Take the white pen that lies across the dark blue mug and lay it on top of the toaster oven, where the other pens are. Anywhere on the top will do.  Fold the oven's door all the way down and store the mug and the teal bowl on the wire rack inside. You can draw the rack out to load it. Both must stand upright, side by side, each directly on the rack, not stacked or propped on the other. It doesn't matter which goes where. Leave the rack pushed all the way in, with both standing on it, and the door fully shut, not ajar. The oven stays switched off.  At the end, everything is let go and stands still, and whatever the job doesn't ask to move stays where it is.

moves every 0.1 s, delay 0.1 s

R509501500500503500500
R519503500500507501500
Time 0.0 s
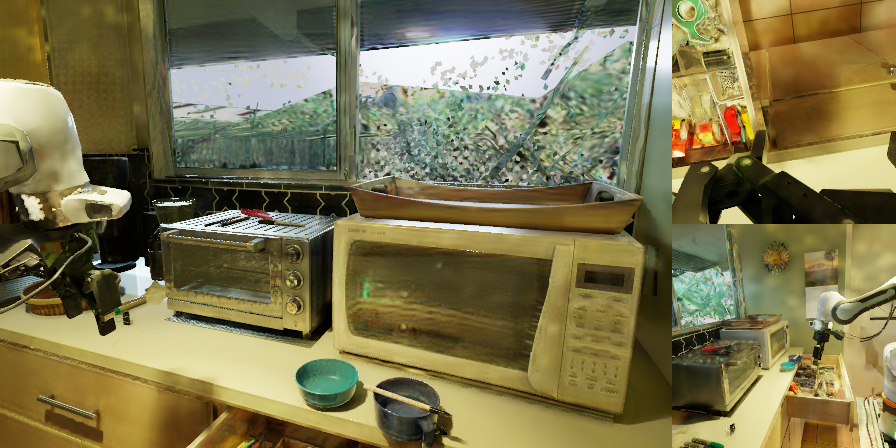C511 R414572393503598517414494551088e351485280

R533505500499512501493
R546506501499517502493
R546505502498516502495
R550505503498517502496
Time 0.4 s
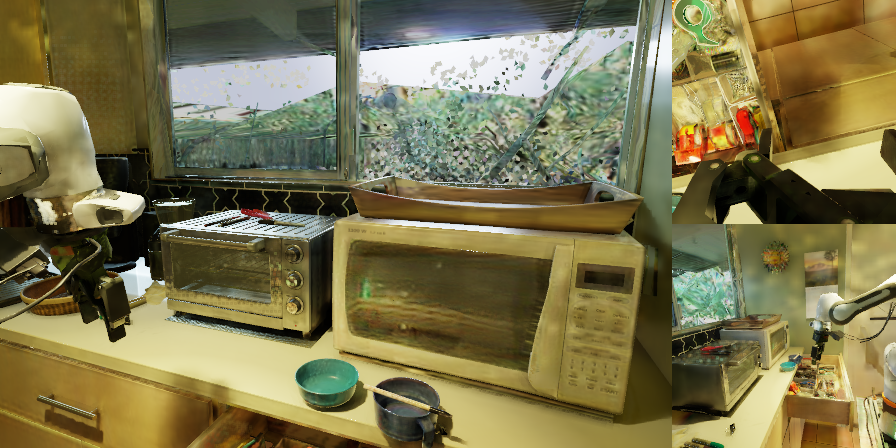C511 R420573392504598517420493559081e351484284

R552506504498518501495
R553506504498518501500
R555506503497518501495
R556506503497519501495
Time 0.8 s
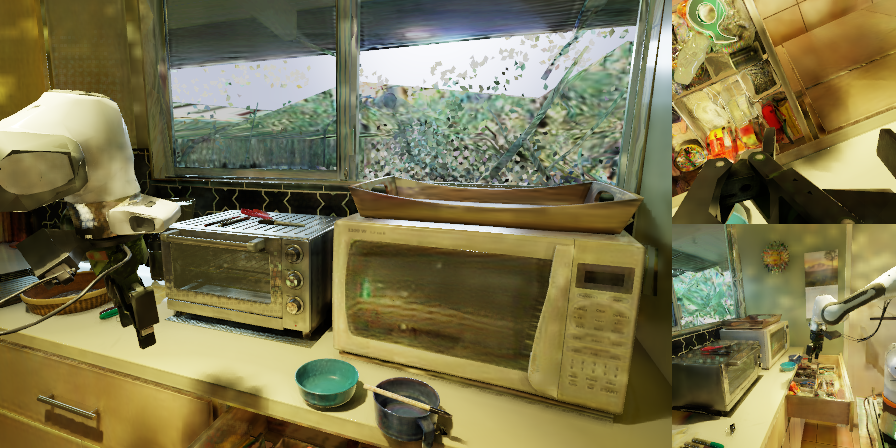C511 R433575392504599516431491572076e356479293

R555506503497518501500
R556506503497519501495
R557507502497519502495
R555506502497518501500
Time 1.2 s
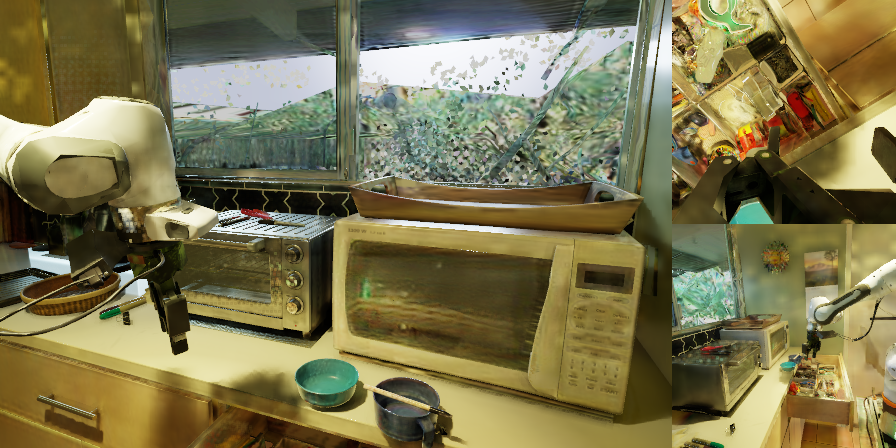C511 R446577392505599513445491583068e362476303

R557507502497519501495
R557507503497519501495
R555506503498518501500
R556507503498519501495
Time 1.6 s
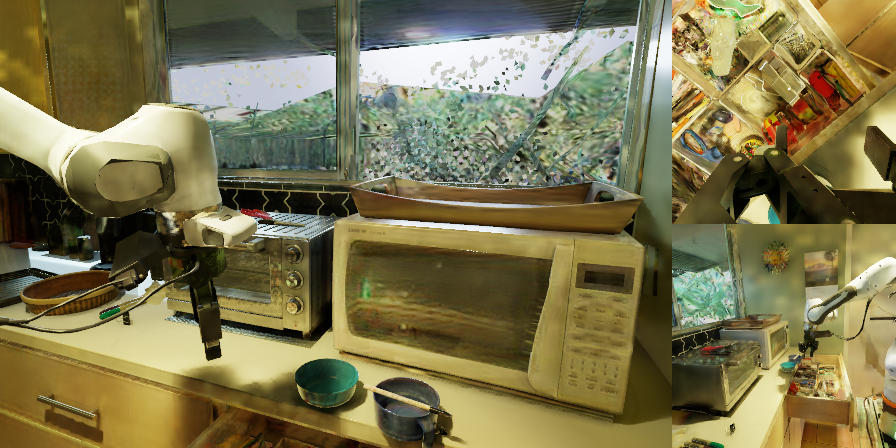C511 R458579393505599511459492591061e369475311

R557507503498519501495
R555506503498519502500
R556507503498519502495
R556507503498519502495
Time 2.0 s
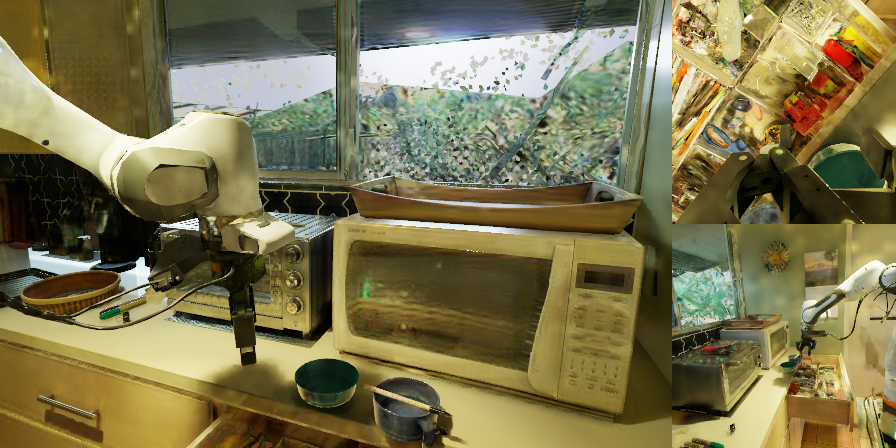C511 R474581393506599508478493597056e379475321

R553506503498519503500
R552506504498519504495
R552506504498520504495
R550505504499519504500
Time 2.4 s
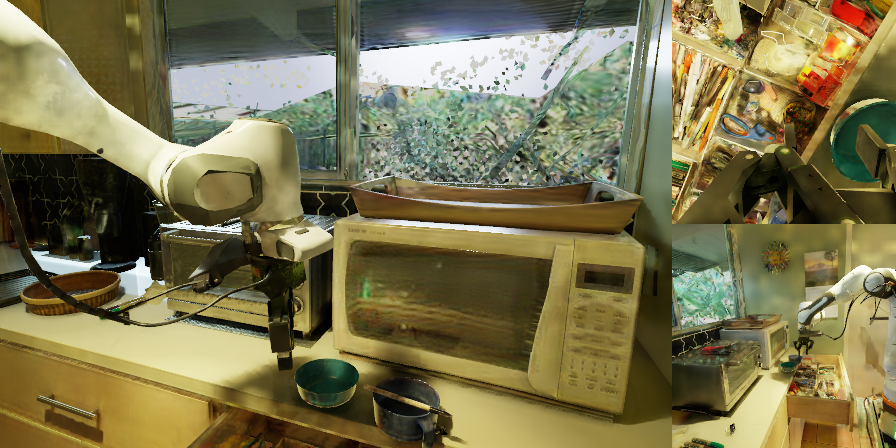C511 R489583393506600506496495600048e389478329

R551506503499519504495
R552506503499519504495
R551506503499519504500
R552506503498519504495
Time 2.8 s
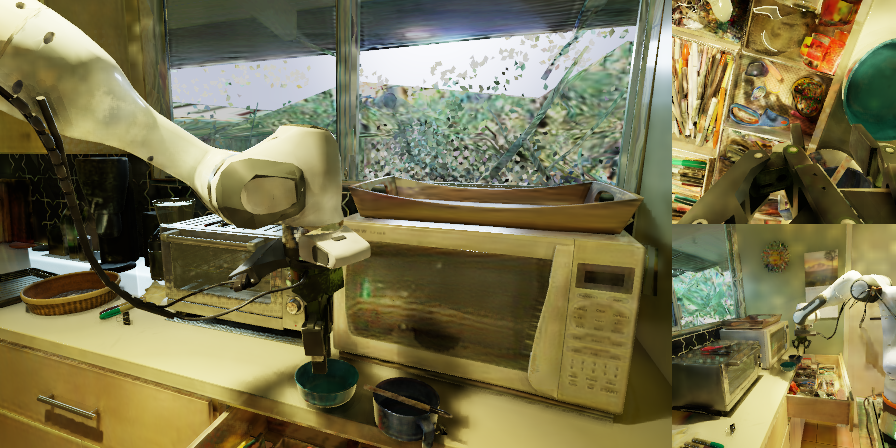C511 R502586393505600504514495599041e398482336

R553506504498520504495
R551506504499519504500
R549505504499518503500
R544505504499515503500
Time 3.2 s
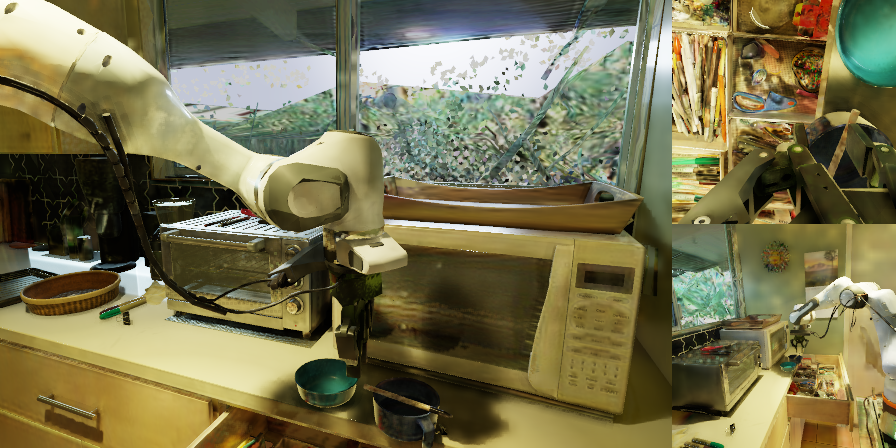C511 R516588393503600502531497595036e408489342

R538503504499513503500
R532502504499511503500
R526501504500510503500
R522500503500509502494
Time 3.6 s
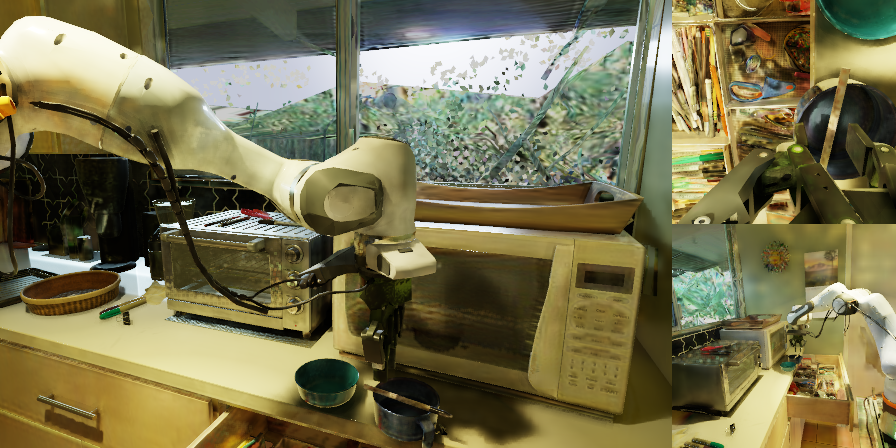C511 R526590393502600500542499591036e416496347

R518499502500507502494
R516498502500506502495
R514498502500506502500
R514498502500506502500
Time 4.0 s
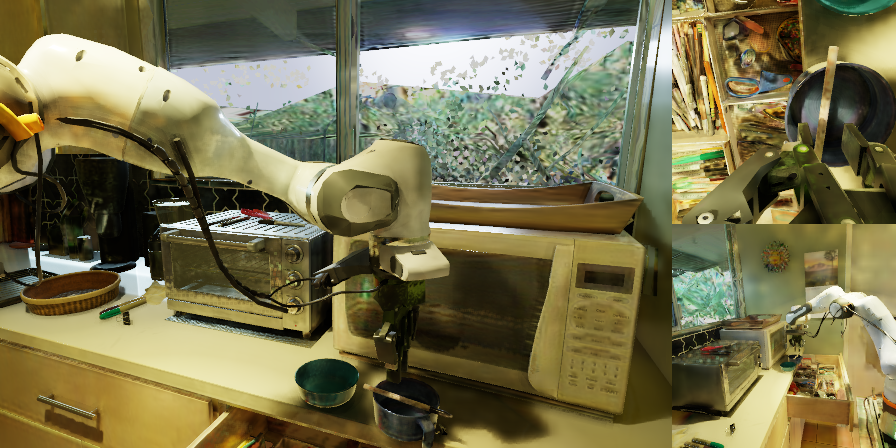C511 R530590394501600500547499588030e420500348

R513499501500506502500
R510499501500505502500
R507498501500503502500
R505497501
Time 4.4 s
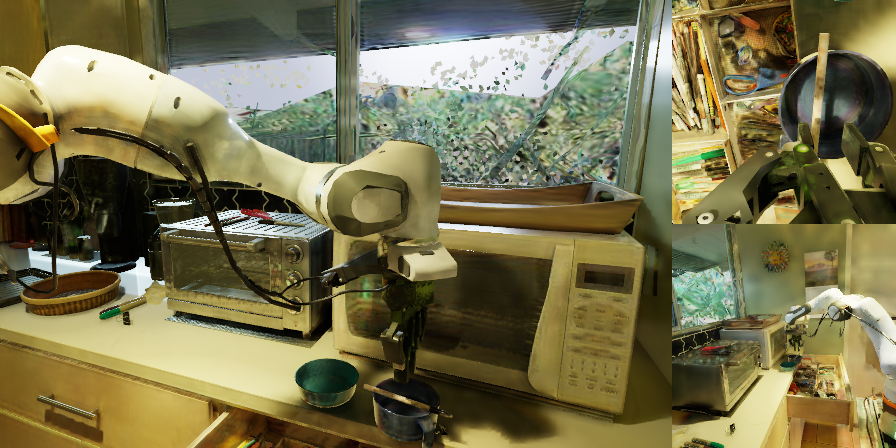C511 R533591394501600500550500586030e422503349

R503497501
R502497500
R502497500
R502497500
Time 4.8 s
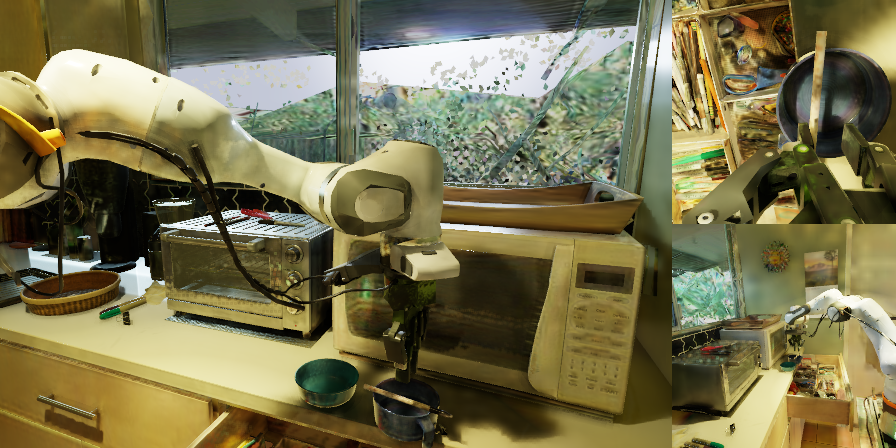C511 R534591394501600499551500586030e423504349

R502498500
hold
hold
hold
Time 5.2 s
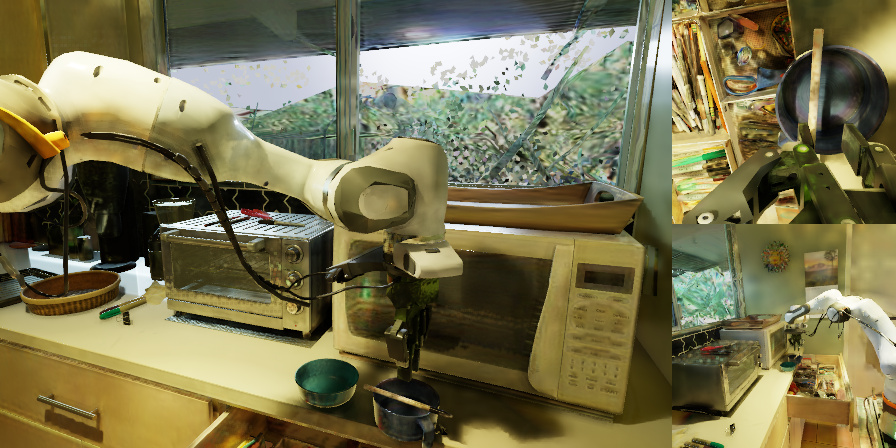C511 R534590394499600500552501585030e424505350

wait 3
R493501500500501500500
R488503501500502500500
R487512501
R487519501
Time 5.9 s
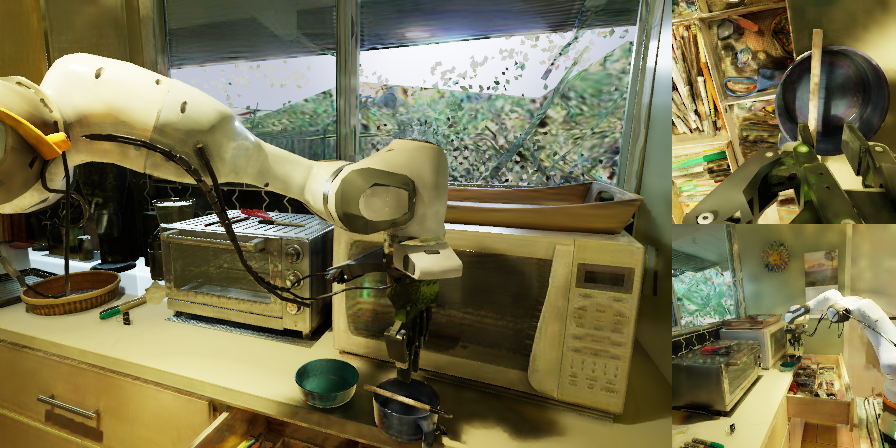C511 R534591394499600499553501585030e424505350

R490523500
R493526500
R495525500
R497524501
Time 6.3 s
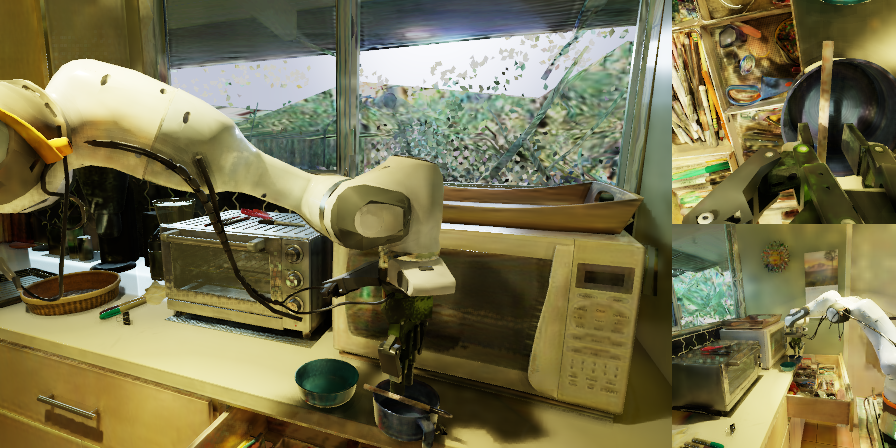C511 R532597394498600499554502584030e424505350

R498517502
R498510502
R498505503501499498470
R498502503501499498470
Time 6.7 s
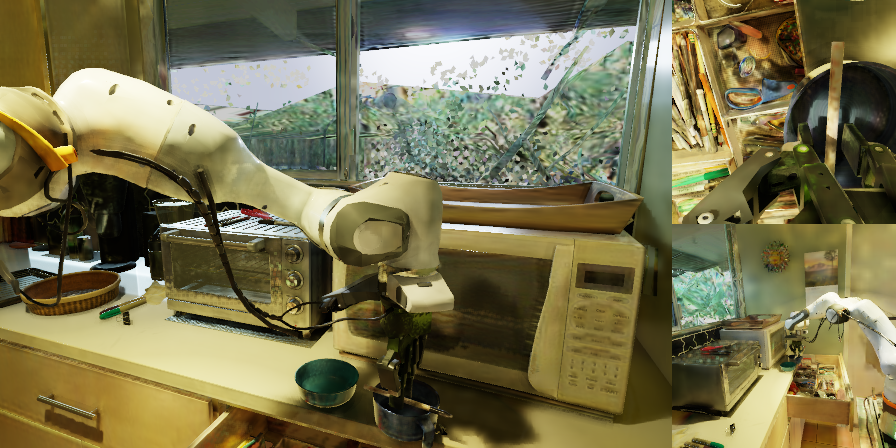C511 R531602393498600499554502584030e424506351

R498502503501499498474
R498502503501499498484
R497501502501499498493
R496501501501499499494
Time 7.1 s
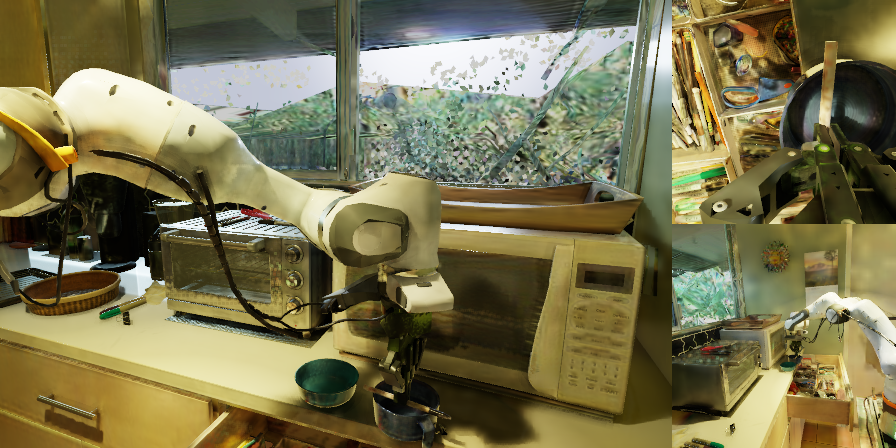C511 R532602394499600499554501584006e424506351

R495502499501500500494
R495502499
R496502499
R497502499
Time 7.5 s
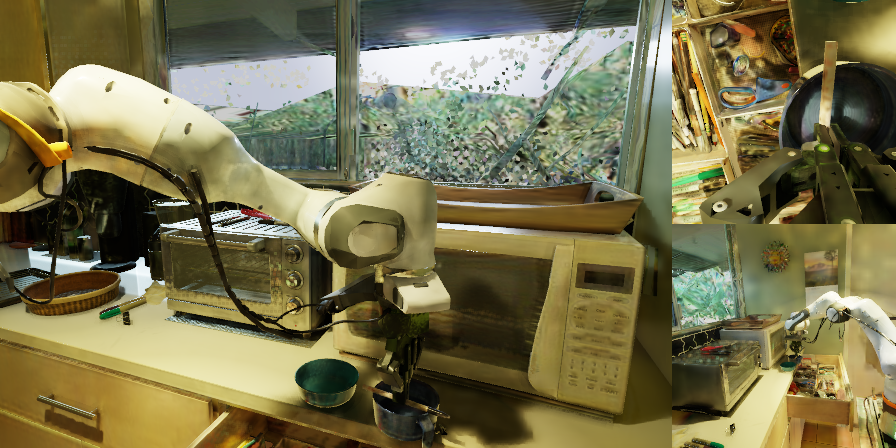C511 R531602394500600500554500584006e423505351

R499501500
R499495499
R499489499
R499476498
R499464497
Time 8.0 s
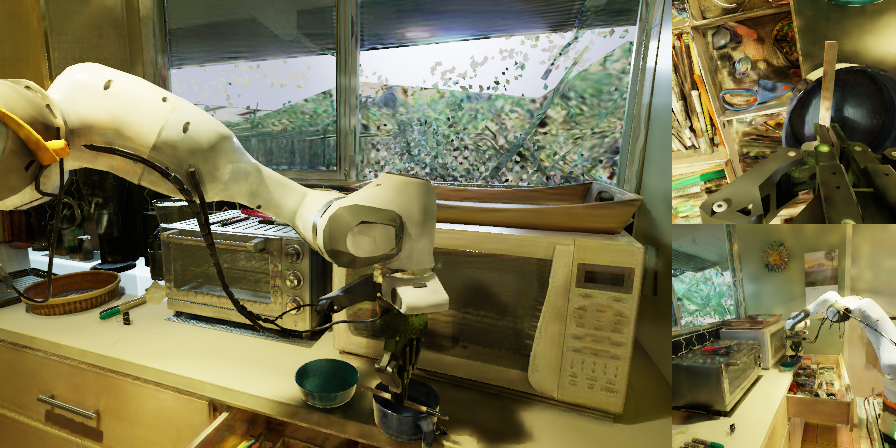C511 R531602394500600500554500584006e423504350

R499460496
R500460495
R502470495
R504480495
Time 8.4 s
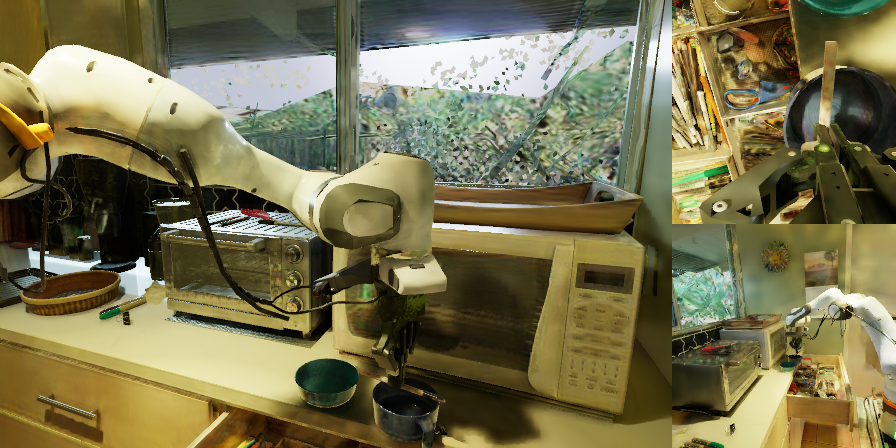C511 R529594394499600502554499584006e421501349

R505487495
R506491494
R506491494
R506491495
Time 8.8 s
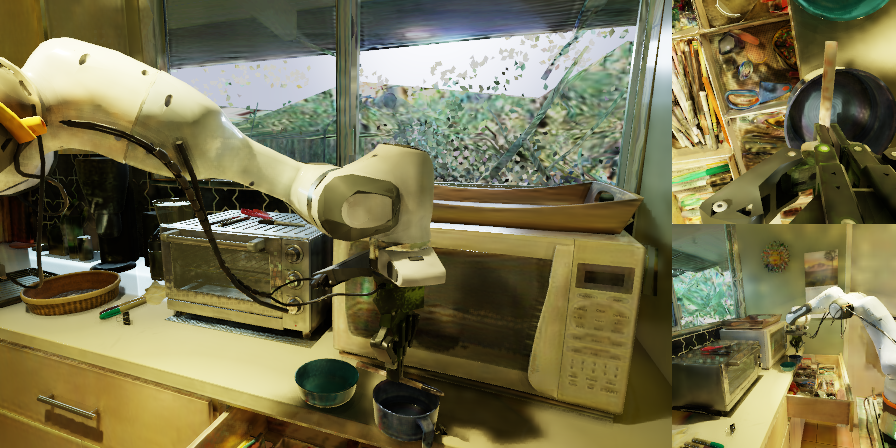C511 R529592394499600502554499584006e420500348

R507492495
R506494497
R505498498
R504501500
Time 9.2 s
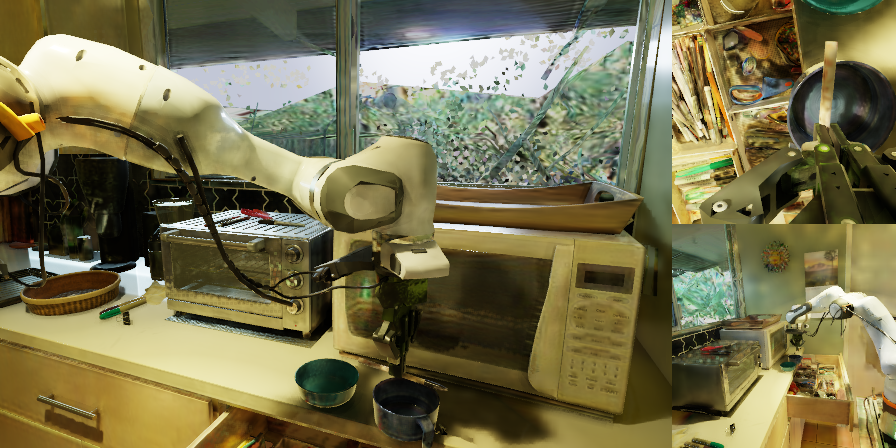C511 R530589393499600501554500584006e420500348

R503503500
R502504501
R501502500
hold
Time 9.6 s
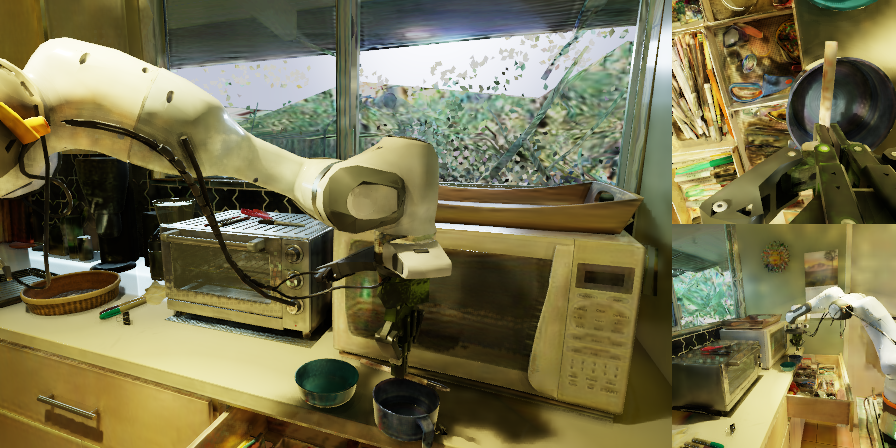C511 R530589393499600500554500584006e421501349

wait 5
R493494505501499499494
R487489511
R474477522503498498494
R461467531505497497494
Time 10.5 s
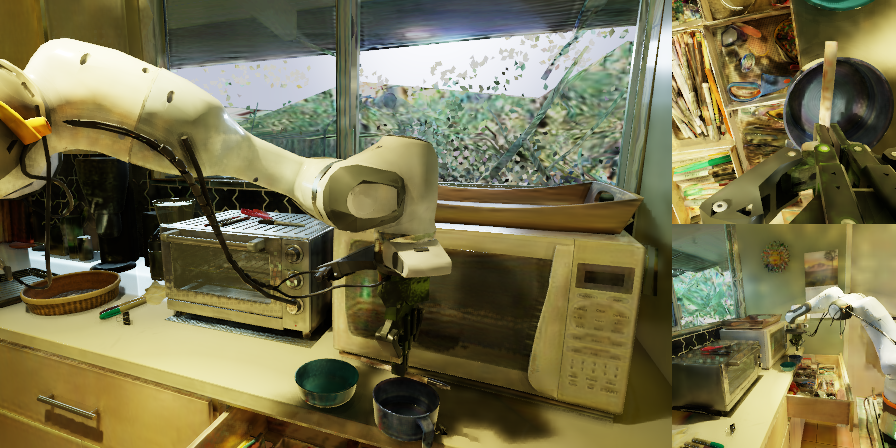C511 R531589394500600500554500584006e421501349

R450458538506497497494
R443454540507497497494
R440453541508497496494
R440455539508498496494
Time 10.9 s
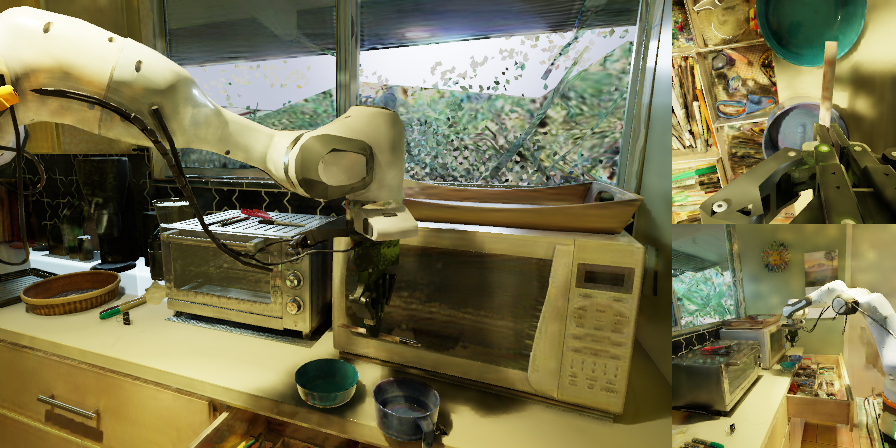C511 R520576406502600505549494587006e412494348

R440457538508498496494
R441458538508498496494
R442459538508498496494
R443459539508498495494
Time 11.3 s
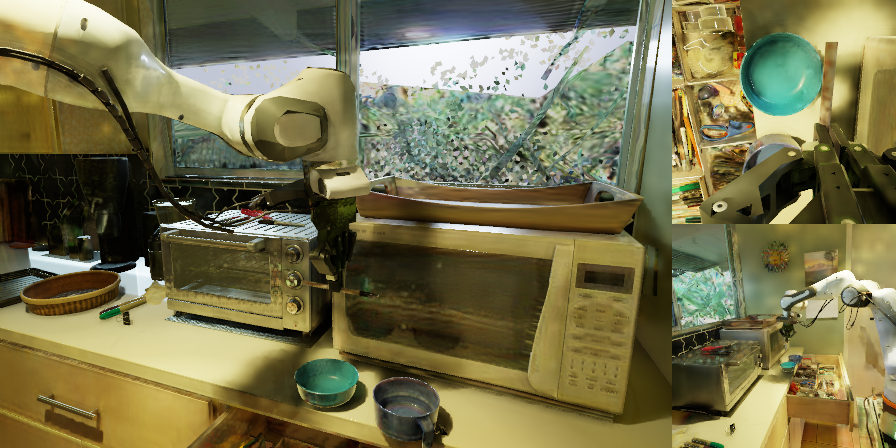C511 R504562419504599513544487589006e401486343

R444460540507498495494
R445461542507498496494
R453468540507499496494
R460475538506500497494
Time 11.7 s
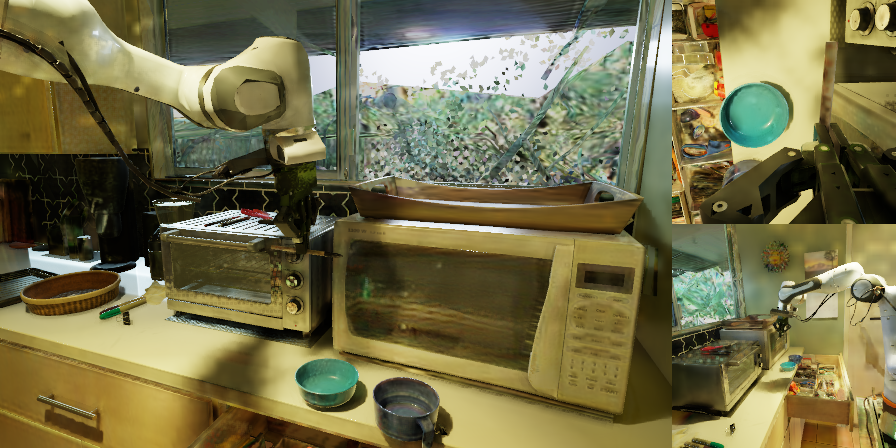C511 R489549432507598520540479589006e393482340

R467482535506500497494
R477490526504501498494
R480492529504501498494
R482491534504501497494
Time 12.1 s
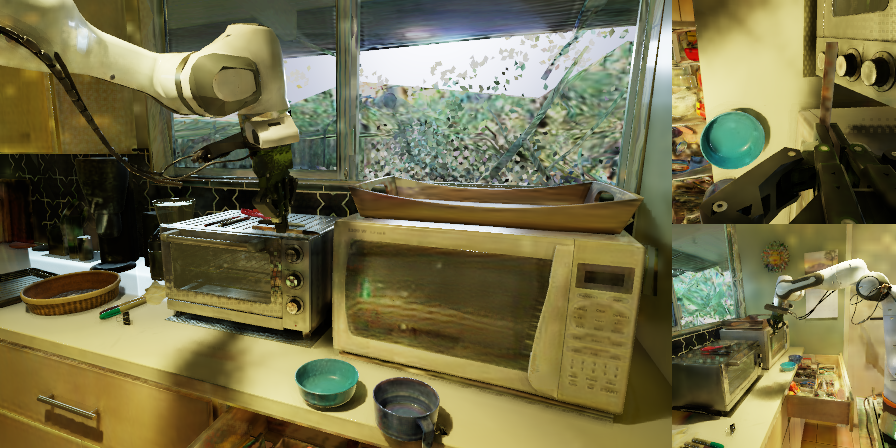C511 R479542441508597524537475589006e390480339

R480489541505500497494
R484491536504500497494
R487494540504501498494
R490498544504501498494
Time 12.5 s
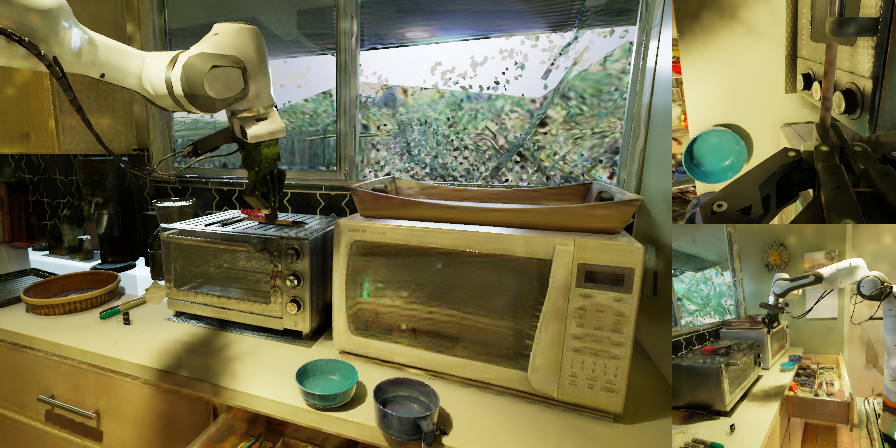C511 R474539449509596527535472589006e389480340

R491499551504501498494
R493501543503501498494
R494502546503501498494
R495502548503501498494
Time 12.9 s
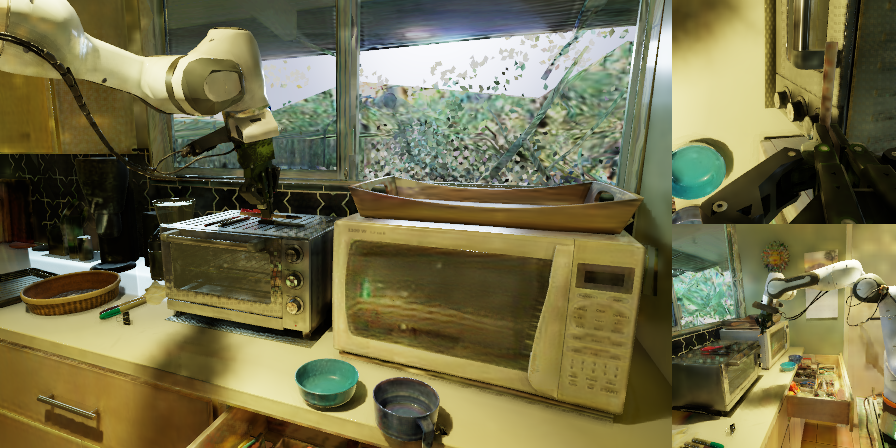C511 R470538459510595529533469589006e390482344

R494501554504501498494
R495501546504501498494
R495503548504501498494
R496503548504501498494
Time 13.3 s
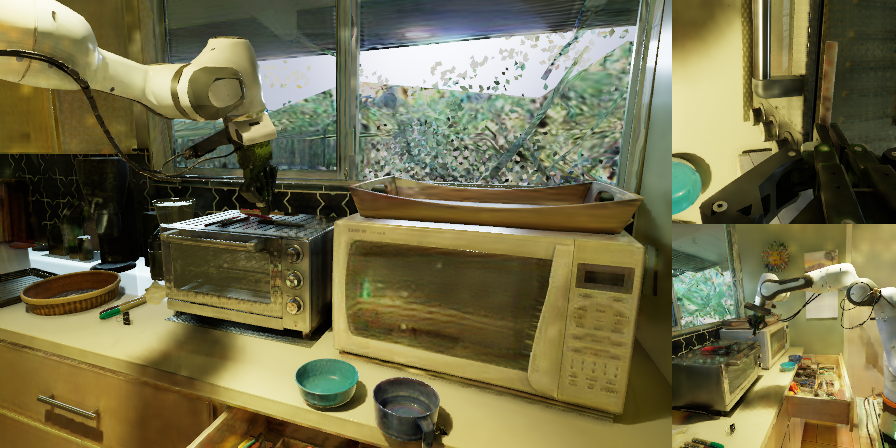C511 R467539472511594531532467589006e392486352

R495503549504501498494
R496503542503501499494
R498508536503502499494
R500512529502502499494
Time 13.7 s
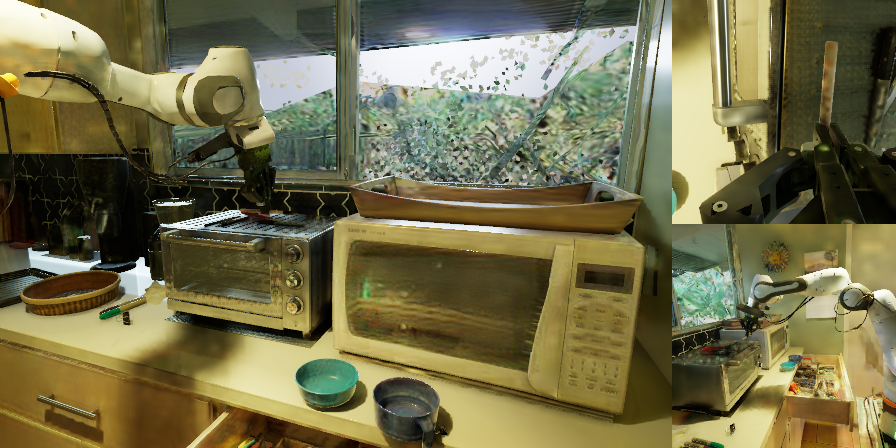C511 R465540481511594533530465589006e394490357

R501513524502502499494
R501512522502502499494
R500508518503502500494
R500507515503502500494
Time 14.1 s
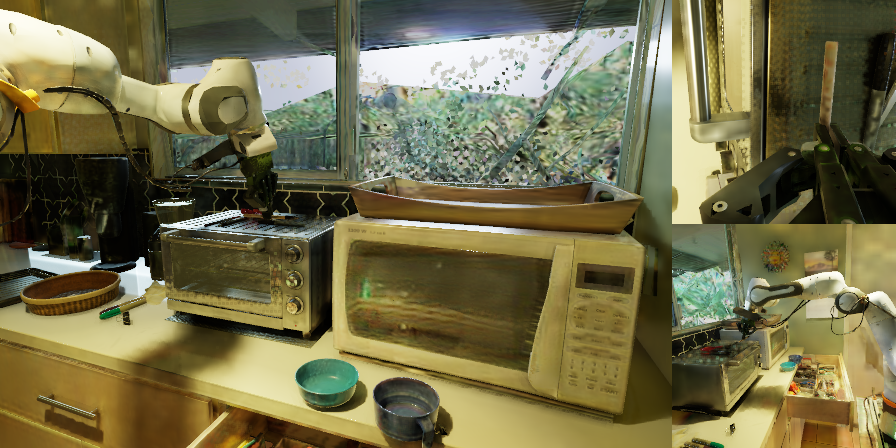C511 R465544486512594533530465589006e395493361

R499506513503502500494
R499507513503502500494
R499508513503502500494
R498510513502502500494
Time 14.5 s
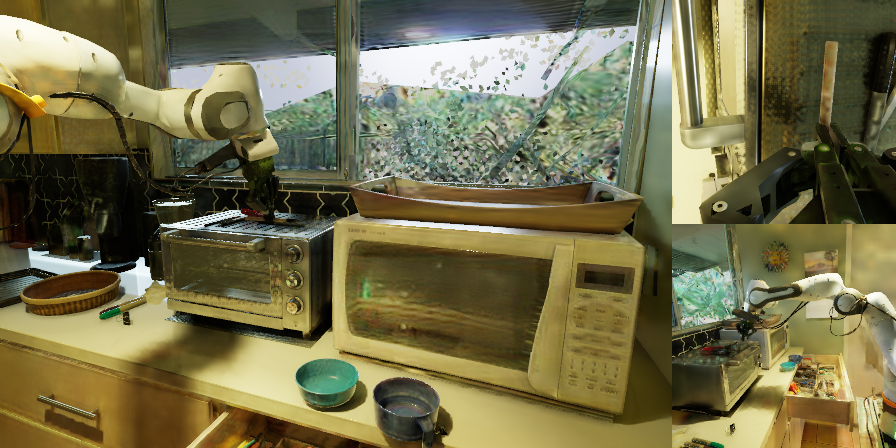C511 R466546488512593533530464589006e396495363

R498508512502502500494
R497505511502502500494
R497502510503502500494
R497500510503502500494
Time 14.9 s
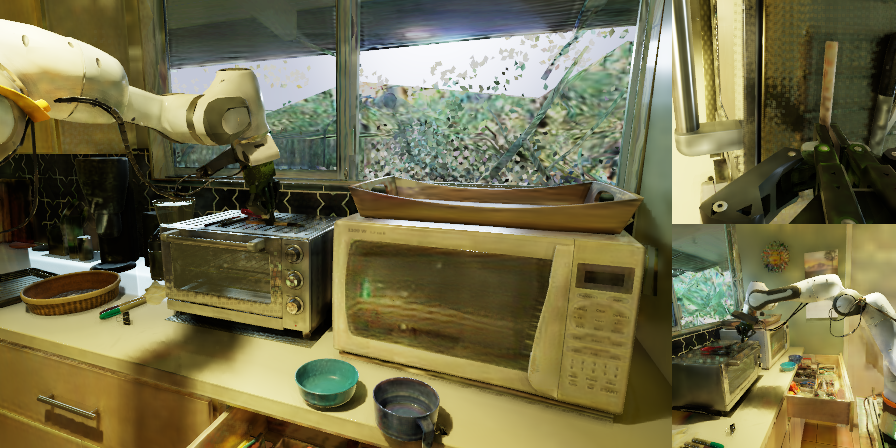C511 R466548489512594533530465589006e396495364

R497500509503502500494
R497501509503502500494
R497501507
R498502505
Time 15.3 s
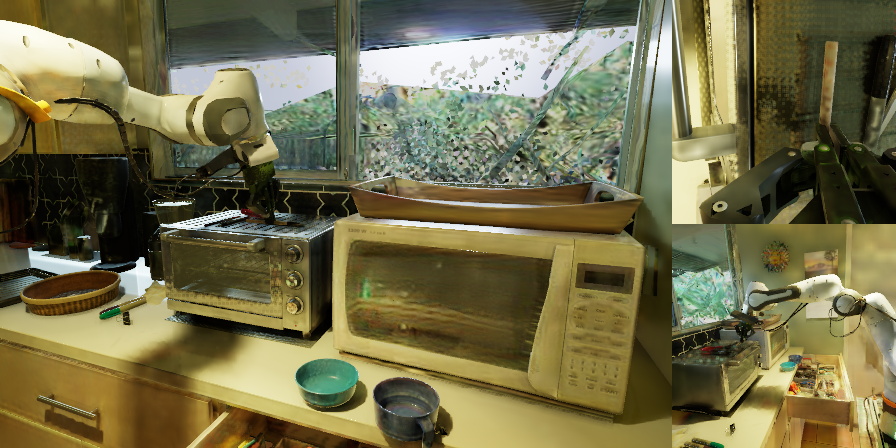C511 R466548490512593535531463588006e396496364

R499502501
hold
hold
hold
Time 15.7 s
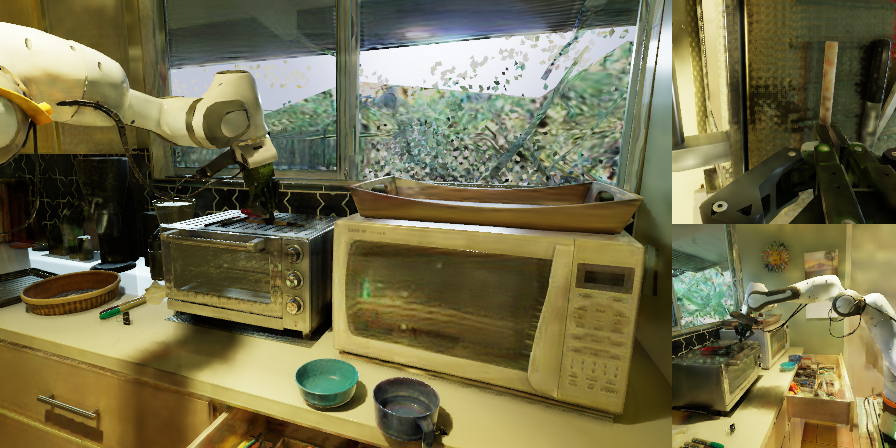C511 R465548492513593536531462587006e396496364

R500500498
R500499498
R500499498
R500499498
R500499498
R500499498
R500499498499500500518
R499499498499500500518
R500499498499500500517
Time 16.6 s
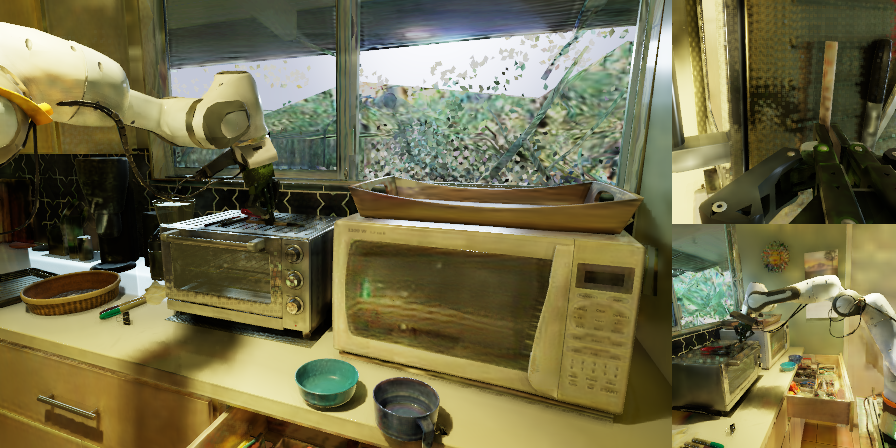C511 R465549492513593536531462587012e396496364

R499499498499500500507
hold
hold
hold
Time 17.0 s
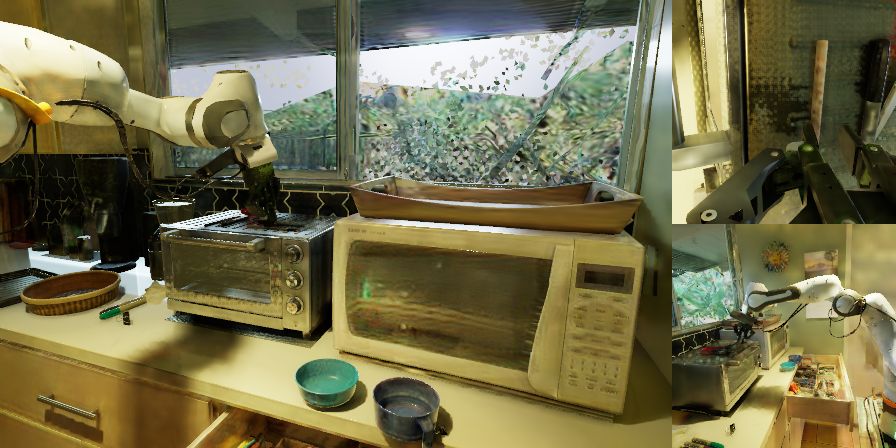C511 R465548492513593536531462587024e396496364

hold
hold
hold
hold
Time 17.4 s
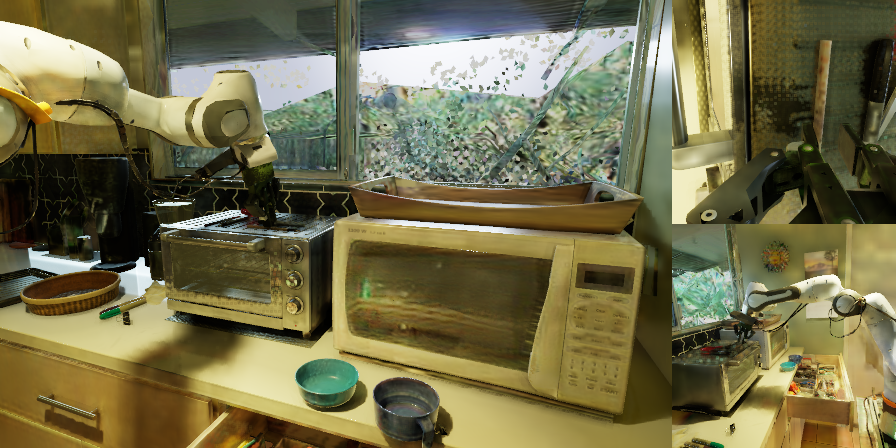C511 R465548491513593535531463587024e396496364

R499492500
R498485499
R486480494
R475478489499500501500
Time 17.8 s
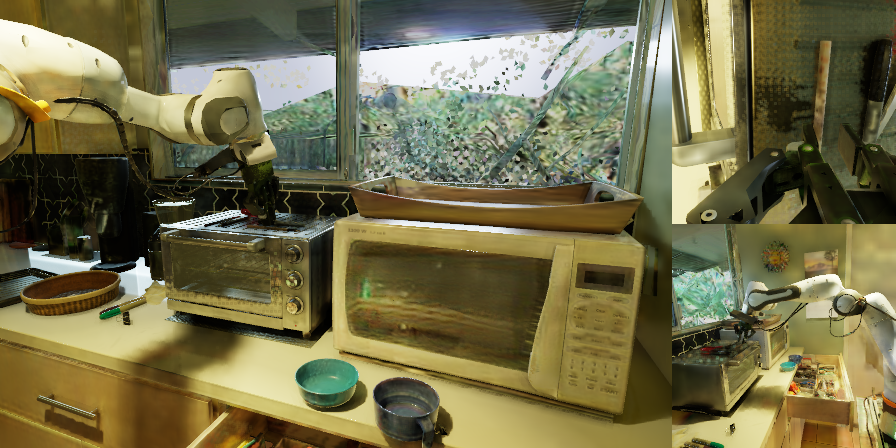C511 R465547490513593535531463587024e396495363

R463488485497500501506
R456499482496500502506
R456508481496500501500
R455513480496500502500
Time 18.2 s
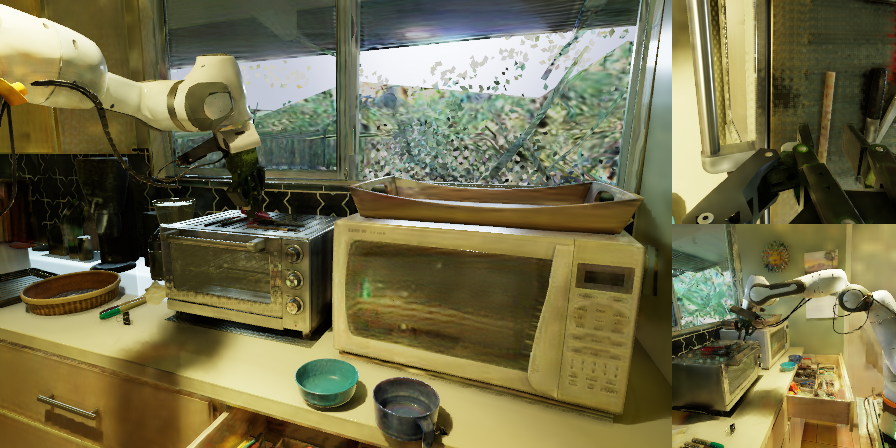C511 R457542488512594533532465588030e392491360

R456514479496500501500
R458513480497501501500
R461511483498501501506
R466509486499500501506
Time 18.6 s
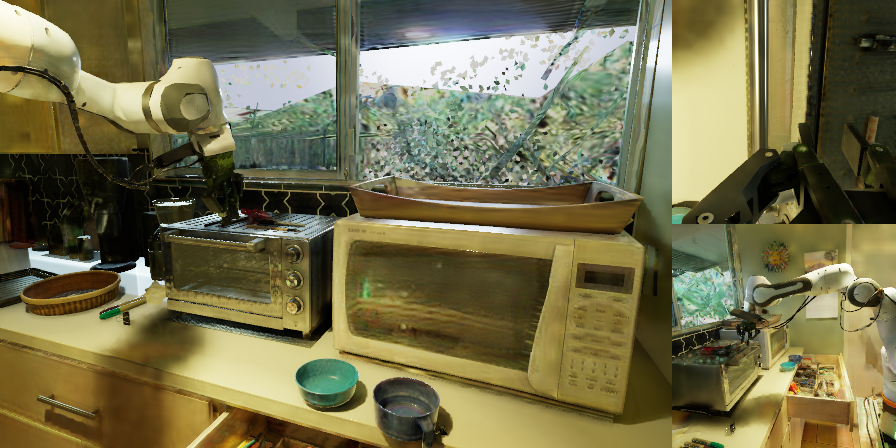C511 R442546482510596527533472590031e387486354

R472508489500500500505
R478507492
R483506495
R488504498502500500500
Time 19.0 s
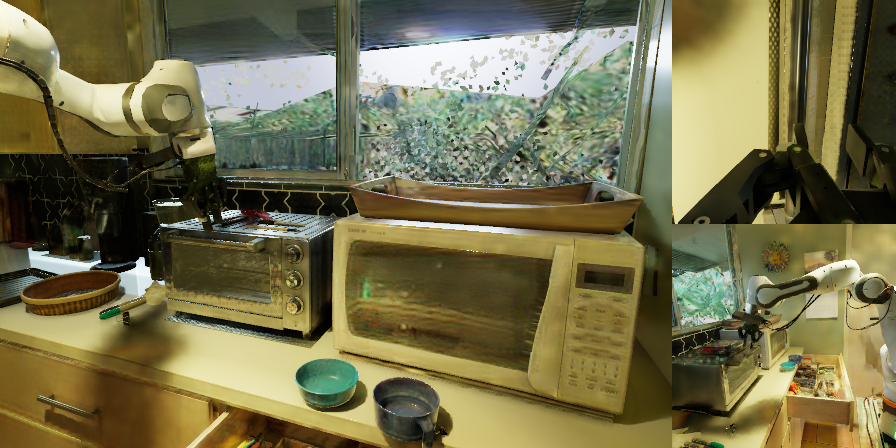C511 R435548478509597524533474591036e383483350

R490503500
R491502501
R491502502502500500500
R490502502
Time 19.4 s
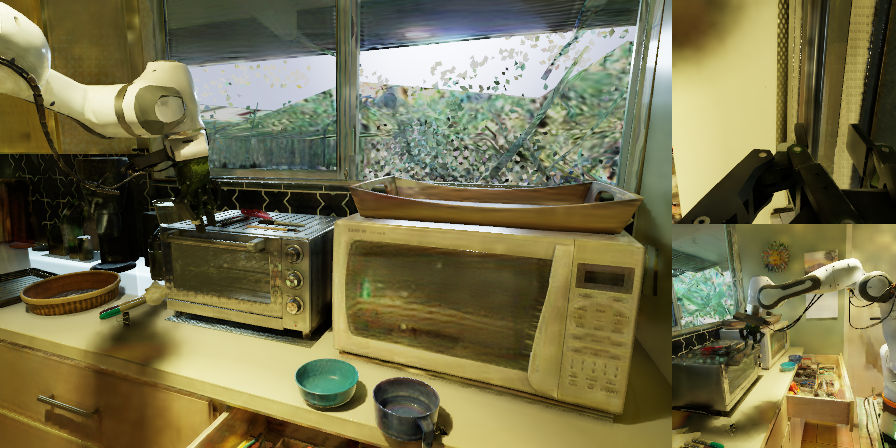C511 R431549476509597523534475591037e382482348

R490502502
R492501503502499499500
R495500504
R497500505
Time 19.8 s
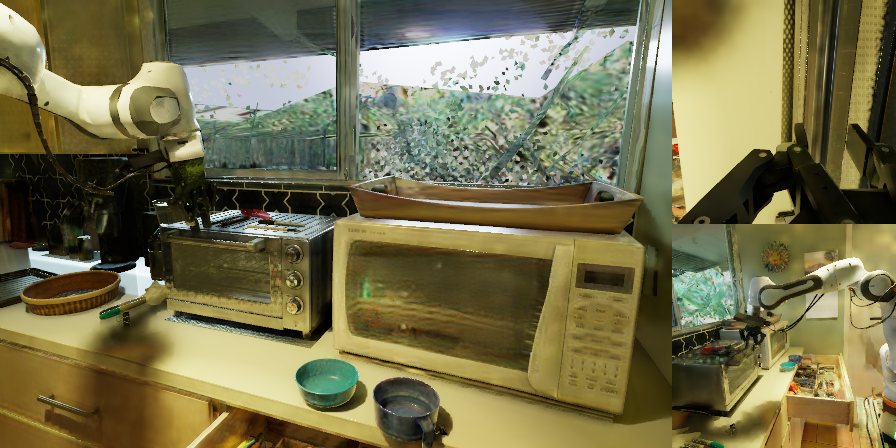C511 R429550475508597522534476591037e381481347

R498500506
R499500506
R499500505
R500500503
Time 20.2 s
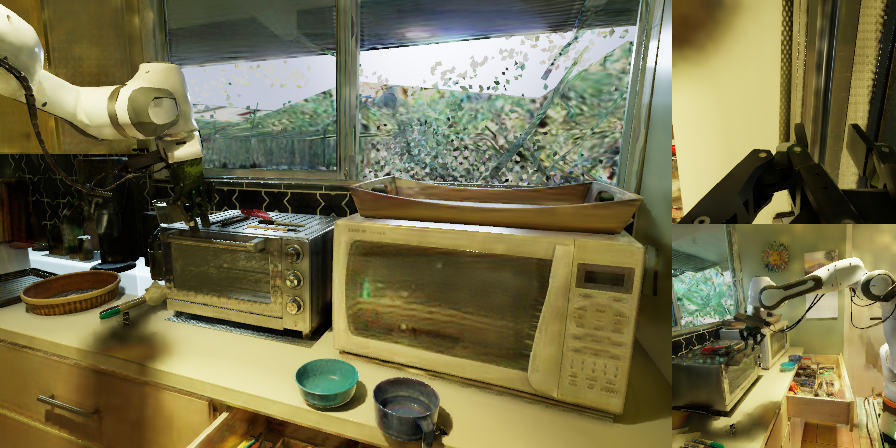C511 R428550475509597523533475591037e381481346

hold
hold
hold
hold
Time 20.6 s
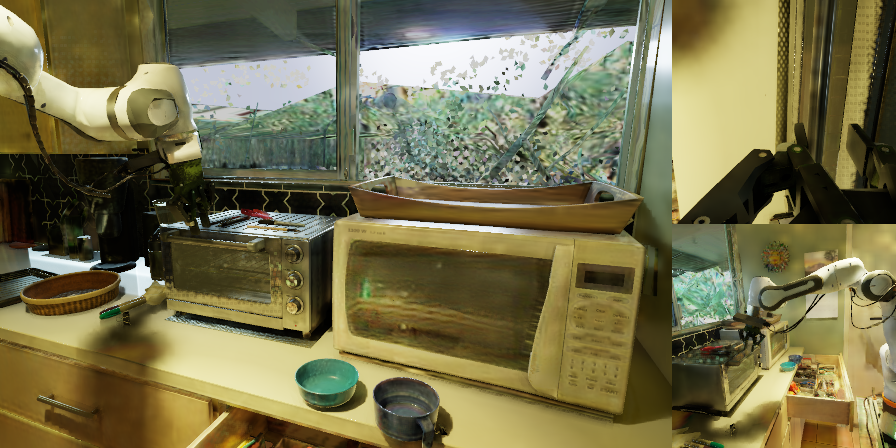C511 R428550476509596525533474591037e381481346

R501508500
R501516501
R501526502499501500500
R501532503
R501531502502501499500
R500528501505501498500
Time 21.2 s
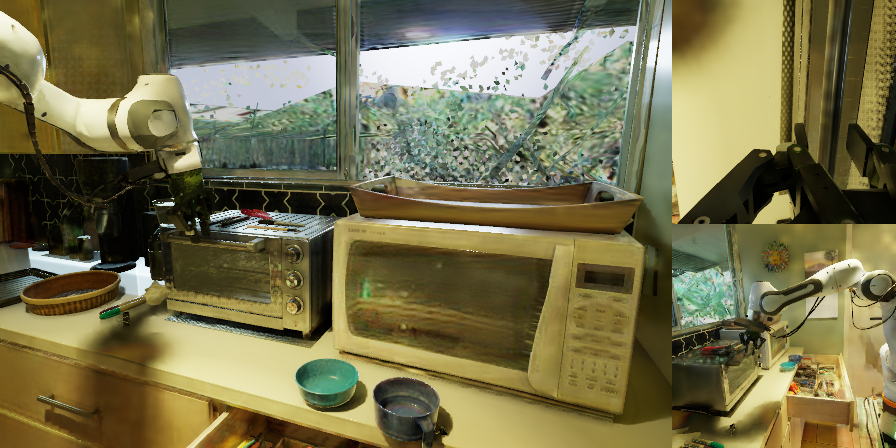C511 R428556476509596525534474590037e381481346

R497521492508501497500
R493515483510500496500
R488511470513500495500
R484513459515500494500
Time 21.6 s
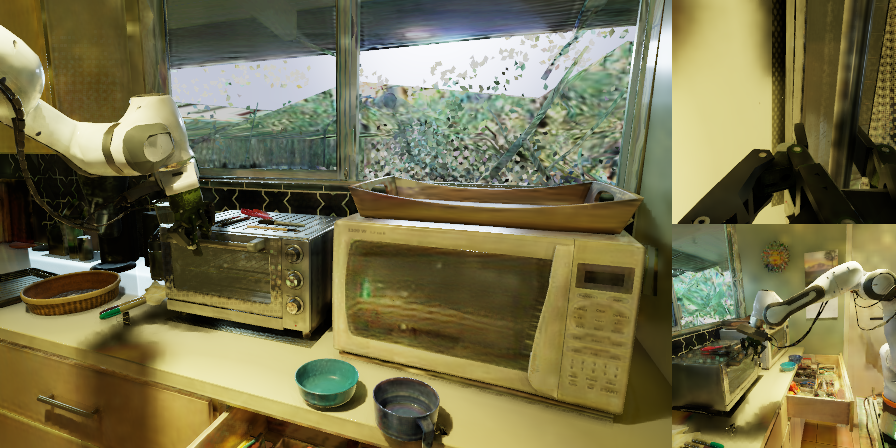C511 R428562477513593534533464587037e380480343

R481520451517500494500
R479525446518500493500
R482522455512500495500
R483525456512500496500
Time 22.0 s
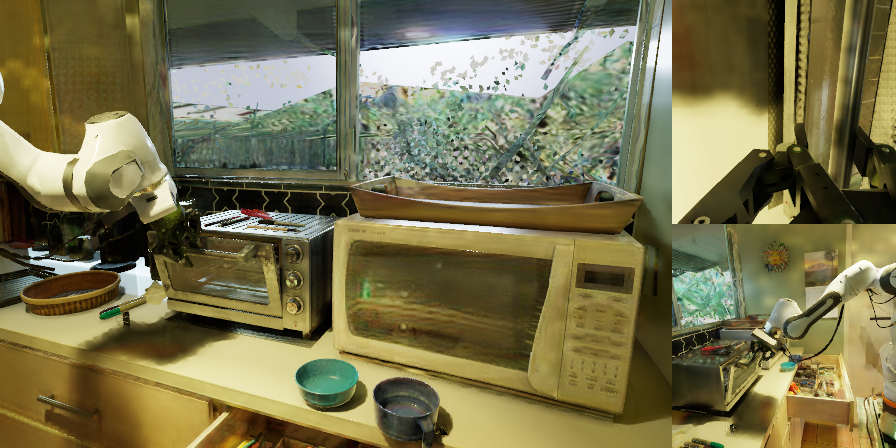C511 R425565469519585549530447580037e376476332

R485526460513500496500
R490520470510501496500
R491525469505501498500
R491526470
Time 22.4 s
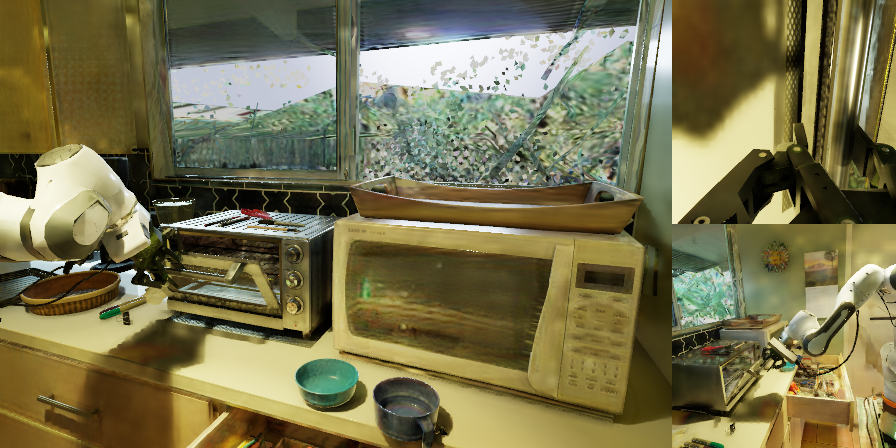C511 R420573458522577560526436572037e374475325

R495518478
R496523479
R496527479
R498522484
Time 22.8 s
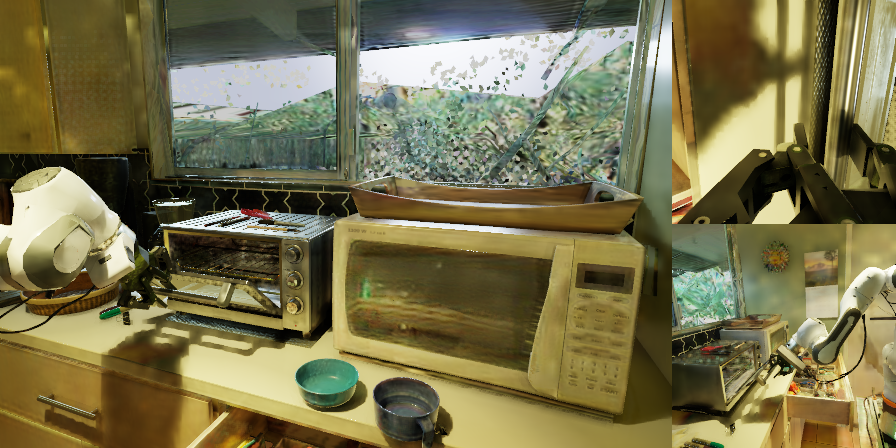C511 R417582450523576561526435571037e372475324

R499529486
R500534489
R501539492
R502540494
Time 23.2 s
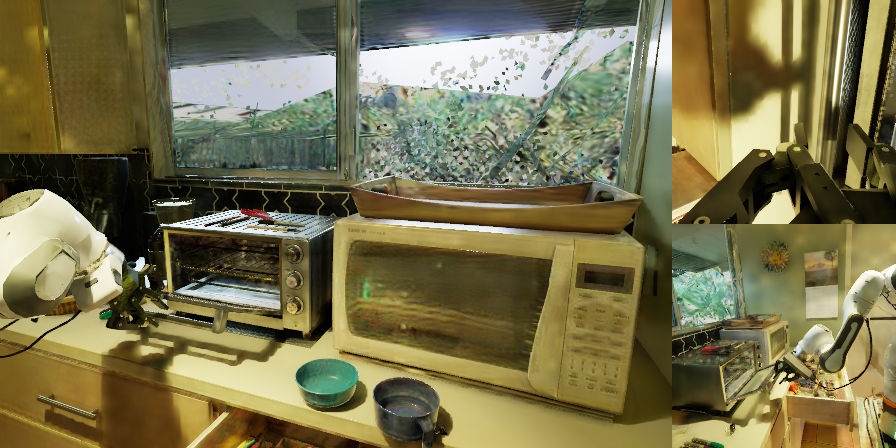C511 R415589444523576561526435571037e371475326

R505530499
R506526502
R507523504
R507521505
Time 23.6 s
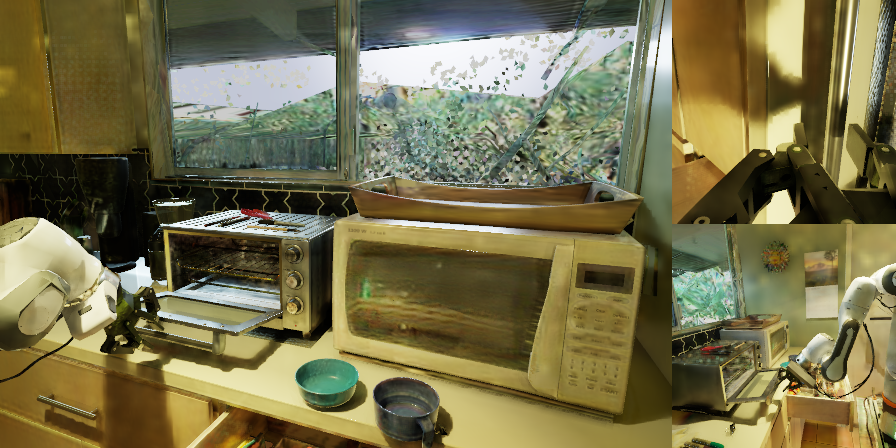C511 R413599441523576561527435571037e374477333

R507520505
R508517506
R508515506
R508513507
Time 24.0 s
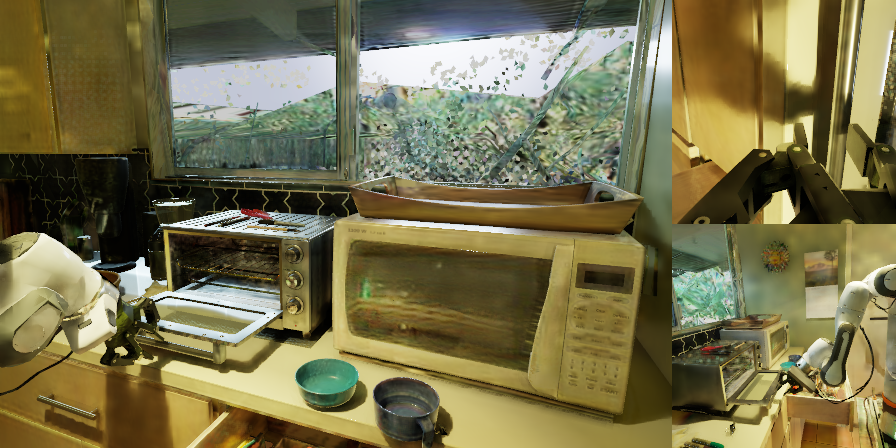C511 R413604440522576561527435571037e378478338

R507511508
R507511507500500499493
R506510506500500499493
R506509507500500499495
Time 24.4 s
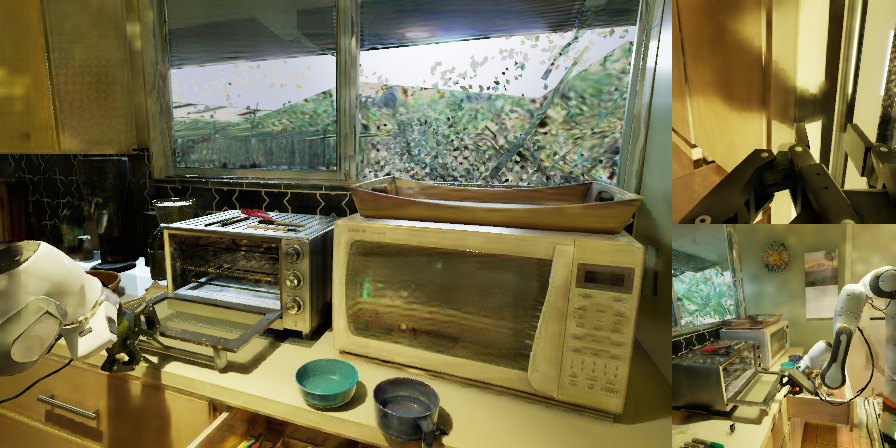C511 R413607439522576561527435571035e380479341

R506507507
R506506507
R506504507
R506504507
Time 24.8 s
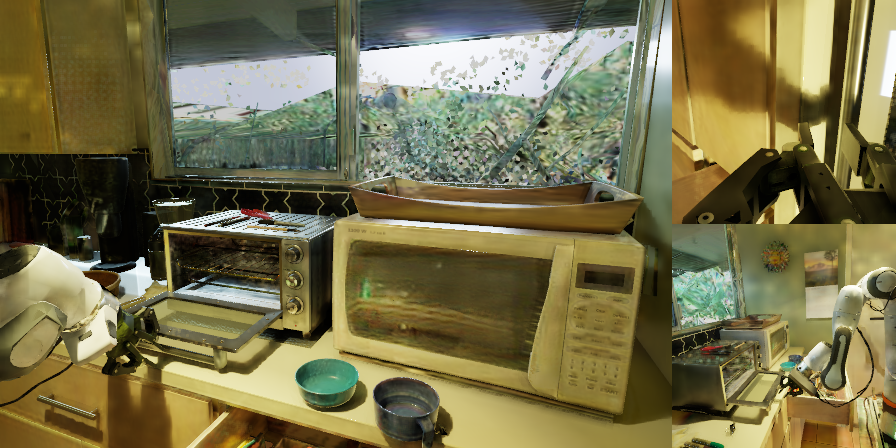C511 R413608439522576562527434570030e381480342

R506503507
R505503507
R503503506
R502502504
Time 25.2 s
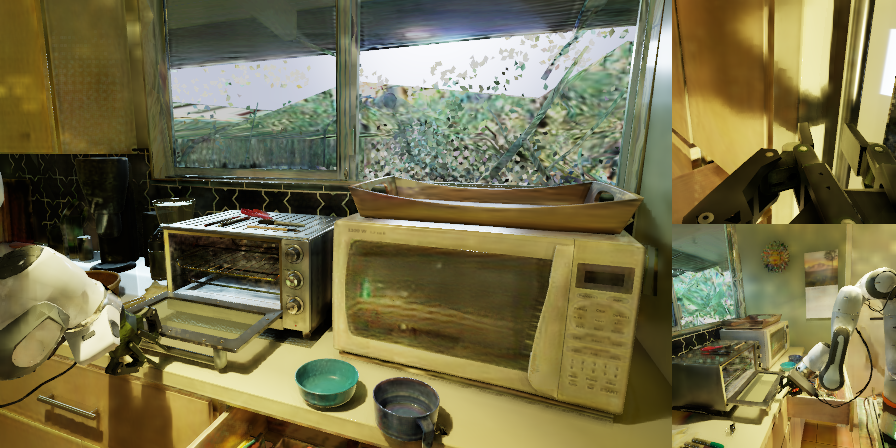C511 R414609440523575561527434571030e382480343

R501501502
hold
hold
R501499498
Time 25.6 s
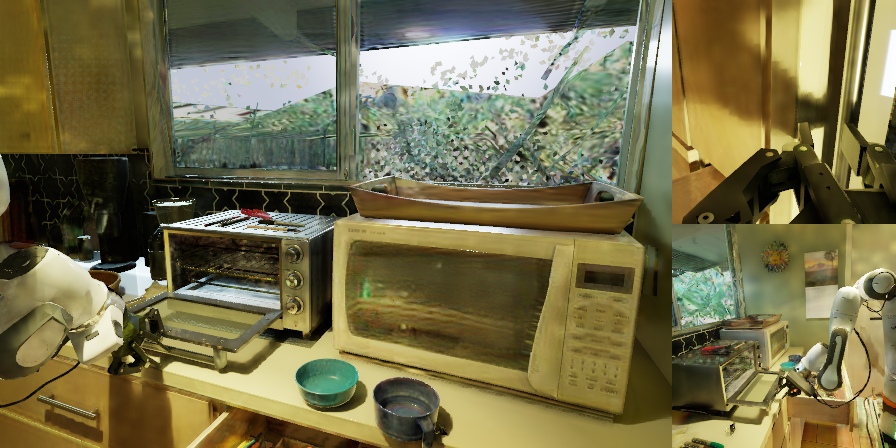C511 R415610441523576561527435571030e383481345

R501499498
R501499498
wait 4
R497493493
R495486487
R491470477
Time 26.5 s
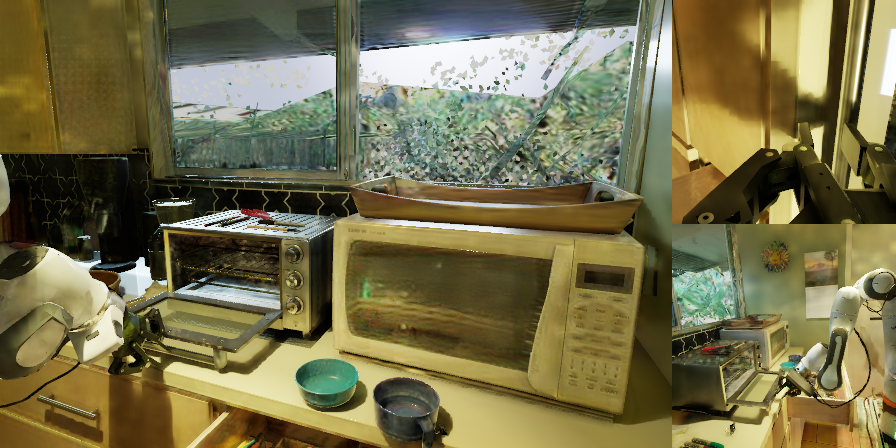C511 R415609441523575561527434571030e382480343

R487456469
R493441478
R501431489
R508438506501503499500
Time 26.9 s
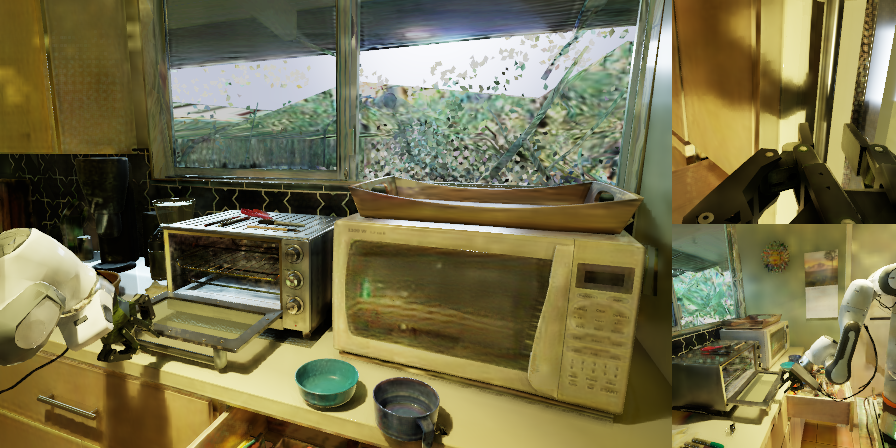C511 R412598438521575563525434571030e375476332

R511450520503503499500
R512466529504502499500
R515483538505502499500
R517494544505502499500
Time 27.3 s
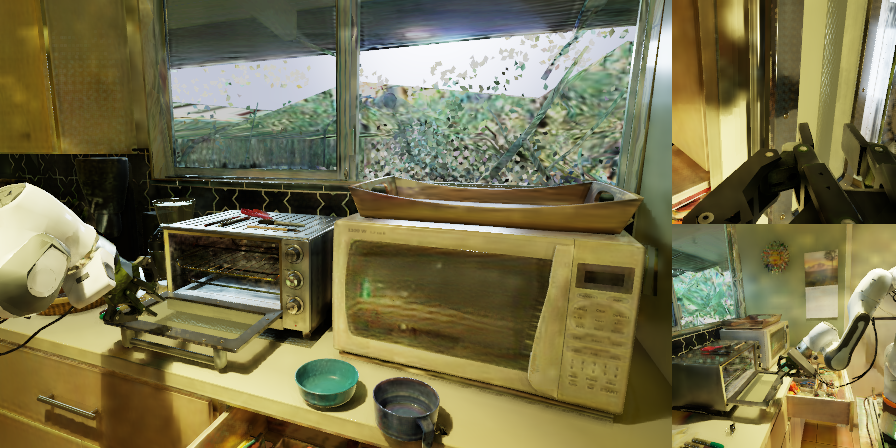C511 R415581443525571566524429567030e369475321

R519500550507501498500
R515504540505500499500
R517506542506500499500
R519504544507500499500
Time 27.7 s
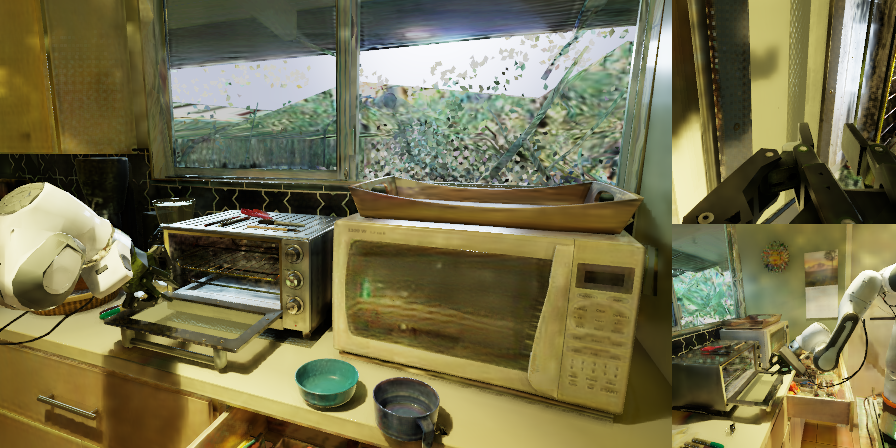C511 R419579454527566570523425562030e371476330

R521501550508500498500
R515502541506499499500
R516503543506499499500
R517502546507500498500
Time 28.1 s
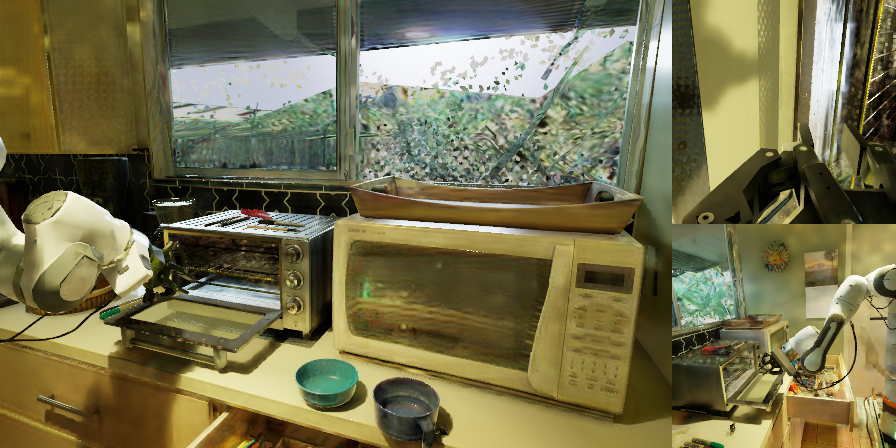C511 R424578464529560574521420557030e379479339

R519500551509500498500
R513502542507500499500
R514504543506500499500
R516504542505500499500
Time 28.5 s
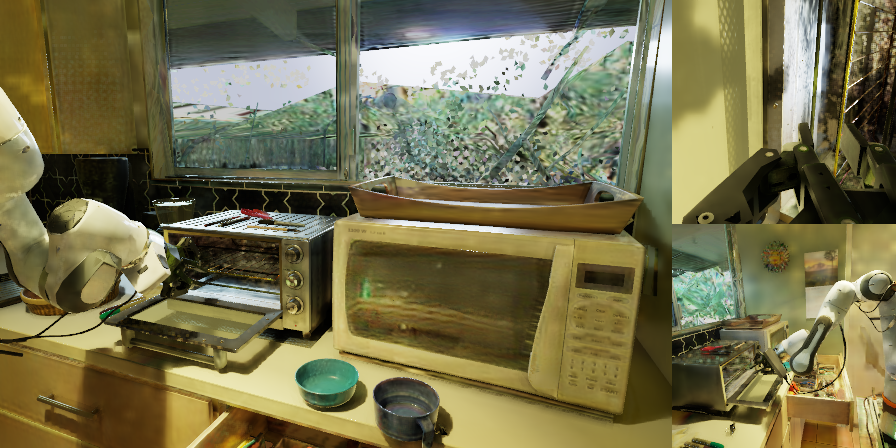C511 R428578475530555578519416551030e386483348

R516503541505500499500
R515504539504500499500
R514505534
R512505530
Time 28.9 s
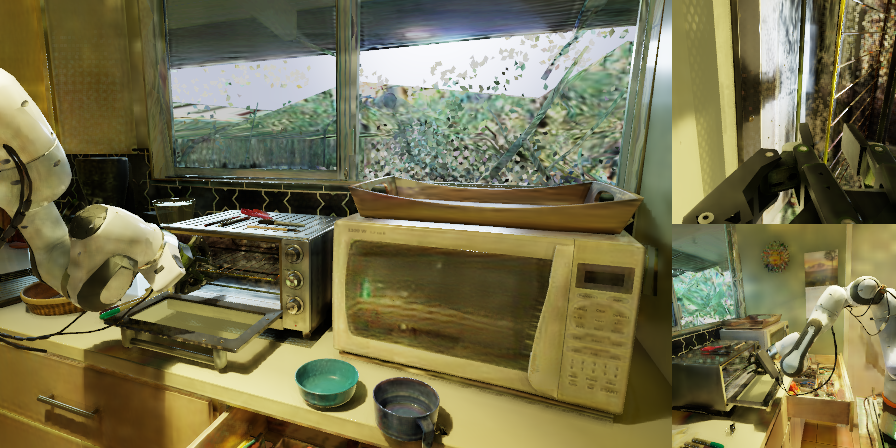C511 R431578484530551580517414548030e391487354

R510504526
R509503522
R508503519
R507504517
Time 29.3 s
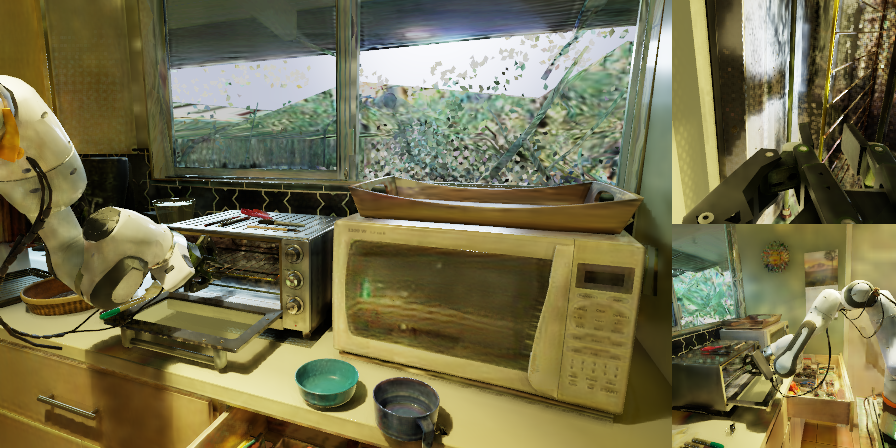C511 R433579490531550581517413547030e393490358

R506504516
R506505516
R505504514
R504504511
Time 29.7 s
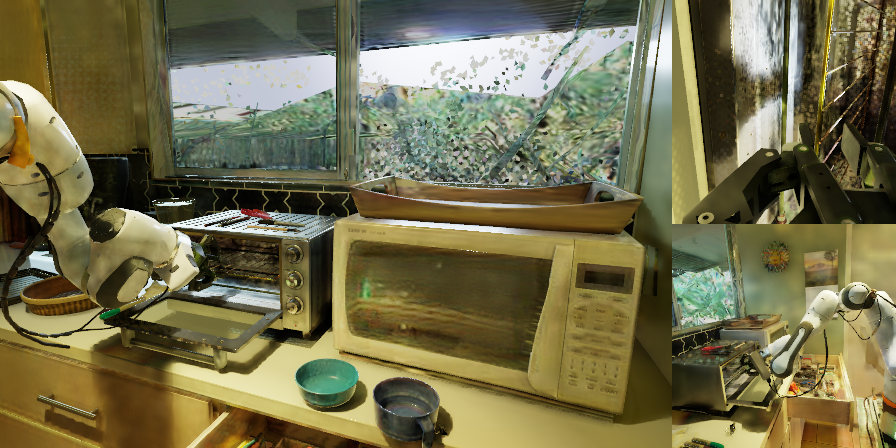C511 R434579493531549581516413546030e394492360

R503504509
R502504507
R502504506
R502503505
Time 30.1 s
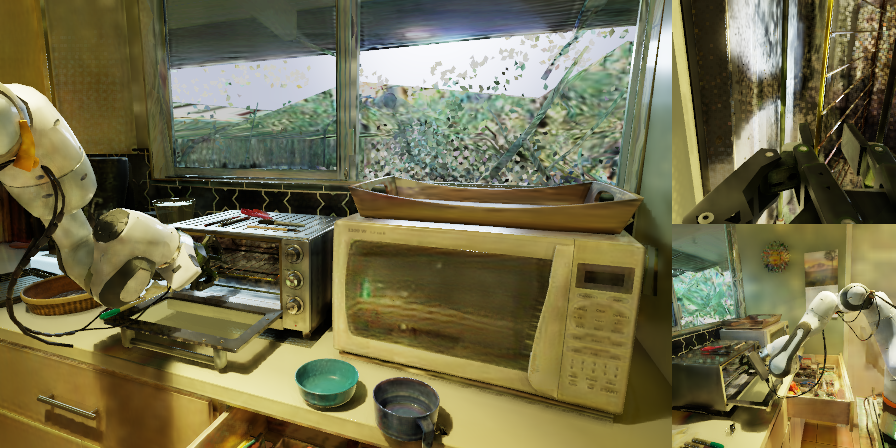C511 R435580494531549581517413546030e394493362

R502502503
R501501502
hold
hold
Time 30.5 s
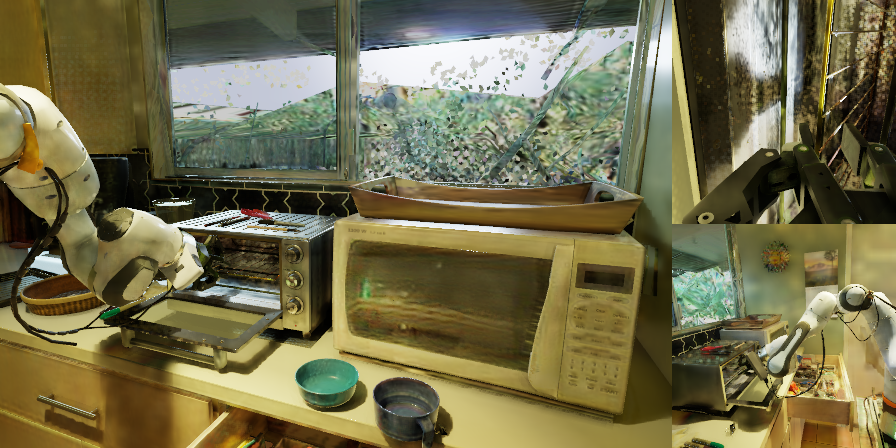C511 R435580495531550581518413547030e394494362

hold
hold
R499499499500500500470
R499499499500500500470
R500499499500500500473
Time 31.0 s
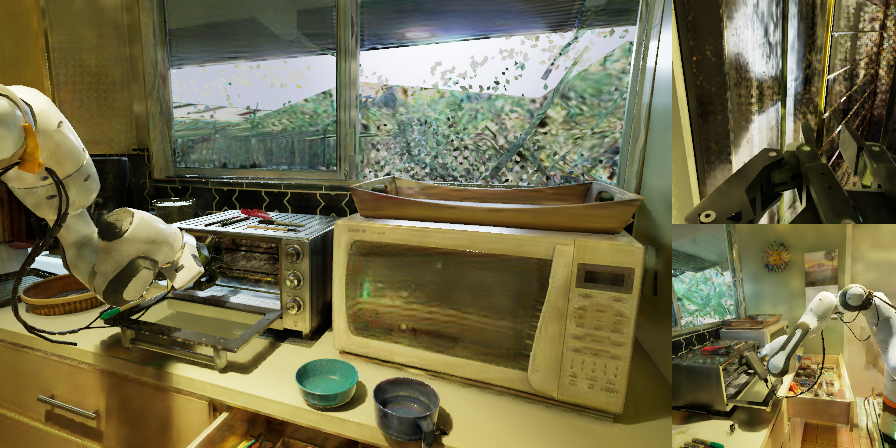C511 R435580496531550581518413547021e395494362

R500499499500500500484
R500501498500500500489
R500501498500500500489
R500501498500500500489
R500501498
R500501498
R500501498
R500501498
R497501492499500501490
R494501485
R489502471496500502490
R484502457494500502490
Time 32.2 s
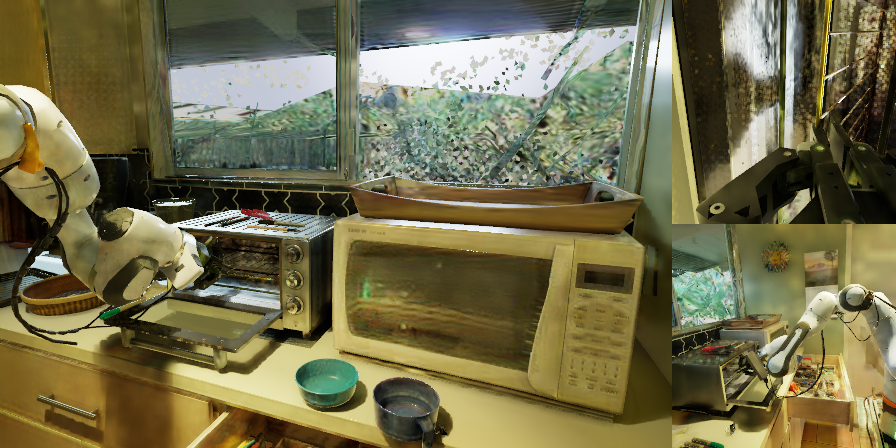C511 R435580496531550581518413547011e394493362

R479502445492500503490
R476502437491500504490
R478502444492500504490
R477502442492500504490
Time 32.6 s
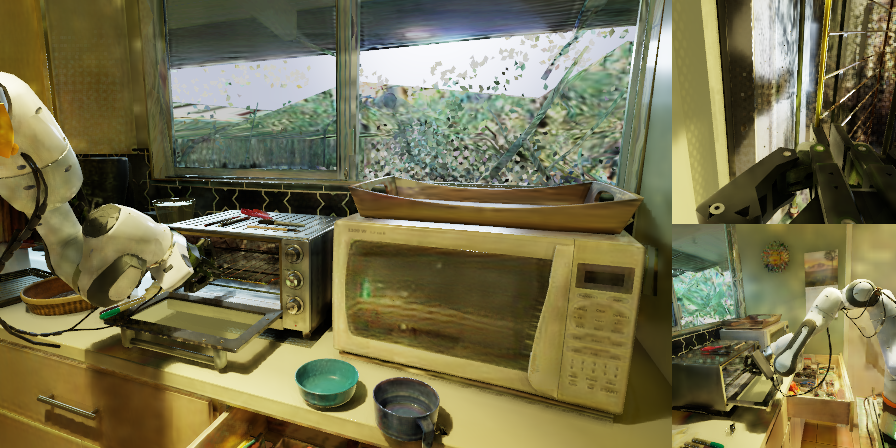C511 R432580487530554579519416550011e391488356

R477502443492500504490
R479502448492500503490
R480502451493500503490
R481502455494500503490
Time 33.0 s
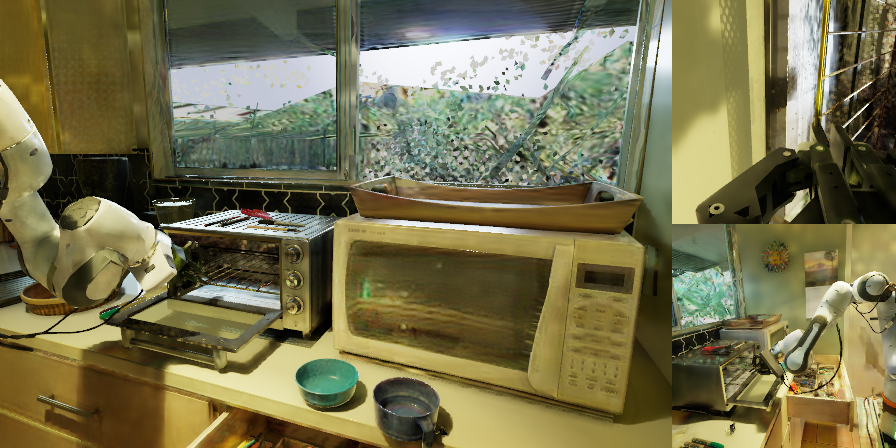C511 R428580477529558576521419554011e386483349

R483502460494499503490
R485501464495499502490
R486501468495500502490
R488501474496500501490
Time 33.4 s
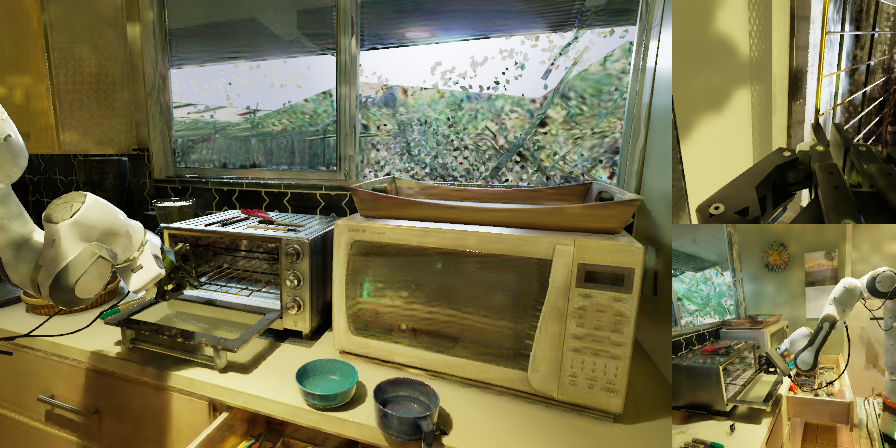C511 R425580468527562574522421558011e382480342

R489501477497500501490
R490501479497500501490
R490501479497500501490
R490501479497500501490
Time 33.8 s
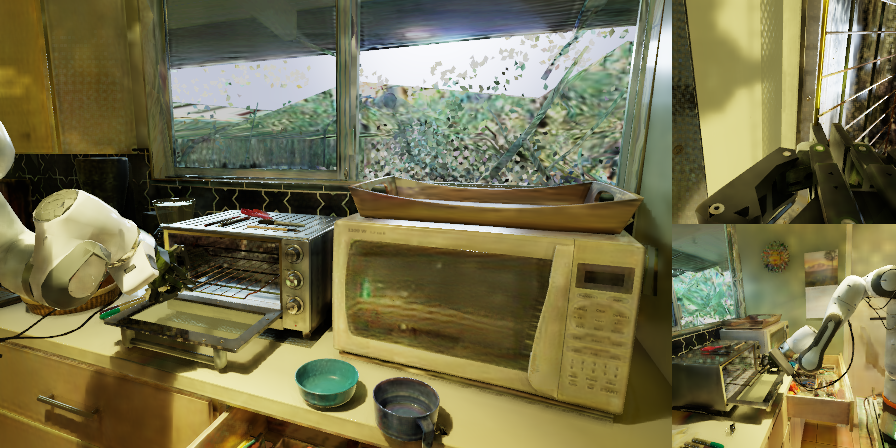C511 R424580464527563572522423559011e379478339

R490501479497500501490
R491501481
R492501484
R493501486
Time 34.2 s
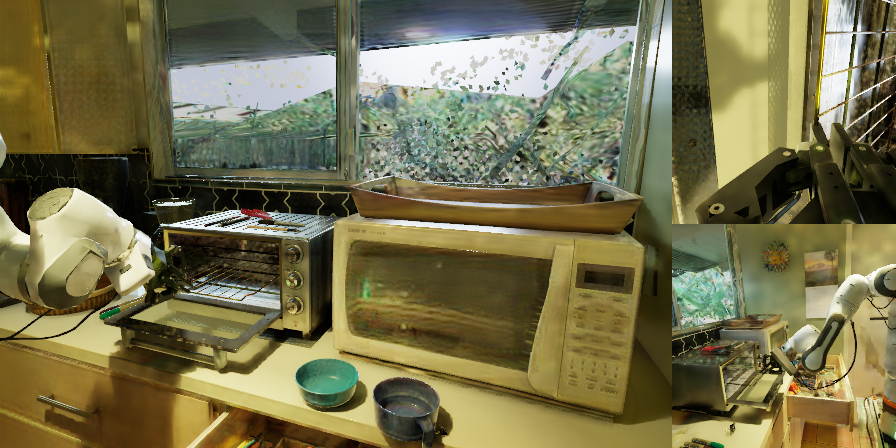C511 R423580462527564572523423560011e378478337

R493501488
R493501489
R494501489
R494501490
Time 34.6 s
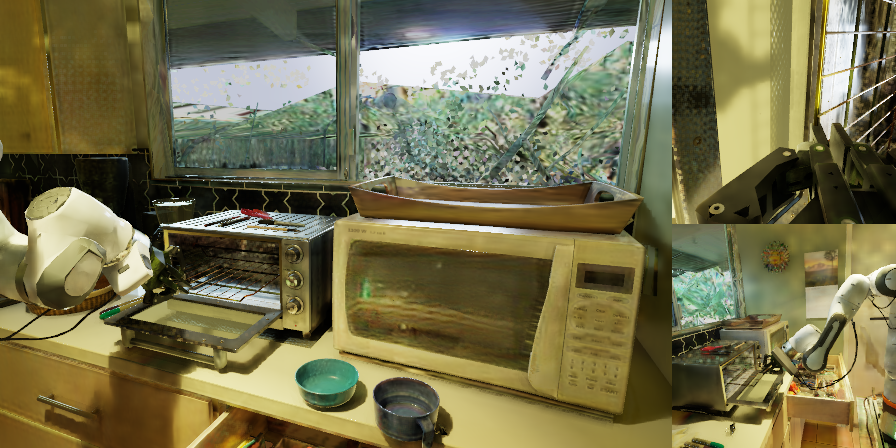C511 R423580461527565571523424560011e377477336

R495501492
R496501496
R497501499
R498501501
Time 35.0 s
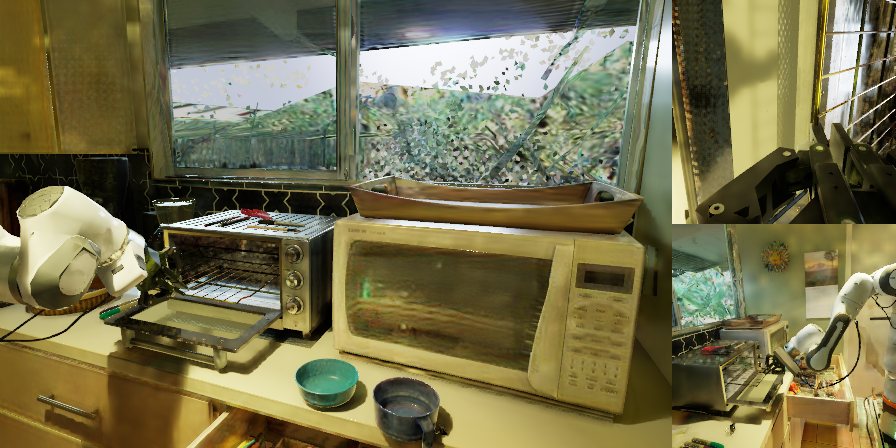C511 R422580458527565571523424561011e375477334

R499501503
R499501503
R499501503
R499501503
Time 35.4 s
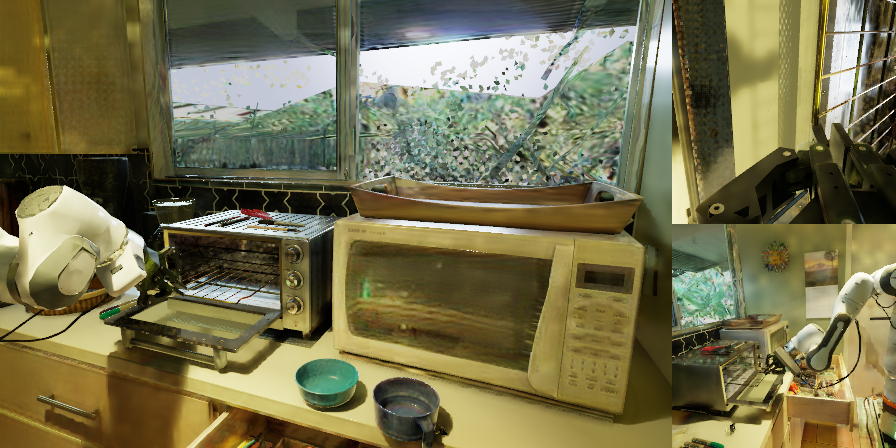C511 R422580458527566570523425561011e374477334

R499501503
R499501503
R499501503
R499501503
R499501503500500501519
R499501503500500500519
R499501503500500501518
R504499502501501500509
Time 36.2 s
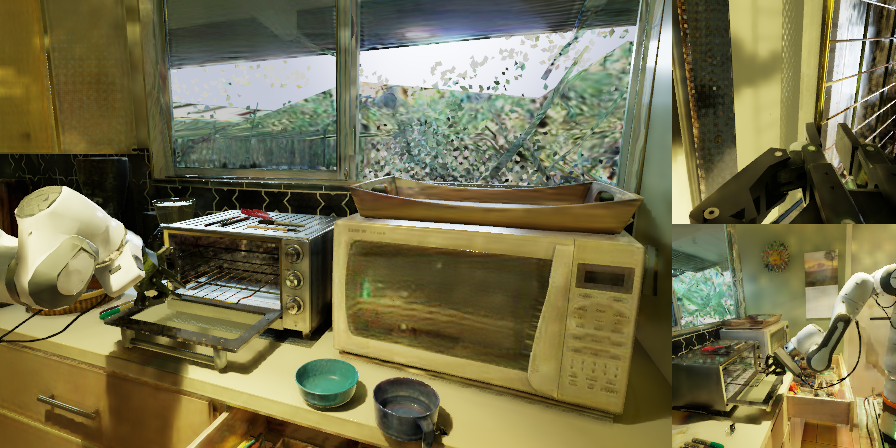C511 R420581458526566570523425562025e374477334

R509498501
R510497500
R508497501
R506498500
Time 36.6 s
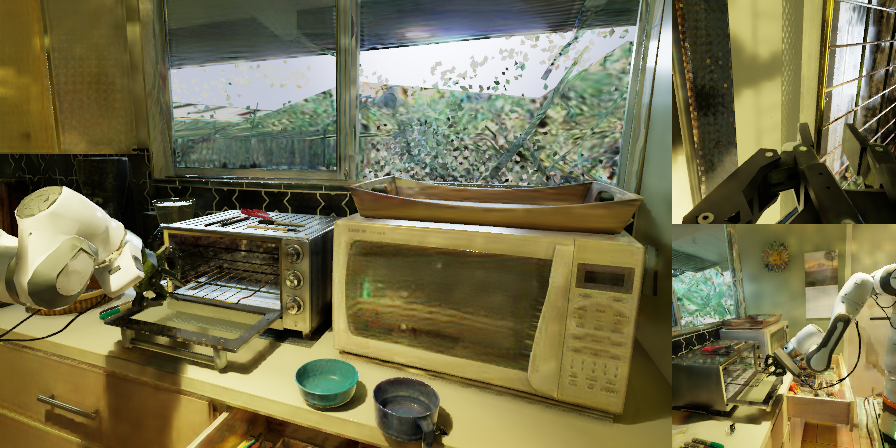C511 R420581459526566570524425562030e375477334

R504499500
R502499500
hold
R498494492497501500500
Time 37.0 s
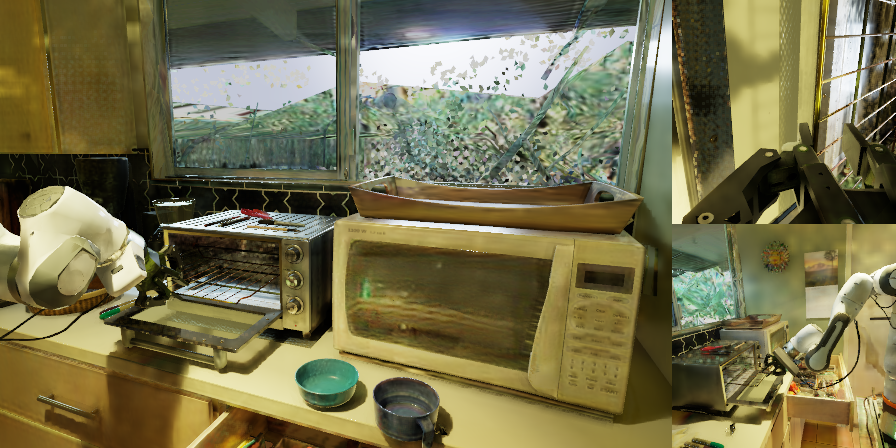C511 R421580459527566570524425562030e375477334

R495490484493502500500
R494483471486504500500
R493475459481505501500
R493474461483505500500
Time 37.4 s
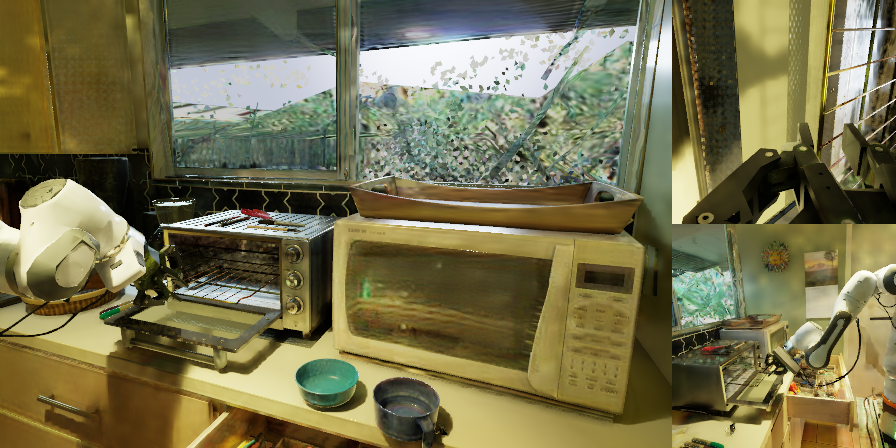C511 R422580456527571565525430567030e371476331

R504476459483504502500
R515483457482503504500
R519490463483502505500
R526493467486501506500
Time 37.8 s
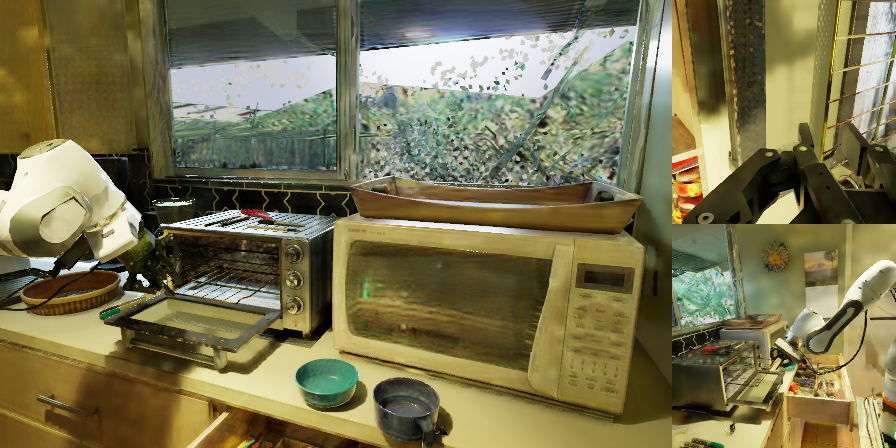C511 R424574446528582550529443577030e361475320

R529496471488500506500
R533499471488500507500
R524499478491500506500
R525501482493500505500
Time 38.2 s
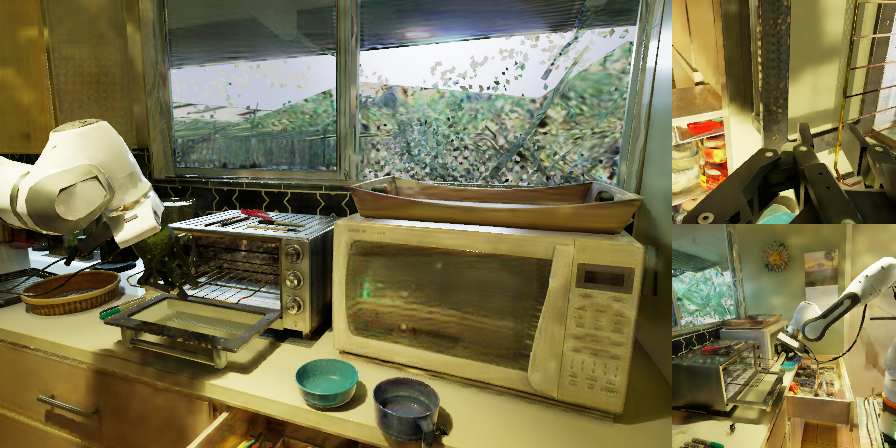C511 R435572437525588540532453583030e362475318

R529504484494500505500
R535506481495500506500
R530505485496501505500
R533505484496501505506
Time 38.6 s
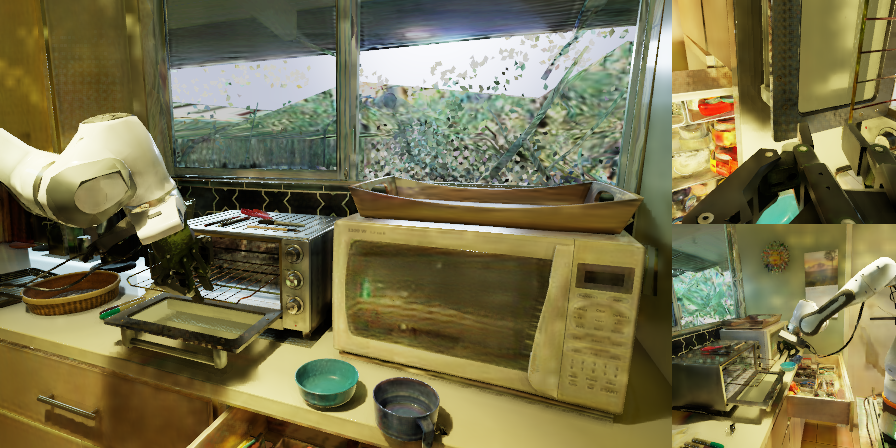C511 R444573432522591536534458584030e366475319

R533504484496501505506
R537504482495500506505
R530503485496500505500
R532504485496500505500
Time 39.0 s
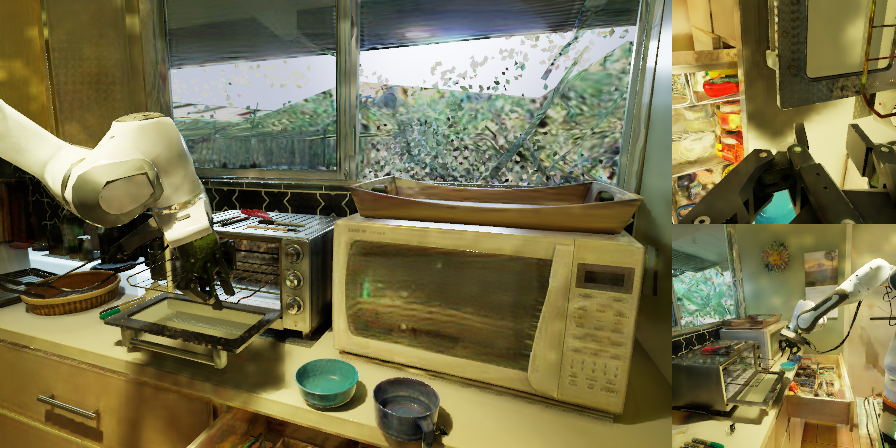C511 R455574427519592534536462585036e371475321

R533506484496501505500
R537508481496501506500
R529506485496501505500
R529510484496501505500
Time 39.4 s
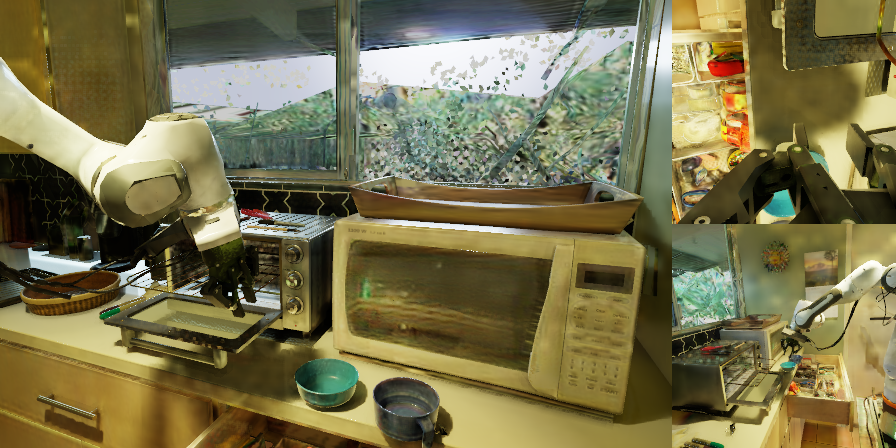C511 R466576422517594531537465586036e376475324

R528514483496500504500
R531518480497500505500
R525515483497501504500
R524519482497501504500
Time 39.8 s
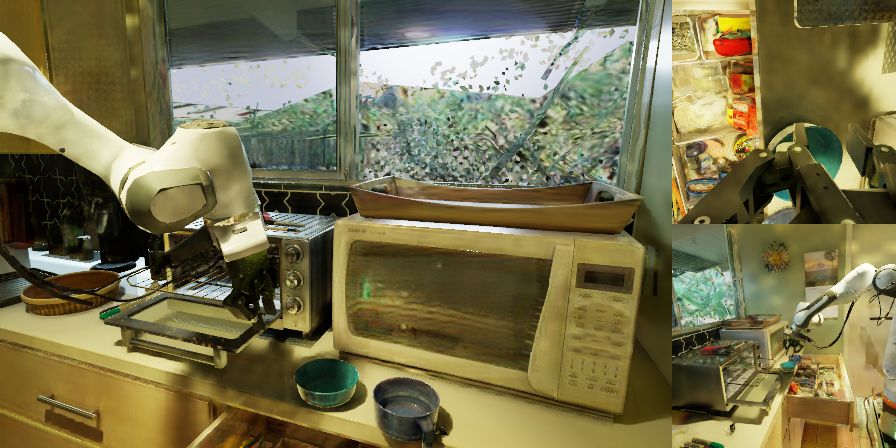C511 R476580417515595529539468586036e381476327

R523522482497501504500
R524526480497501504500
R520521483498501503500
R520521484
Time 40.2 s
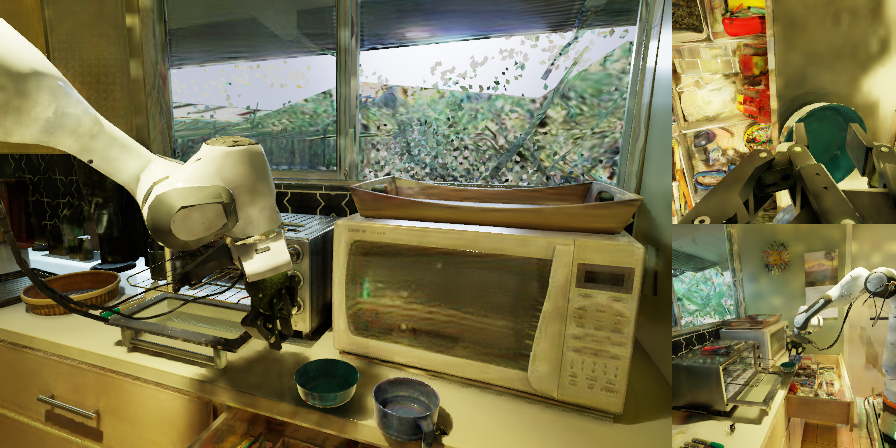C511 R483587412513596526540471587036e387478330

R518519487
R518518488499501501500
R516517488
R514514490
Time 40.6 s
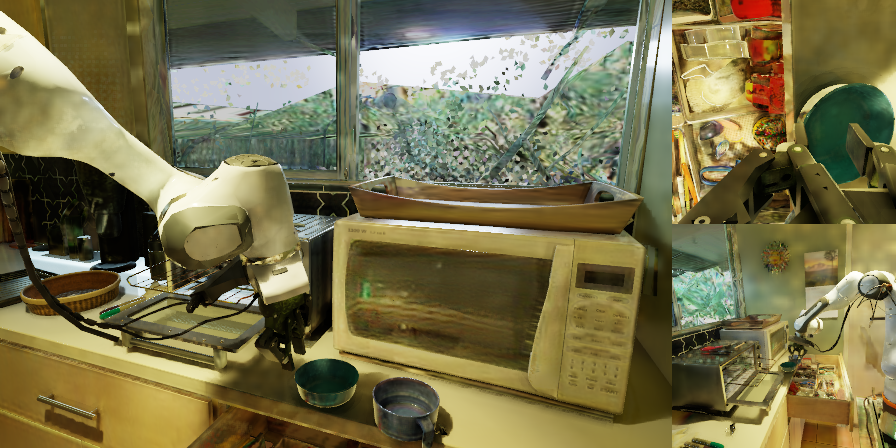C511 R488592408512596525541472587036e391479332

R510509494
R508506495
R506505496
R506504496499500501500
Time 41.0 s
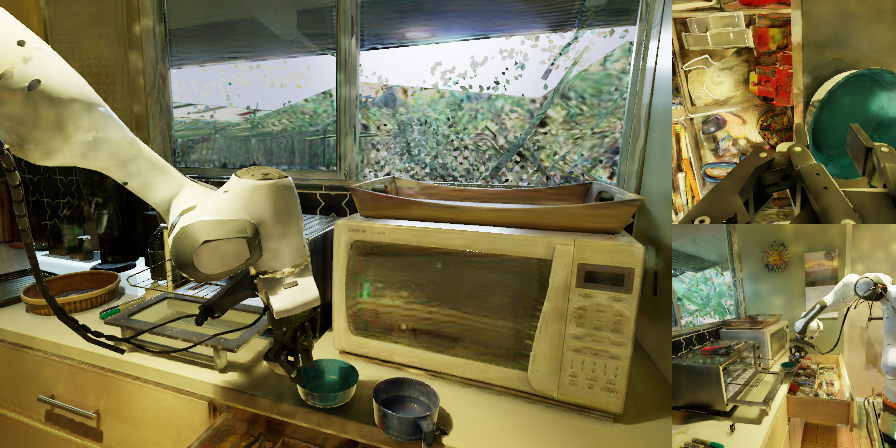C511 R492597405512596524541473587036e395480334

R506505495
R506505495
R506506494
R504504496
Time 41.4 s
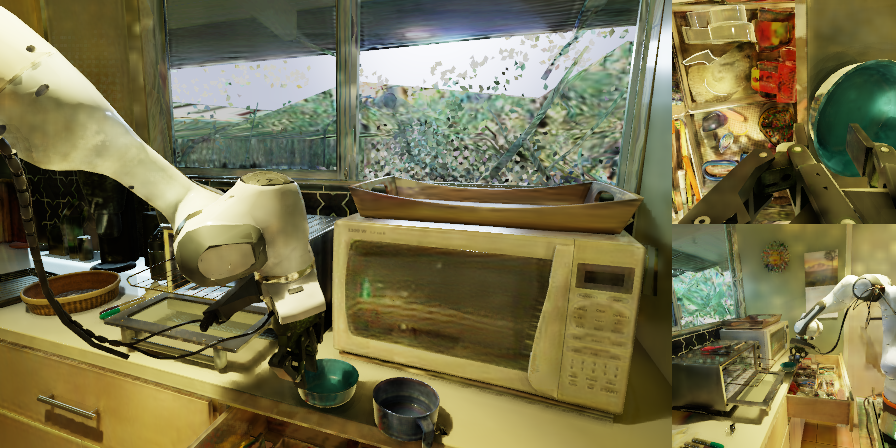C511 R494599404511596524541474587036e396481335

R503501497
hold
R500498500
R500498499
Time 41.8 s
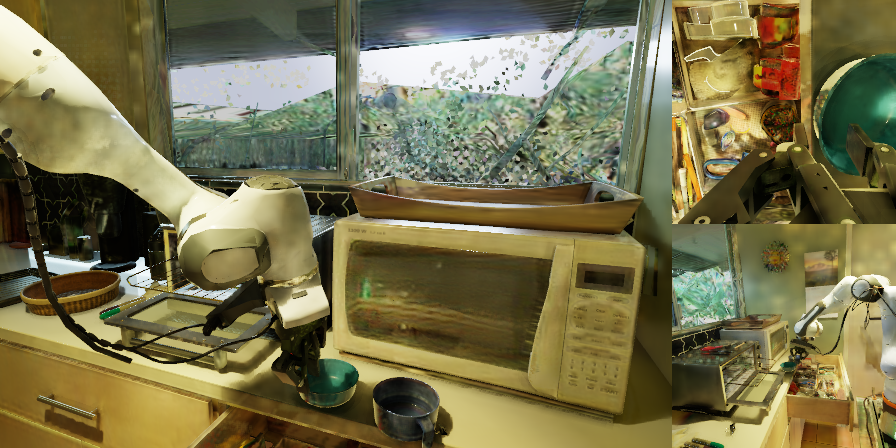C511 R495600403511597523541474587036e397482335

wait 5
R498499500
R498499500
R498499500
R498499500
R499506502
R500513505
R501521507
R503528509
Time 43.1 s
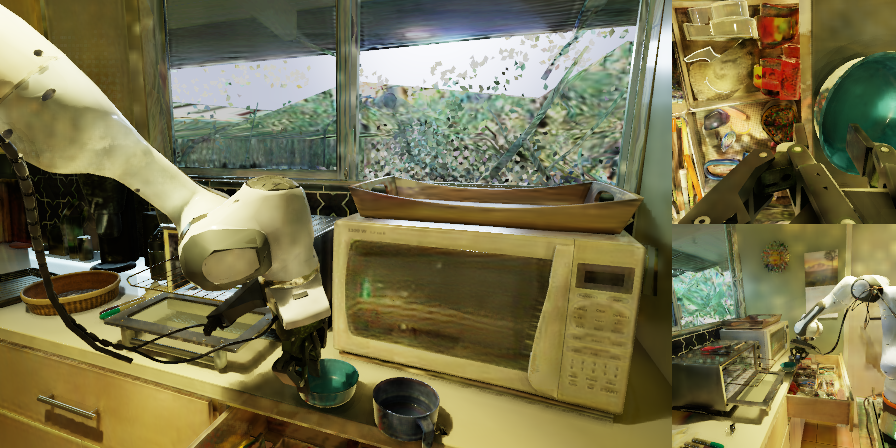C511 R495600403511597523542474587036e398482336

R505529511
R507528511
R507519510
R506512508
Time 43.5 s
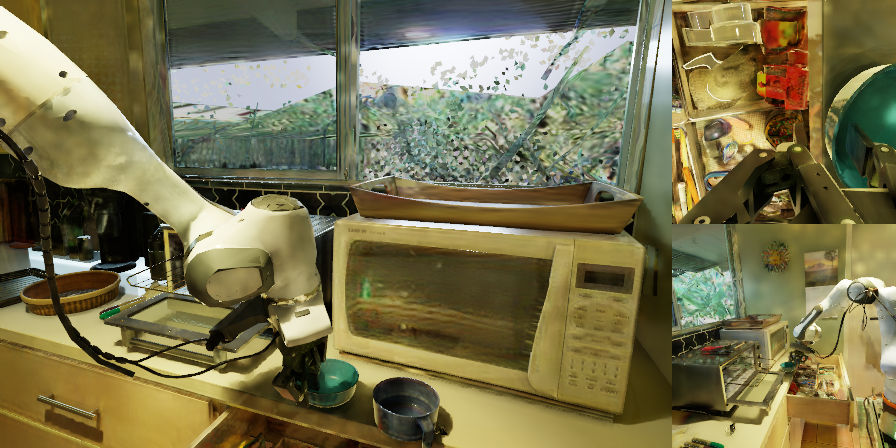C511 R495608404509597523542476587036e401484338

R505505507501500497464
R504502506501500497464
R503502506501500498467
R503502505501500498477
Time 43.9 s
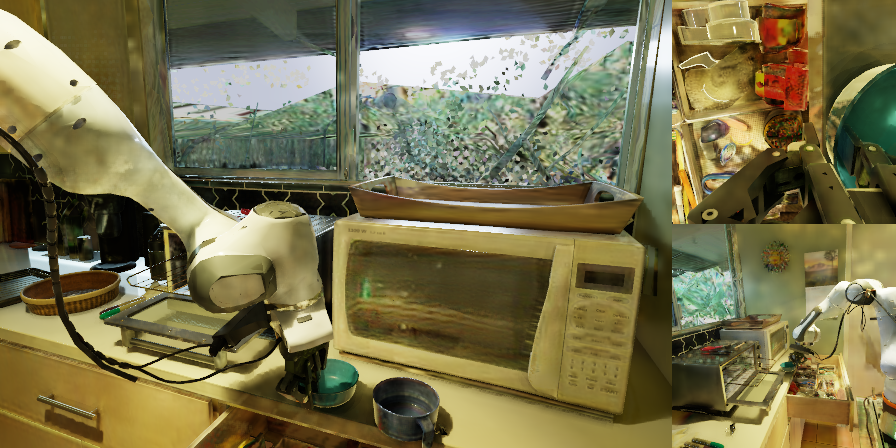C511 R495609405509597523542475587018e402485339

R502503505500500498487
R502503503500500499495
R501503501
R500502500
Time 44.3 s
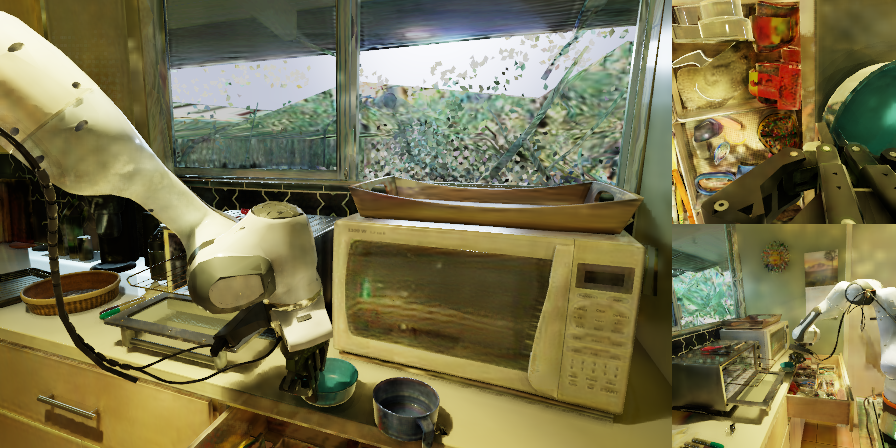C511 R496609406511597524542474587004e402485340

R500502499
R500502499
R500502499
R500502499
R500494499
R500486499
R500470499
R499454499
R498449497
R496449495
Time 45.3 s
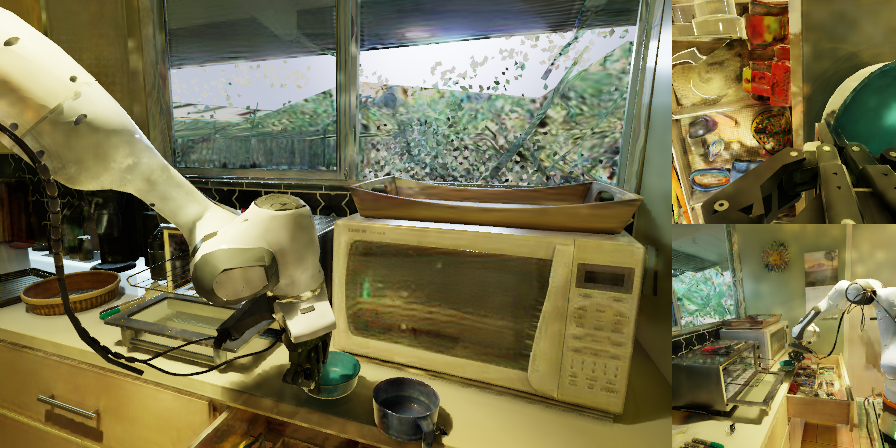C511 R497605408511596524541473587004e402485339

R494462493
R493475492
R493485492
R494490492
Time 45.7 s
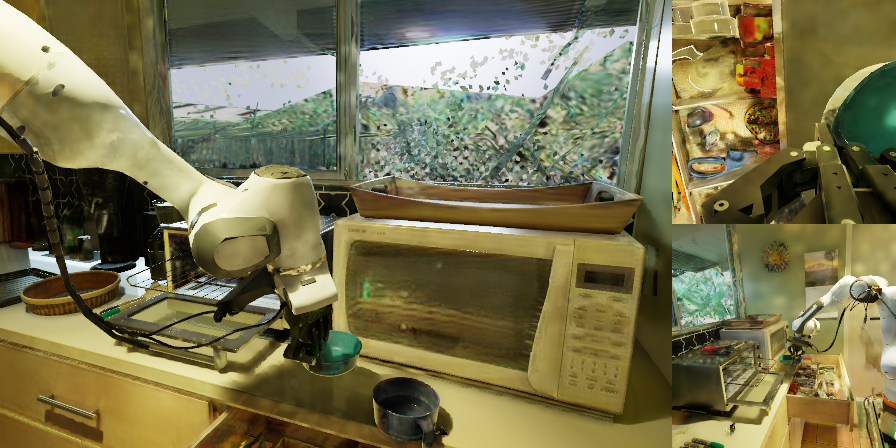C511 R497596408511596525541472587004e398482337

R494491493
R494490493
R494490494
R495491496
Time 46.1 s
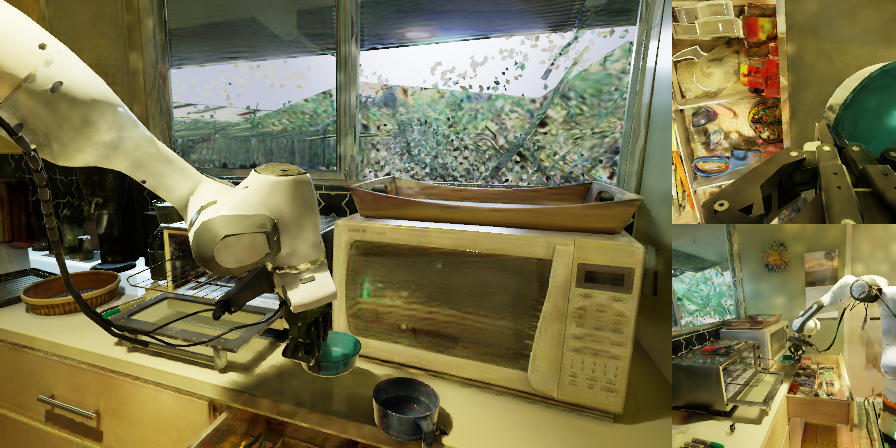C511 R497595407511597524541474587004e398482336

R496495497
R497499498
R498502498
R499503499
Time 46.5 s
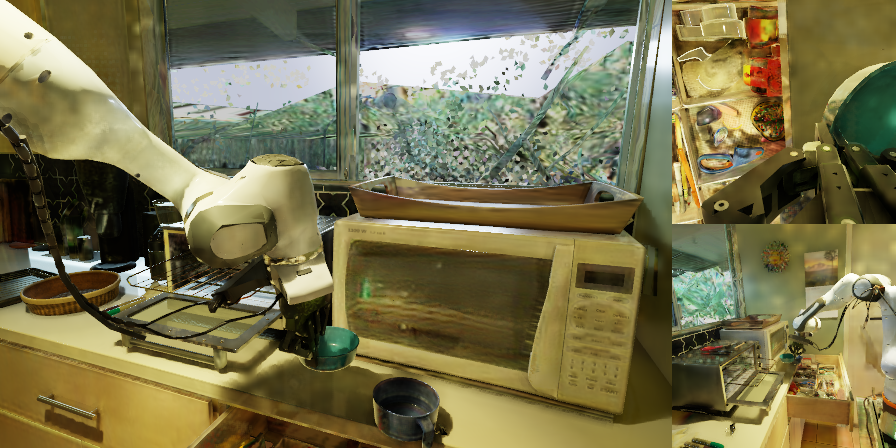C511 R496593406511597523542474587004e396481335

R501502500
hold
R502500501
R502500501
R502500501
R502500501
R502500501
R502500501
R500492503
R497483505
R490464510
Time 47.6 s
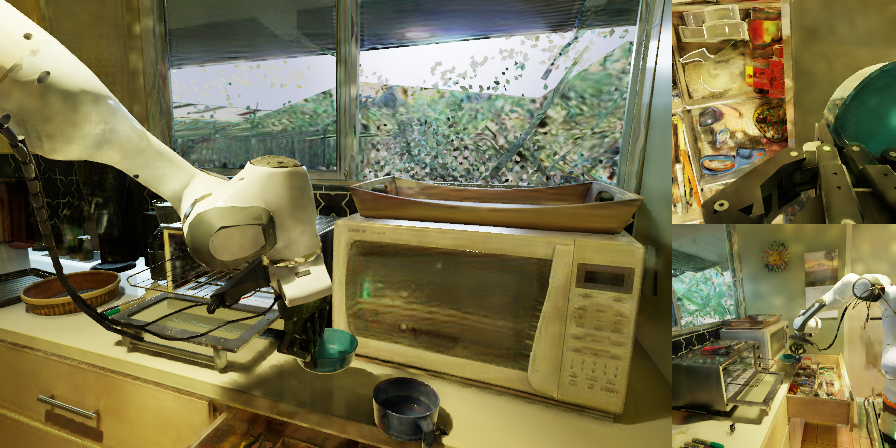C511 R496593406511597523542474587004e395481335

R484448513
R477435516
R472428516
R464431520
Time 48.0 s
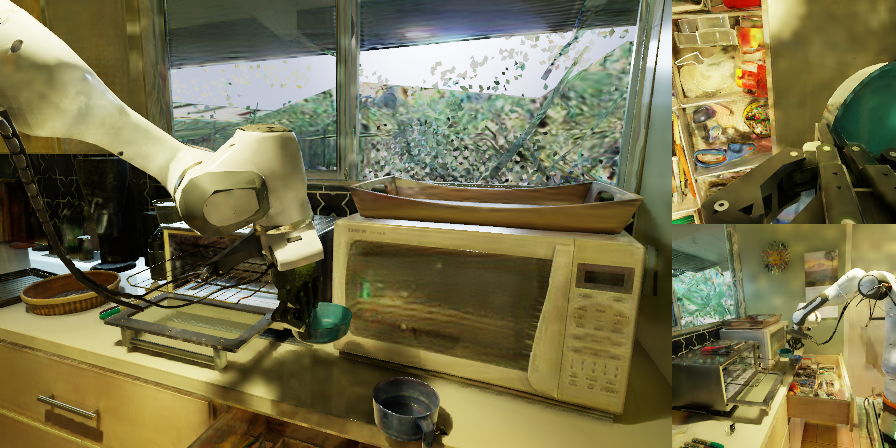C511 R492579410512596524541473587004e390479332

R457438523
R453456525
R453472524
R454484523
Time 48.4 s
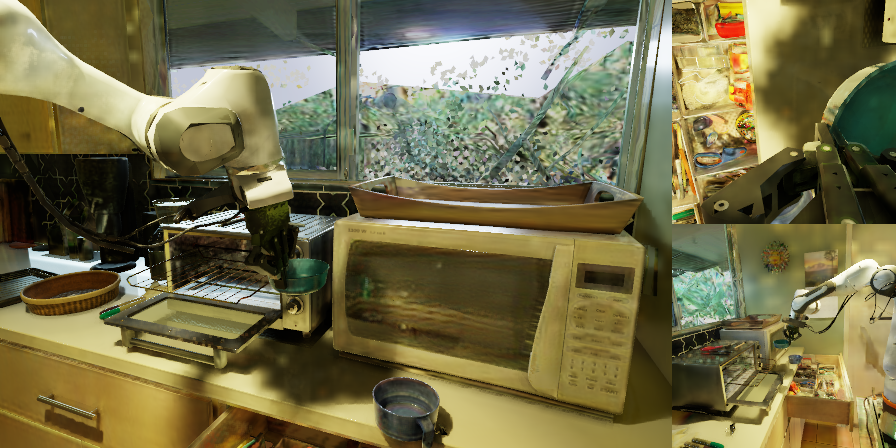C511 R481561417512596525541472587004e382476326

R467493514
R466499513
R463501513
R457502517
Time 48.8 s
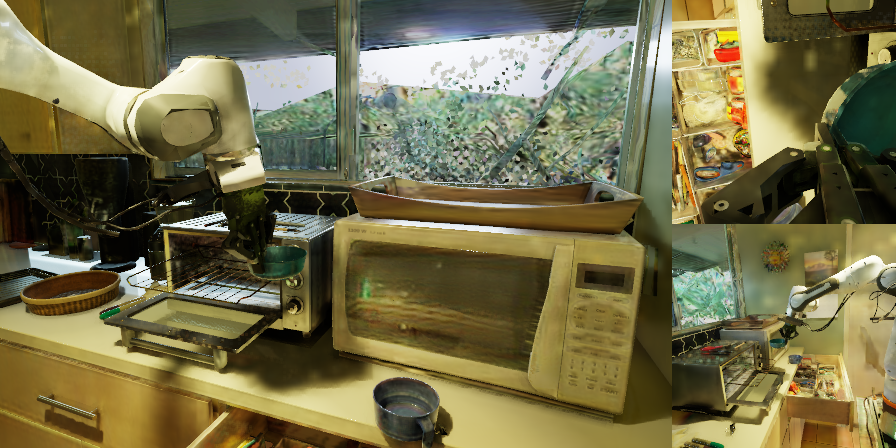C511 R471558424512596525541473587004e378475325

R464501513
R463500514
R462500514
R458501517
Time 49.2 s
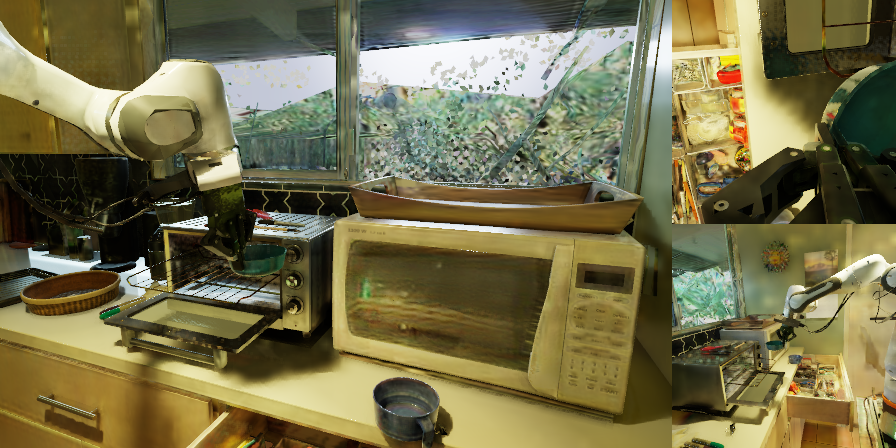C511 R460558429511596524541474587004e375475324

R466501513
R465501515
R464501516
R460502520
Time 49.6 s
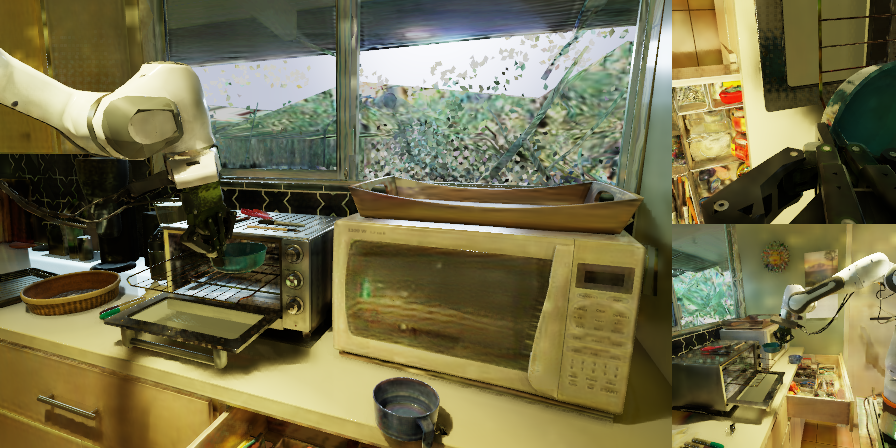C511 R450558434511597524541474587004e373475323

R468502515
R468503517
R468504520
R464505524
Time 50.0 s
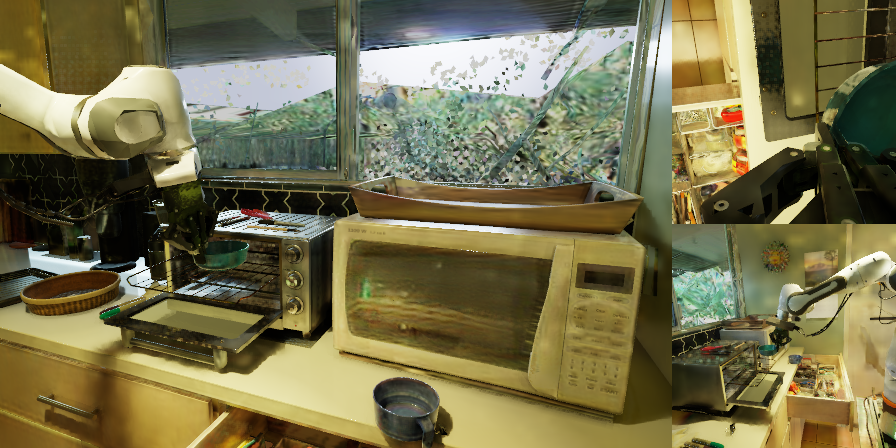C511 R440558439510597523541475587004e371475323

R471505520
R471507523
R471509526
R468511531
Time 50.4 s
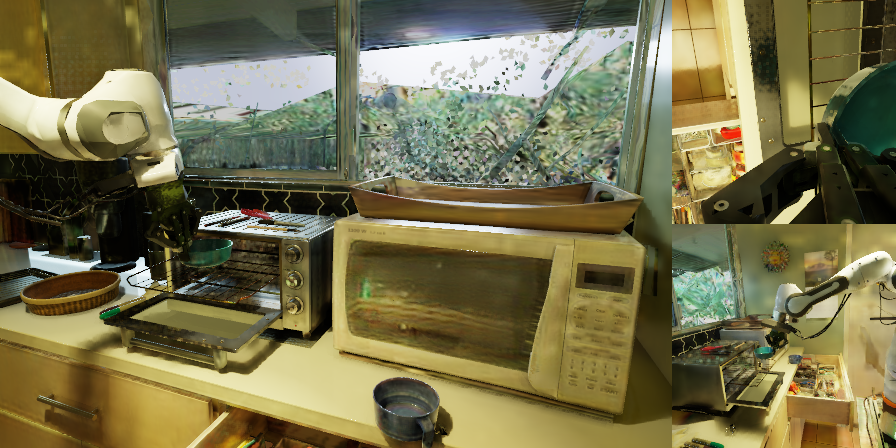C511 R430558445511597523541474587004e370475324

R475510527
R474510530
R474509532
R469509537
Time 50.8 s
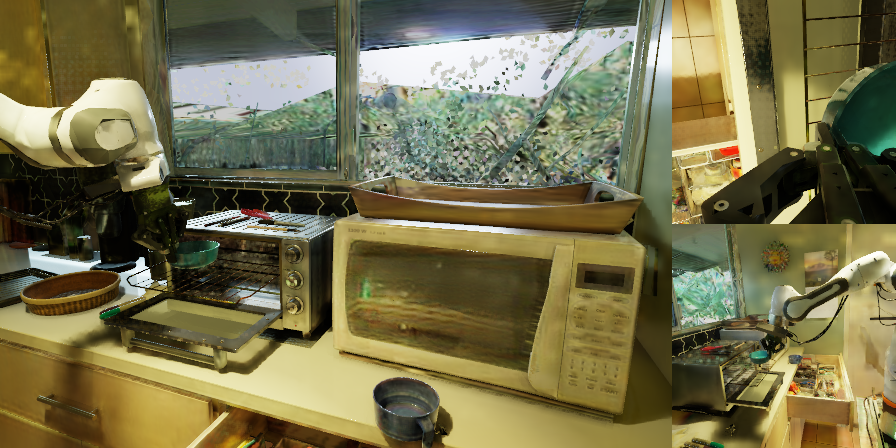C511 R421561451512597523541474587004e370475326

R475508532
R475510534
R478511533
R478511533
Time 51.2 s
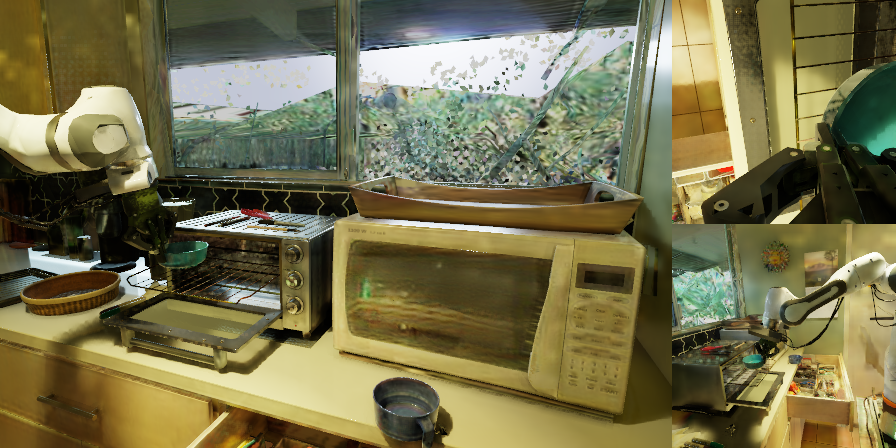C511 R412563459512597523541474587004e372476330

R481510530
R489513526
R495514522
R500515520
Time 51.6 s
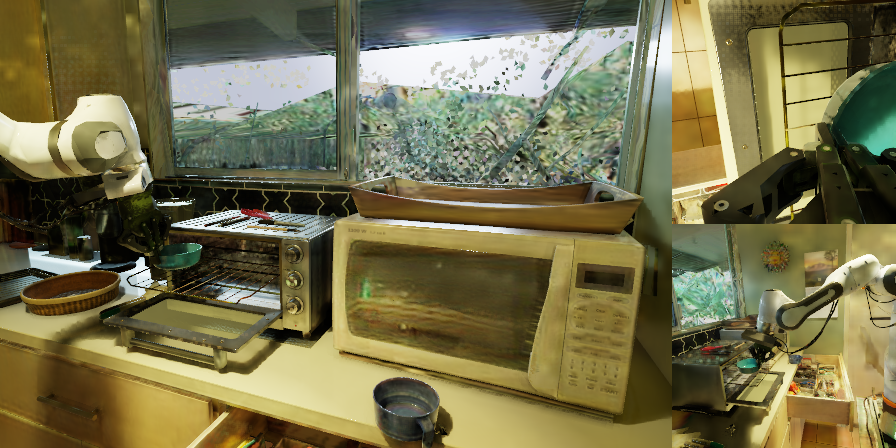C511 R407566465512597523541474587004e374477335

R500515518
R499512516
R498511514
R498510512
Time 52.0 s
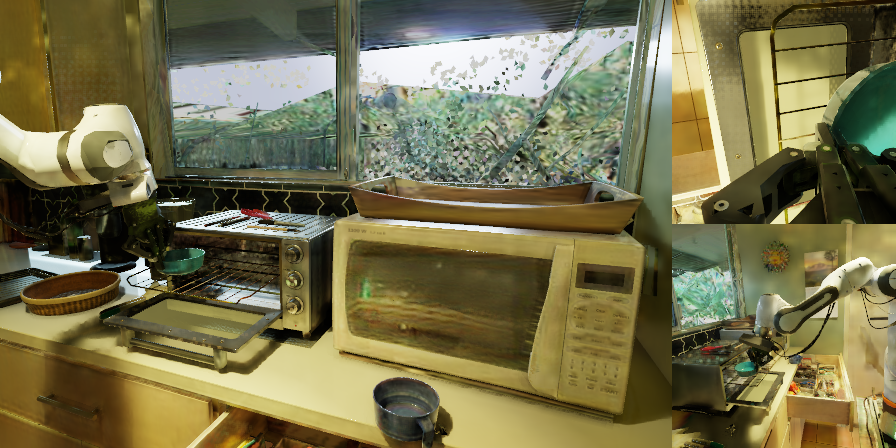C511 R407570467512597523541474587004e376478338

R498511510
R498511509
R498508508
R497506507
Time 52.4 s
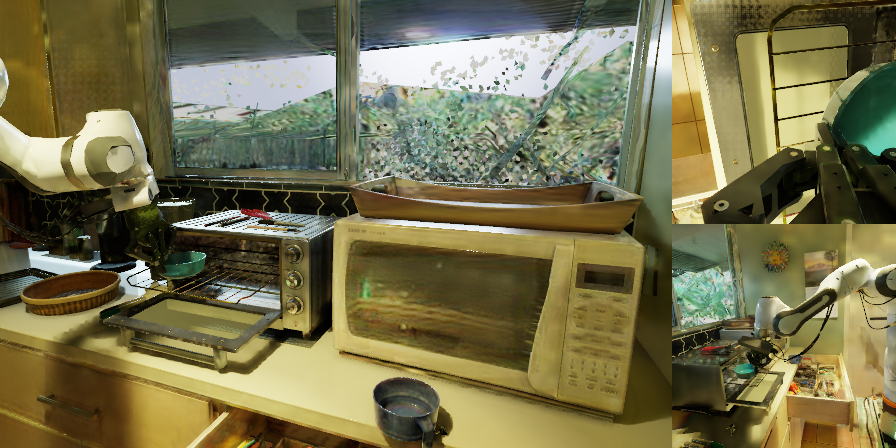C511 R408572468512597523541474587004e377478339

R497504507
R497503506
R497503506
R497503506
R498502506
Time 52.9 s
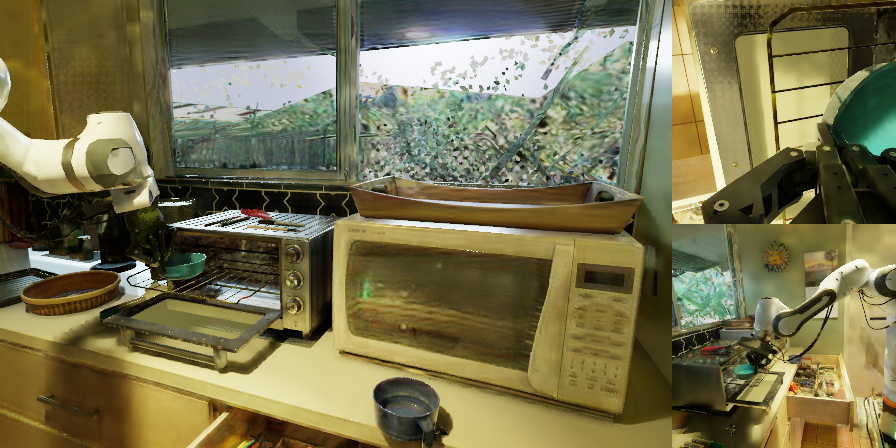C511 R407573469512597523542474587004e377478340

R499501505
R501501503
R501501501
R502501500
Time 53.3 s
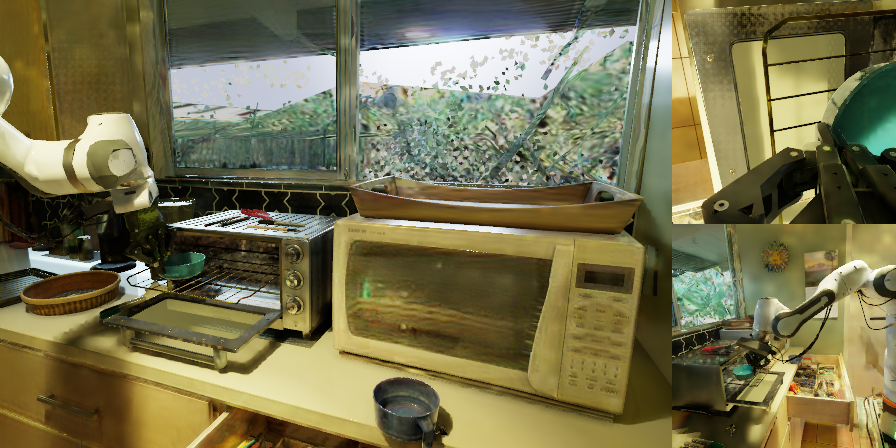C511 R407573470511597524542474587004e377479341

hold
R501501499
R500501498
R500501498
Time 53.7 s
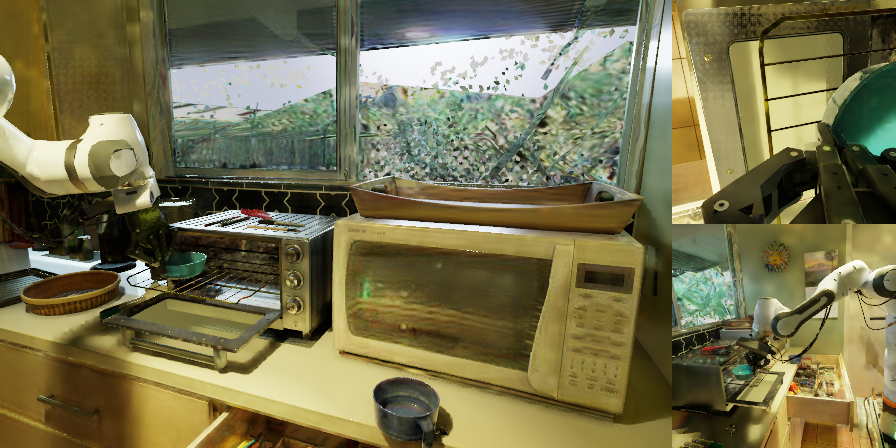C511 R407573470511597524542474587004e378479341

R500501498
R500501498
R500501498
R500501498
R500501498499500500526
R500501498499500500526
R500501498500500500524
R500499499500500500514
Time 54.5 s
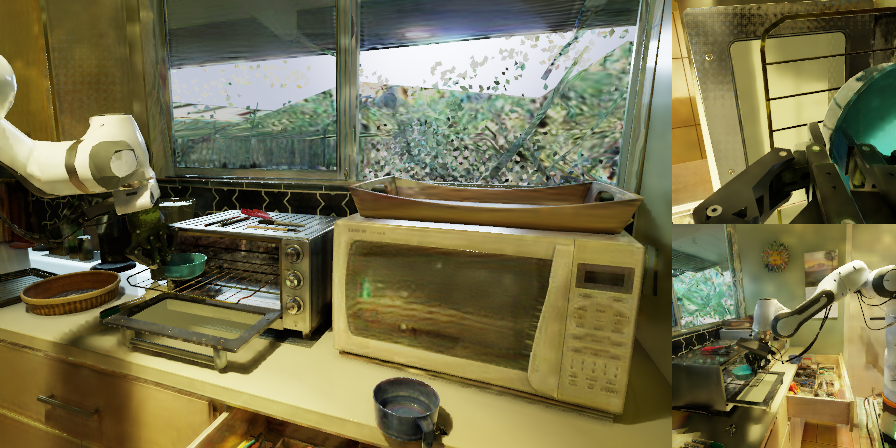C511 R407574470511597523542474587020e378479341

R500497499500500499505
R499497499
R499497499
R499497499
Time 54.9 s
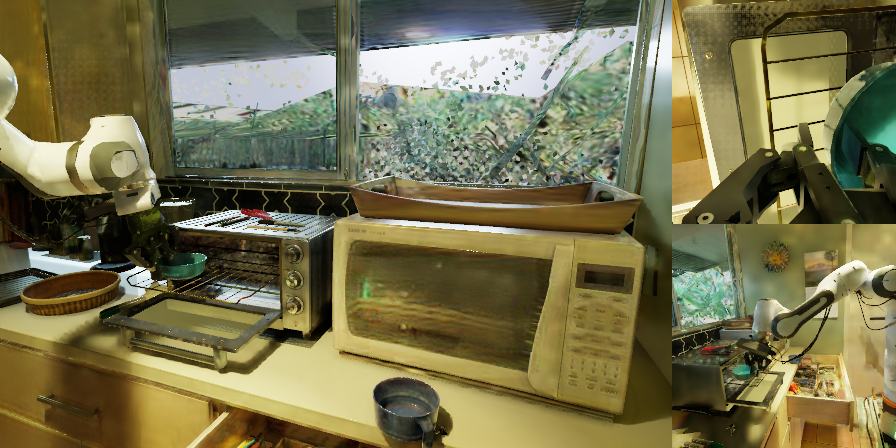C511 R407574470511597523542475587030e378479342

R499497499
R499497499
R499498499
hold
R498490497
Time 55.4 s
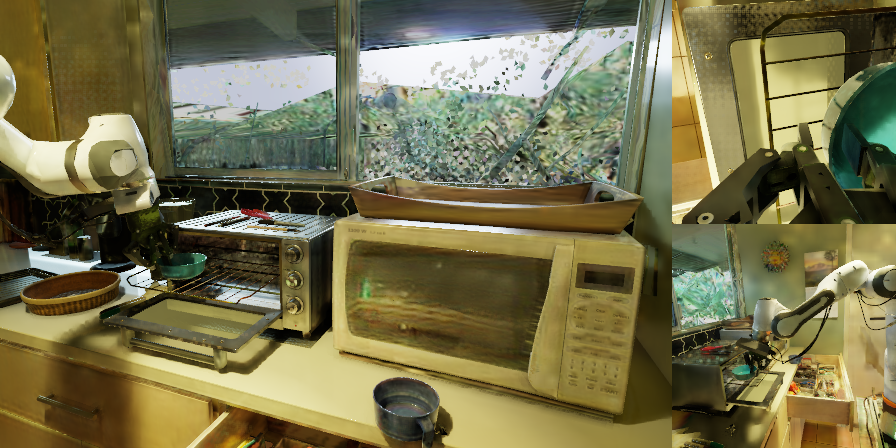C511 R407573470511597523542474587030e378479341

R497481495
R495465491
R493453489
R504457484
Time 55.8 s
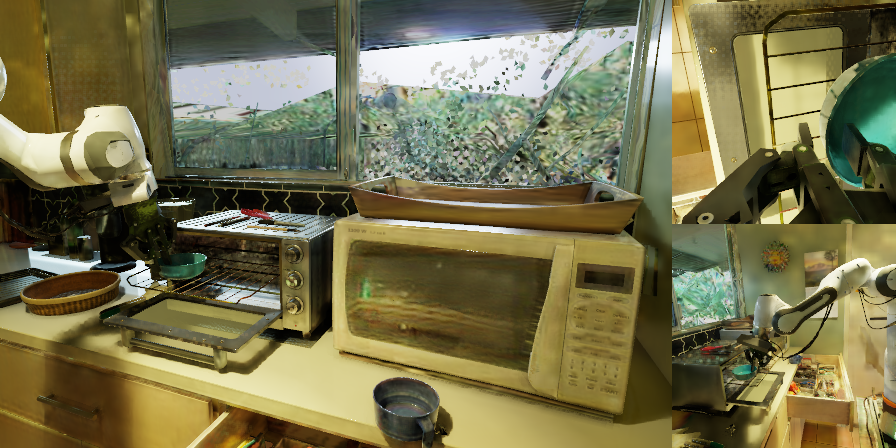C511 R407568468513597523542474587030e376478339

R516466479
R523479480500498503500
R533492478499498504500
R538501478499498504500
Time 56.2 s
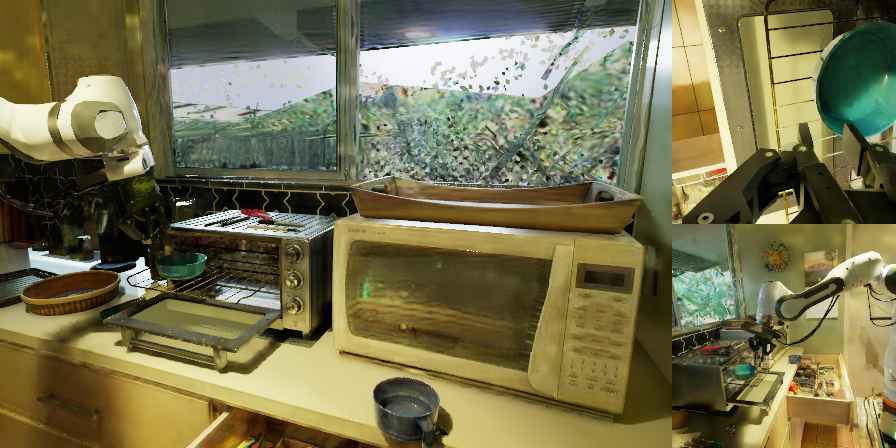C511 R411557463514596522543474586030e373476333

R540506477499498504500
R531506482500498503500
R530506481500498503500
R531505480500498503500
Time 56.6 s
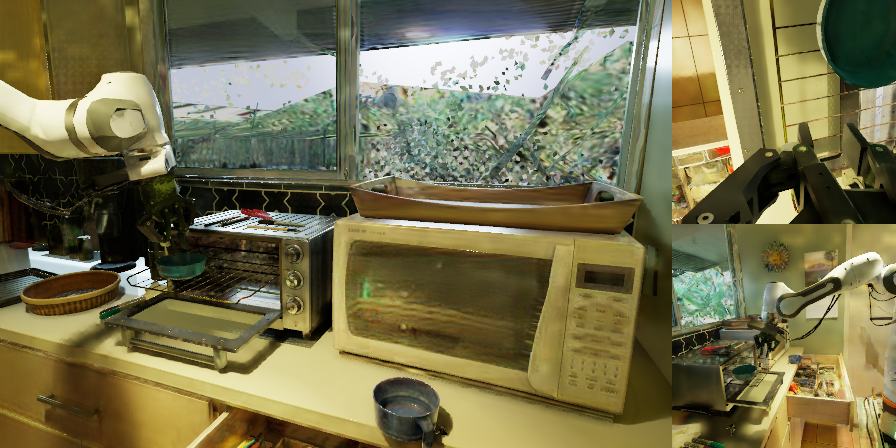C511 R422557457513597521544476586030e374476331

R536504478500497503500
R530503481501497503500
R531504481501497503500
R532504480500498502500
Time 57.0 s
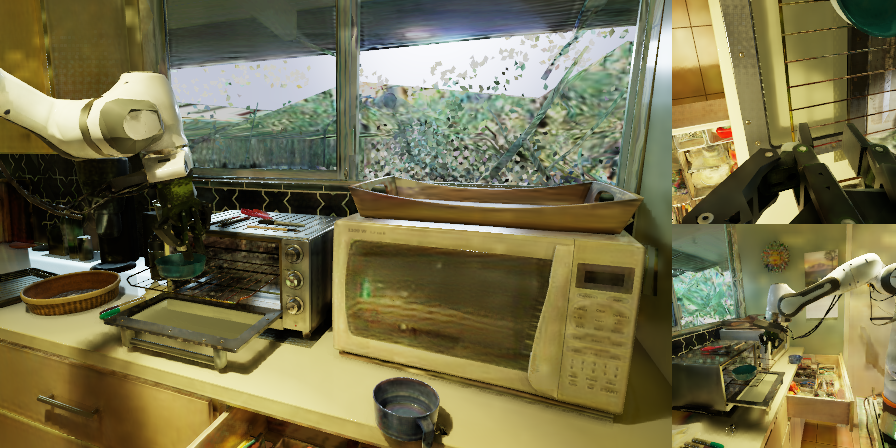C511 R434558451512597519545477586030e375476330

R536505478500498502500
R529504482500498502500
R530504482501498503505
R532505482501497503505
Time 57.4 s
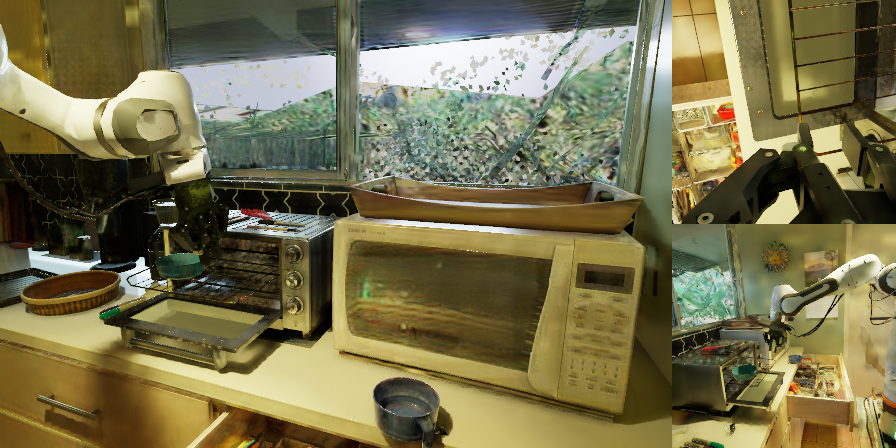C511 R444559445513598518545478586031e376476330

R537506480500497503500
R531506484500497503500
R533507486500498503500
R535507487501498503500
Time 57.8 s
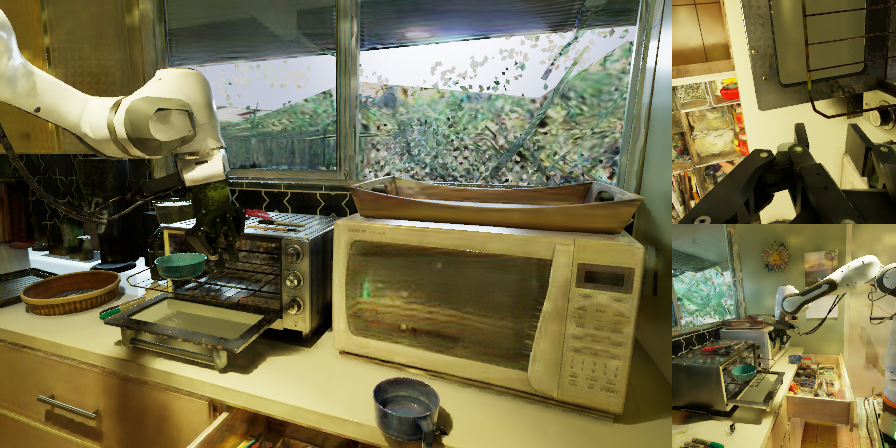C511 R454559438512598517546479587035e378476329

R540507486501498503500
R535505490501497503500
R537505490501497503500
R538505489501497504500
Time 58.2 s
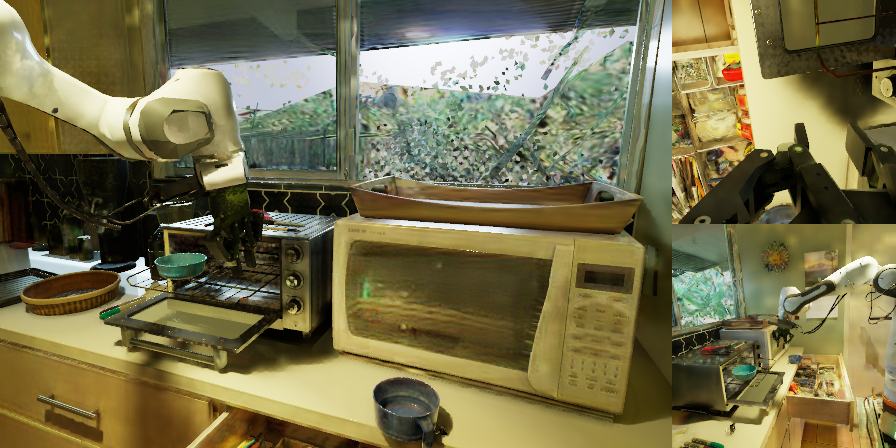C511 R463560432512598516546480586035e380476329

R543506487500497504500
R536505490501498503500
R538507490501498503500
R539508490501498503500
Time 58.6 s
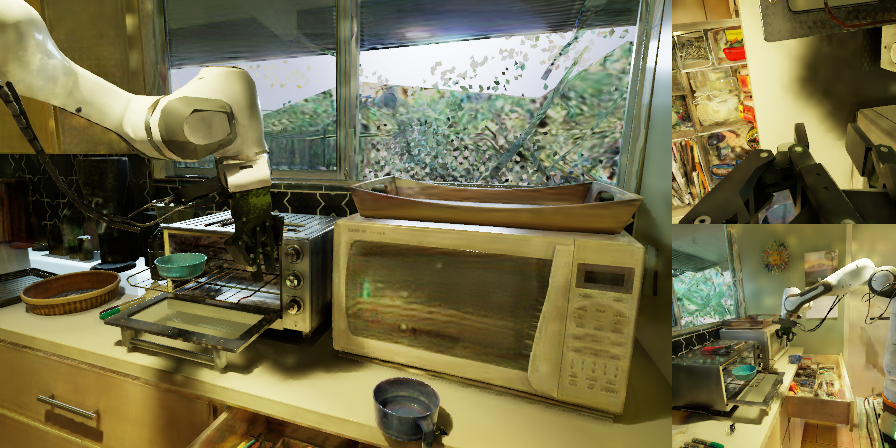C511 R474561426511598515547481586035e384477331

R543508487500497503500
R537508490501497503500
R537511489501497503500
R538514487501497503500
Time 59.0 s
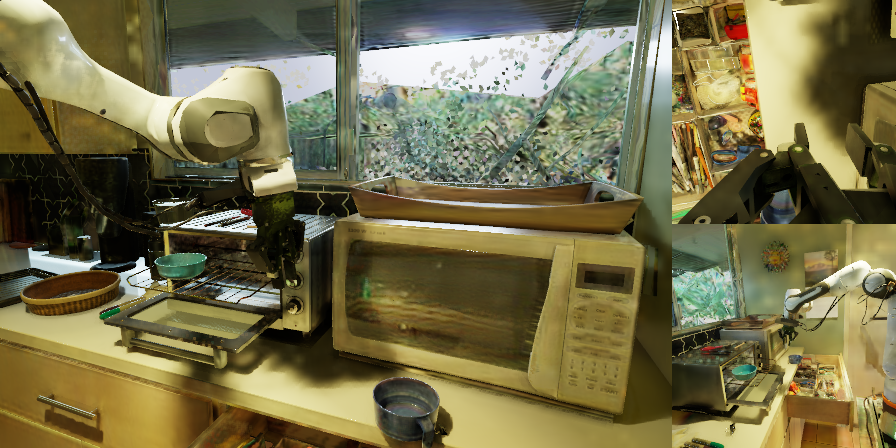C511 R484562420510598514547483586035e388478333

R541516484500498503500
R535514488501498502500
R534518487501498502500
R534521486501497502500
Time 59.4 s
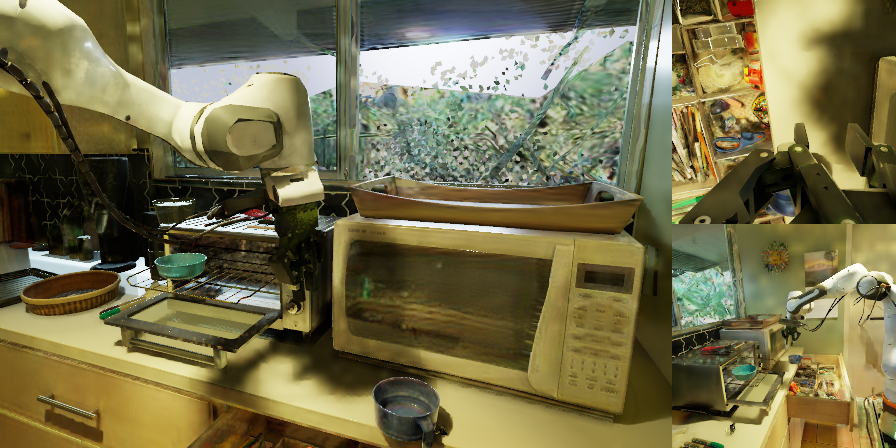C511 R493565415509599513548484586035e392480334

R537524483501497502500
R533521487501498502500
R533524486
R533527486
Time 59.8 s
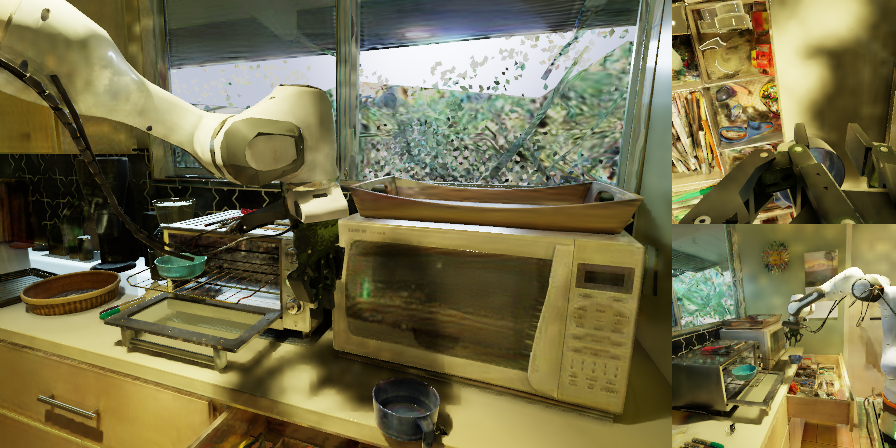C511 R501571407507599511548487587035e397482336

R535531483501498501500
R531526487
R533527486
R534529486502498500500
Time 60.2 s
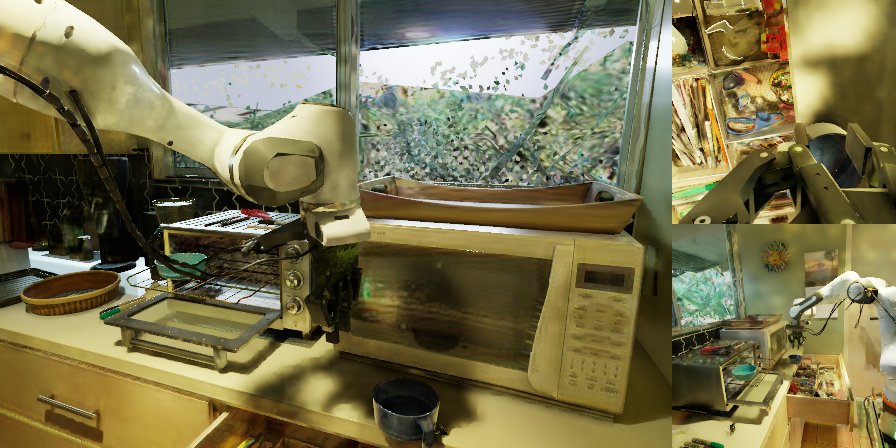C511 R507578401506599509549489587035e401484337

R537531483
R532527486
R532527486
R530525488502498499500
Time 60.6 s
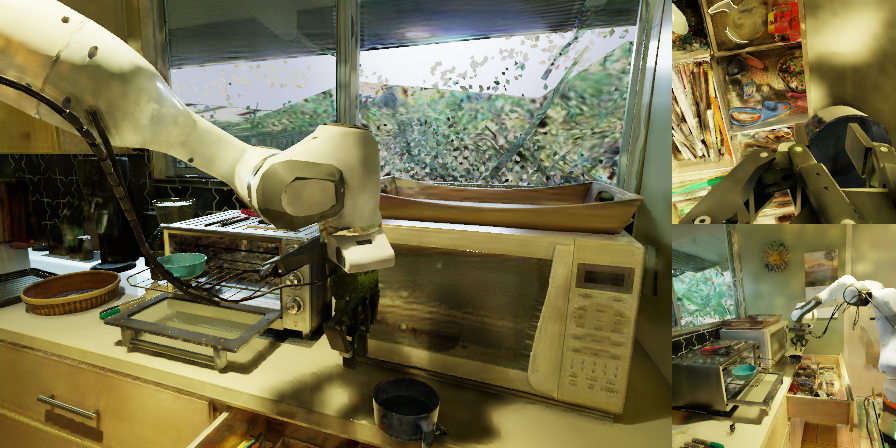C511 R514586394505600509549490587035e407487338

R529524489
R528522491
R526519493502498499500
R522515496
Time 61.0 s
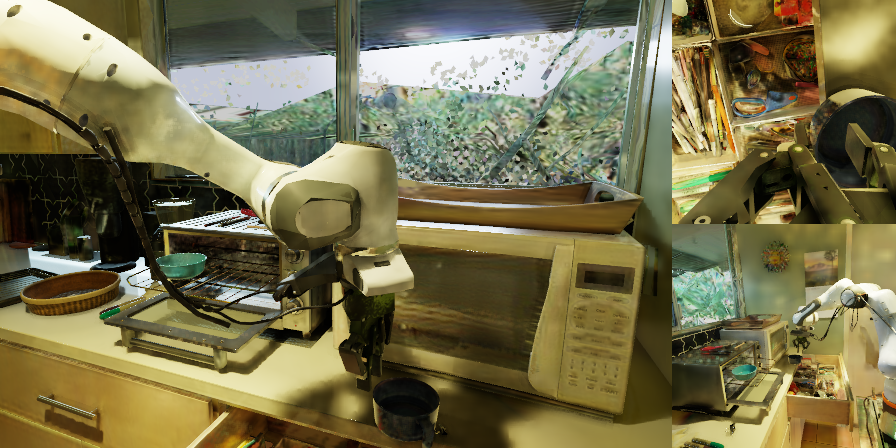C511 R519591389504600508549491586035e411489339

R520513498
R518512499502498499500
R517511498502498499500
R517511498502498499500
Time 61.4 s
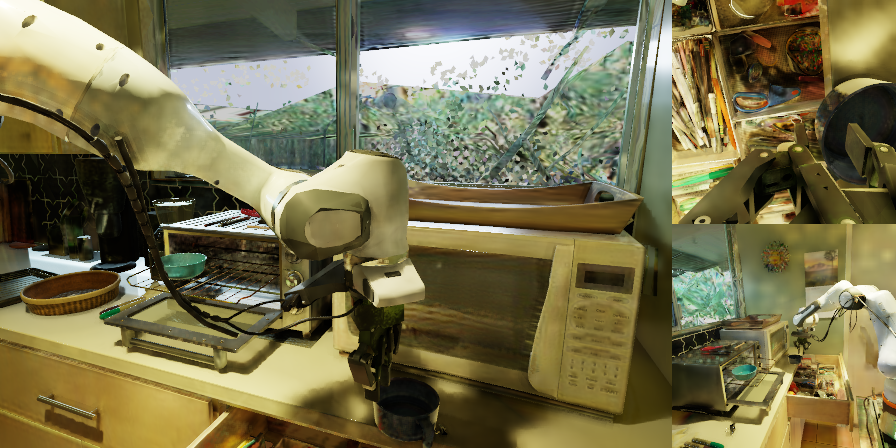C511 R522594387504600508550491586035e413491339

R517512497502498499500
R517512497502498499500
R516511499502498499500
R514509501502498498500
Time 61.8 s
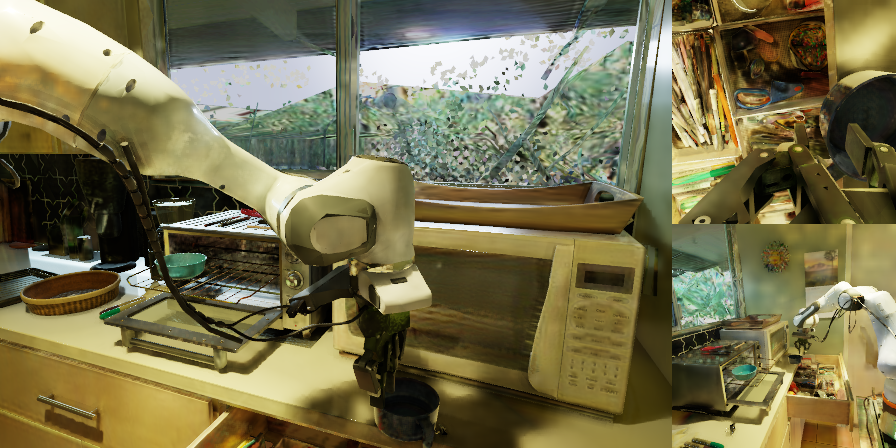C511 R523595386504600507550492586035e415492339

R513507502502498498500
R511506503502497498500
R511505502502497498500
R511506502502498499500
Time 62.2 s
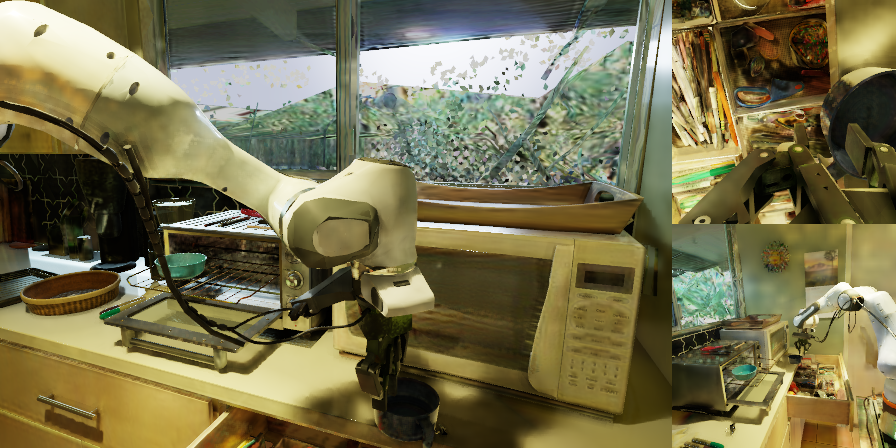C511 R524596386504600507549492587035e416493339

R510505502
R507505502
R504503502
R501501502
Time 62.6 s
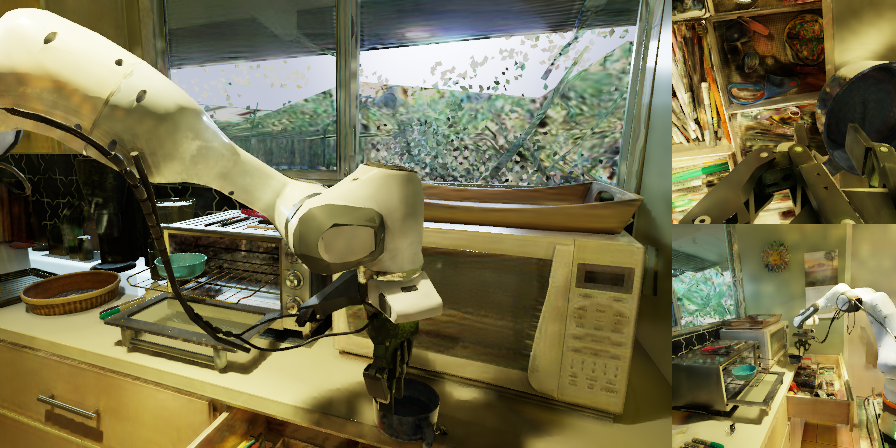C511 R527597386504600509548490587035e417494340

R499499501
R499498500
R498498500
R498499499
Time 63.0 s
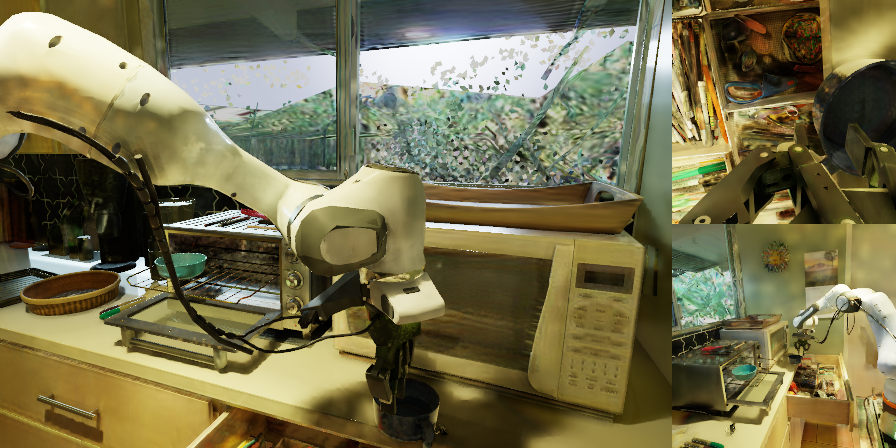C511 R528598386505599509548490587035e418494340

R497499499
R498499499
R497499499
R497499499
R497499499
R498506500
R499514502
R500522503
R502529503
R504530504
R505529503
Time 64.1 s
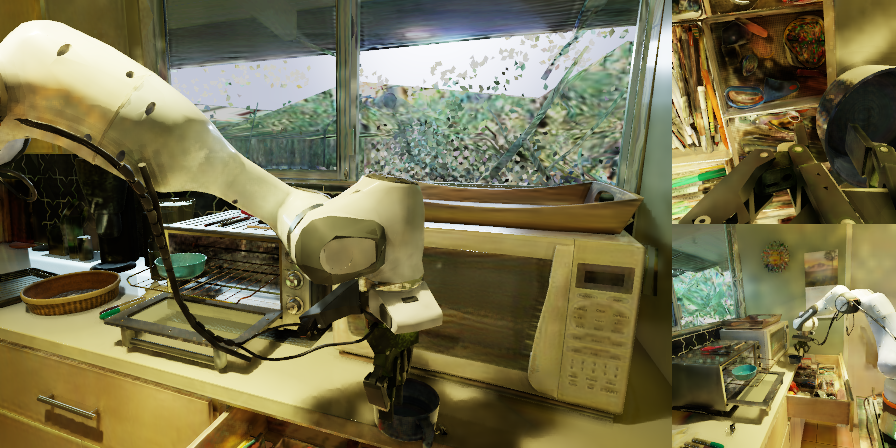C511 R527602387504600509548491587035e419496341

R505520503
R504512502
R503505502501499498464
R503502502501499498464
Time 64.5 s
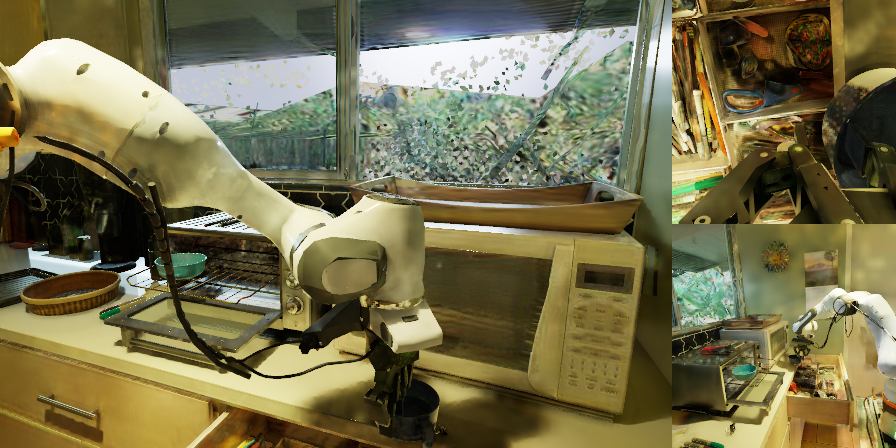C511 R527608387504600508549491587034e420498343

R502502502501499499468
R501503502501499499478
R501503501501499499488
R500503501
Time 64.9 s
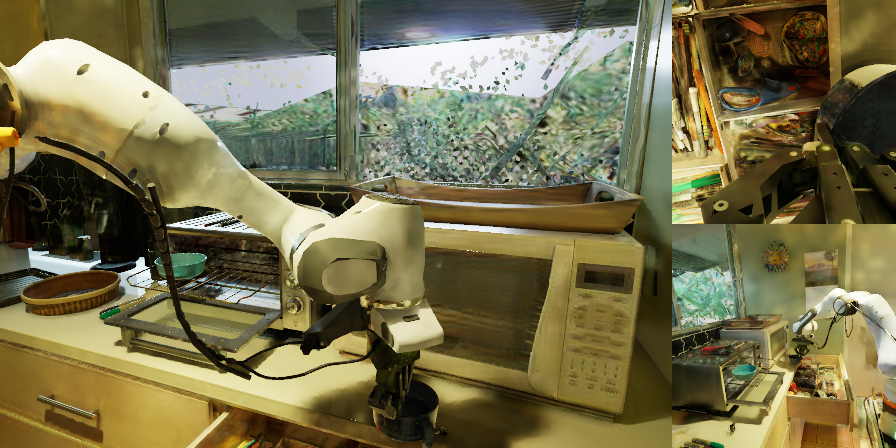C511 R528607387505599509548490587004e420498343

R499503500
R499503500
R499503500
R499503500
R498503500
R498503500
R498495500
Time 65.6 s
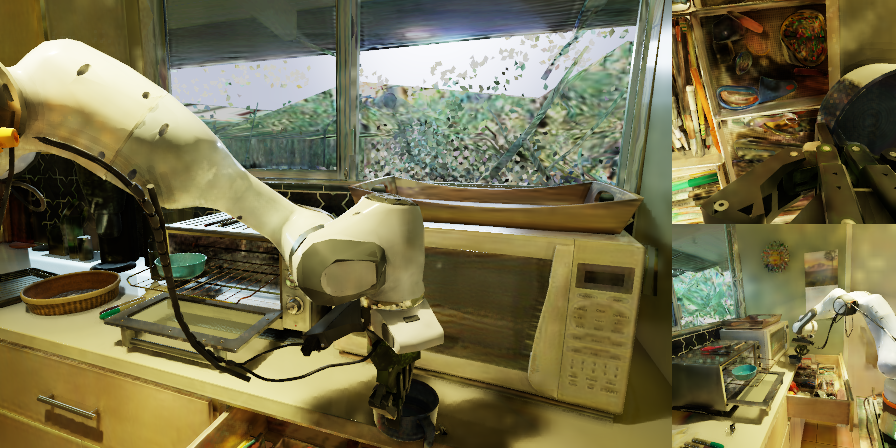C511 R528607388505599509547489587004e420498342

R499487500
R499470500
R498454500
R498448499
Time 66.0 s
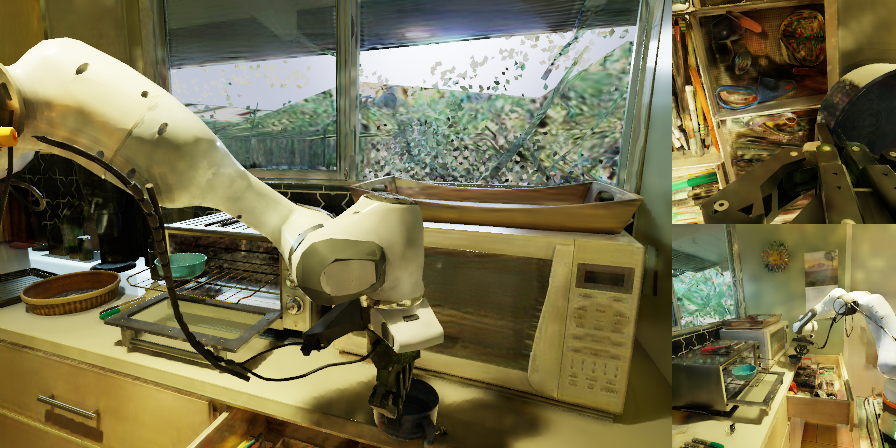C511 R528606388506599510547489587004e420497342

R498447498
R498461497
R499474495
R500485494497501502496
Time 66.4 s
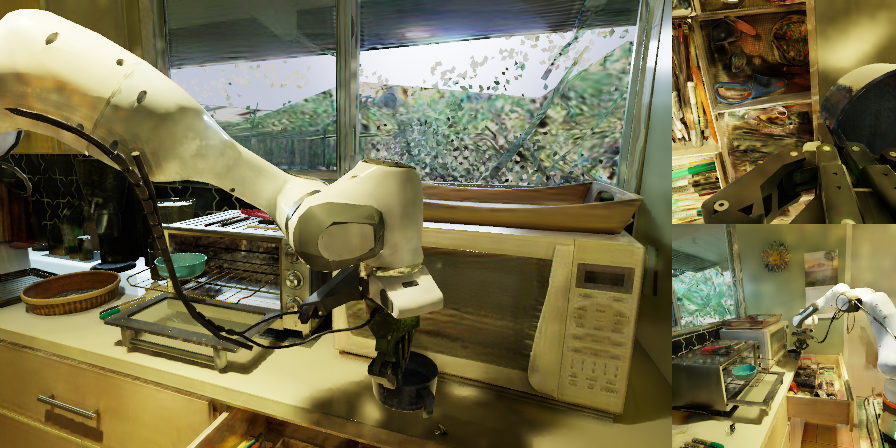C511 R528595389506599512547487587004e417494340

R501489494497501502496
R502489494497501501496
R503489495497502501496
R503490495498502501496
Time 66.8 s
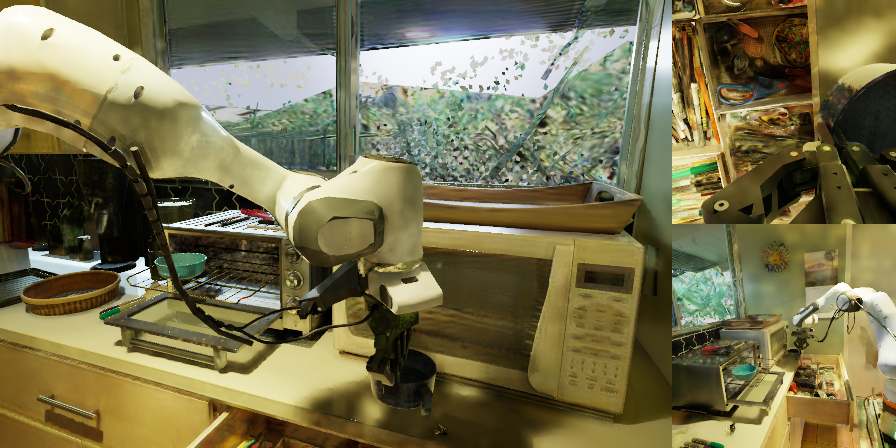C511 R527594389505599511546488588004e416493340

R502492497
R501496498
hold
hold
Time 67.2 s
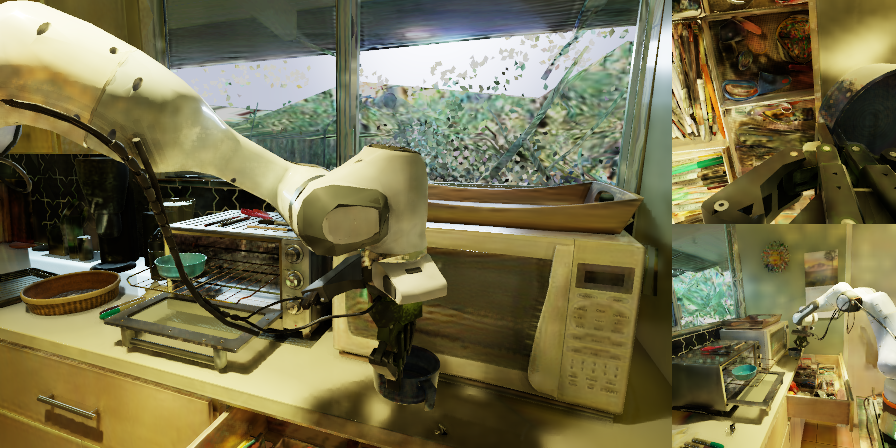C511 R528591387505599510548489587004e417493340

R500502501
R500502501
hold
hold
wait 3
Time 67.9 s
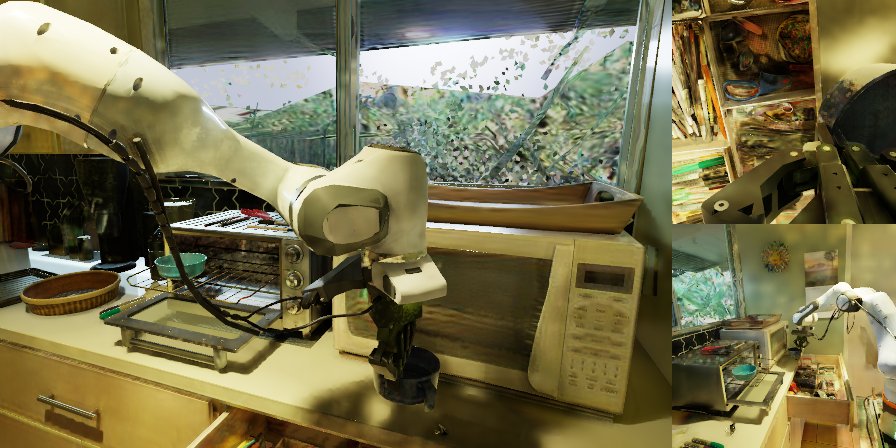C511 R528592387504599509548490587004e417494340

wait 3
R496493504
R491486508
R479470517500499499496
R469456523
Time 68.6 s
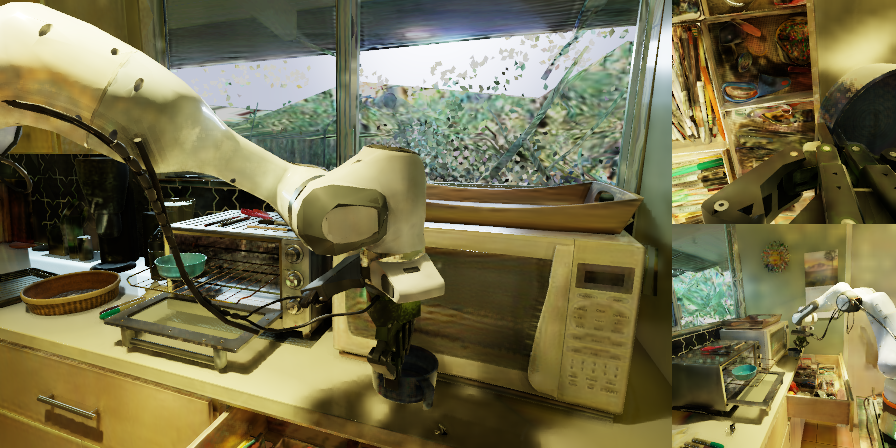C511 R527591389505599509548490587004e416493340

R459443527
R452437528500499500496
R448438527
R446441526500498501496
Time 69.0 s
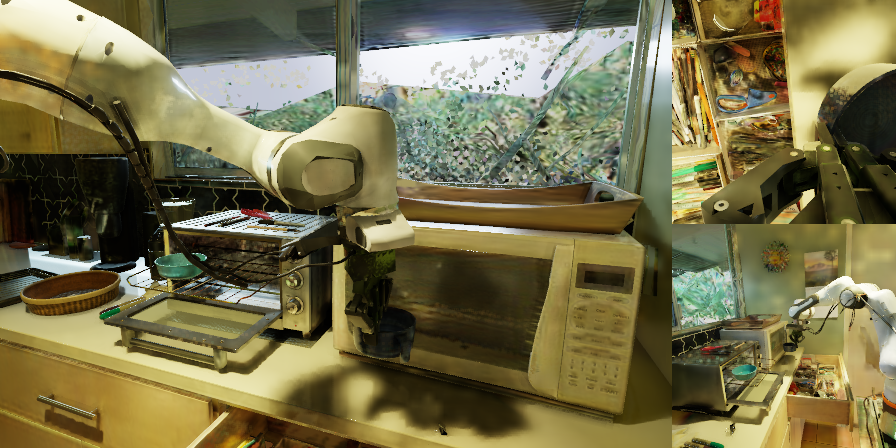C511 R520579398506599509547489588004e410489340

R447454523
R450465521
R453474519
R464485511
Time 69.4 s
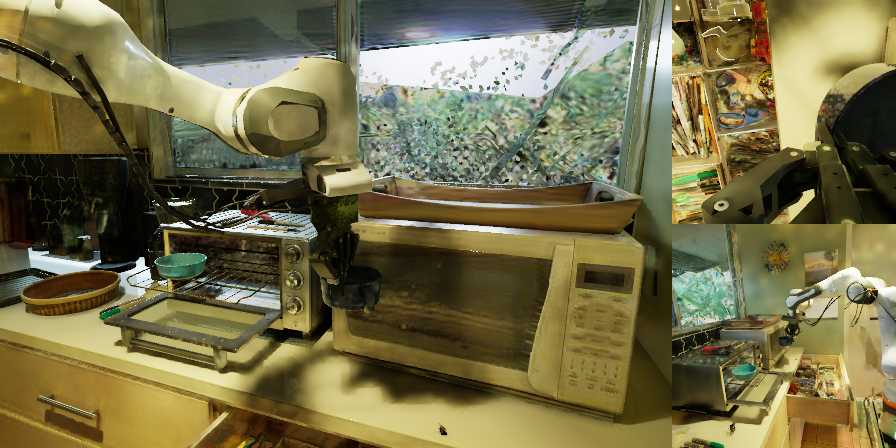C511 R507562407505599510546489588004e401484338

R462490511
R459492512
R453493515
R460493512
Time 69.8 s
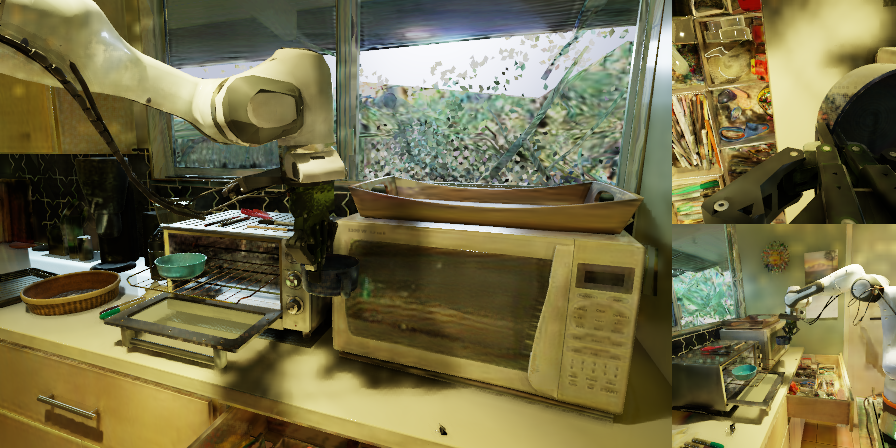C511 R496558413505599510546489588004e396481336

R458495511499499500496
R456497511
R452498514
R460498510
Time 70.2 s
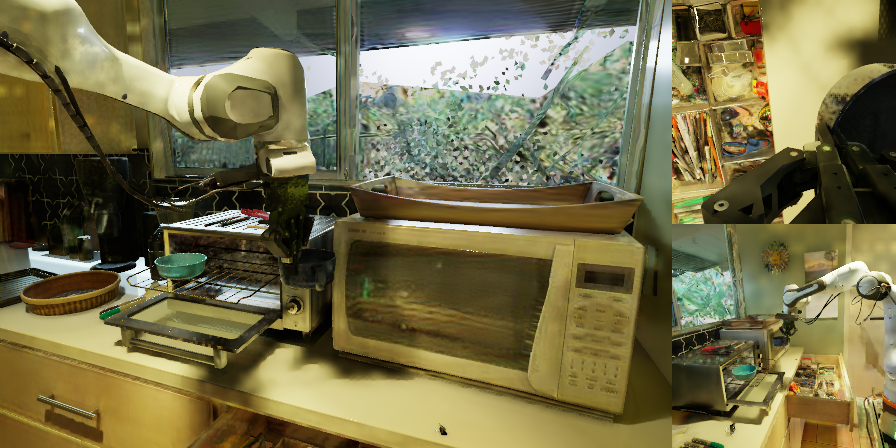C511 R487557418504599509546490588004e391480335

R459498511
R459498512501499499496
R455499515
R463499512
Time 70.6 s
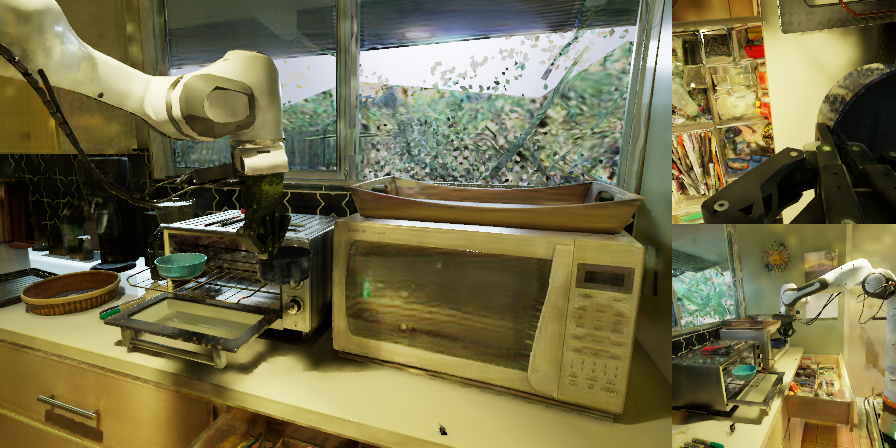C511 R474557424503600509545491589004e387478333

R462499513
R461499513
R457499516501499498496
R465499513
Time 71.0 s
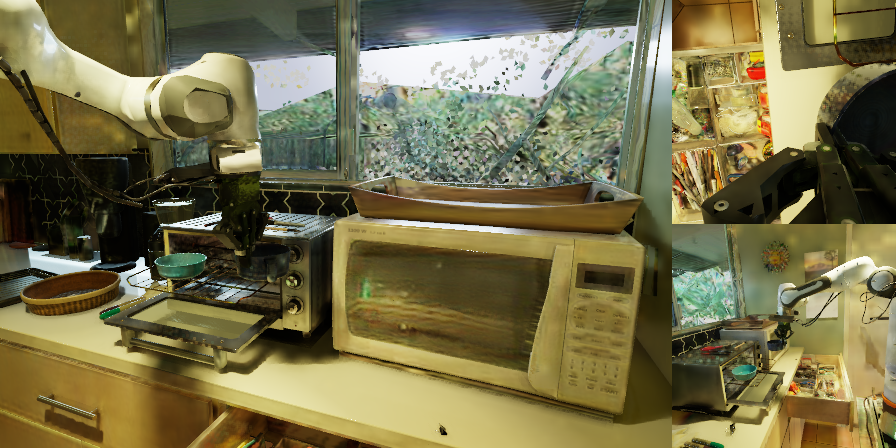C511 R463556429503600509545491589004e383477332

R464499514
R463500514
R458500517
R466500513
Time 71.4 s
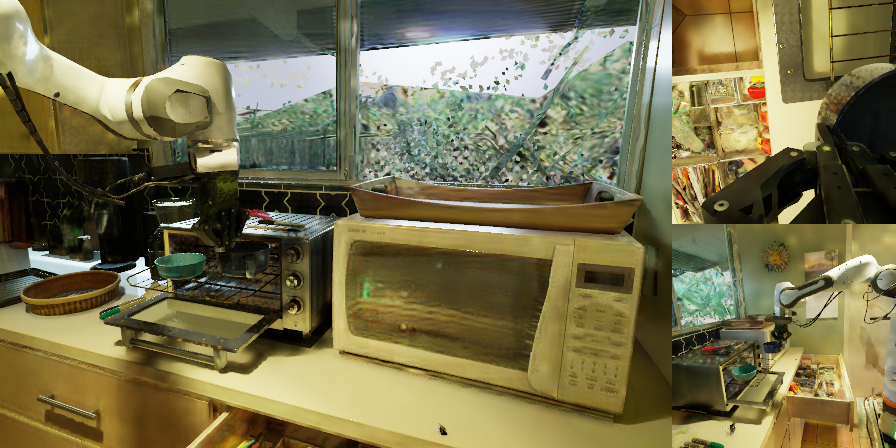C511 R454556433503600509545491589004e381477331

R468503518
R471506523501499498496
R470509529
R477508524
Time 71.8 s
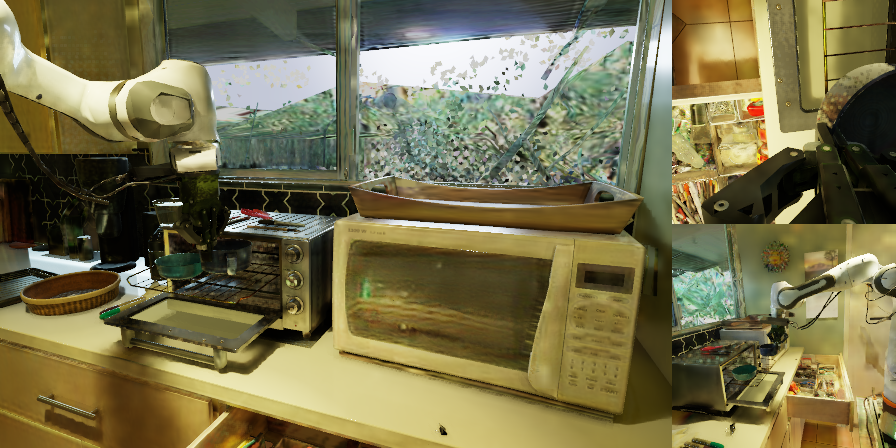C511 R444557439503600509544491589004e379476331

R487514530
R496517533
R502519536
R503517533
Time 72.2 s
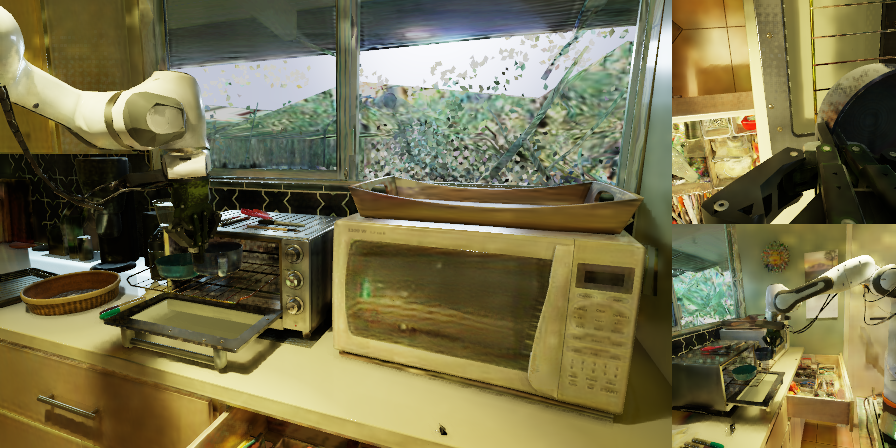C511 R437561447504600509544491589004e380477335

R504517529
R504515524
R504513520
R503511517
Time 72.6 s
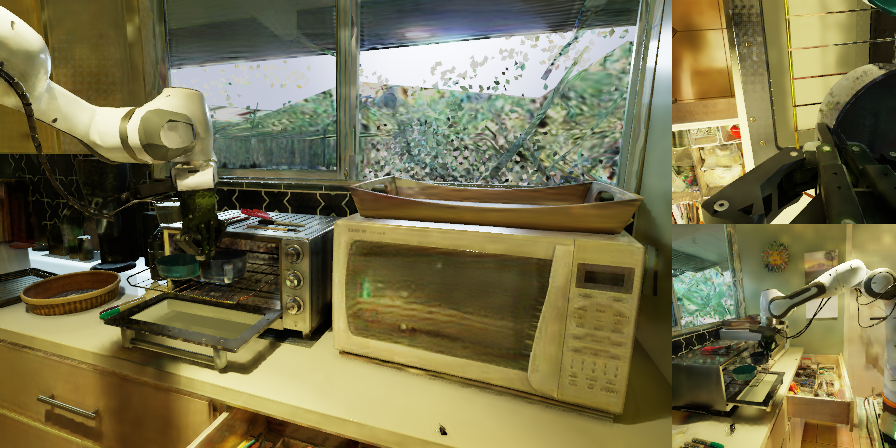C511 R438566453504600508544491589004e383480341

R502508515
R501507512
R500507510
R500508509
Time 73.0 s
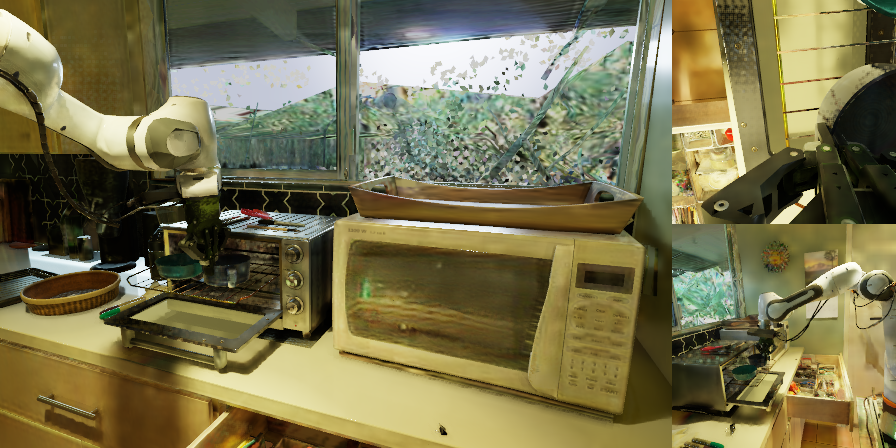C511 R439569456503600508544491589004e385481343

R500509508
R499507507
R499504506
R498502505
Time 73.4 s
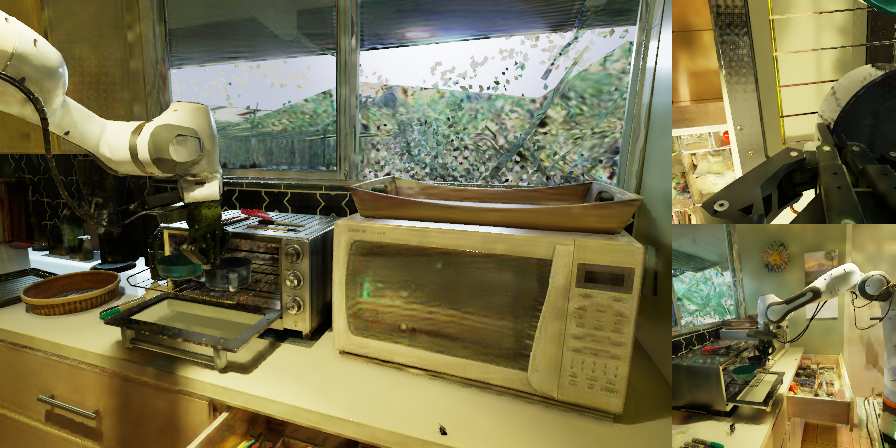C511 R439571456503600508544491589004e386481344

R498501505
R498501505
R498501505
R499501504
R500501502
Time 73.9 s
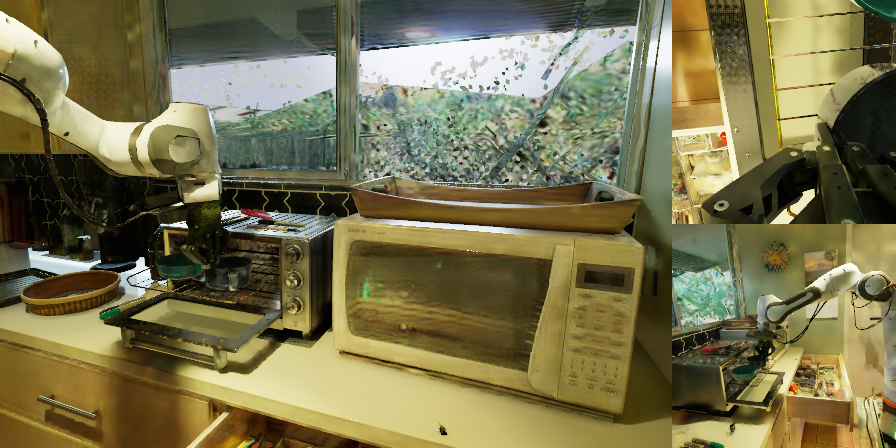C511 R439572457504600509544490589004e386481345

hold
hold
hold
hold
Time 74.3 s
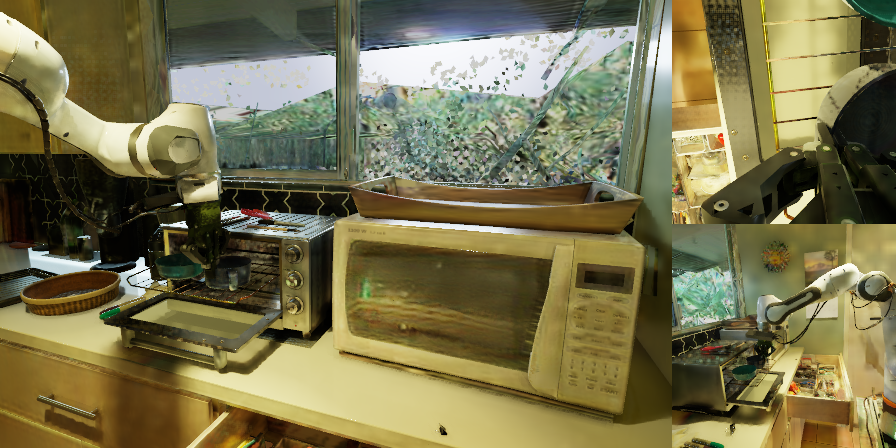C511 R439572458504599509543490589004e386481345

hold
hold
hold
hold
R499501499500499500526
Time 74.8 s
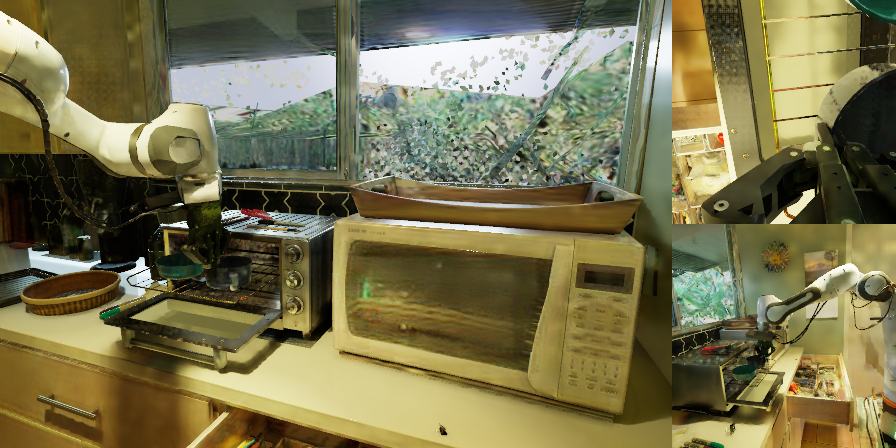C511 R439572458504599509544490589004e386481345

R499501499500499500526
R499501499500499500524
R499500499500500500514
R500499500500500500505
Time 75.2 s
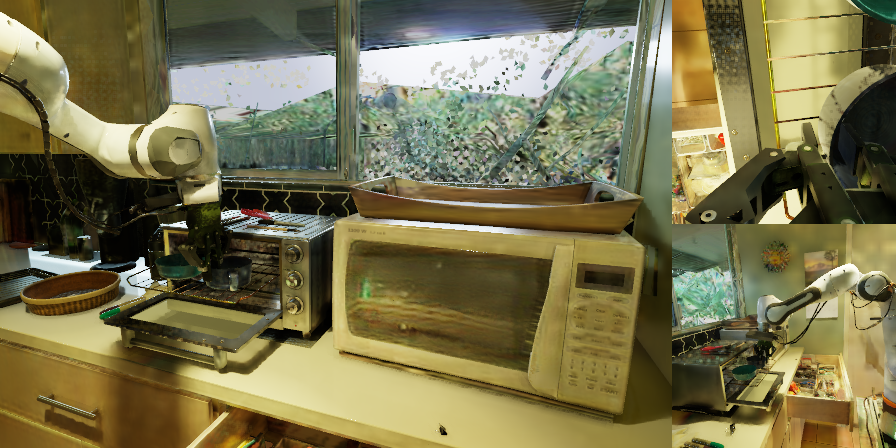C511 R439572458504599509544490589025e386481345

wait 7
R500489499
R499480498
R498467496
R496457493500499500500
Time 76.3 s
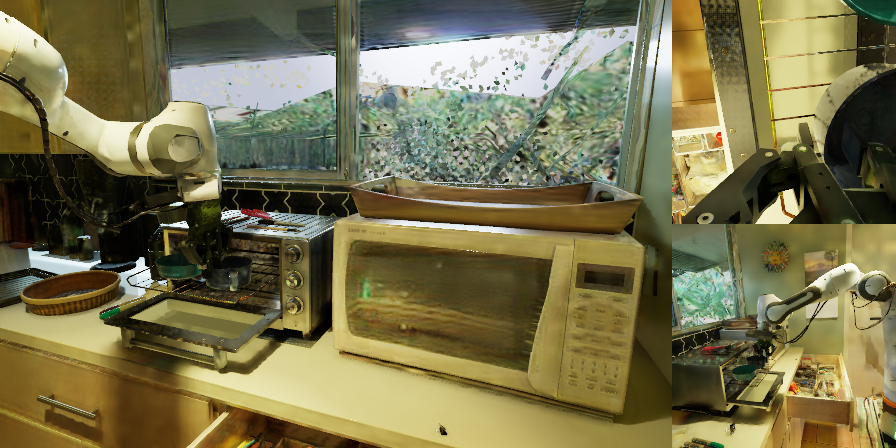C511 R439570458505599510544489589030e385481344

R483466484506498497500
R471479477513496495500
R460495470518494493500
R452506464521493492500
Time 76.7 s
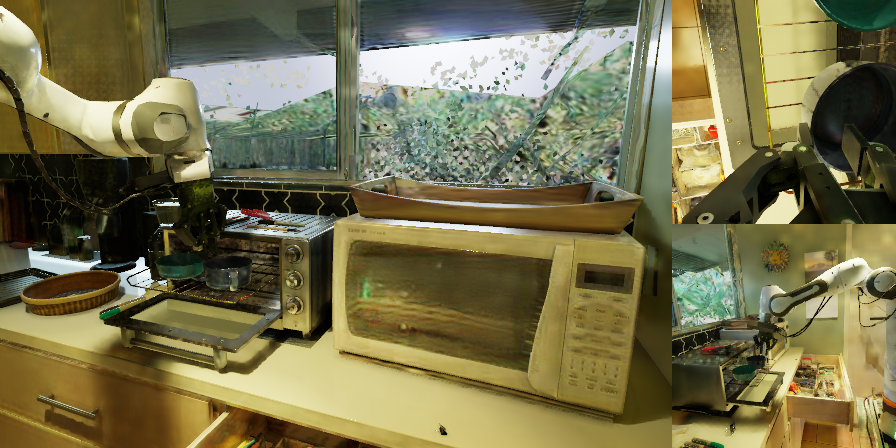C511 R437560458509598518541480589030e380478337

R454514462523494491500
R457519463524495490500
R466526468525497490500
R473532473525498491500
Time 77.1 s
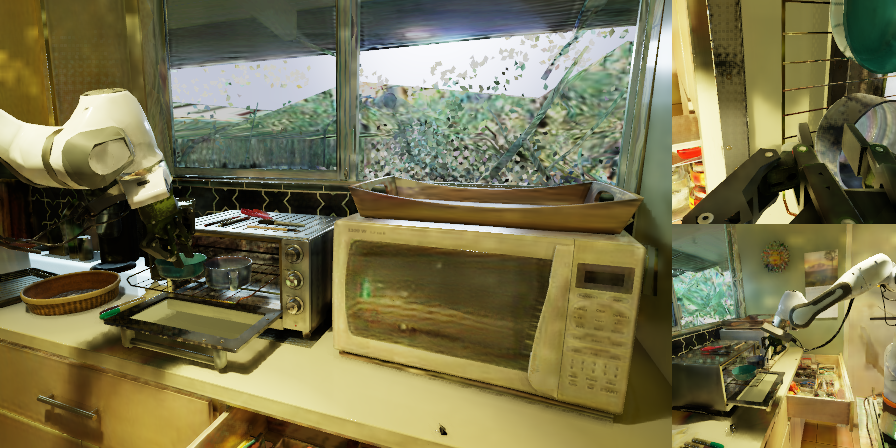C511 R425563452517589542532455583030e369475322

R480537479524499491500
R485540485524500491500
R494535497519500493500
R501530507513500495500
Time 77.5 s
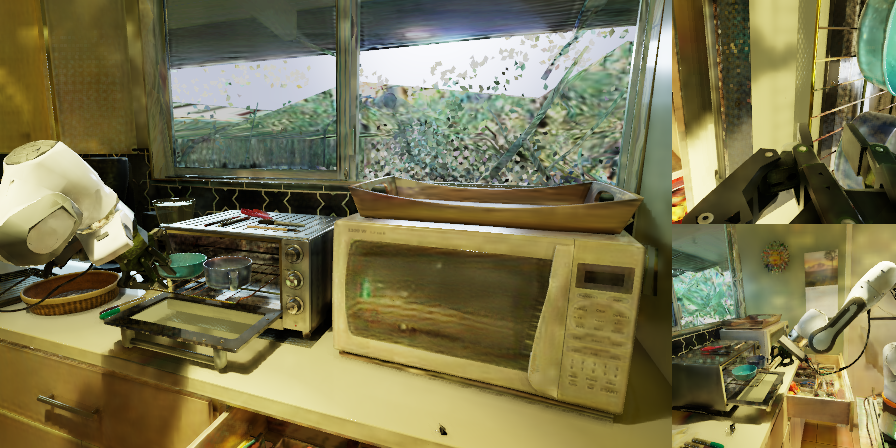C511 R419571448523575562526434571030e367475316

R506521512507501498500
R510514517503501498500
R511509519
R511505520
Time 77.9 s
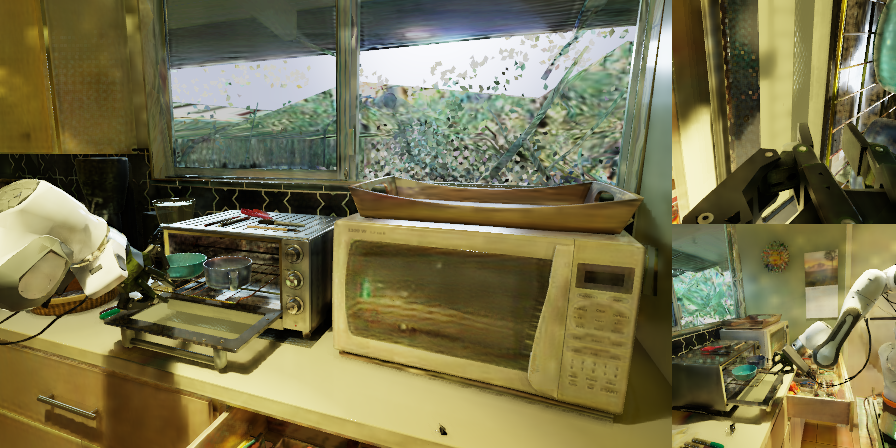C511 R418578449526567570524426562030e373475324

R510504518
R509504516
R508505515501500500500
R507505514
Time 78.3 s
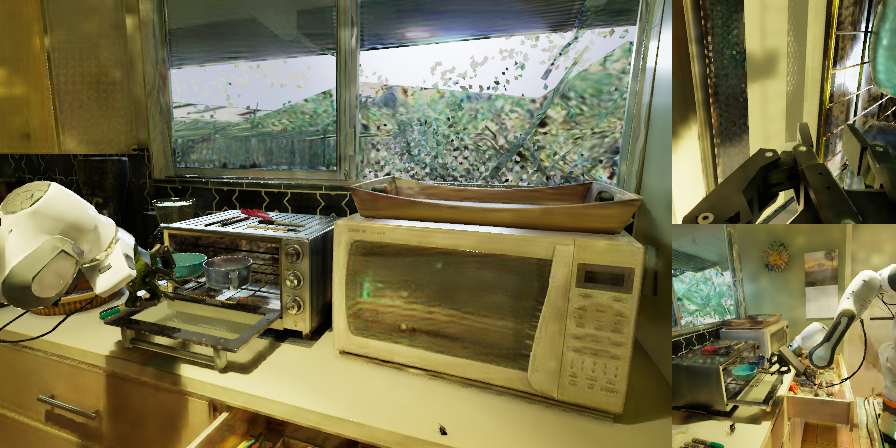C511 R420579453527566570524425562030e374475328

R508506514
R507506514
R505505512
R504504510
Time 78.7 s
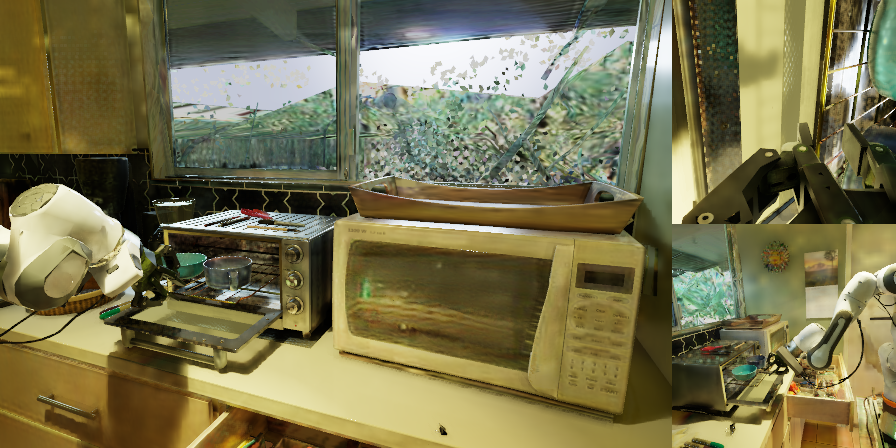C511 R421579456527566570522425562030e376476331

R503503507
R503502506
R503502505
R503502505
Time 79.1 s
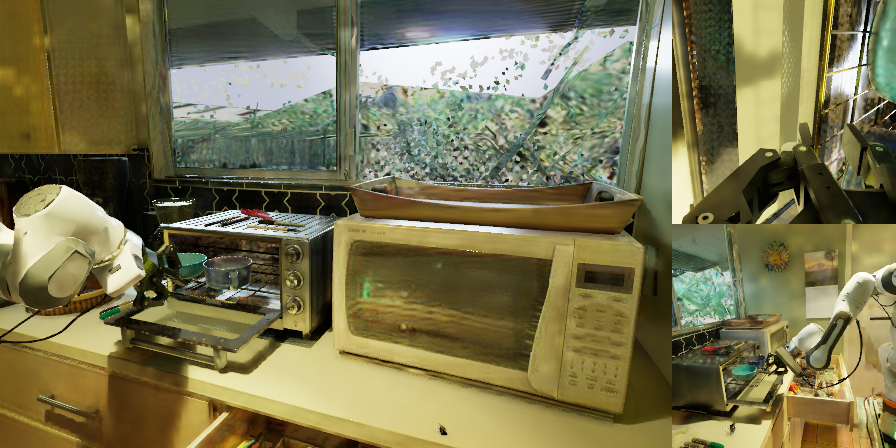C511 R421580457527566570522425562030e376476332

R503502504
R502502503
R501501502
hold
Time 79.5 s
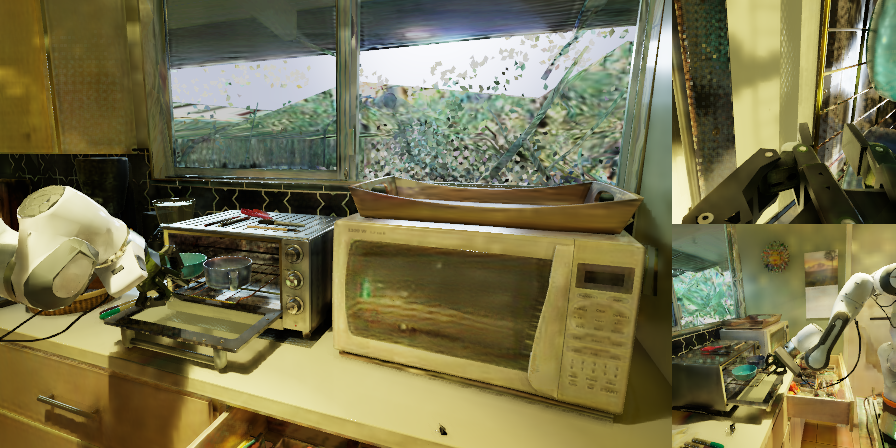C511 R422580458527566570523425562030e377477333

hold
hold
hold
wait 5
R500500499500500500470
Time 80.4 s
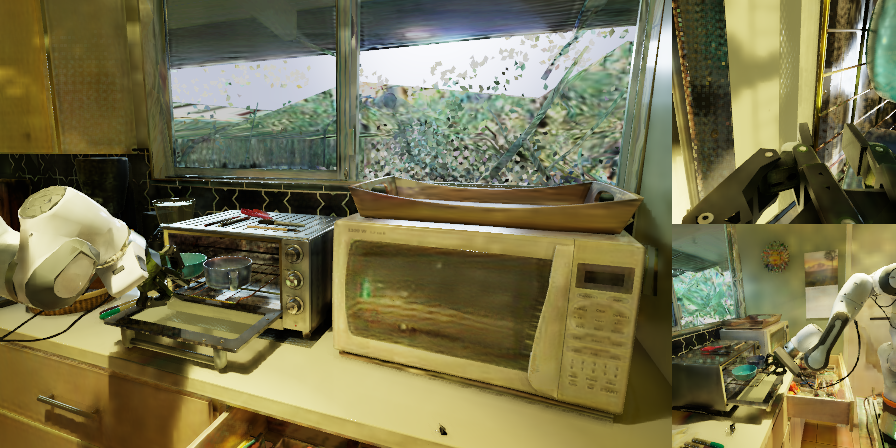C511 R422580458527566570524425561030e377477334

R500500499500500500470
R500500499500500500473
R500500499500500500484
R499501498500500500487
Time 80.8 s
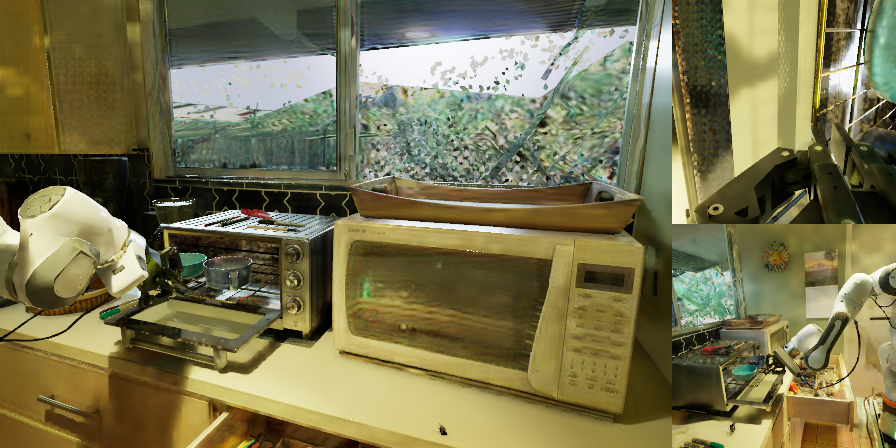C511 R422580458527566571523424561013e377477334

R499501498500500500487
R499501498500500500487
R499501498
R499501498
R499501498
R499501498
R501501503
R504501509501500499490
R507501519502500499490
R511501529504500498490
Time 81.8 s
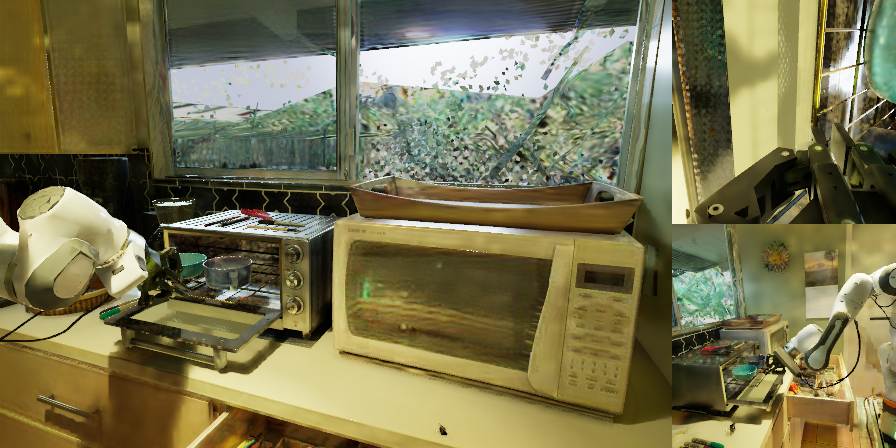C511 R422580458527565571523424561013e377477334

R516501541505500498490
R520501552506500497490
R523501558507500497490
R525501562507500497490
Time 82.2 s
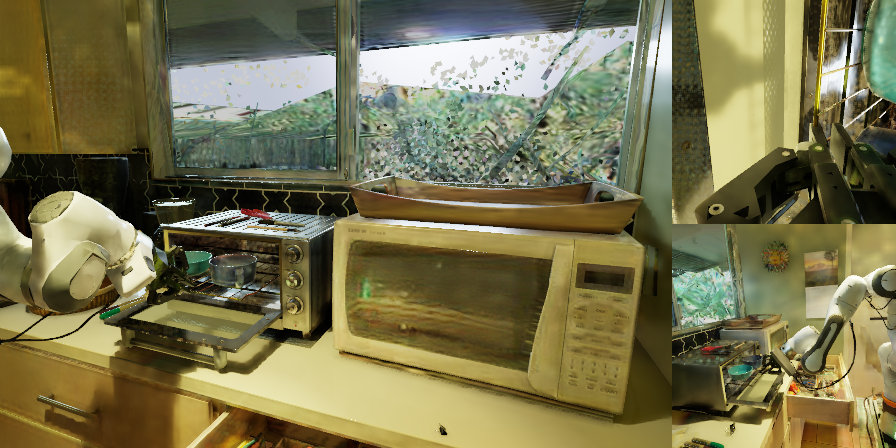C511 R424580463528563573523422558012e378478339

R525501563507500497490
R525501561507500497490
R520502549506500497490
R519502544506500498490
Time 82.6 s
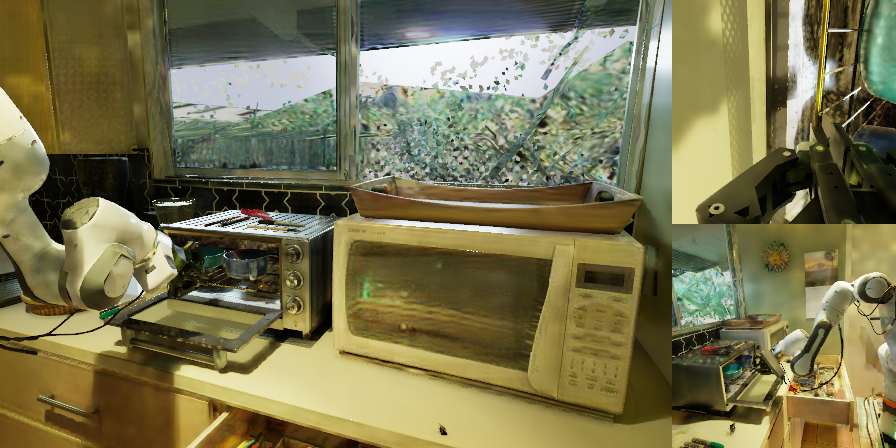C511 R429580476529558576521418554011e381483350

R517502539505500498490
R515502535504500498490
R514502532503500498490
R513502529503500499490
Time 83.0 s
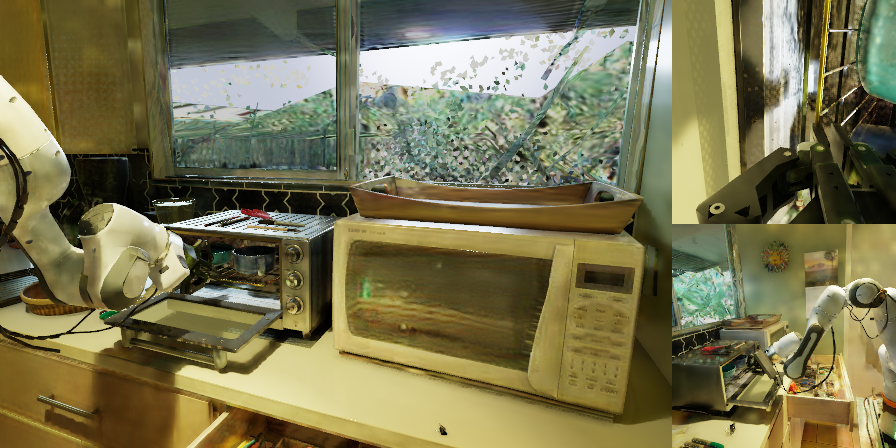C511 R432580485530554579519416550011e383487357

R512502525
R511502523
R511502522502500499490
R510502520
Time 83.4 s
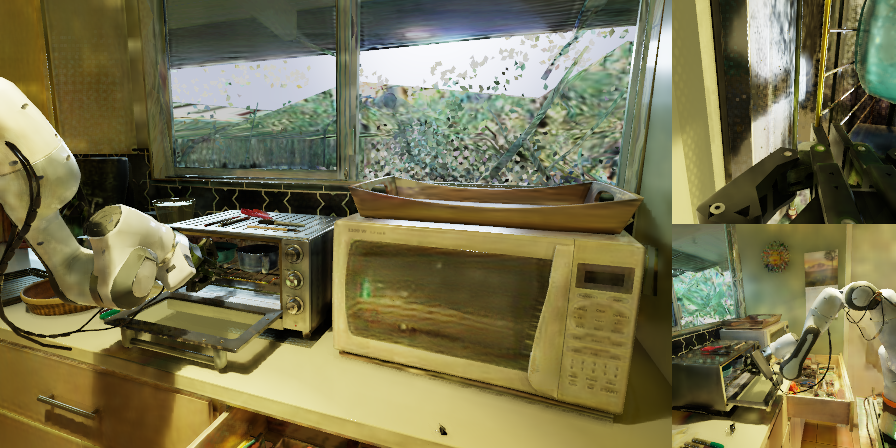C511 R433580489530552580519415549010e384489360

R510502520
R510502520502500499490
R510502519
R509502517
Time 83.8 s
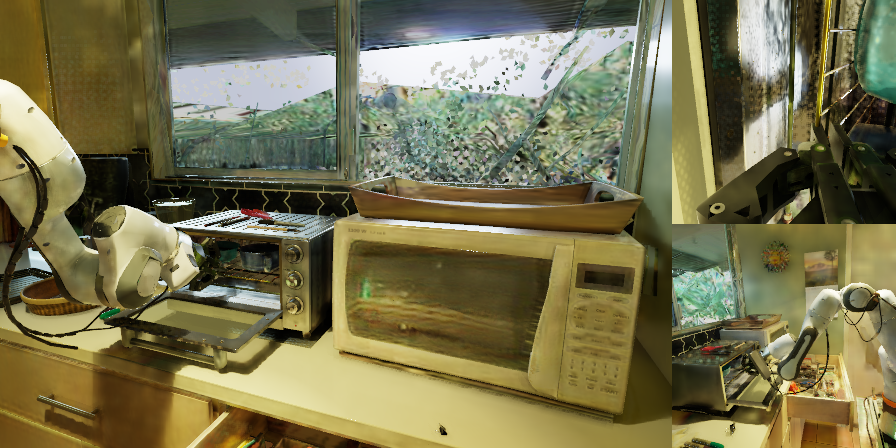C511 R434580492530552580518414548010e385491362

R508502514
R507502512
R507502511
R506502510
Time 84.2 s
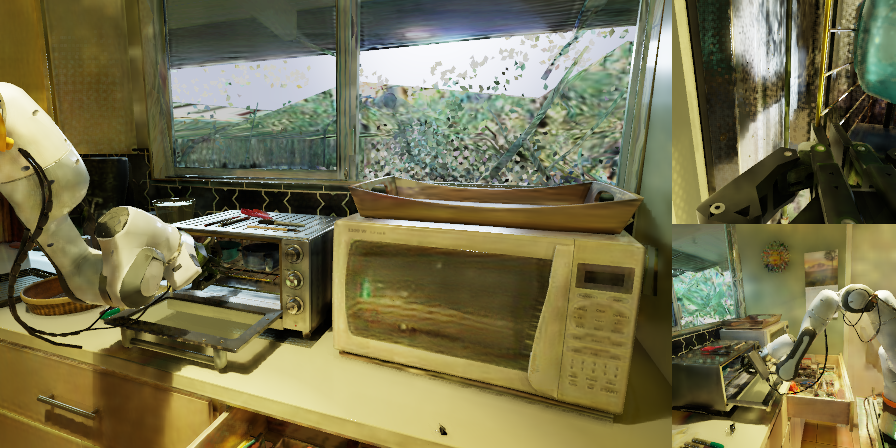C511 R435580494530551581518414548010e386492363

R505502507
R504502503
R503502502
R503502502
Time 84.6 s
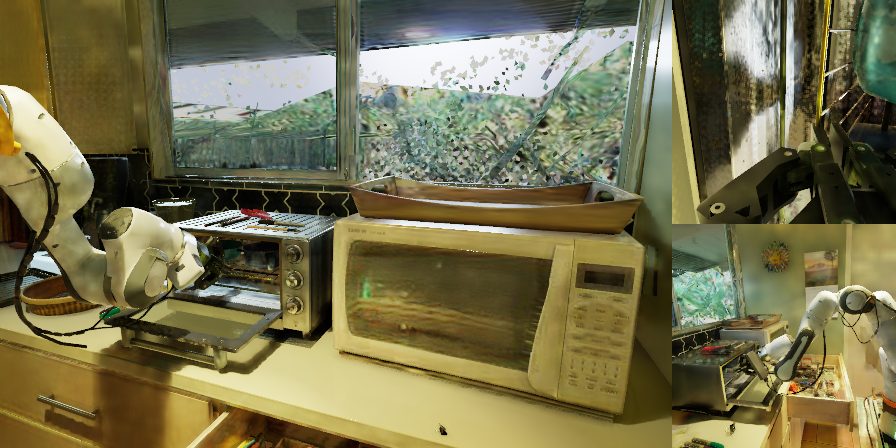C511 R436580495530550581518413547010e386493364

R503502502
R503502502
R503502502
R503502502
R503502502
R503502502
R503502502
R503502502
R503502502500500499520
R503502502500500499520
R503502502500500499519
R501501500500500499510
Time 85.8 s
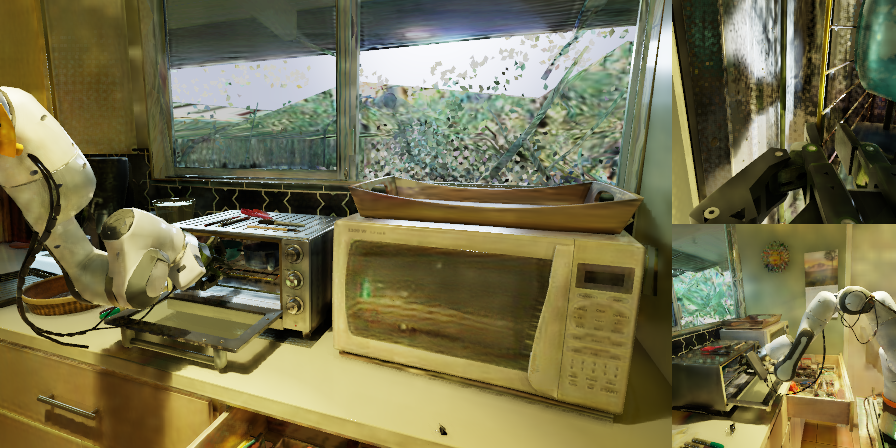C511 R437581496531550581518413547024e387493365

R497498499
R496496498
R496496497
R496497497
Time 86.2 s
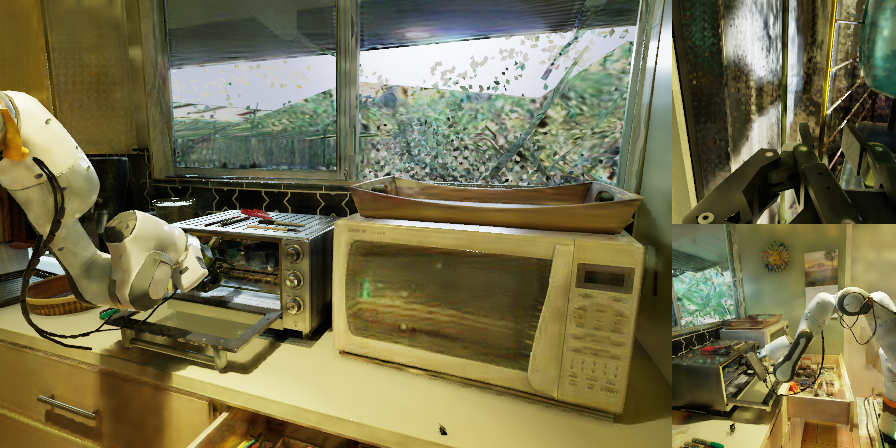C511 R437581496531550581518413546030e387494366

R497497497
R498498496
R499498496
R497497488
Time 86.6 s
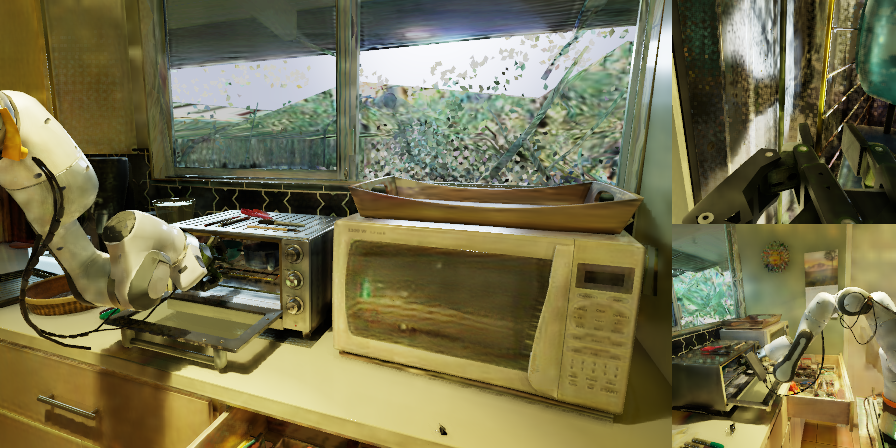C511 R436581497531549581517413546030e387494366

R494496480
R489494467498500501500
R485493458
R484493456497500501500
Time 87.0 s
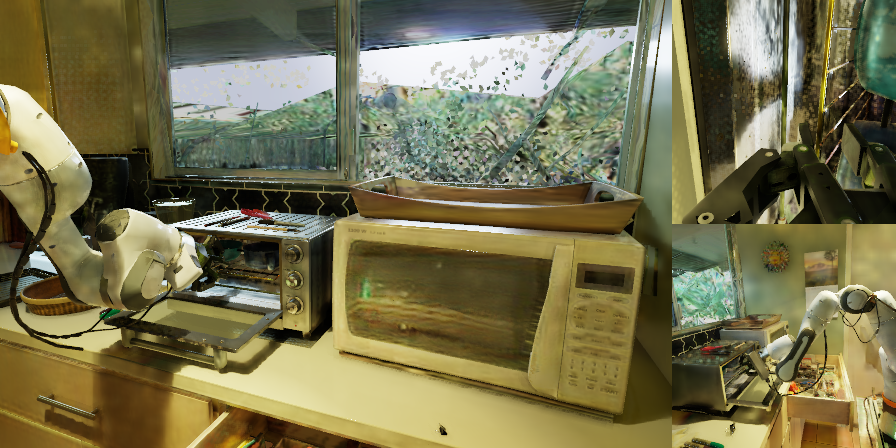C511 R435580493531550581517413547030e386491363

R483496452495500502500
R482500449494500503500
R481503447492500504500
R480505445491500504500
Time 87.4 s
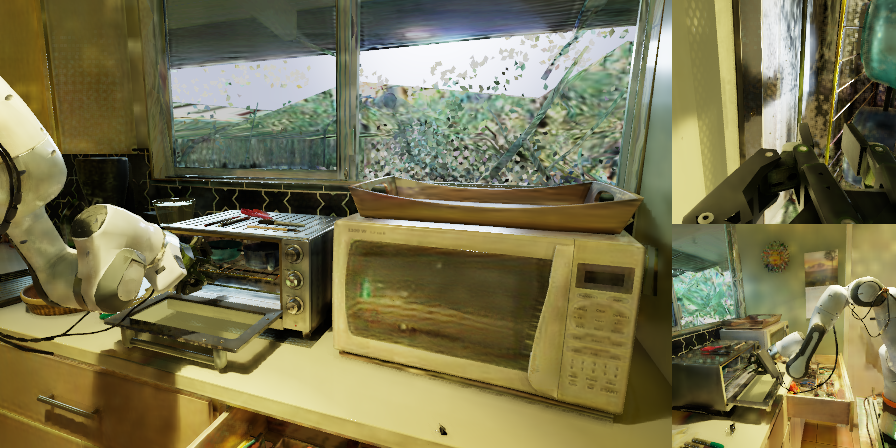C511 R431578481530552580518415549030e383485354

R480506445490500504500
R480505445490500504500
R480505445489500504500
R480505446489500504500
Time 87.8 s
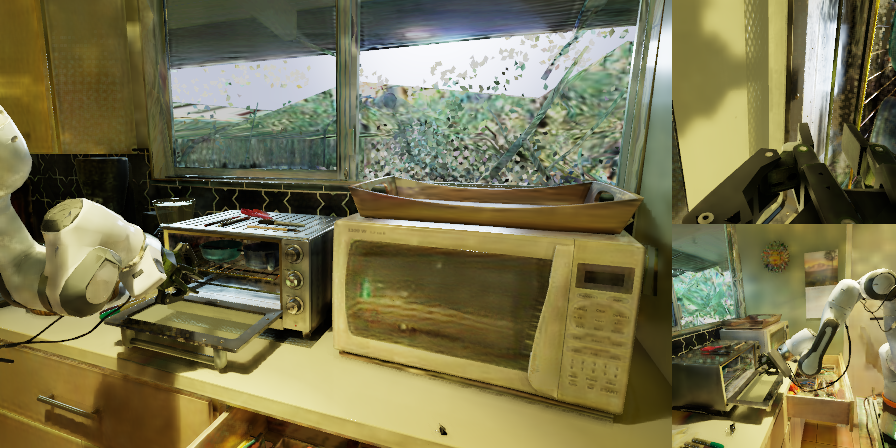C511 R426580466528560575521420556030e380480343

R479504447490500504500
R478505447490500504500
R478506447491500504500
R479506448491500504500
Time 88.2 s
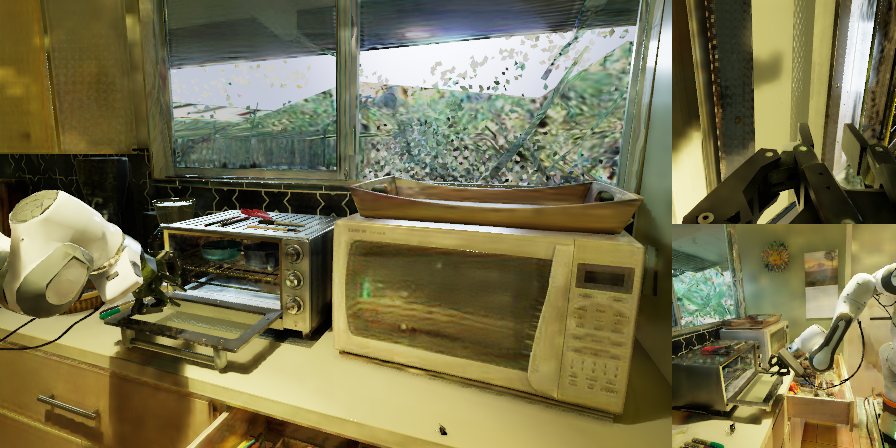C511 R422582453527567570523425562030e376476331

R483514452492500504500
R486521455493500503500
R488527460494500502500
R492536469495500502500
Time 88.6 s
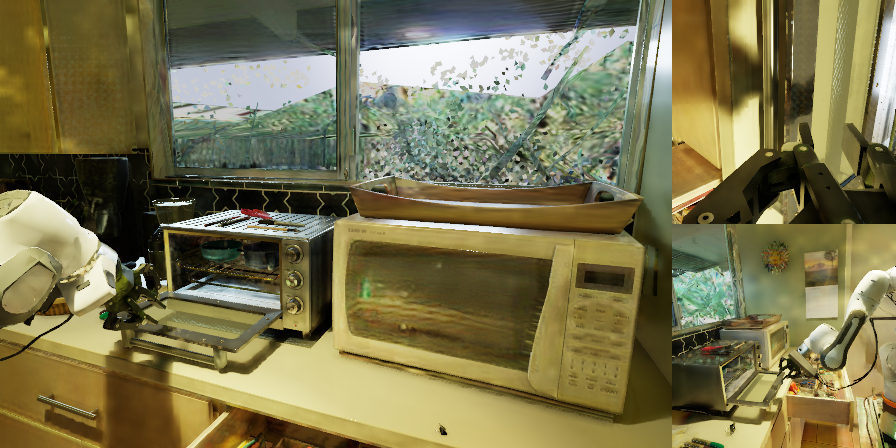C511 R416587438524573564526432568030e372475320

R495541479
R497542488
R502542503
R505538514
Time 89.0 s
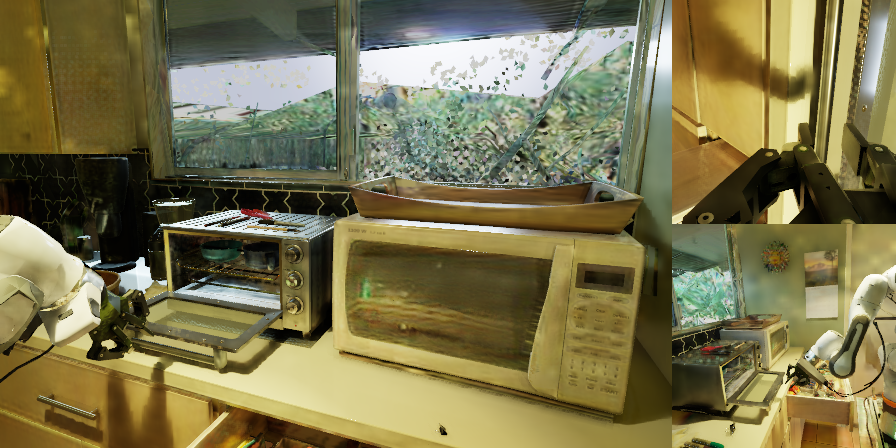C511 R413597430523576561526434571030e374475322

R506529518
R508522523
R509517525
R509513525
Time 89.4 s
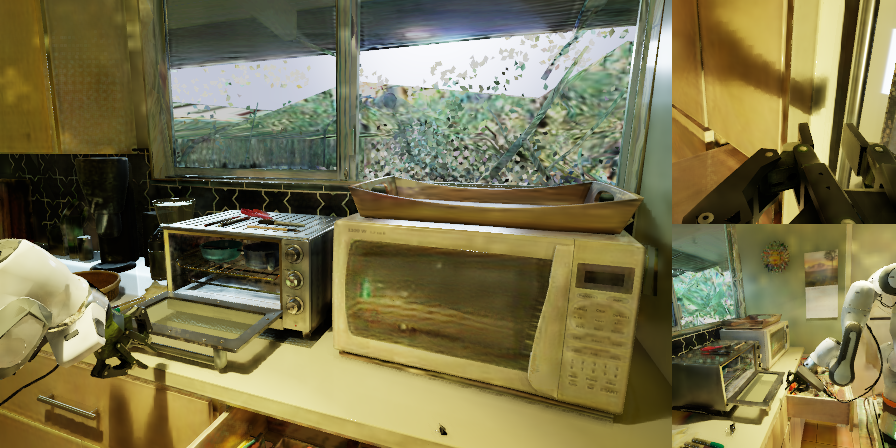C511 R414605431523576561526435572030e377477333

R508511522
R507510520
R506509519
R506509518
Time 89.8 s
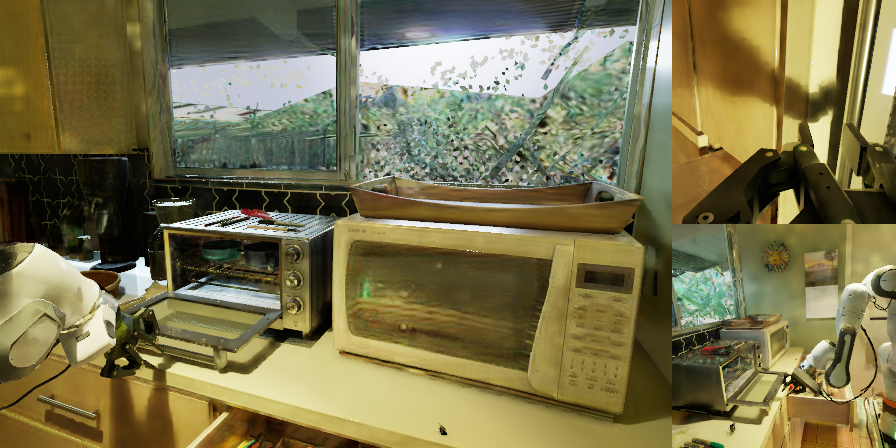C511 R416607435523576561526435572030e379478339

R506509518
R506509517
R506508515
R505506512
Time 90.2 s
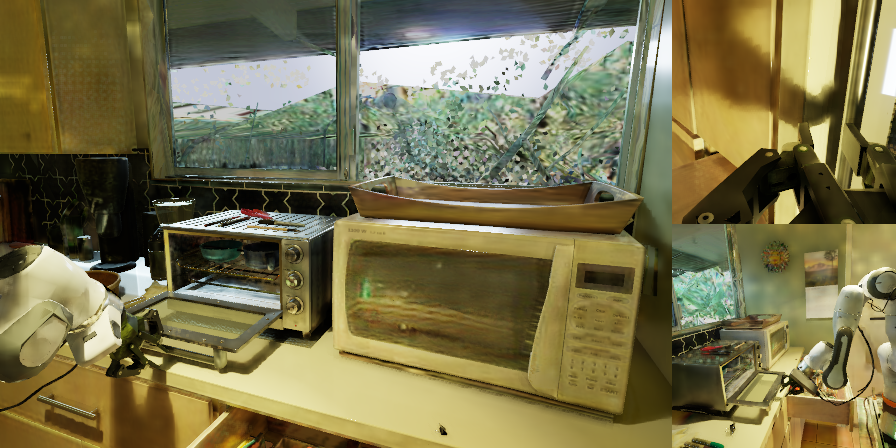C511 R416609438523576561526435572030e379479342

R504505510
R504504509
R504503508
R504503508
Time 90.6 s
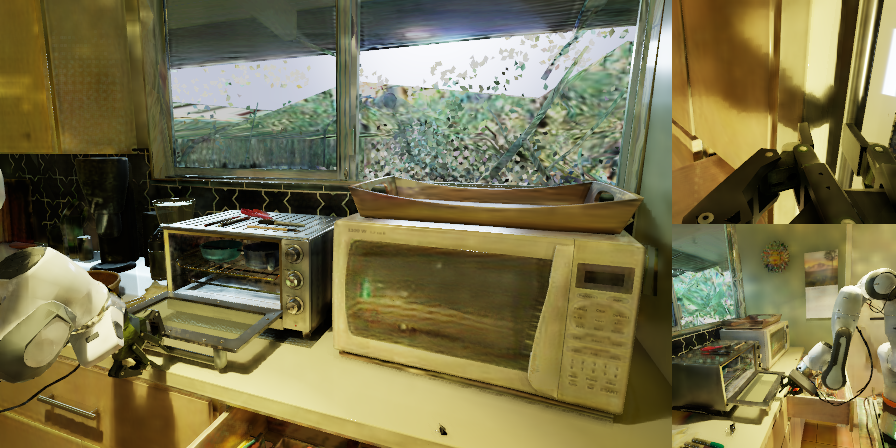C511 R416609439523576561526435572030e380480344

R504503507
R503503505
R502502502
hold
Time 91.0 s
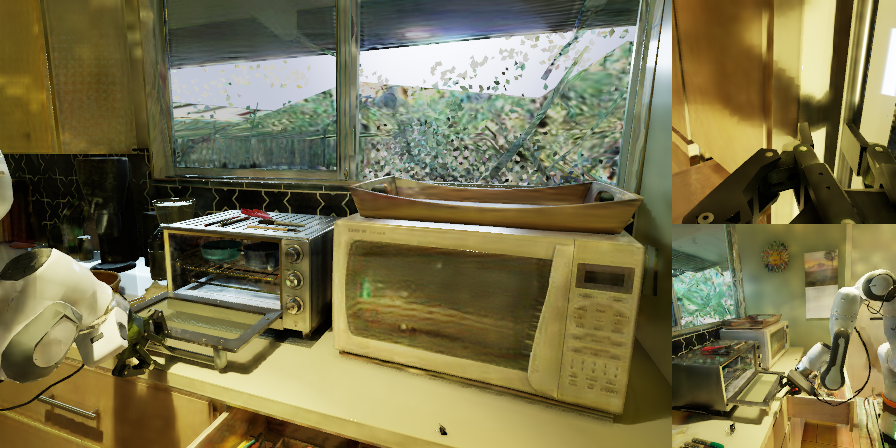C511 R417610440523576561527435571030e380481346

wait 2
R499498499
R499498499
R499498499
R499498499
R499498499
R499498499
R499498499
R500492501
R500486503
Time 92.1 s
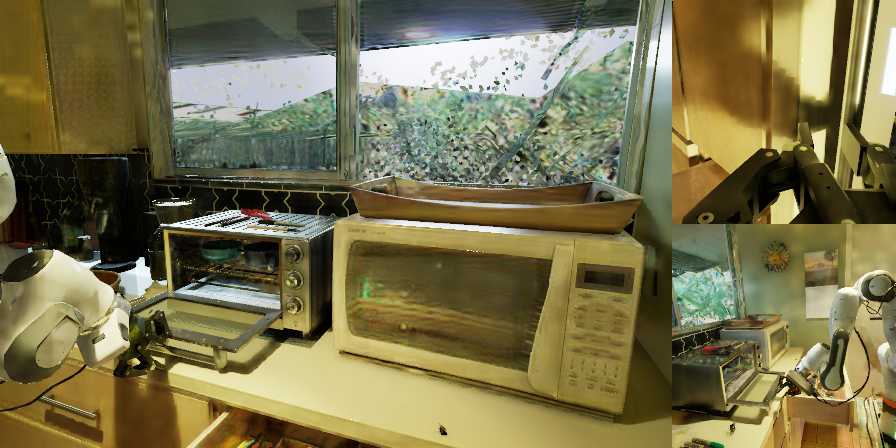C511 R418610441523575561527434570030e381481346

R501478503
R500472502
R501461504
R502454506
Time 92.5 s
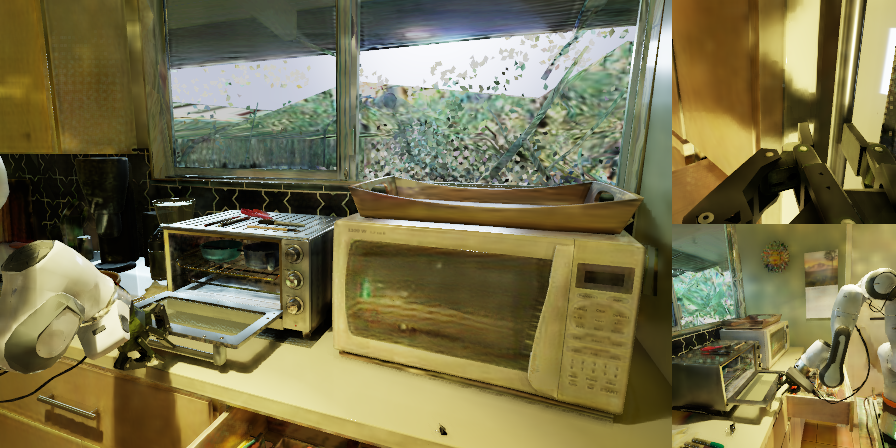C511 R418607441523576561528435570030e380480343

R504447510500500499507
R504443513500499499507
R506443519500499499506
R508444524
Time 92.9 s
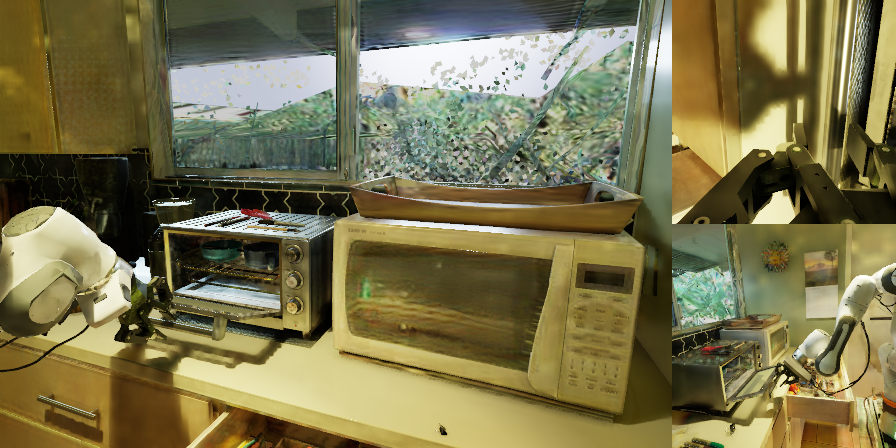C511 R419594443524575561528434570037e376476331

R510449529
R512454533
R513459536492499503500
R513462539485499506500
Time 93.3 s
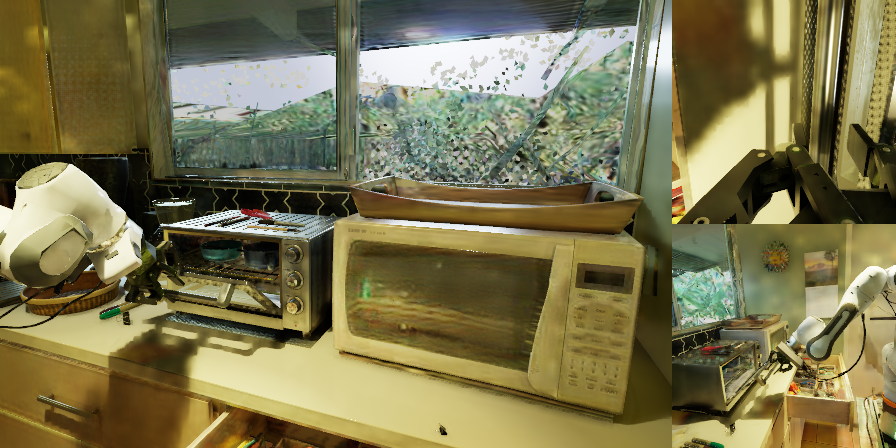C511 R422577452524575562527434570038e371475324

R515465543480499508500
R516467547479500509500
R515477547480501509500
R513488546483501509500
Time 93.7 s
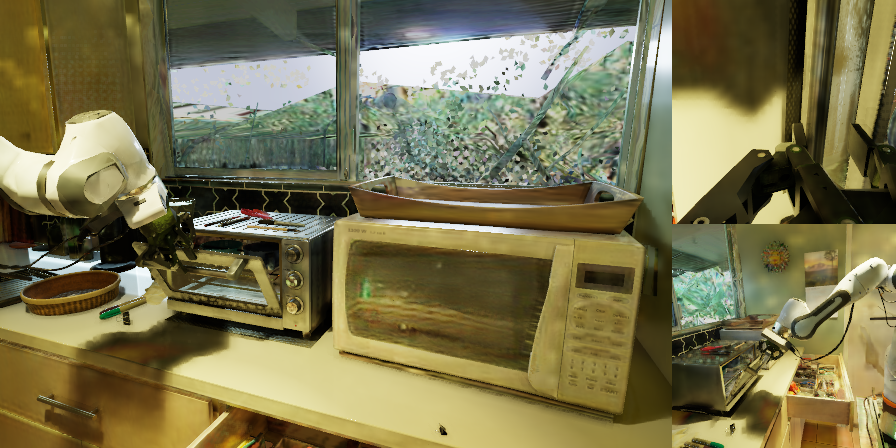C511 R426566459520585549529447580038e370475325

R509498541486500509500
R507504537488500508500
R504505532490500507500
R502505528492500506500
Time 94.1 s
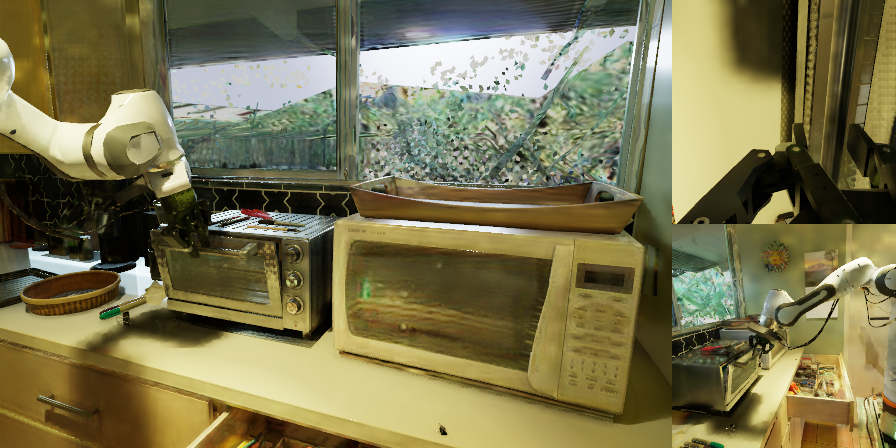C511 R430560469516592535532462587038e378477336

R499506523492500506500
R497506519493499505500
R496507517493499505500
R496507516494499505500
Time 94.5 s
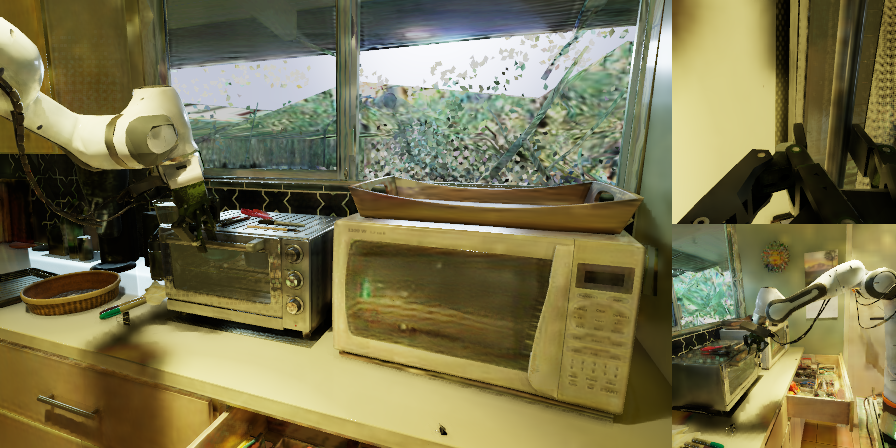C511 R433559474513594530533467588038e382480342

R495507516494500505500
R494507515495500504500
R492506513496499504500
R491506511497499503500
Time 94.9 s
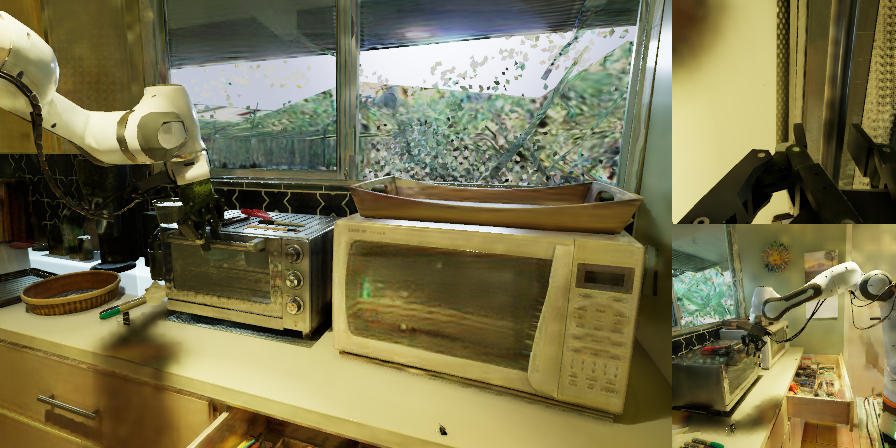C511 R434559475512596526534471589038e385482346

R490506510498499503500
R489506509498499503500
R489507508498499503500
R490506507
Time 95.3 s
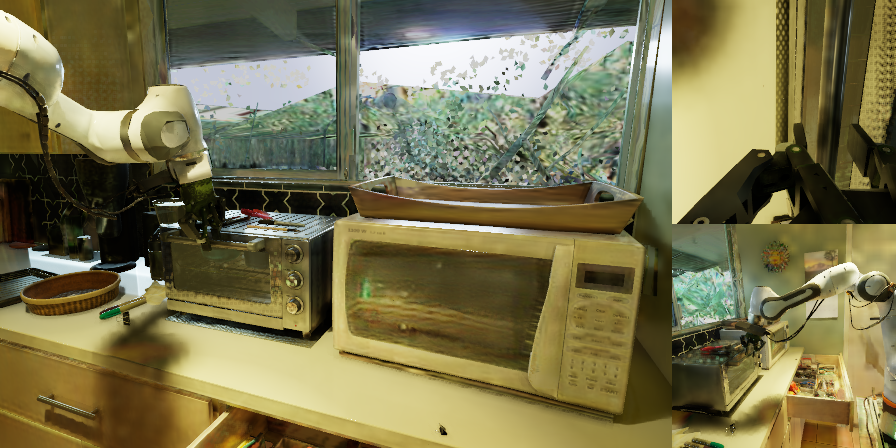C511 R434559476511596525534472590038e386482347

R494504505
R498502503
hold
hold
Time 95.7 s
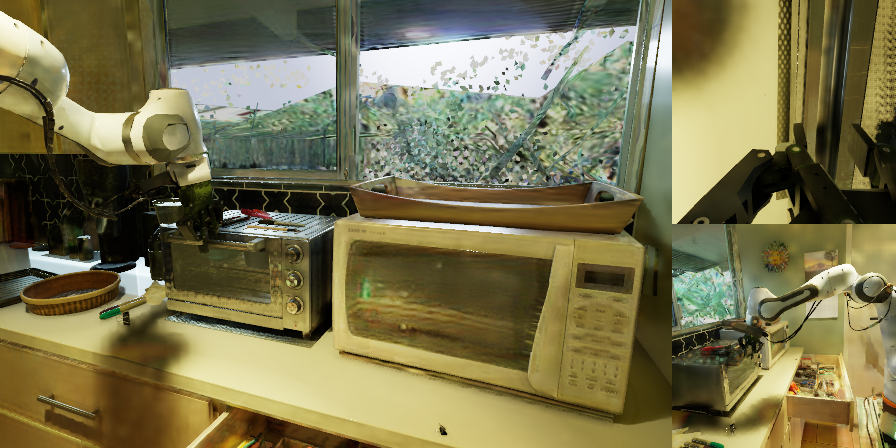C511 R432561478509597524534474590038e387483349

hold
R499499498
R499500498
R499500498
R499500498
R499500498
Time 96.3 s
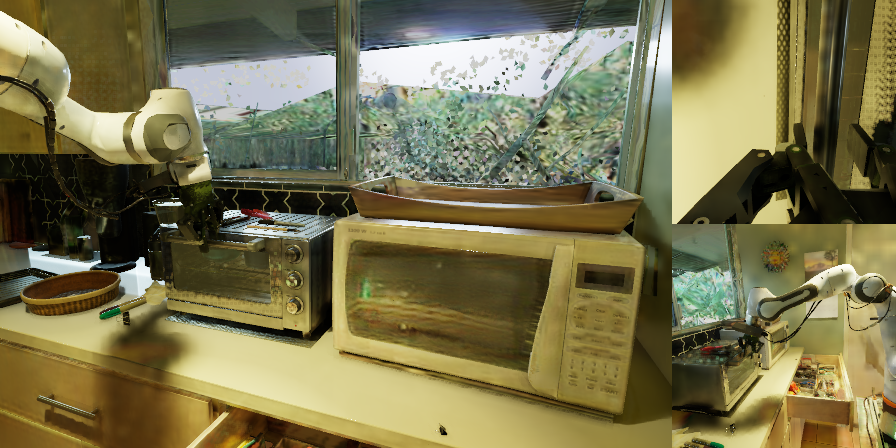C511 R432561478509597524534474590038e387484349

R500500498
R500500498
R500492497
R499484495
R498466493
R498450491
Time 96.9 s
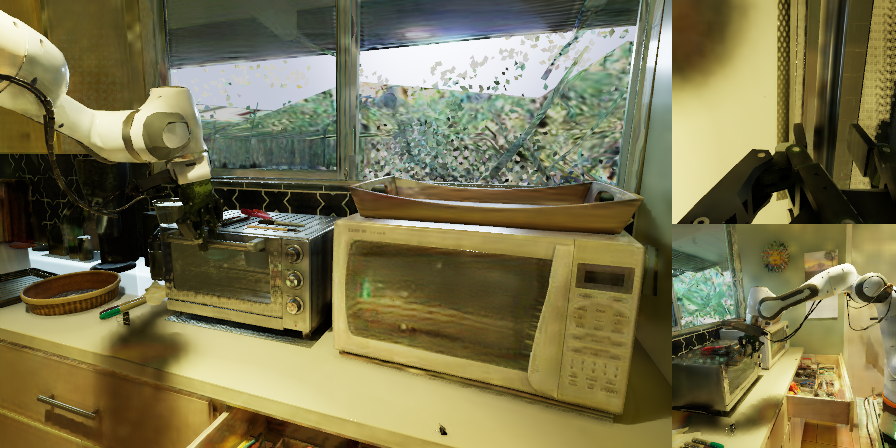C511 R431559478509597524535475590038e386483349

R494443481
R491443472
R490457468500499499515
R491471469500498499515
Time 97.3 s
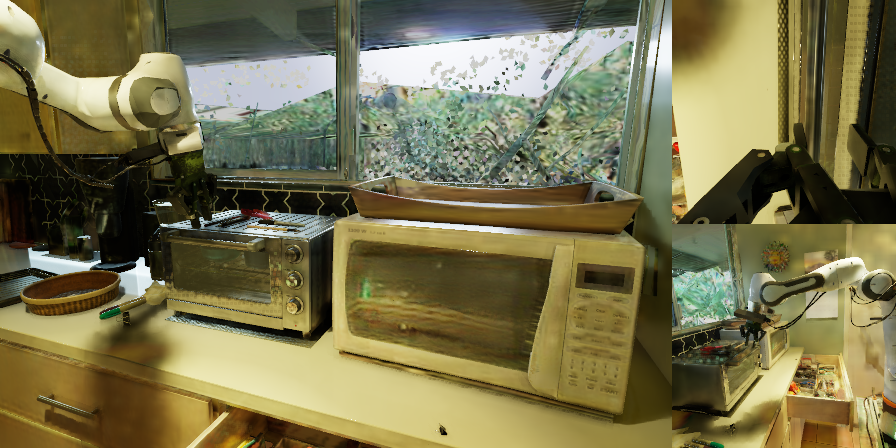C511 R429546474509597524536474590038e383481345

R494486475500498499512
R496495478500498499521
R497500480499499499519
R498500482499499499515
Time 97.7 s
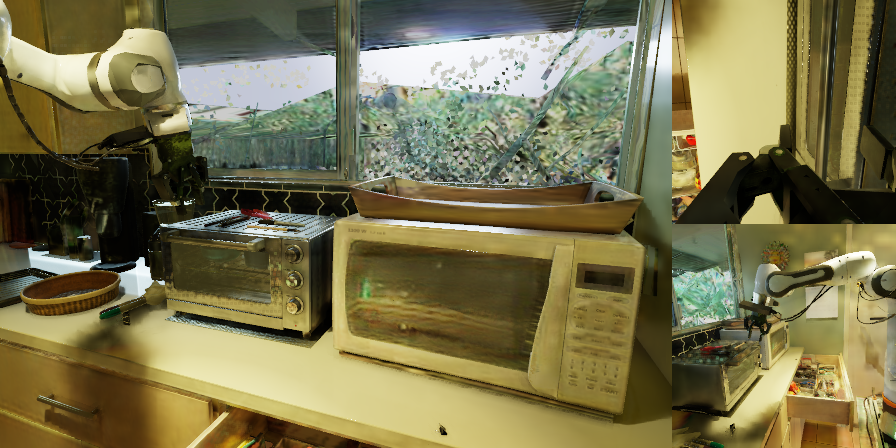C511 R426537467509597524536474590061e379478338

R499500486500498500506
R499499487500498500516
R500498487500498500517
R500498486500499499514
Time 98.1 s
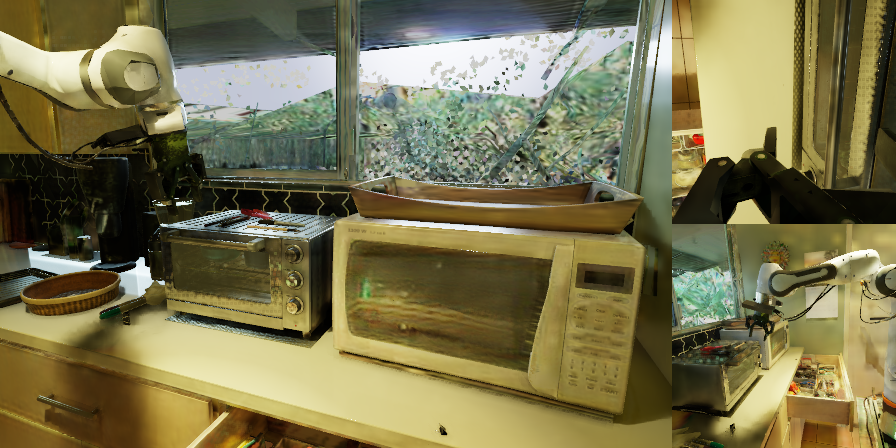C511 R425537464509597524536474590080e377477335

R499497486
R500498488
R500499491
R502501493
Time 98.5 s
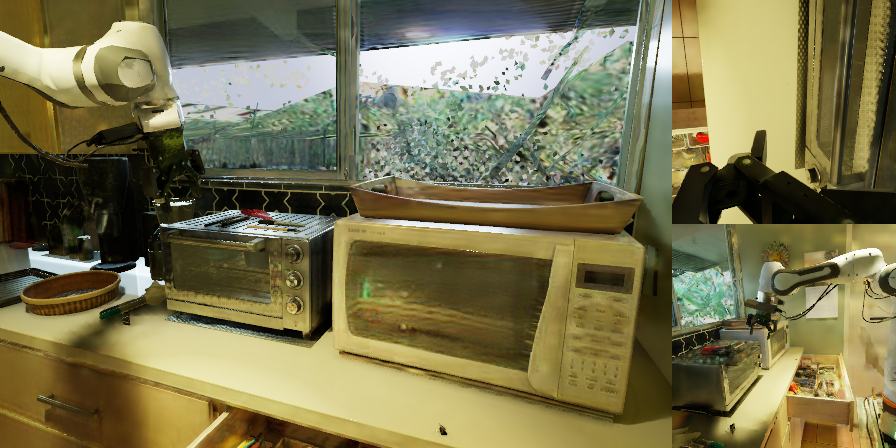C511 R424536462509597524536474590089e376477333

R502501495
R503501496
R503501496
R503501497
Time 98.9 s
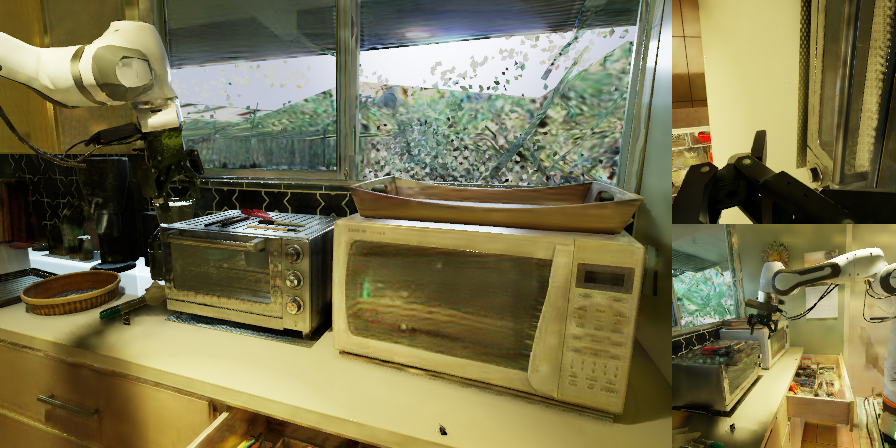C511 R424536461509597524536474590089e375476332

R502500498
hold
hold
hold
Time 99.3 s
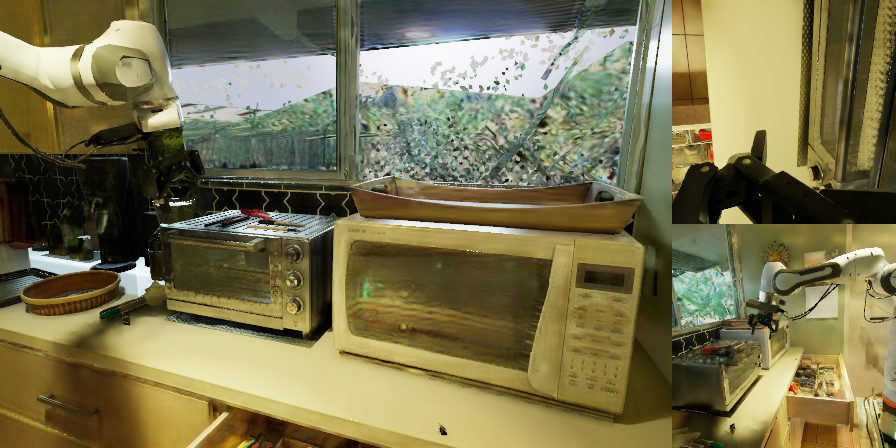C511 R425536460509597524535475590089e375476332

hold
hold
hold
hold
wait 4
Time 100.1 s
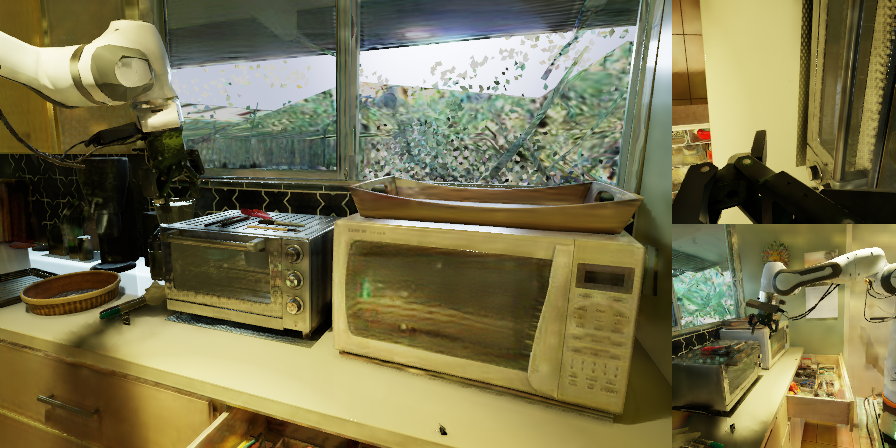C511 R425536460509597524534474590089e375476332

hold
hold
hold
hold
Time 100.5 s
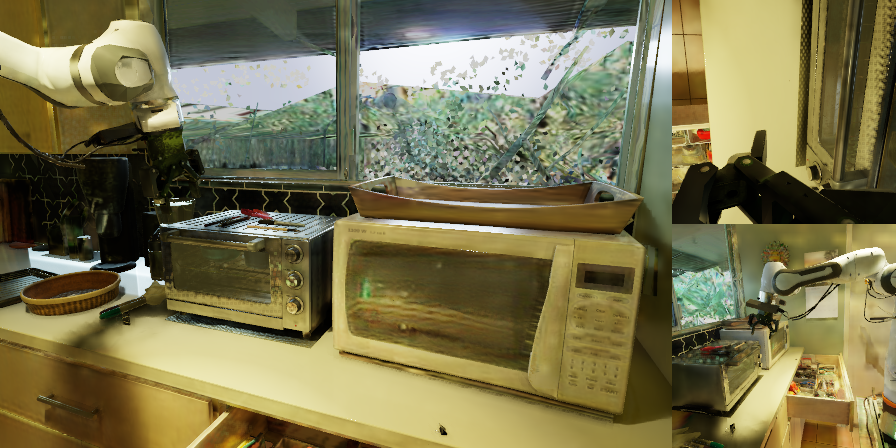C511 R425536460509597524534474590089e375476332

done
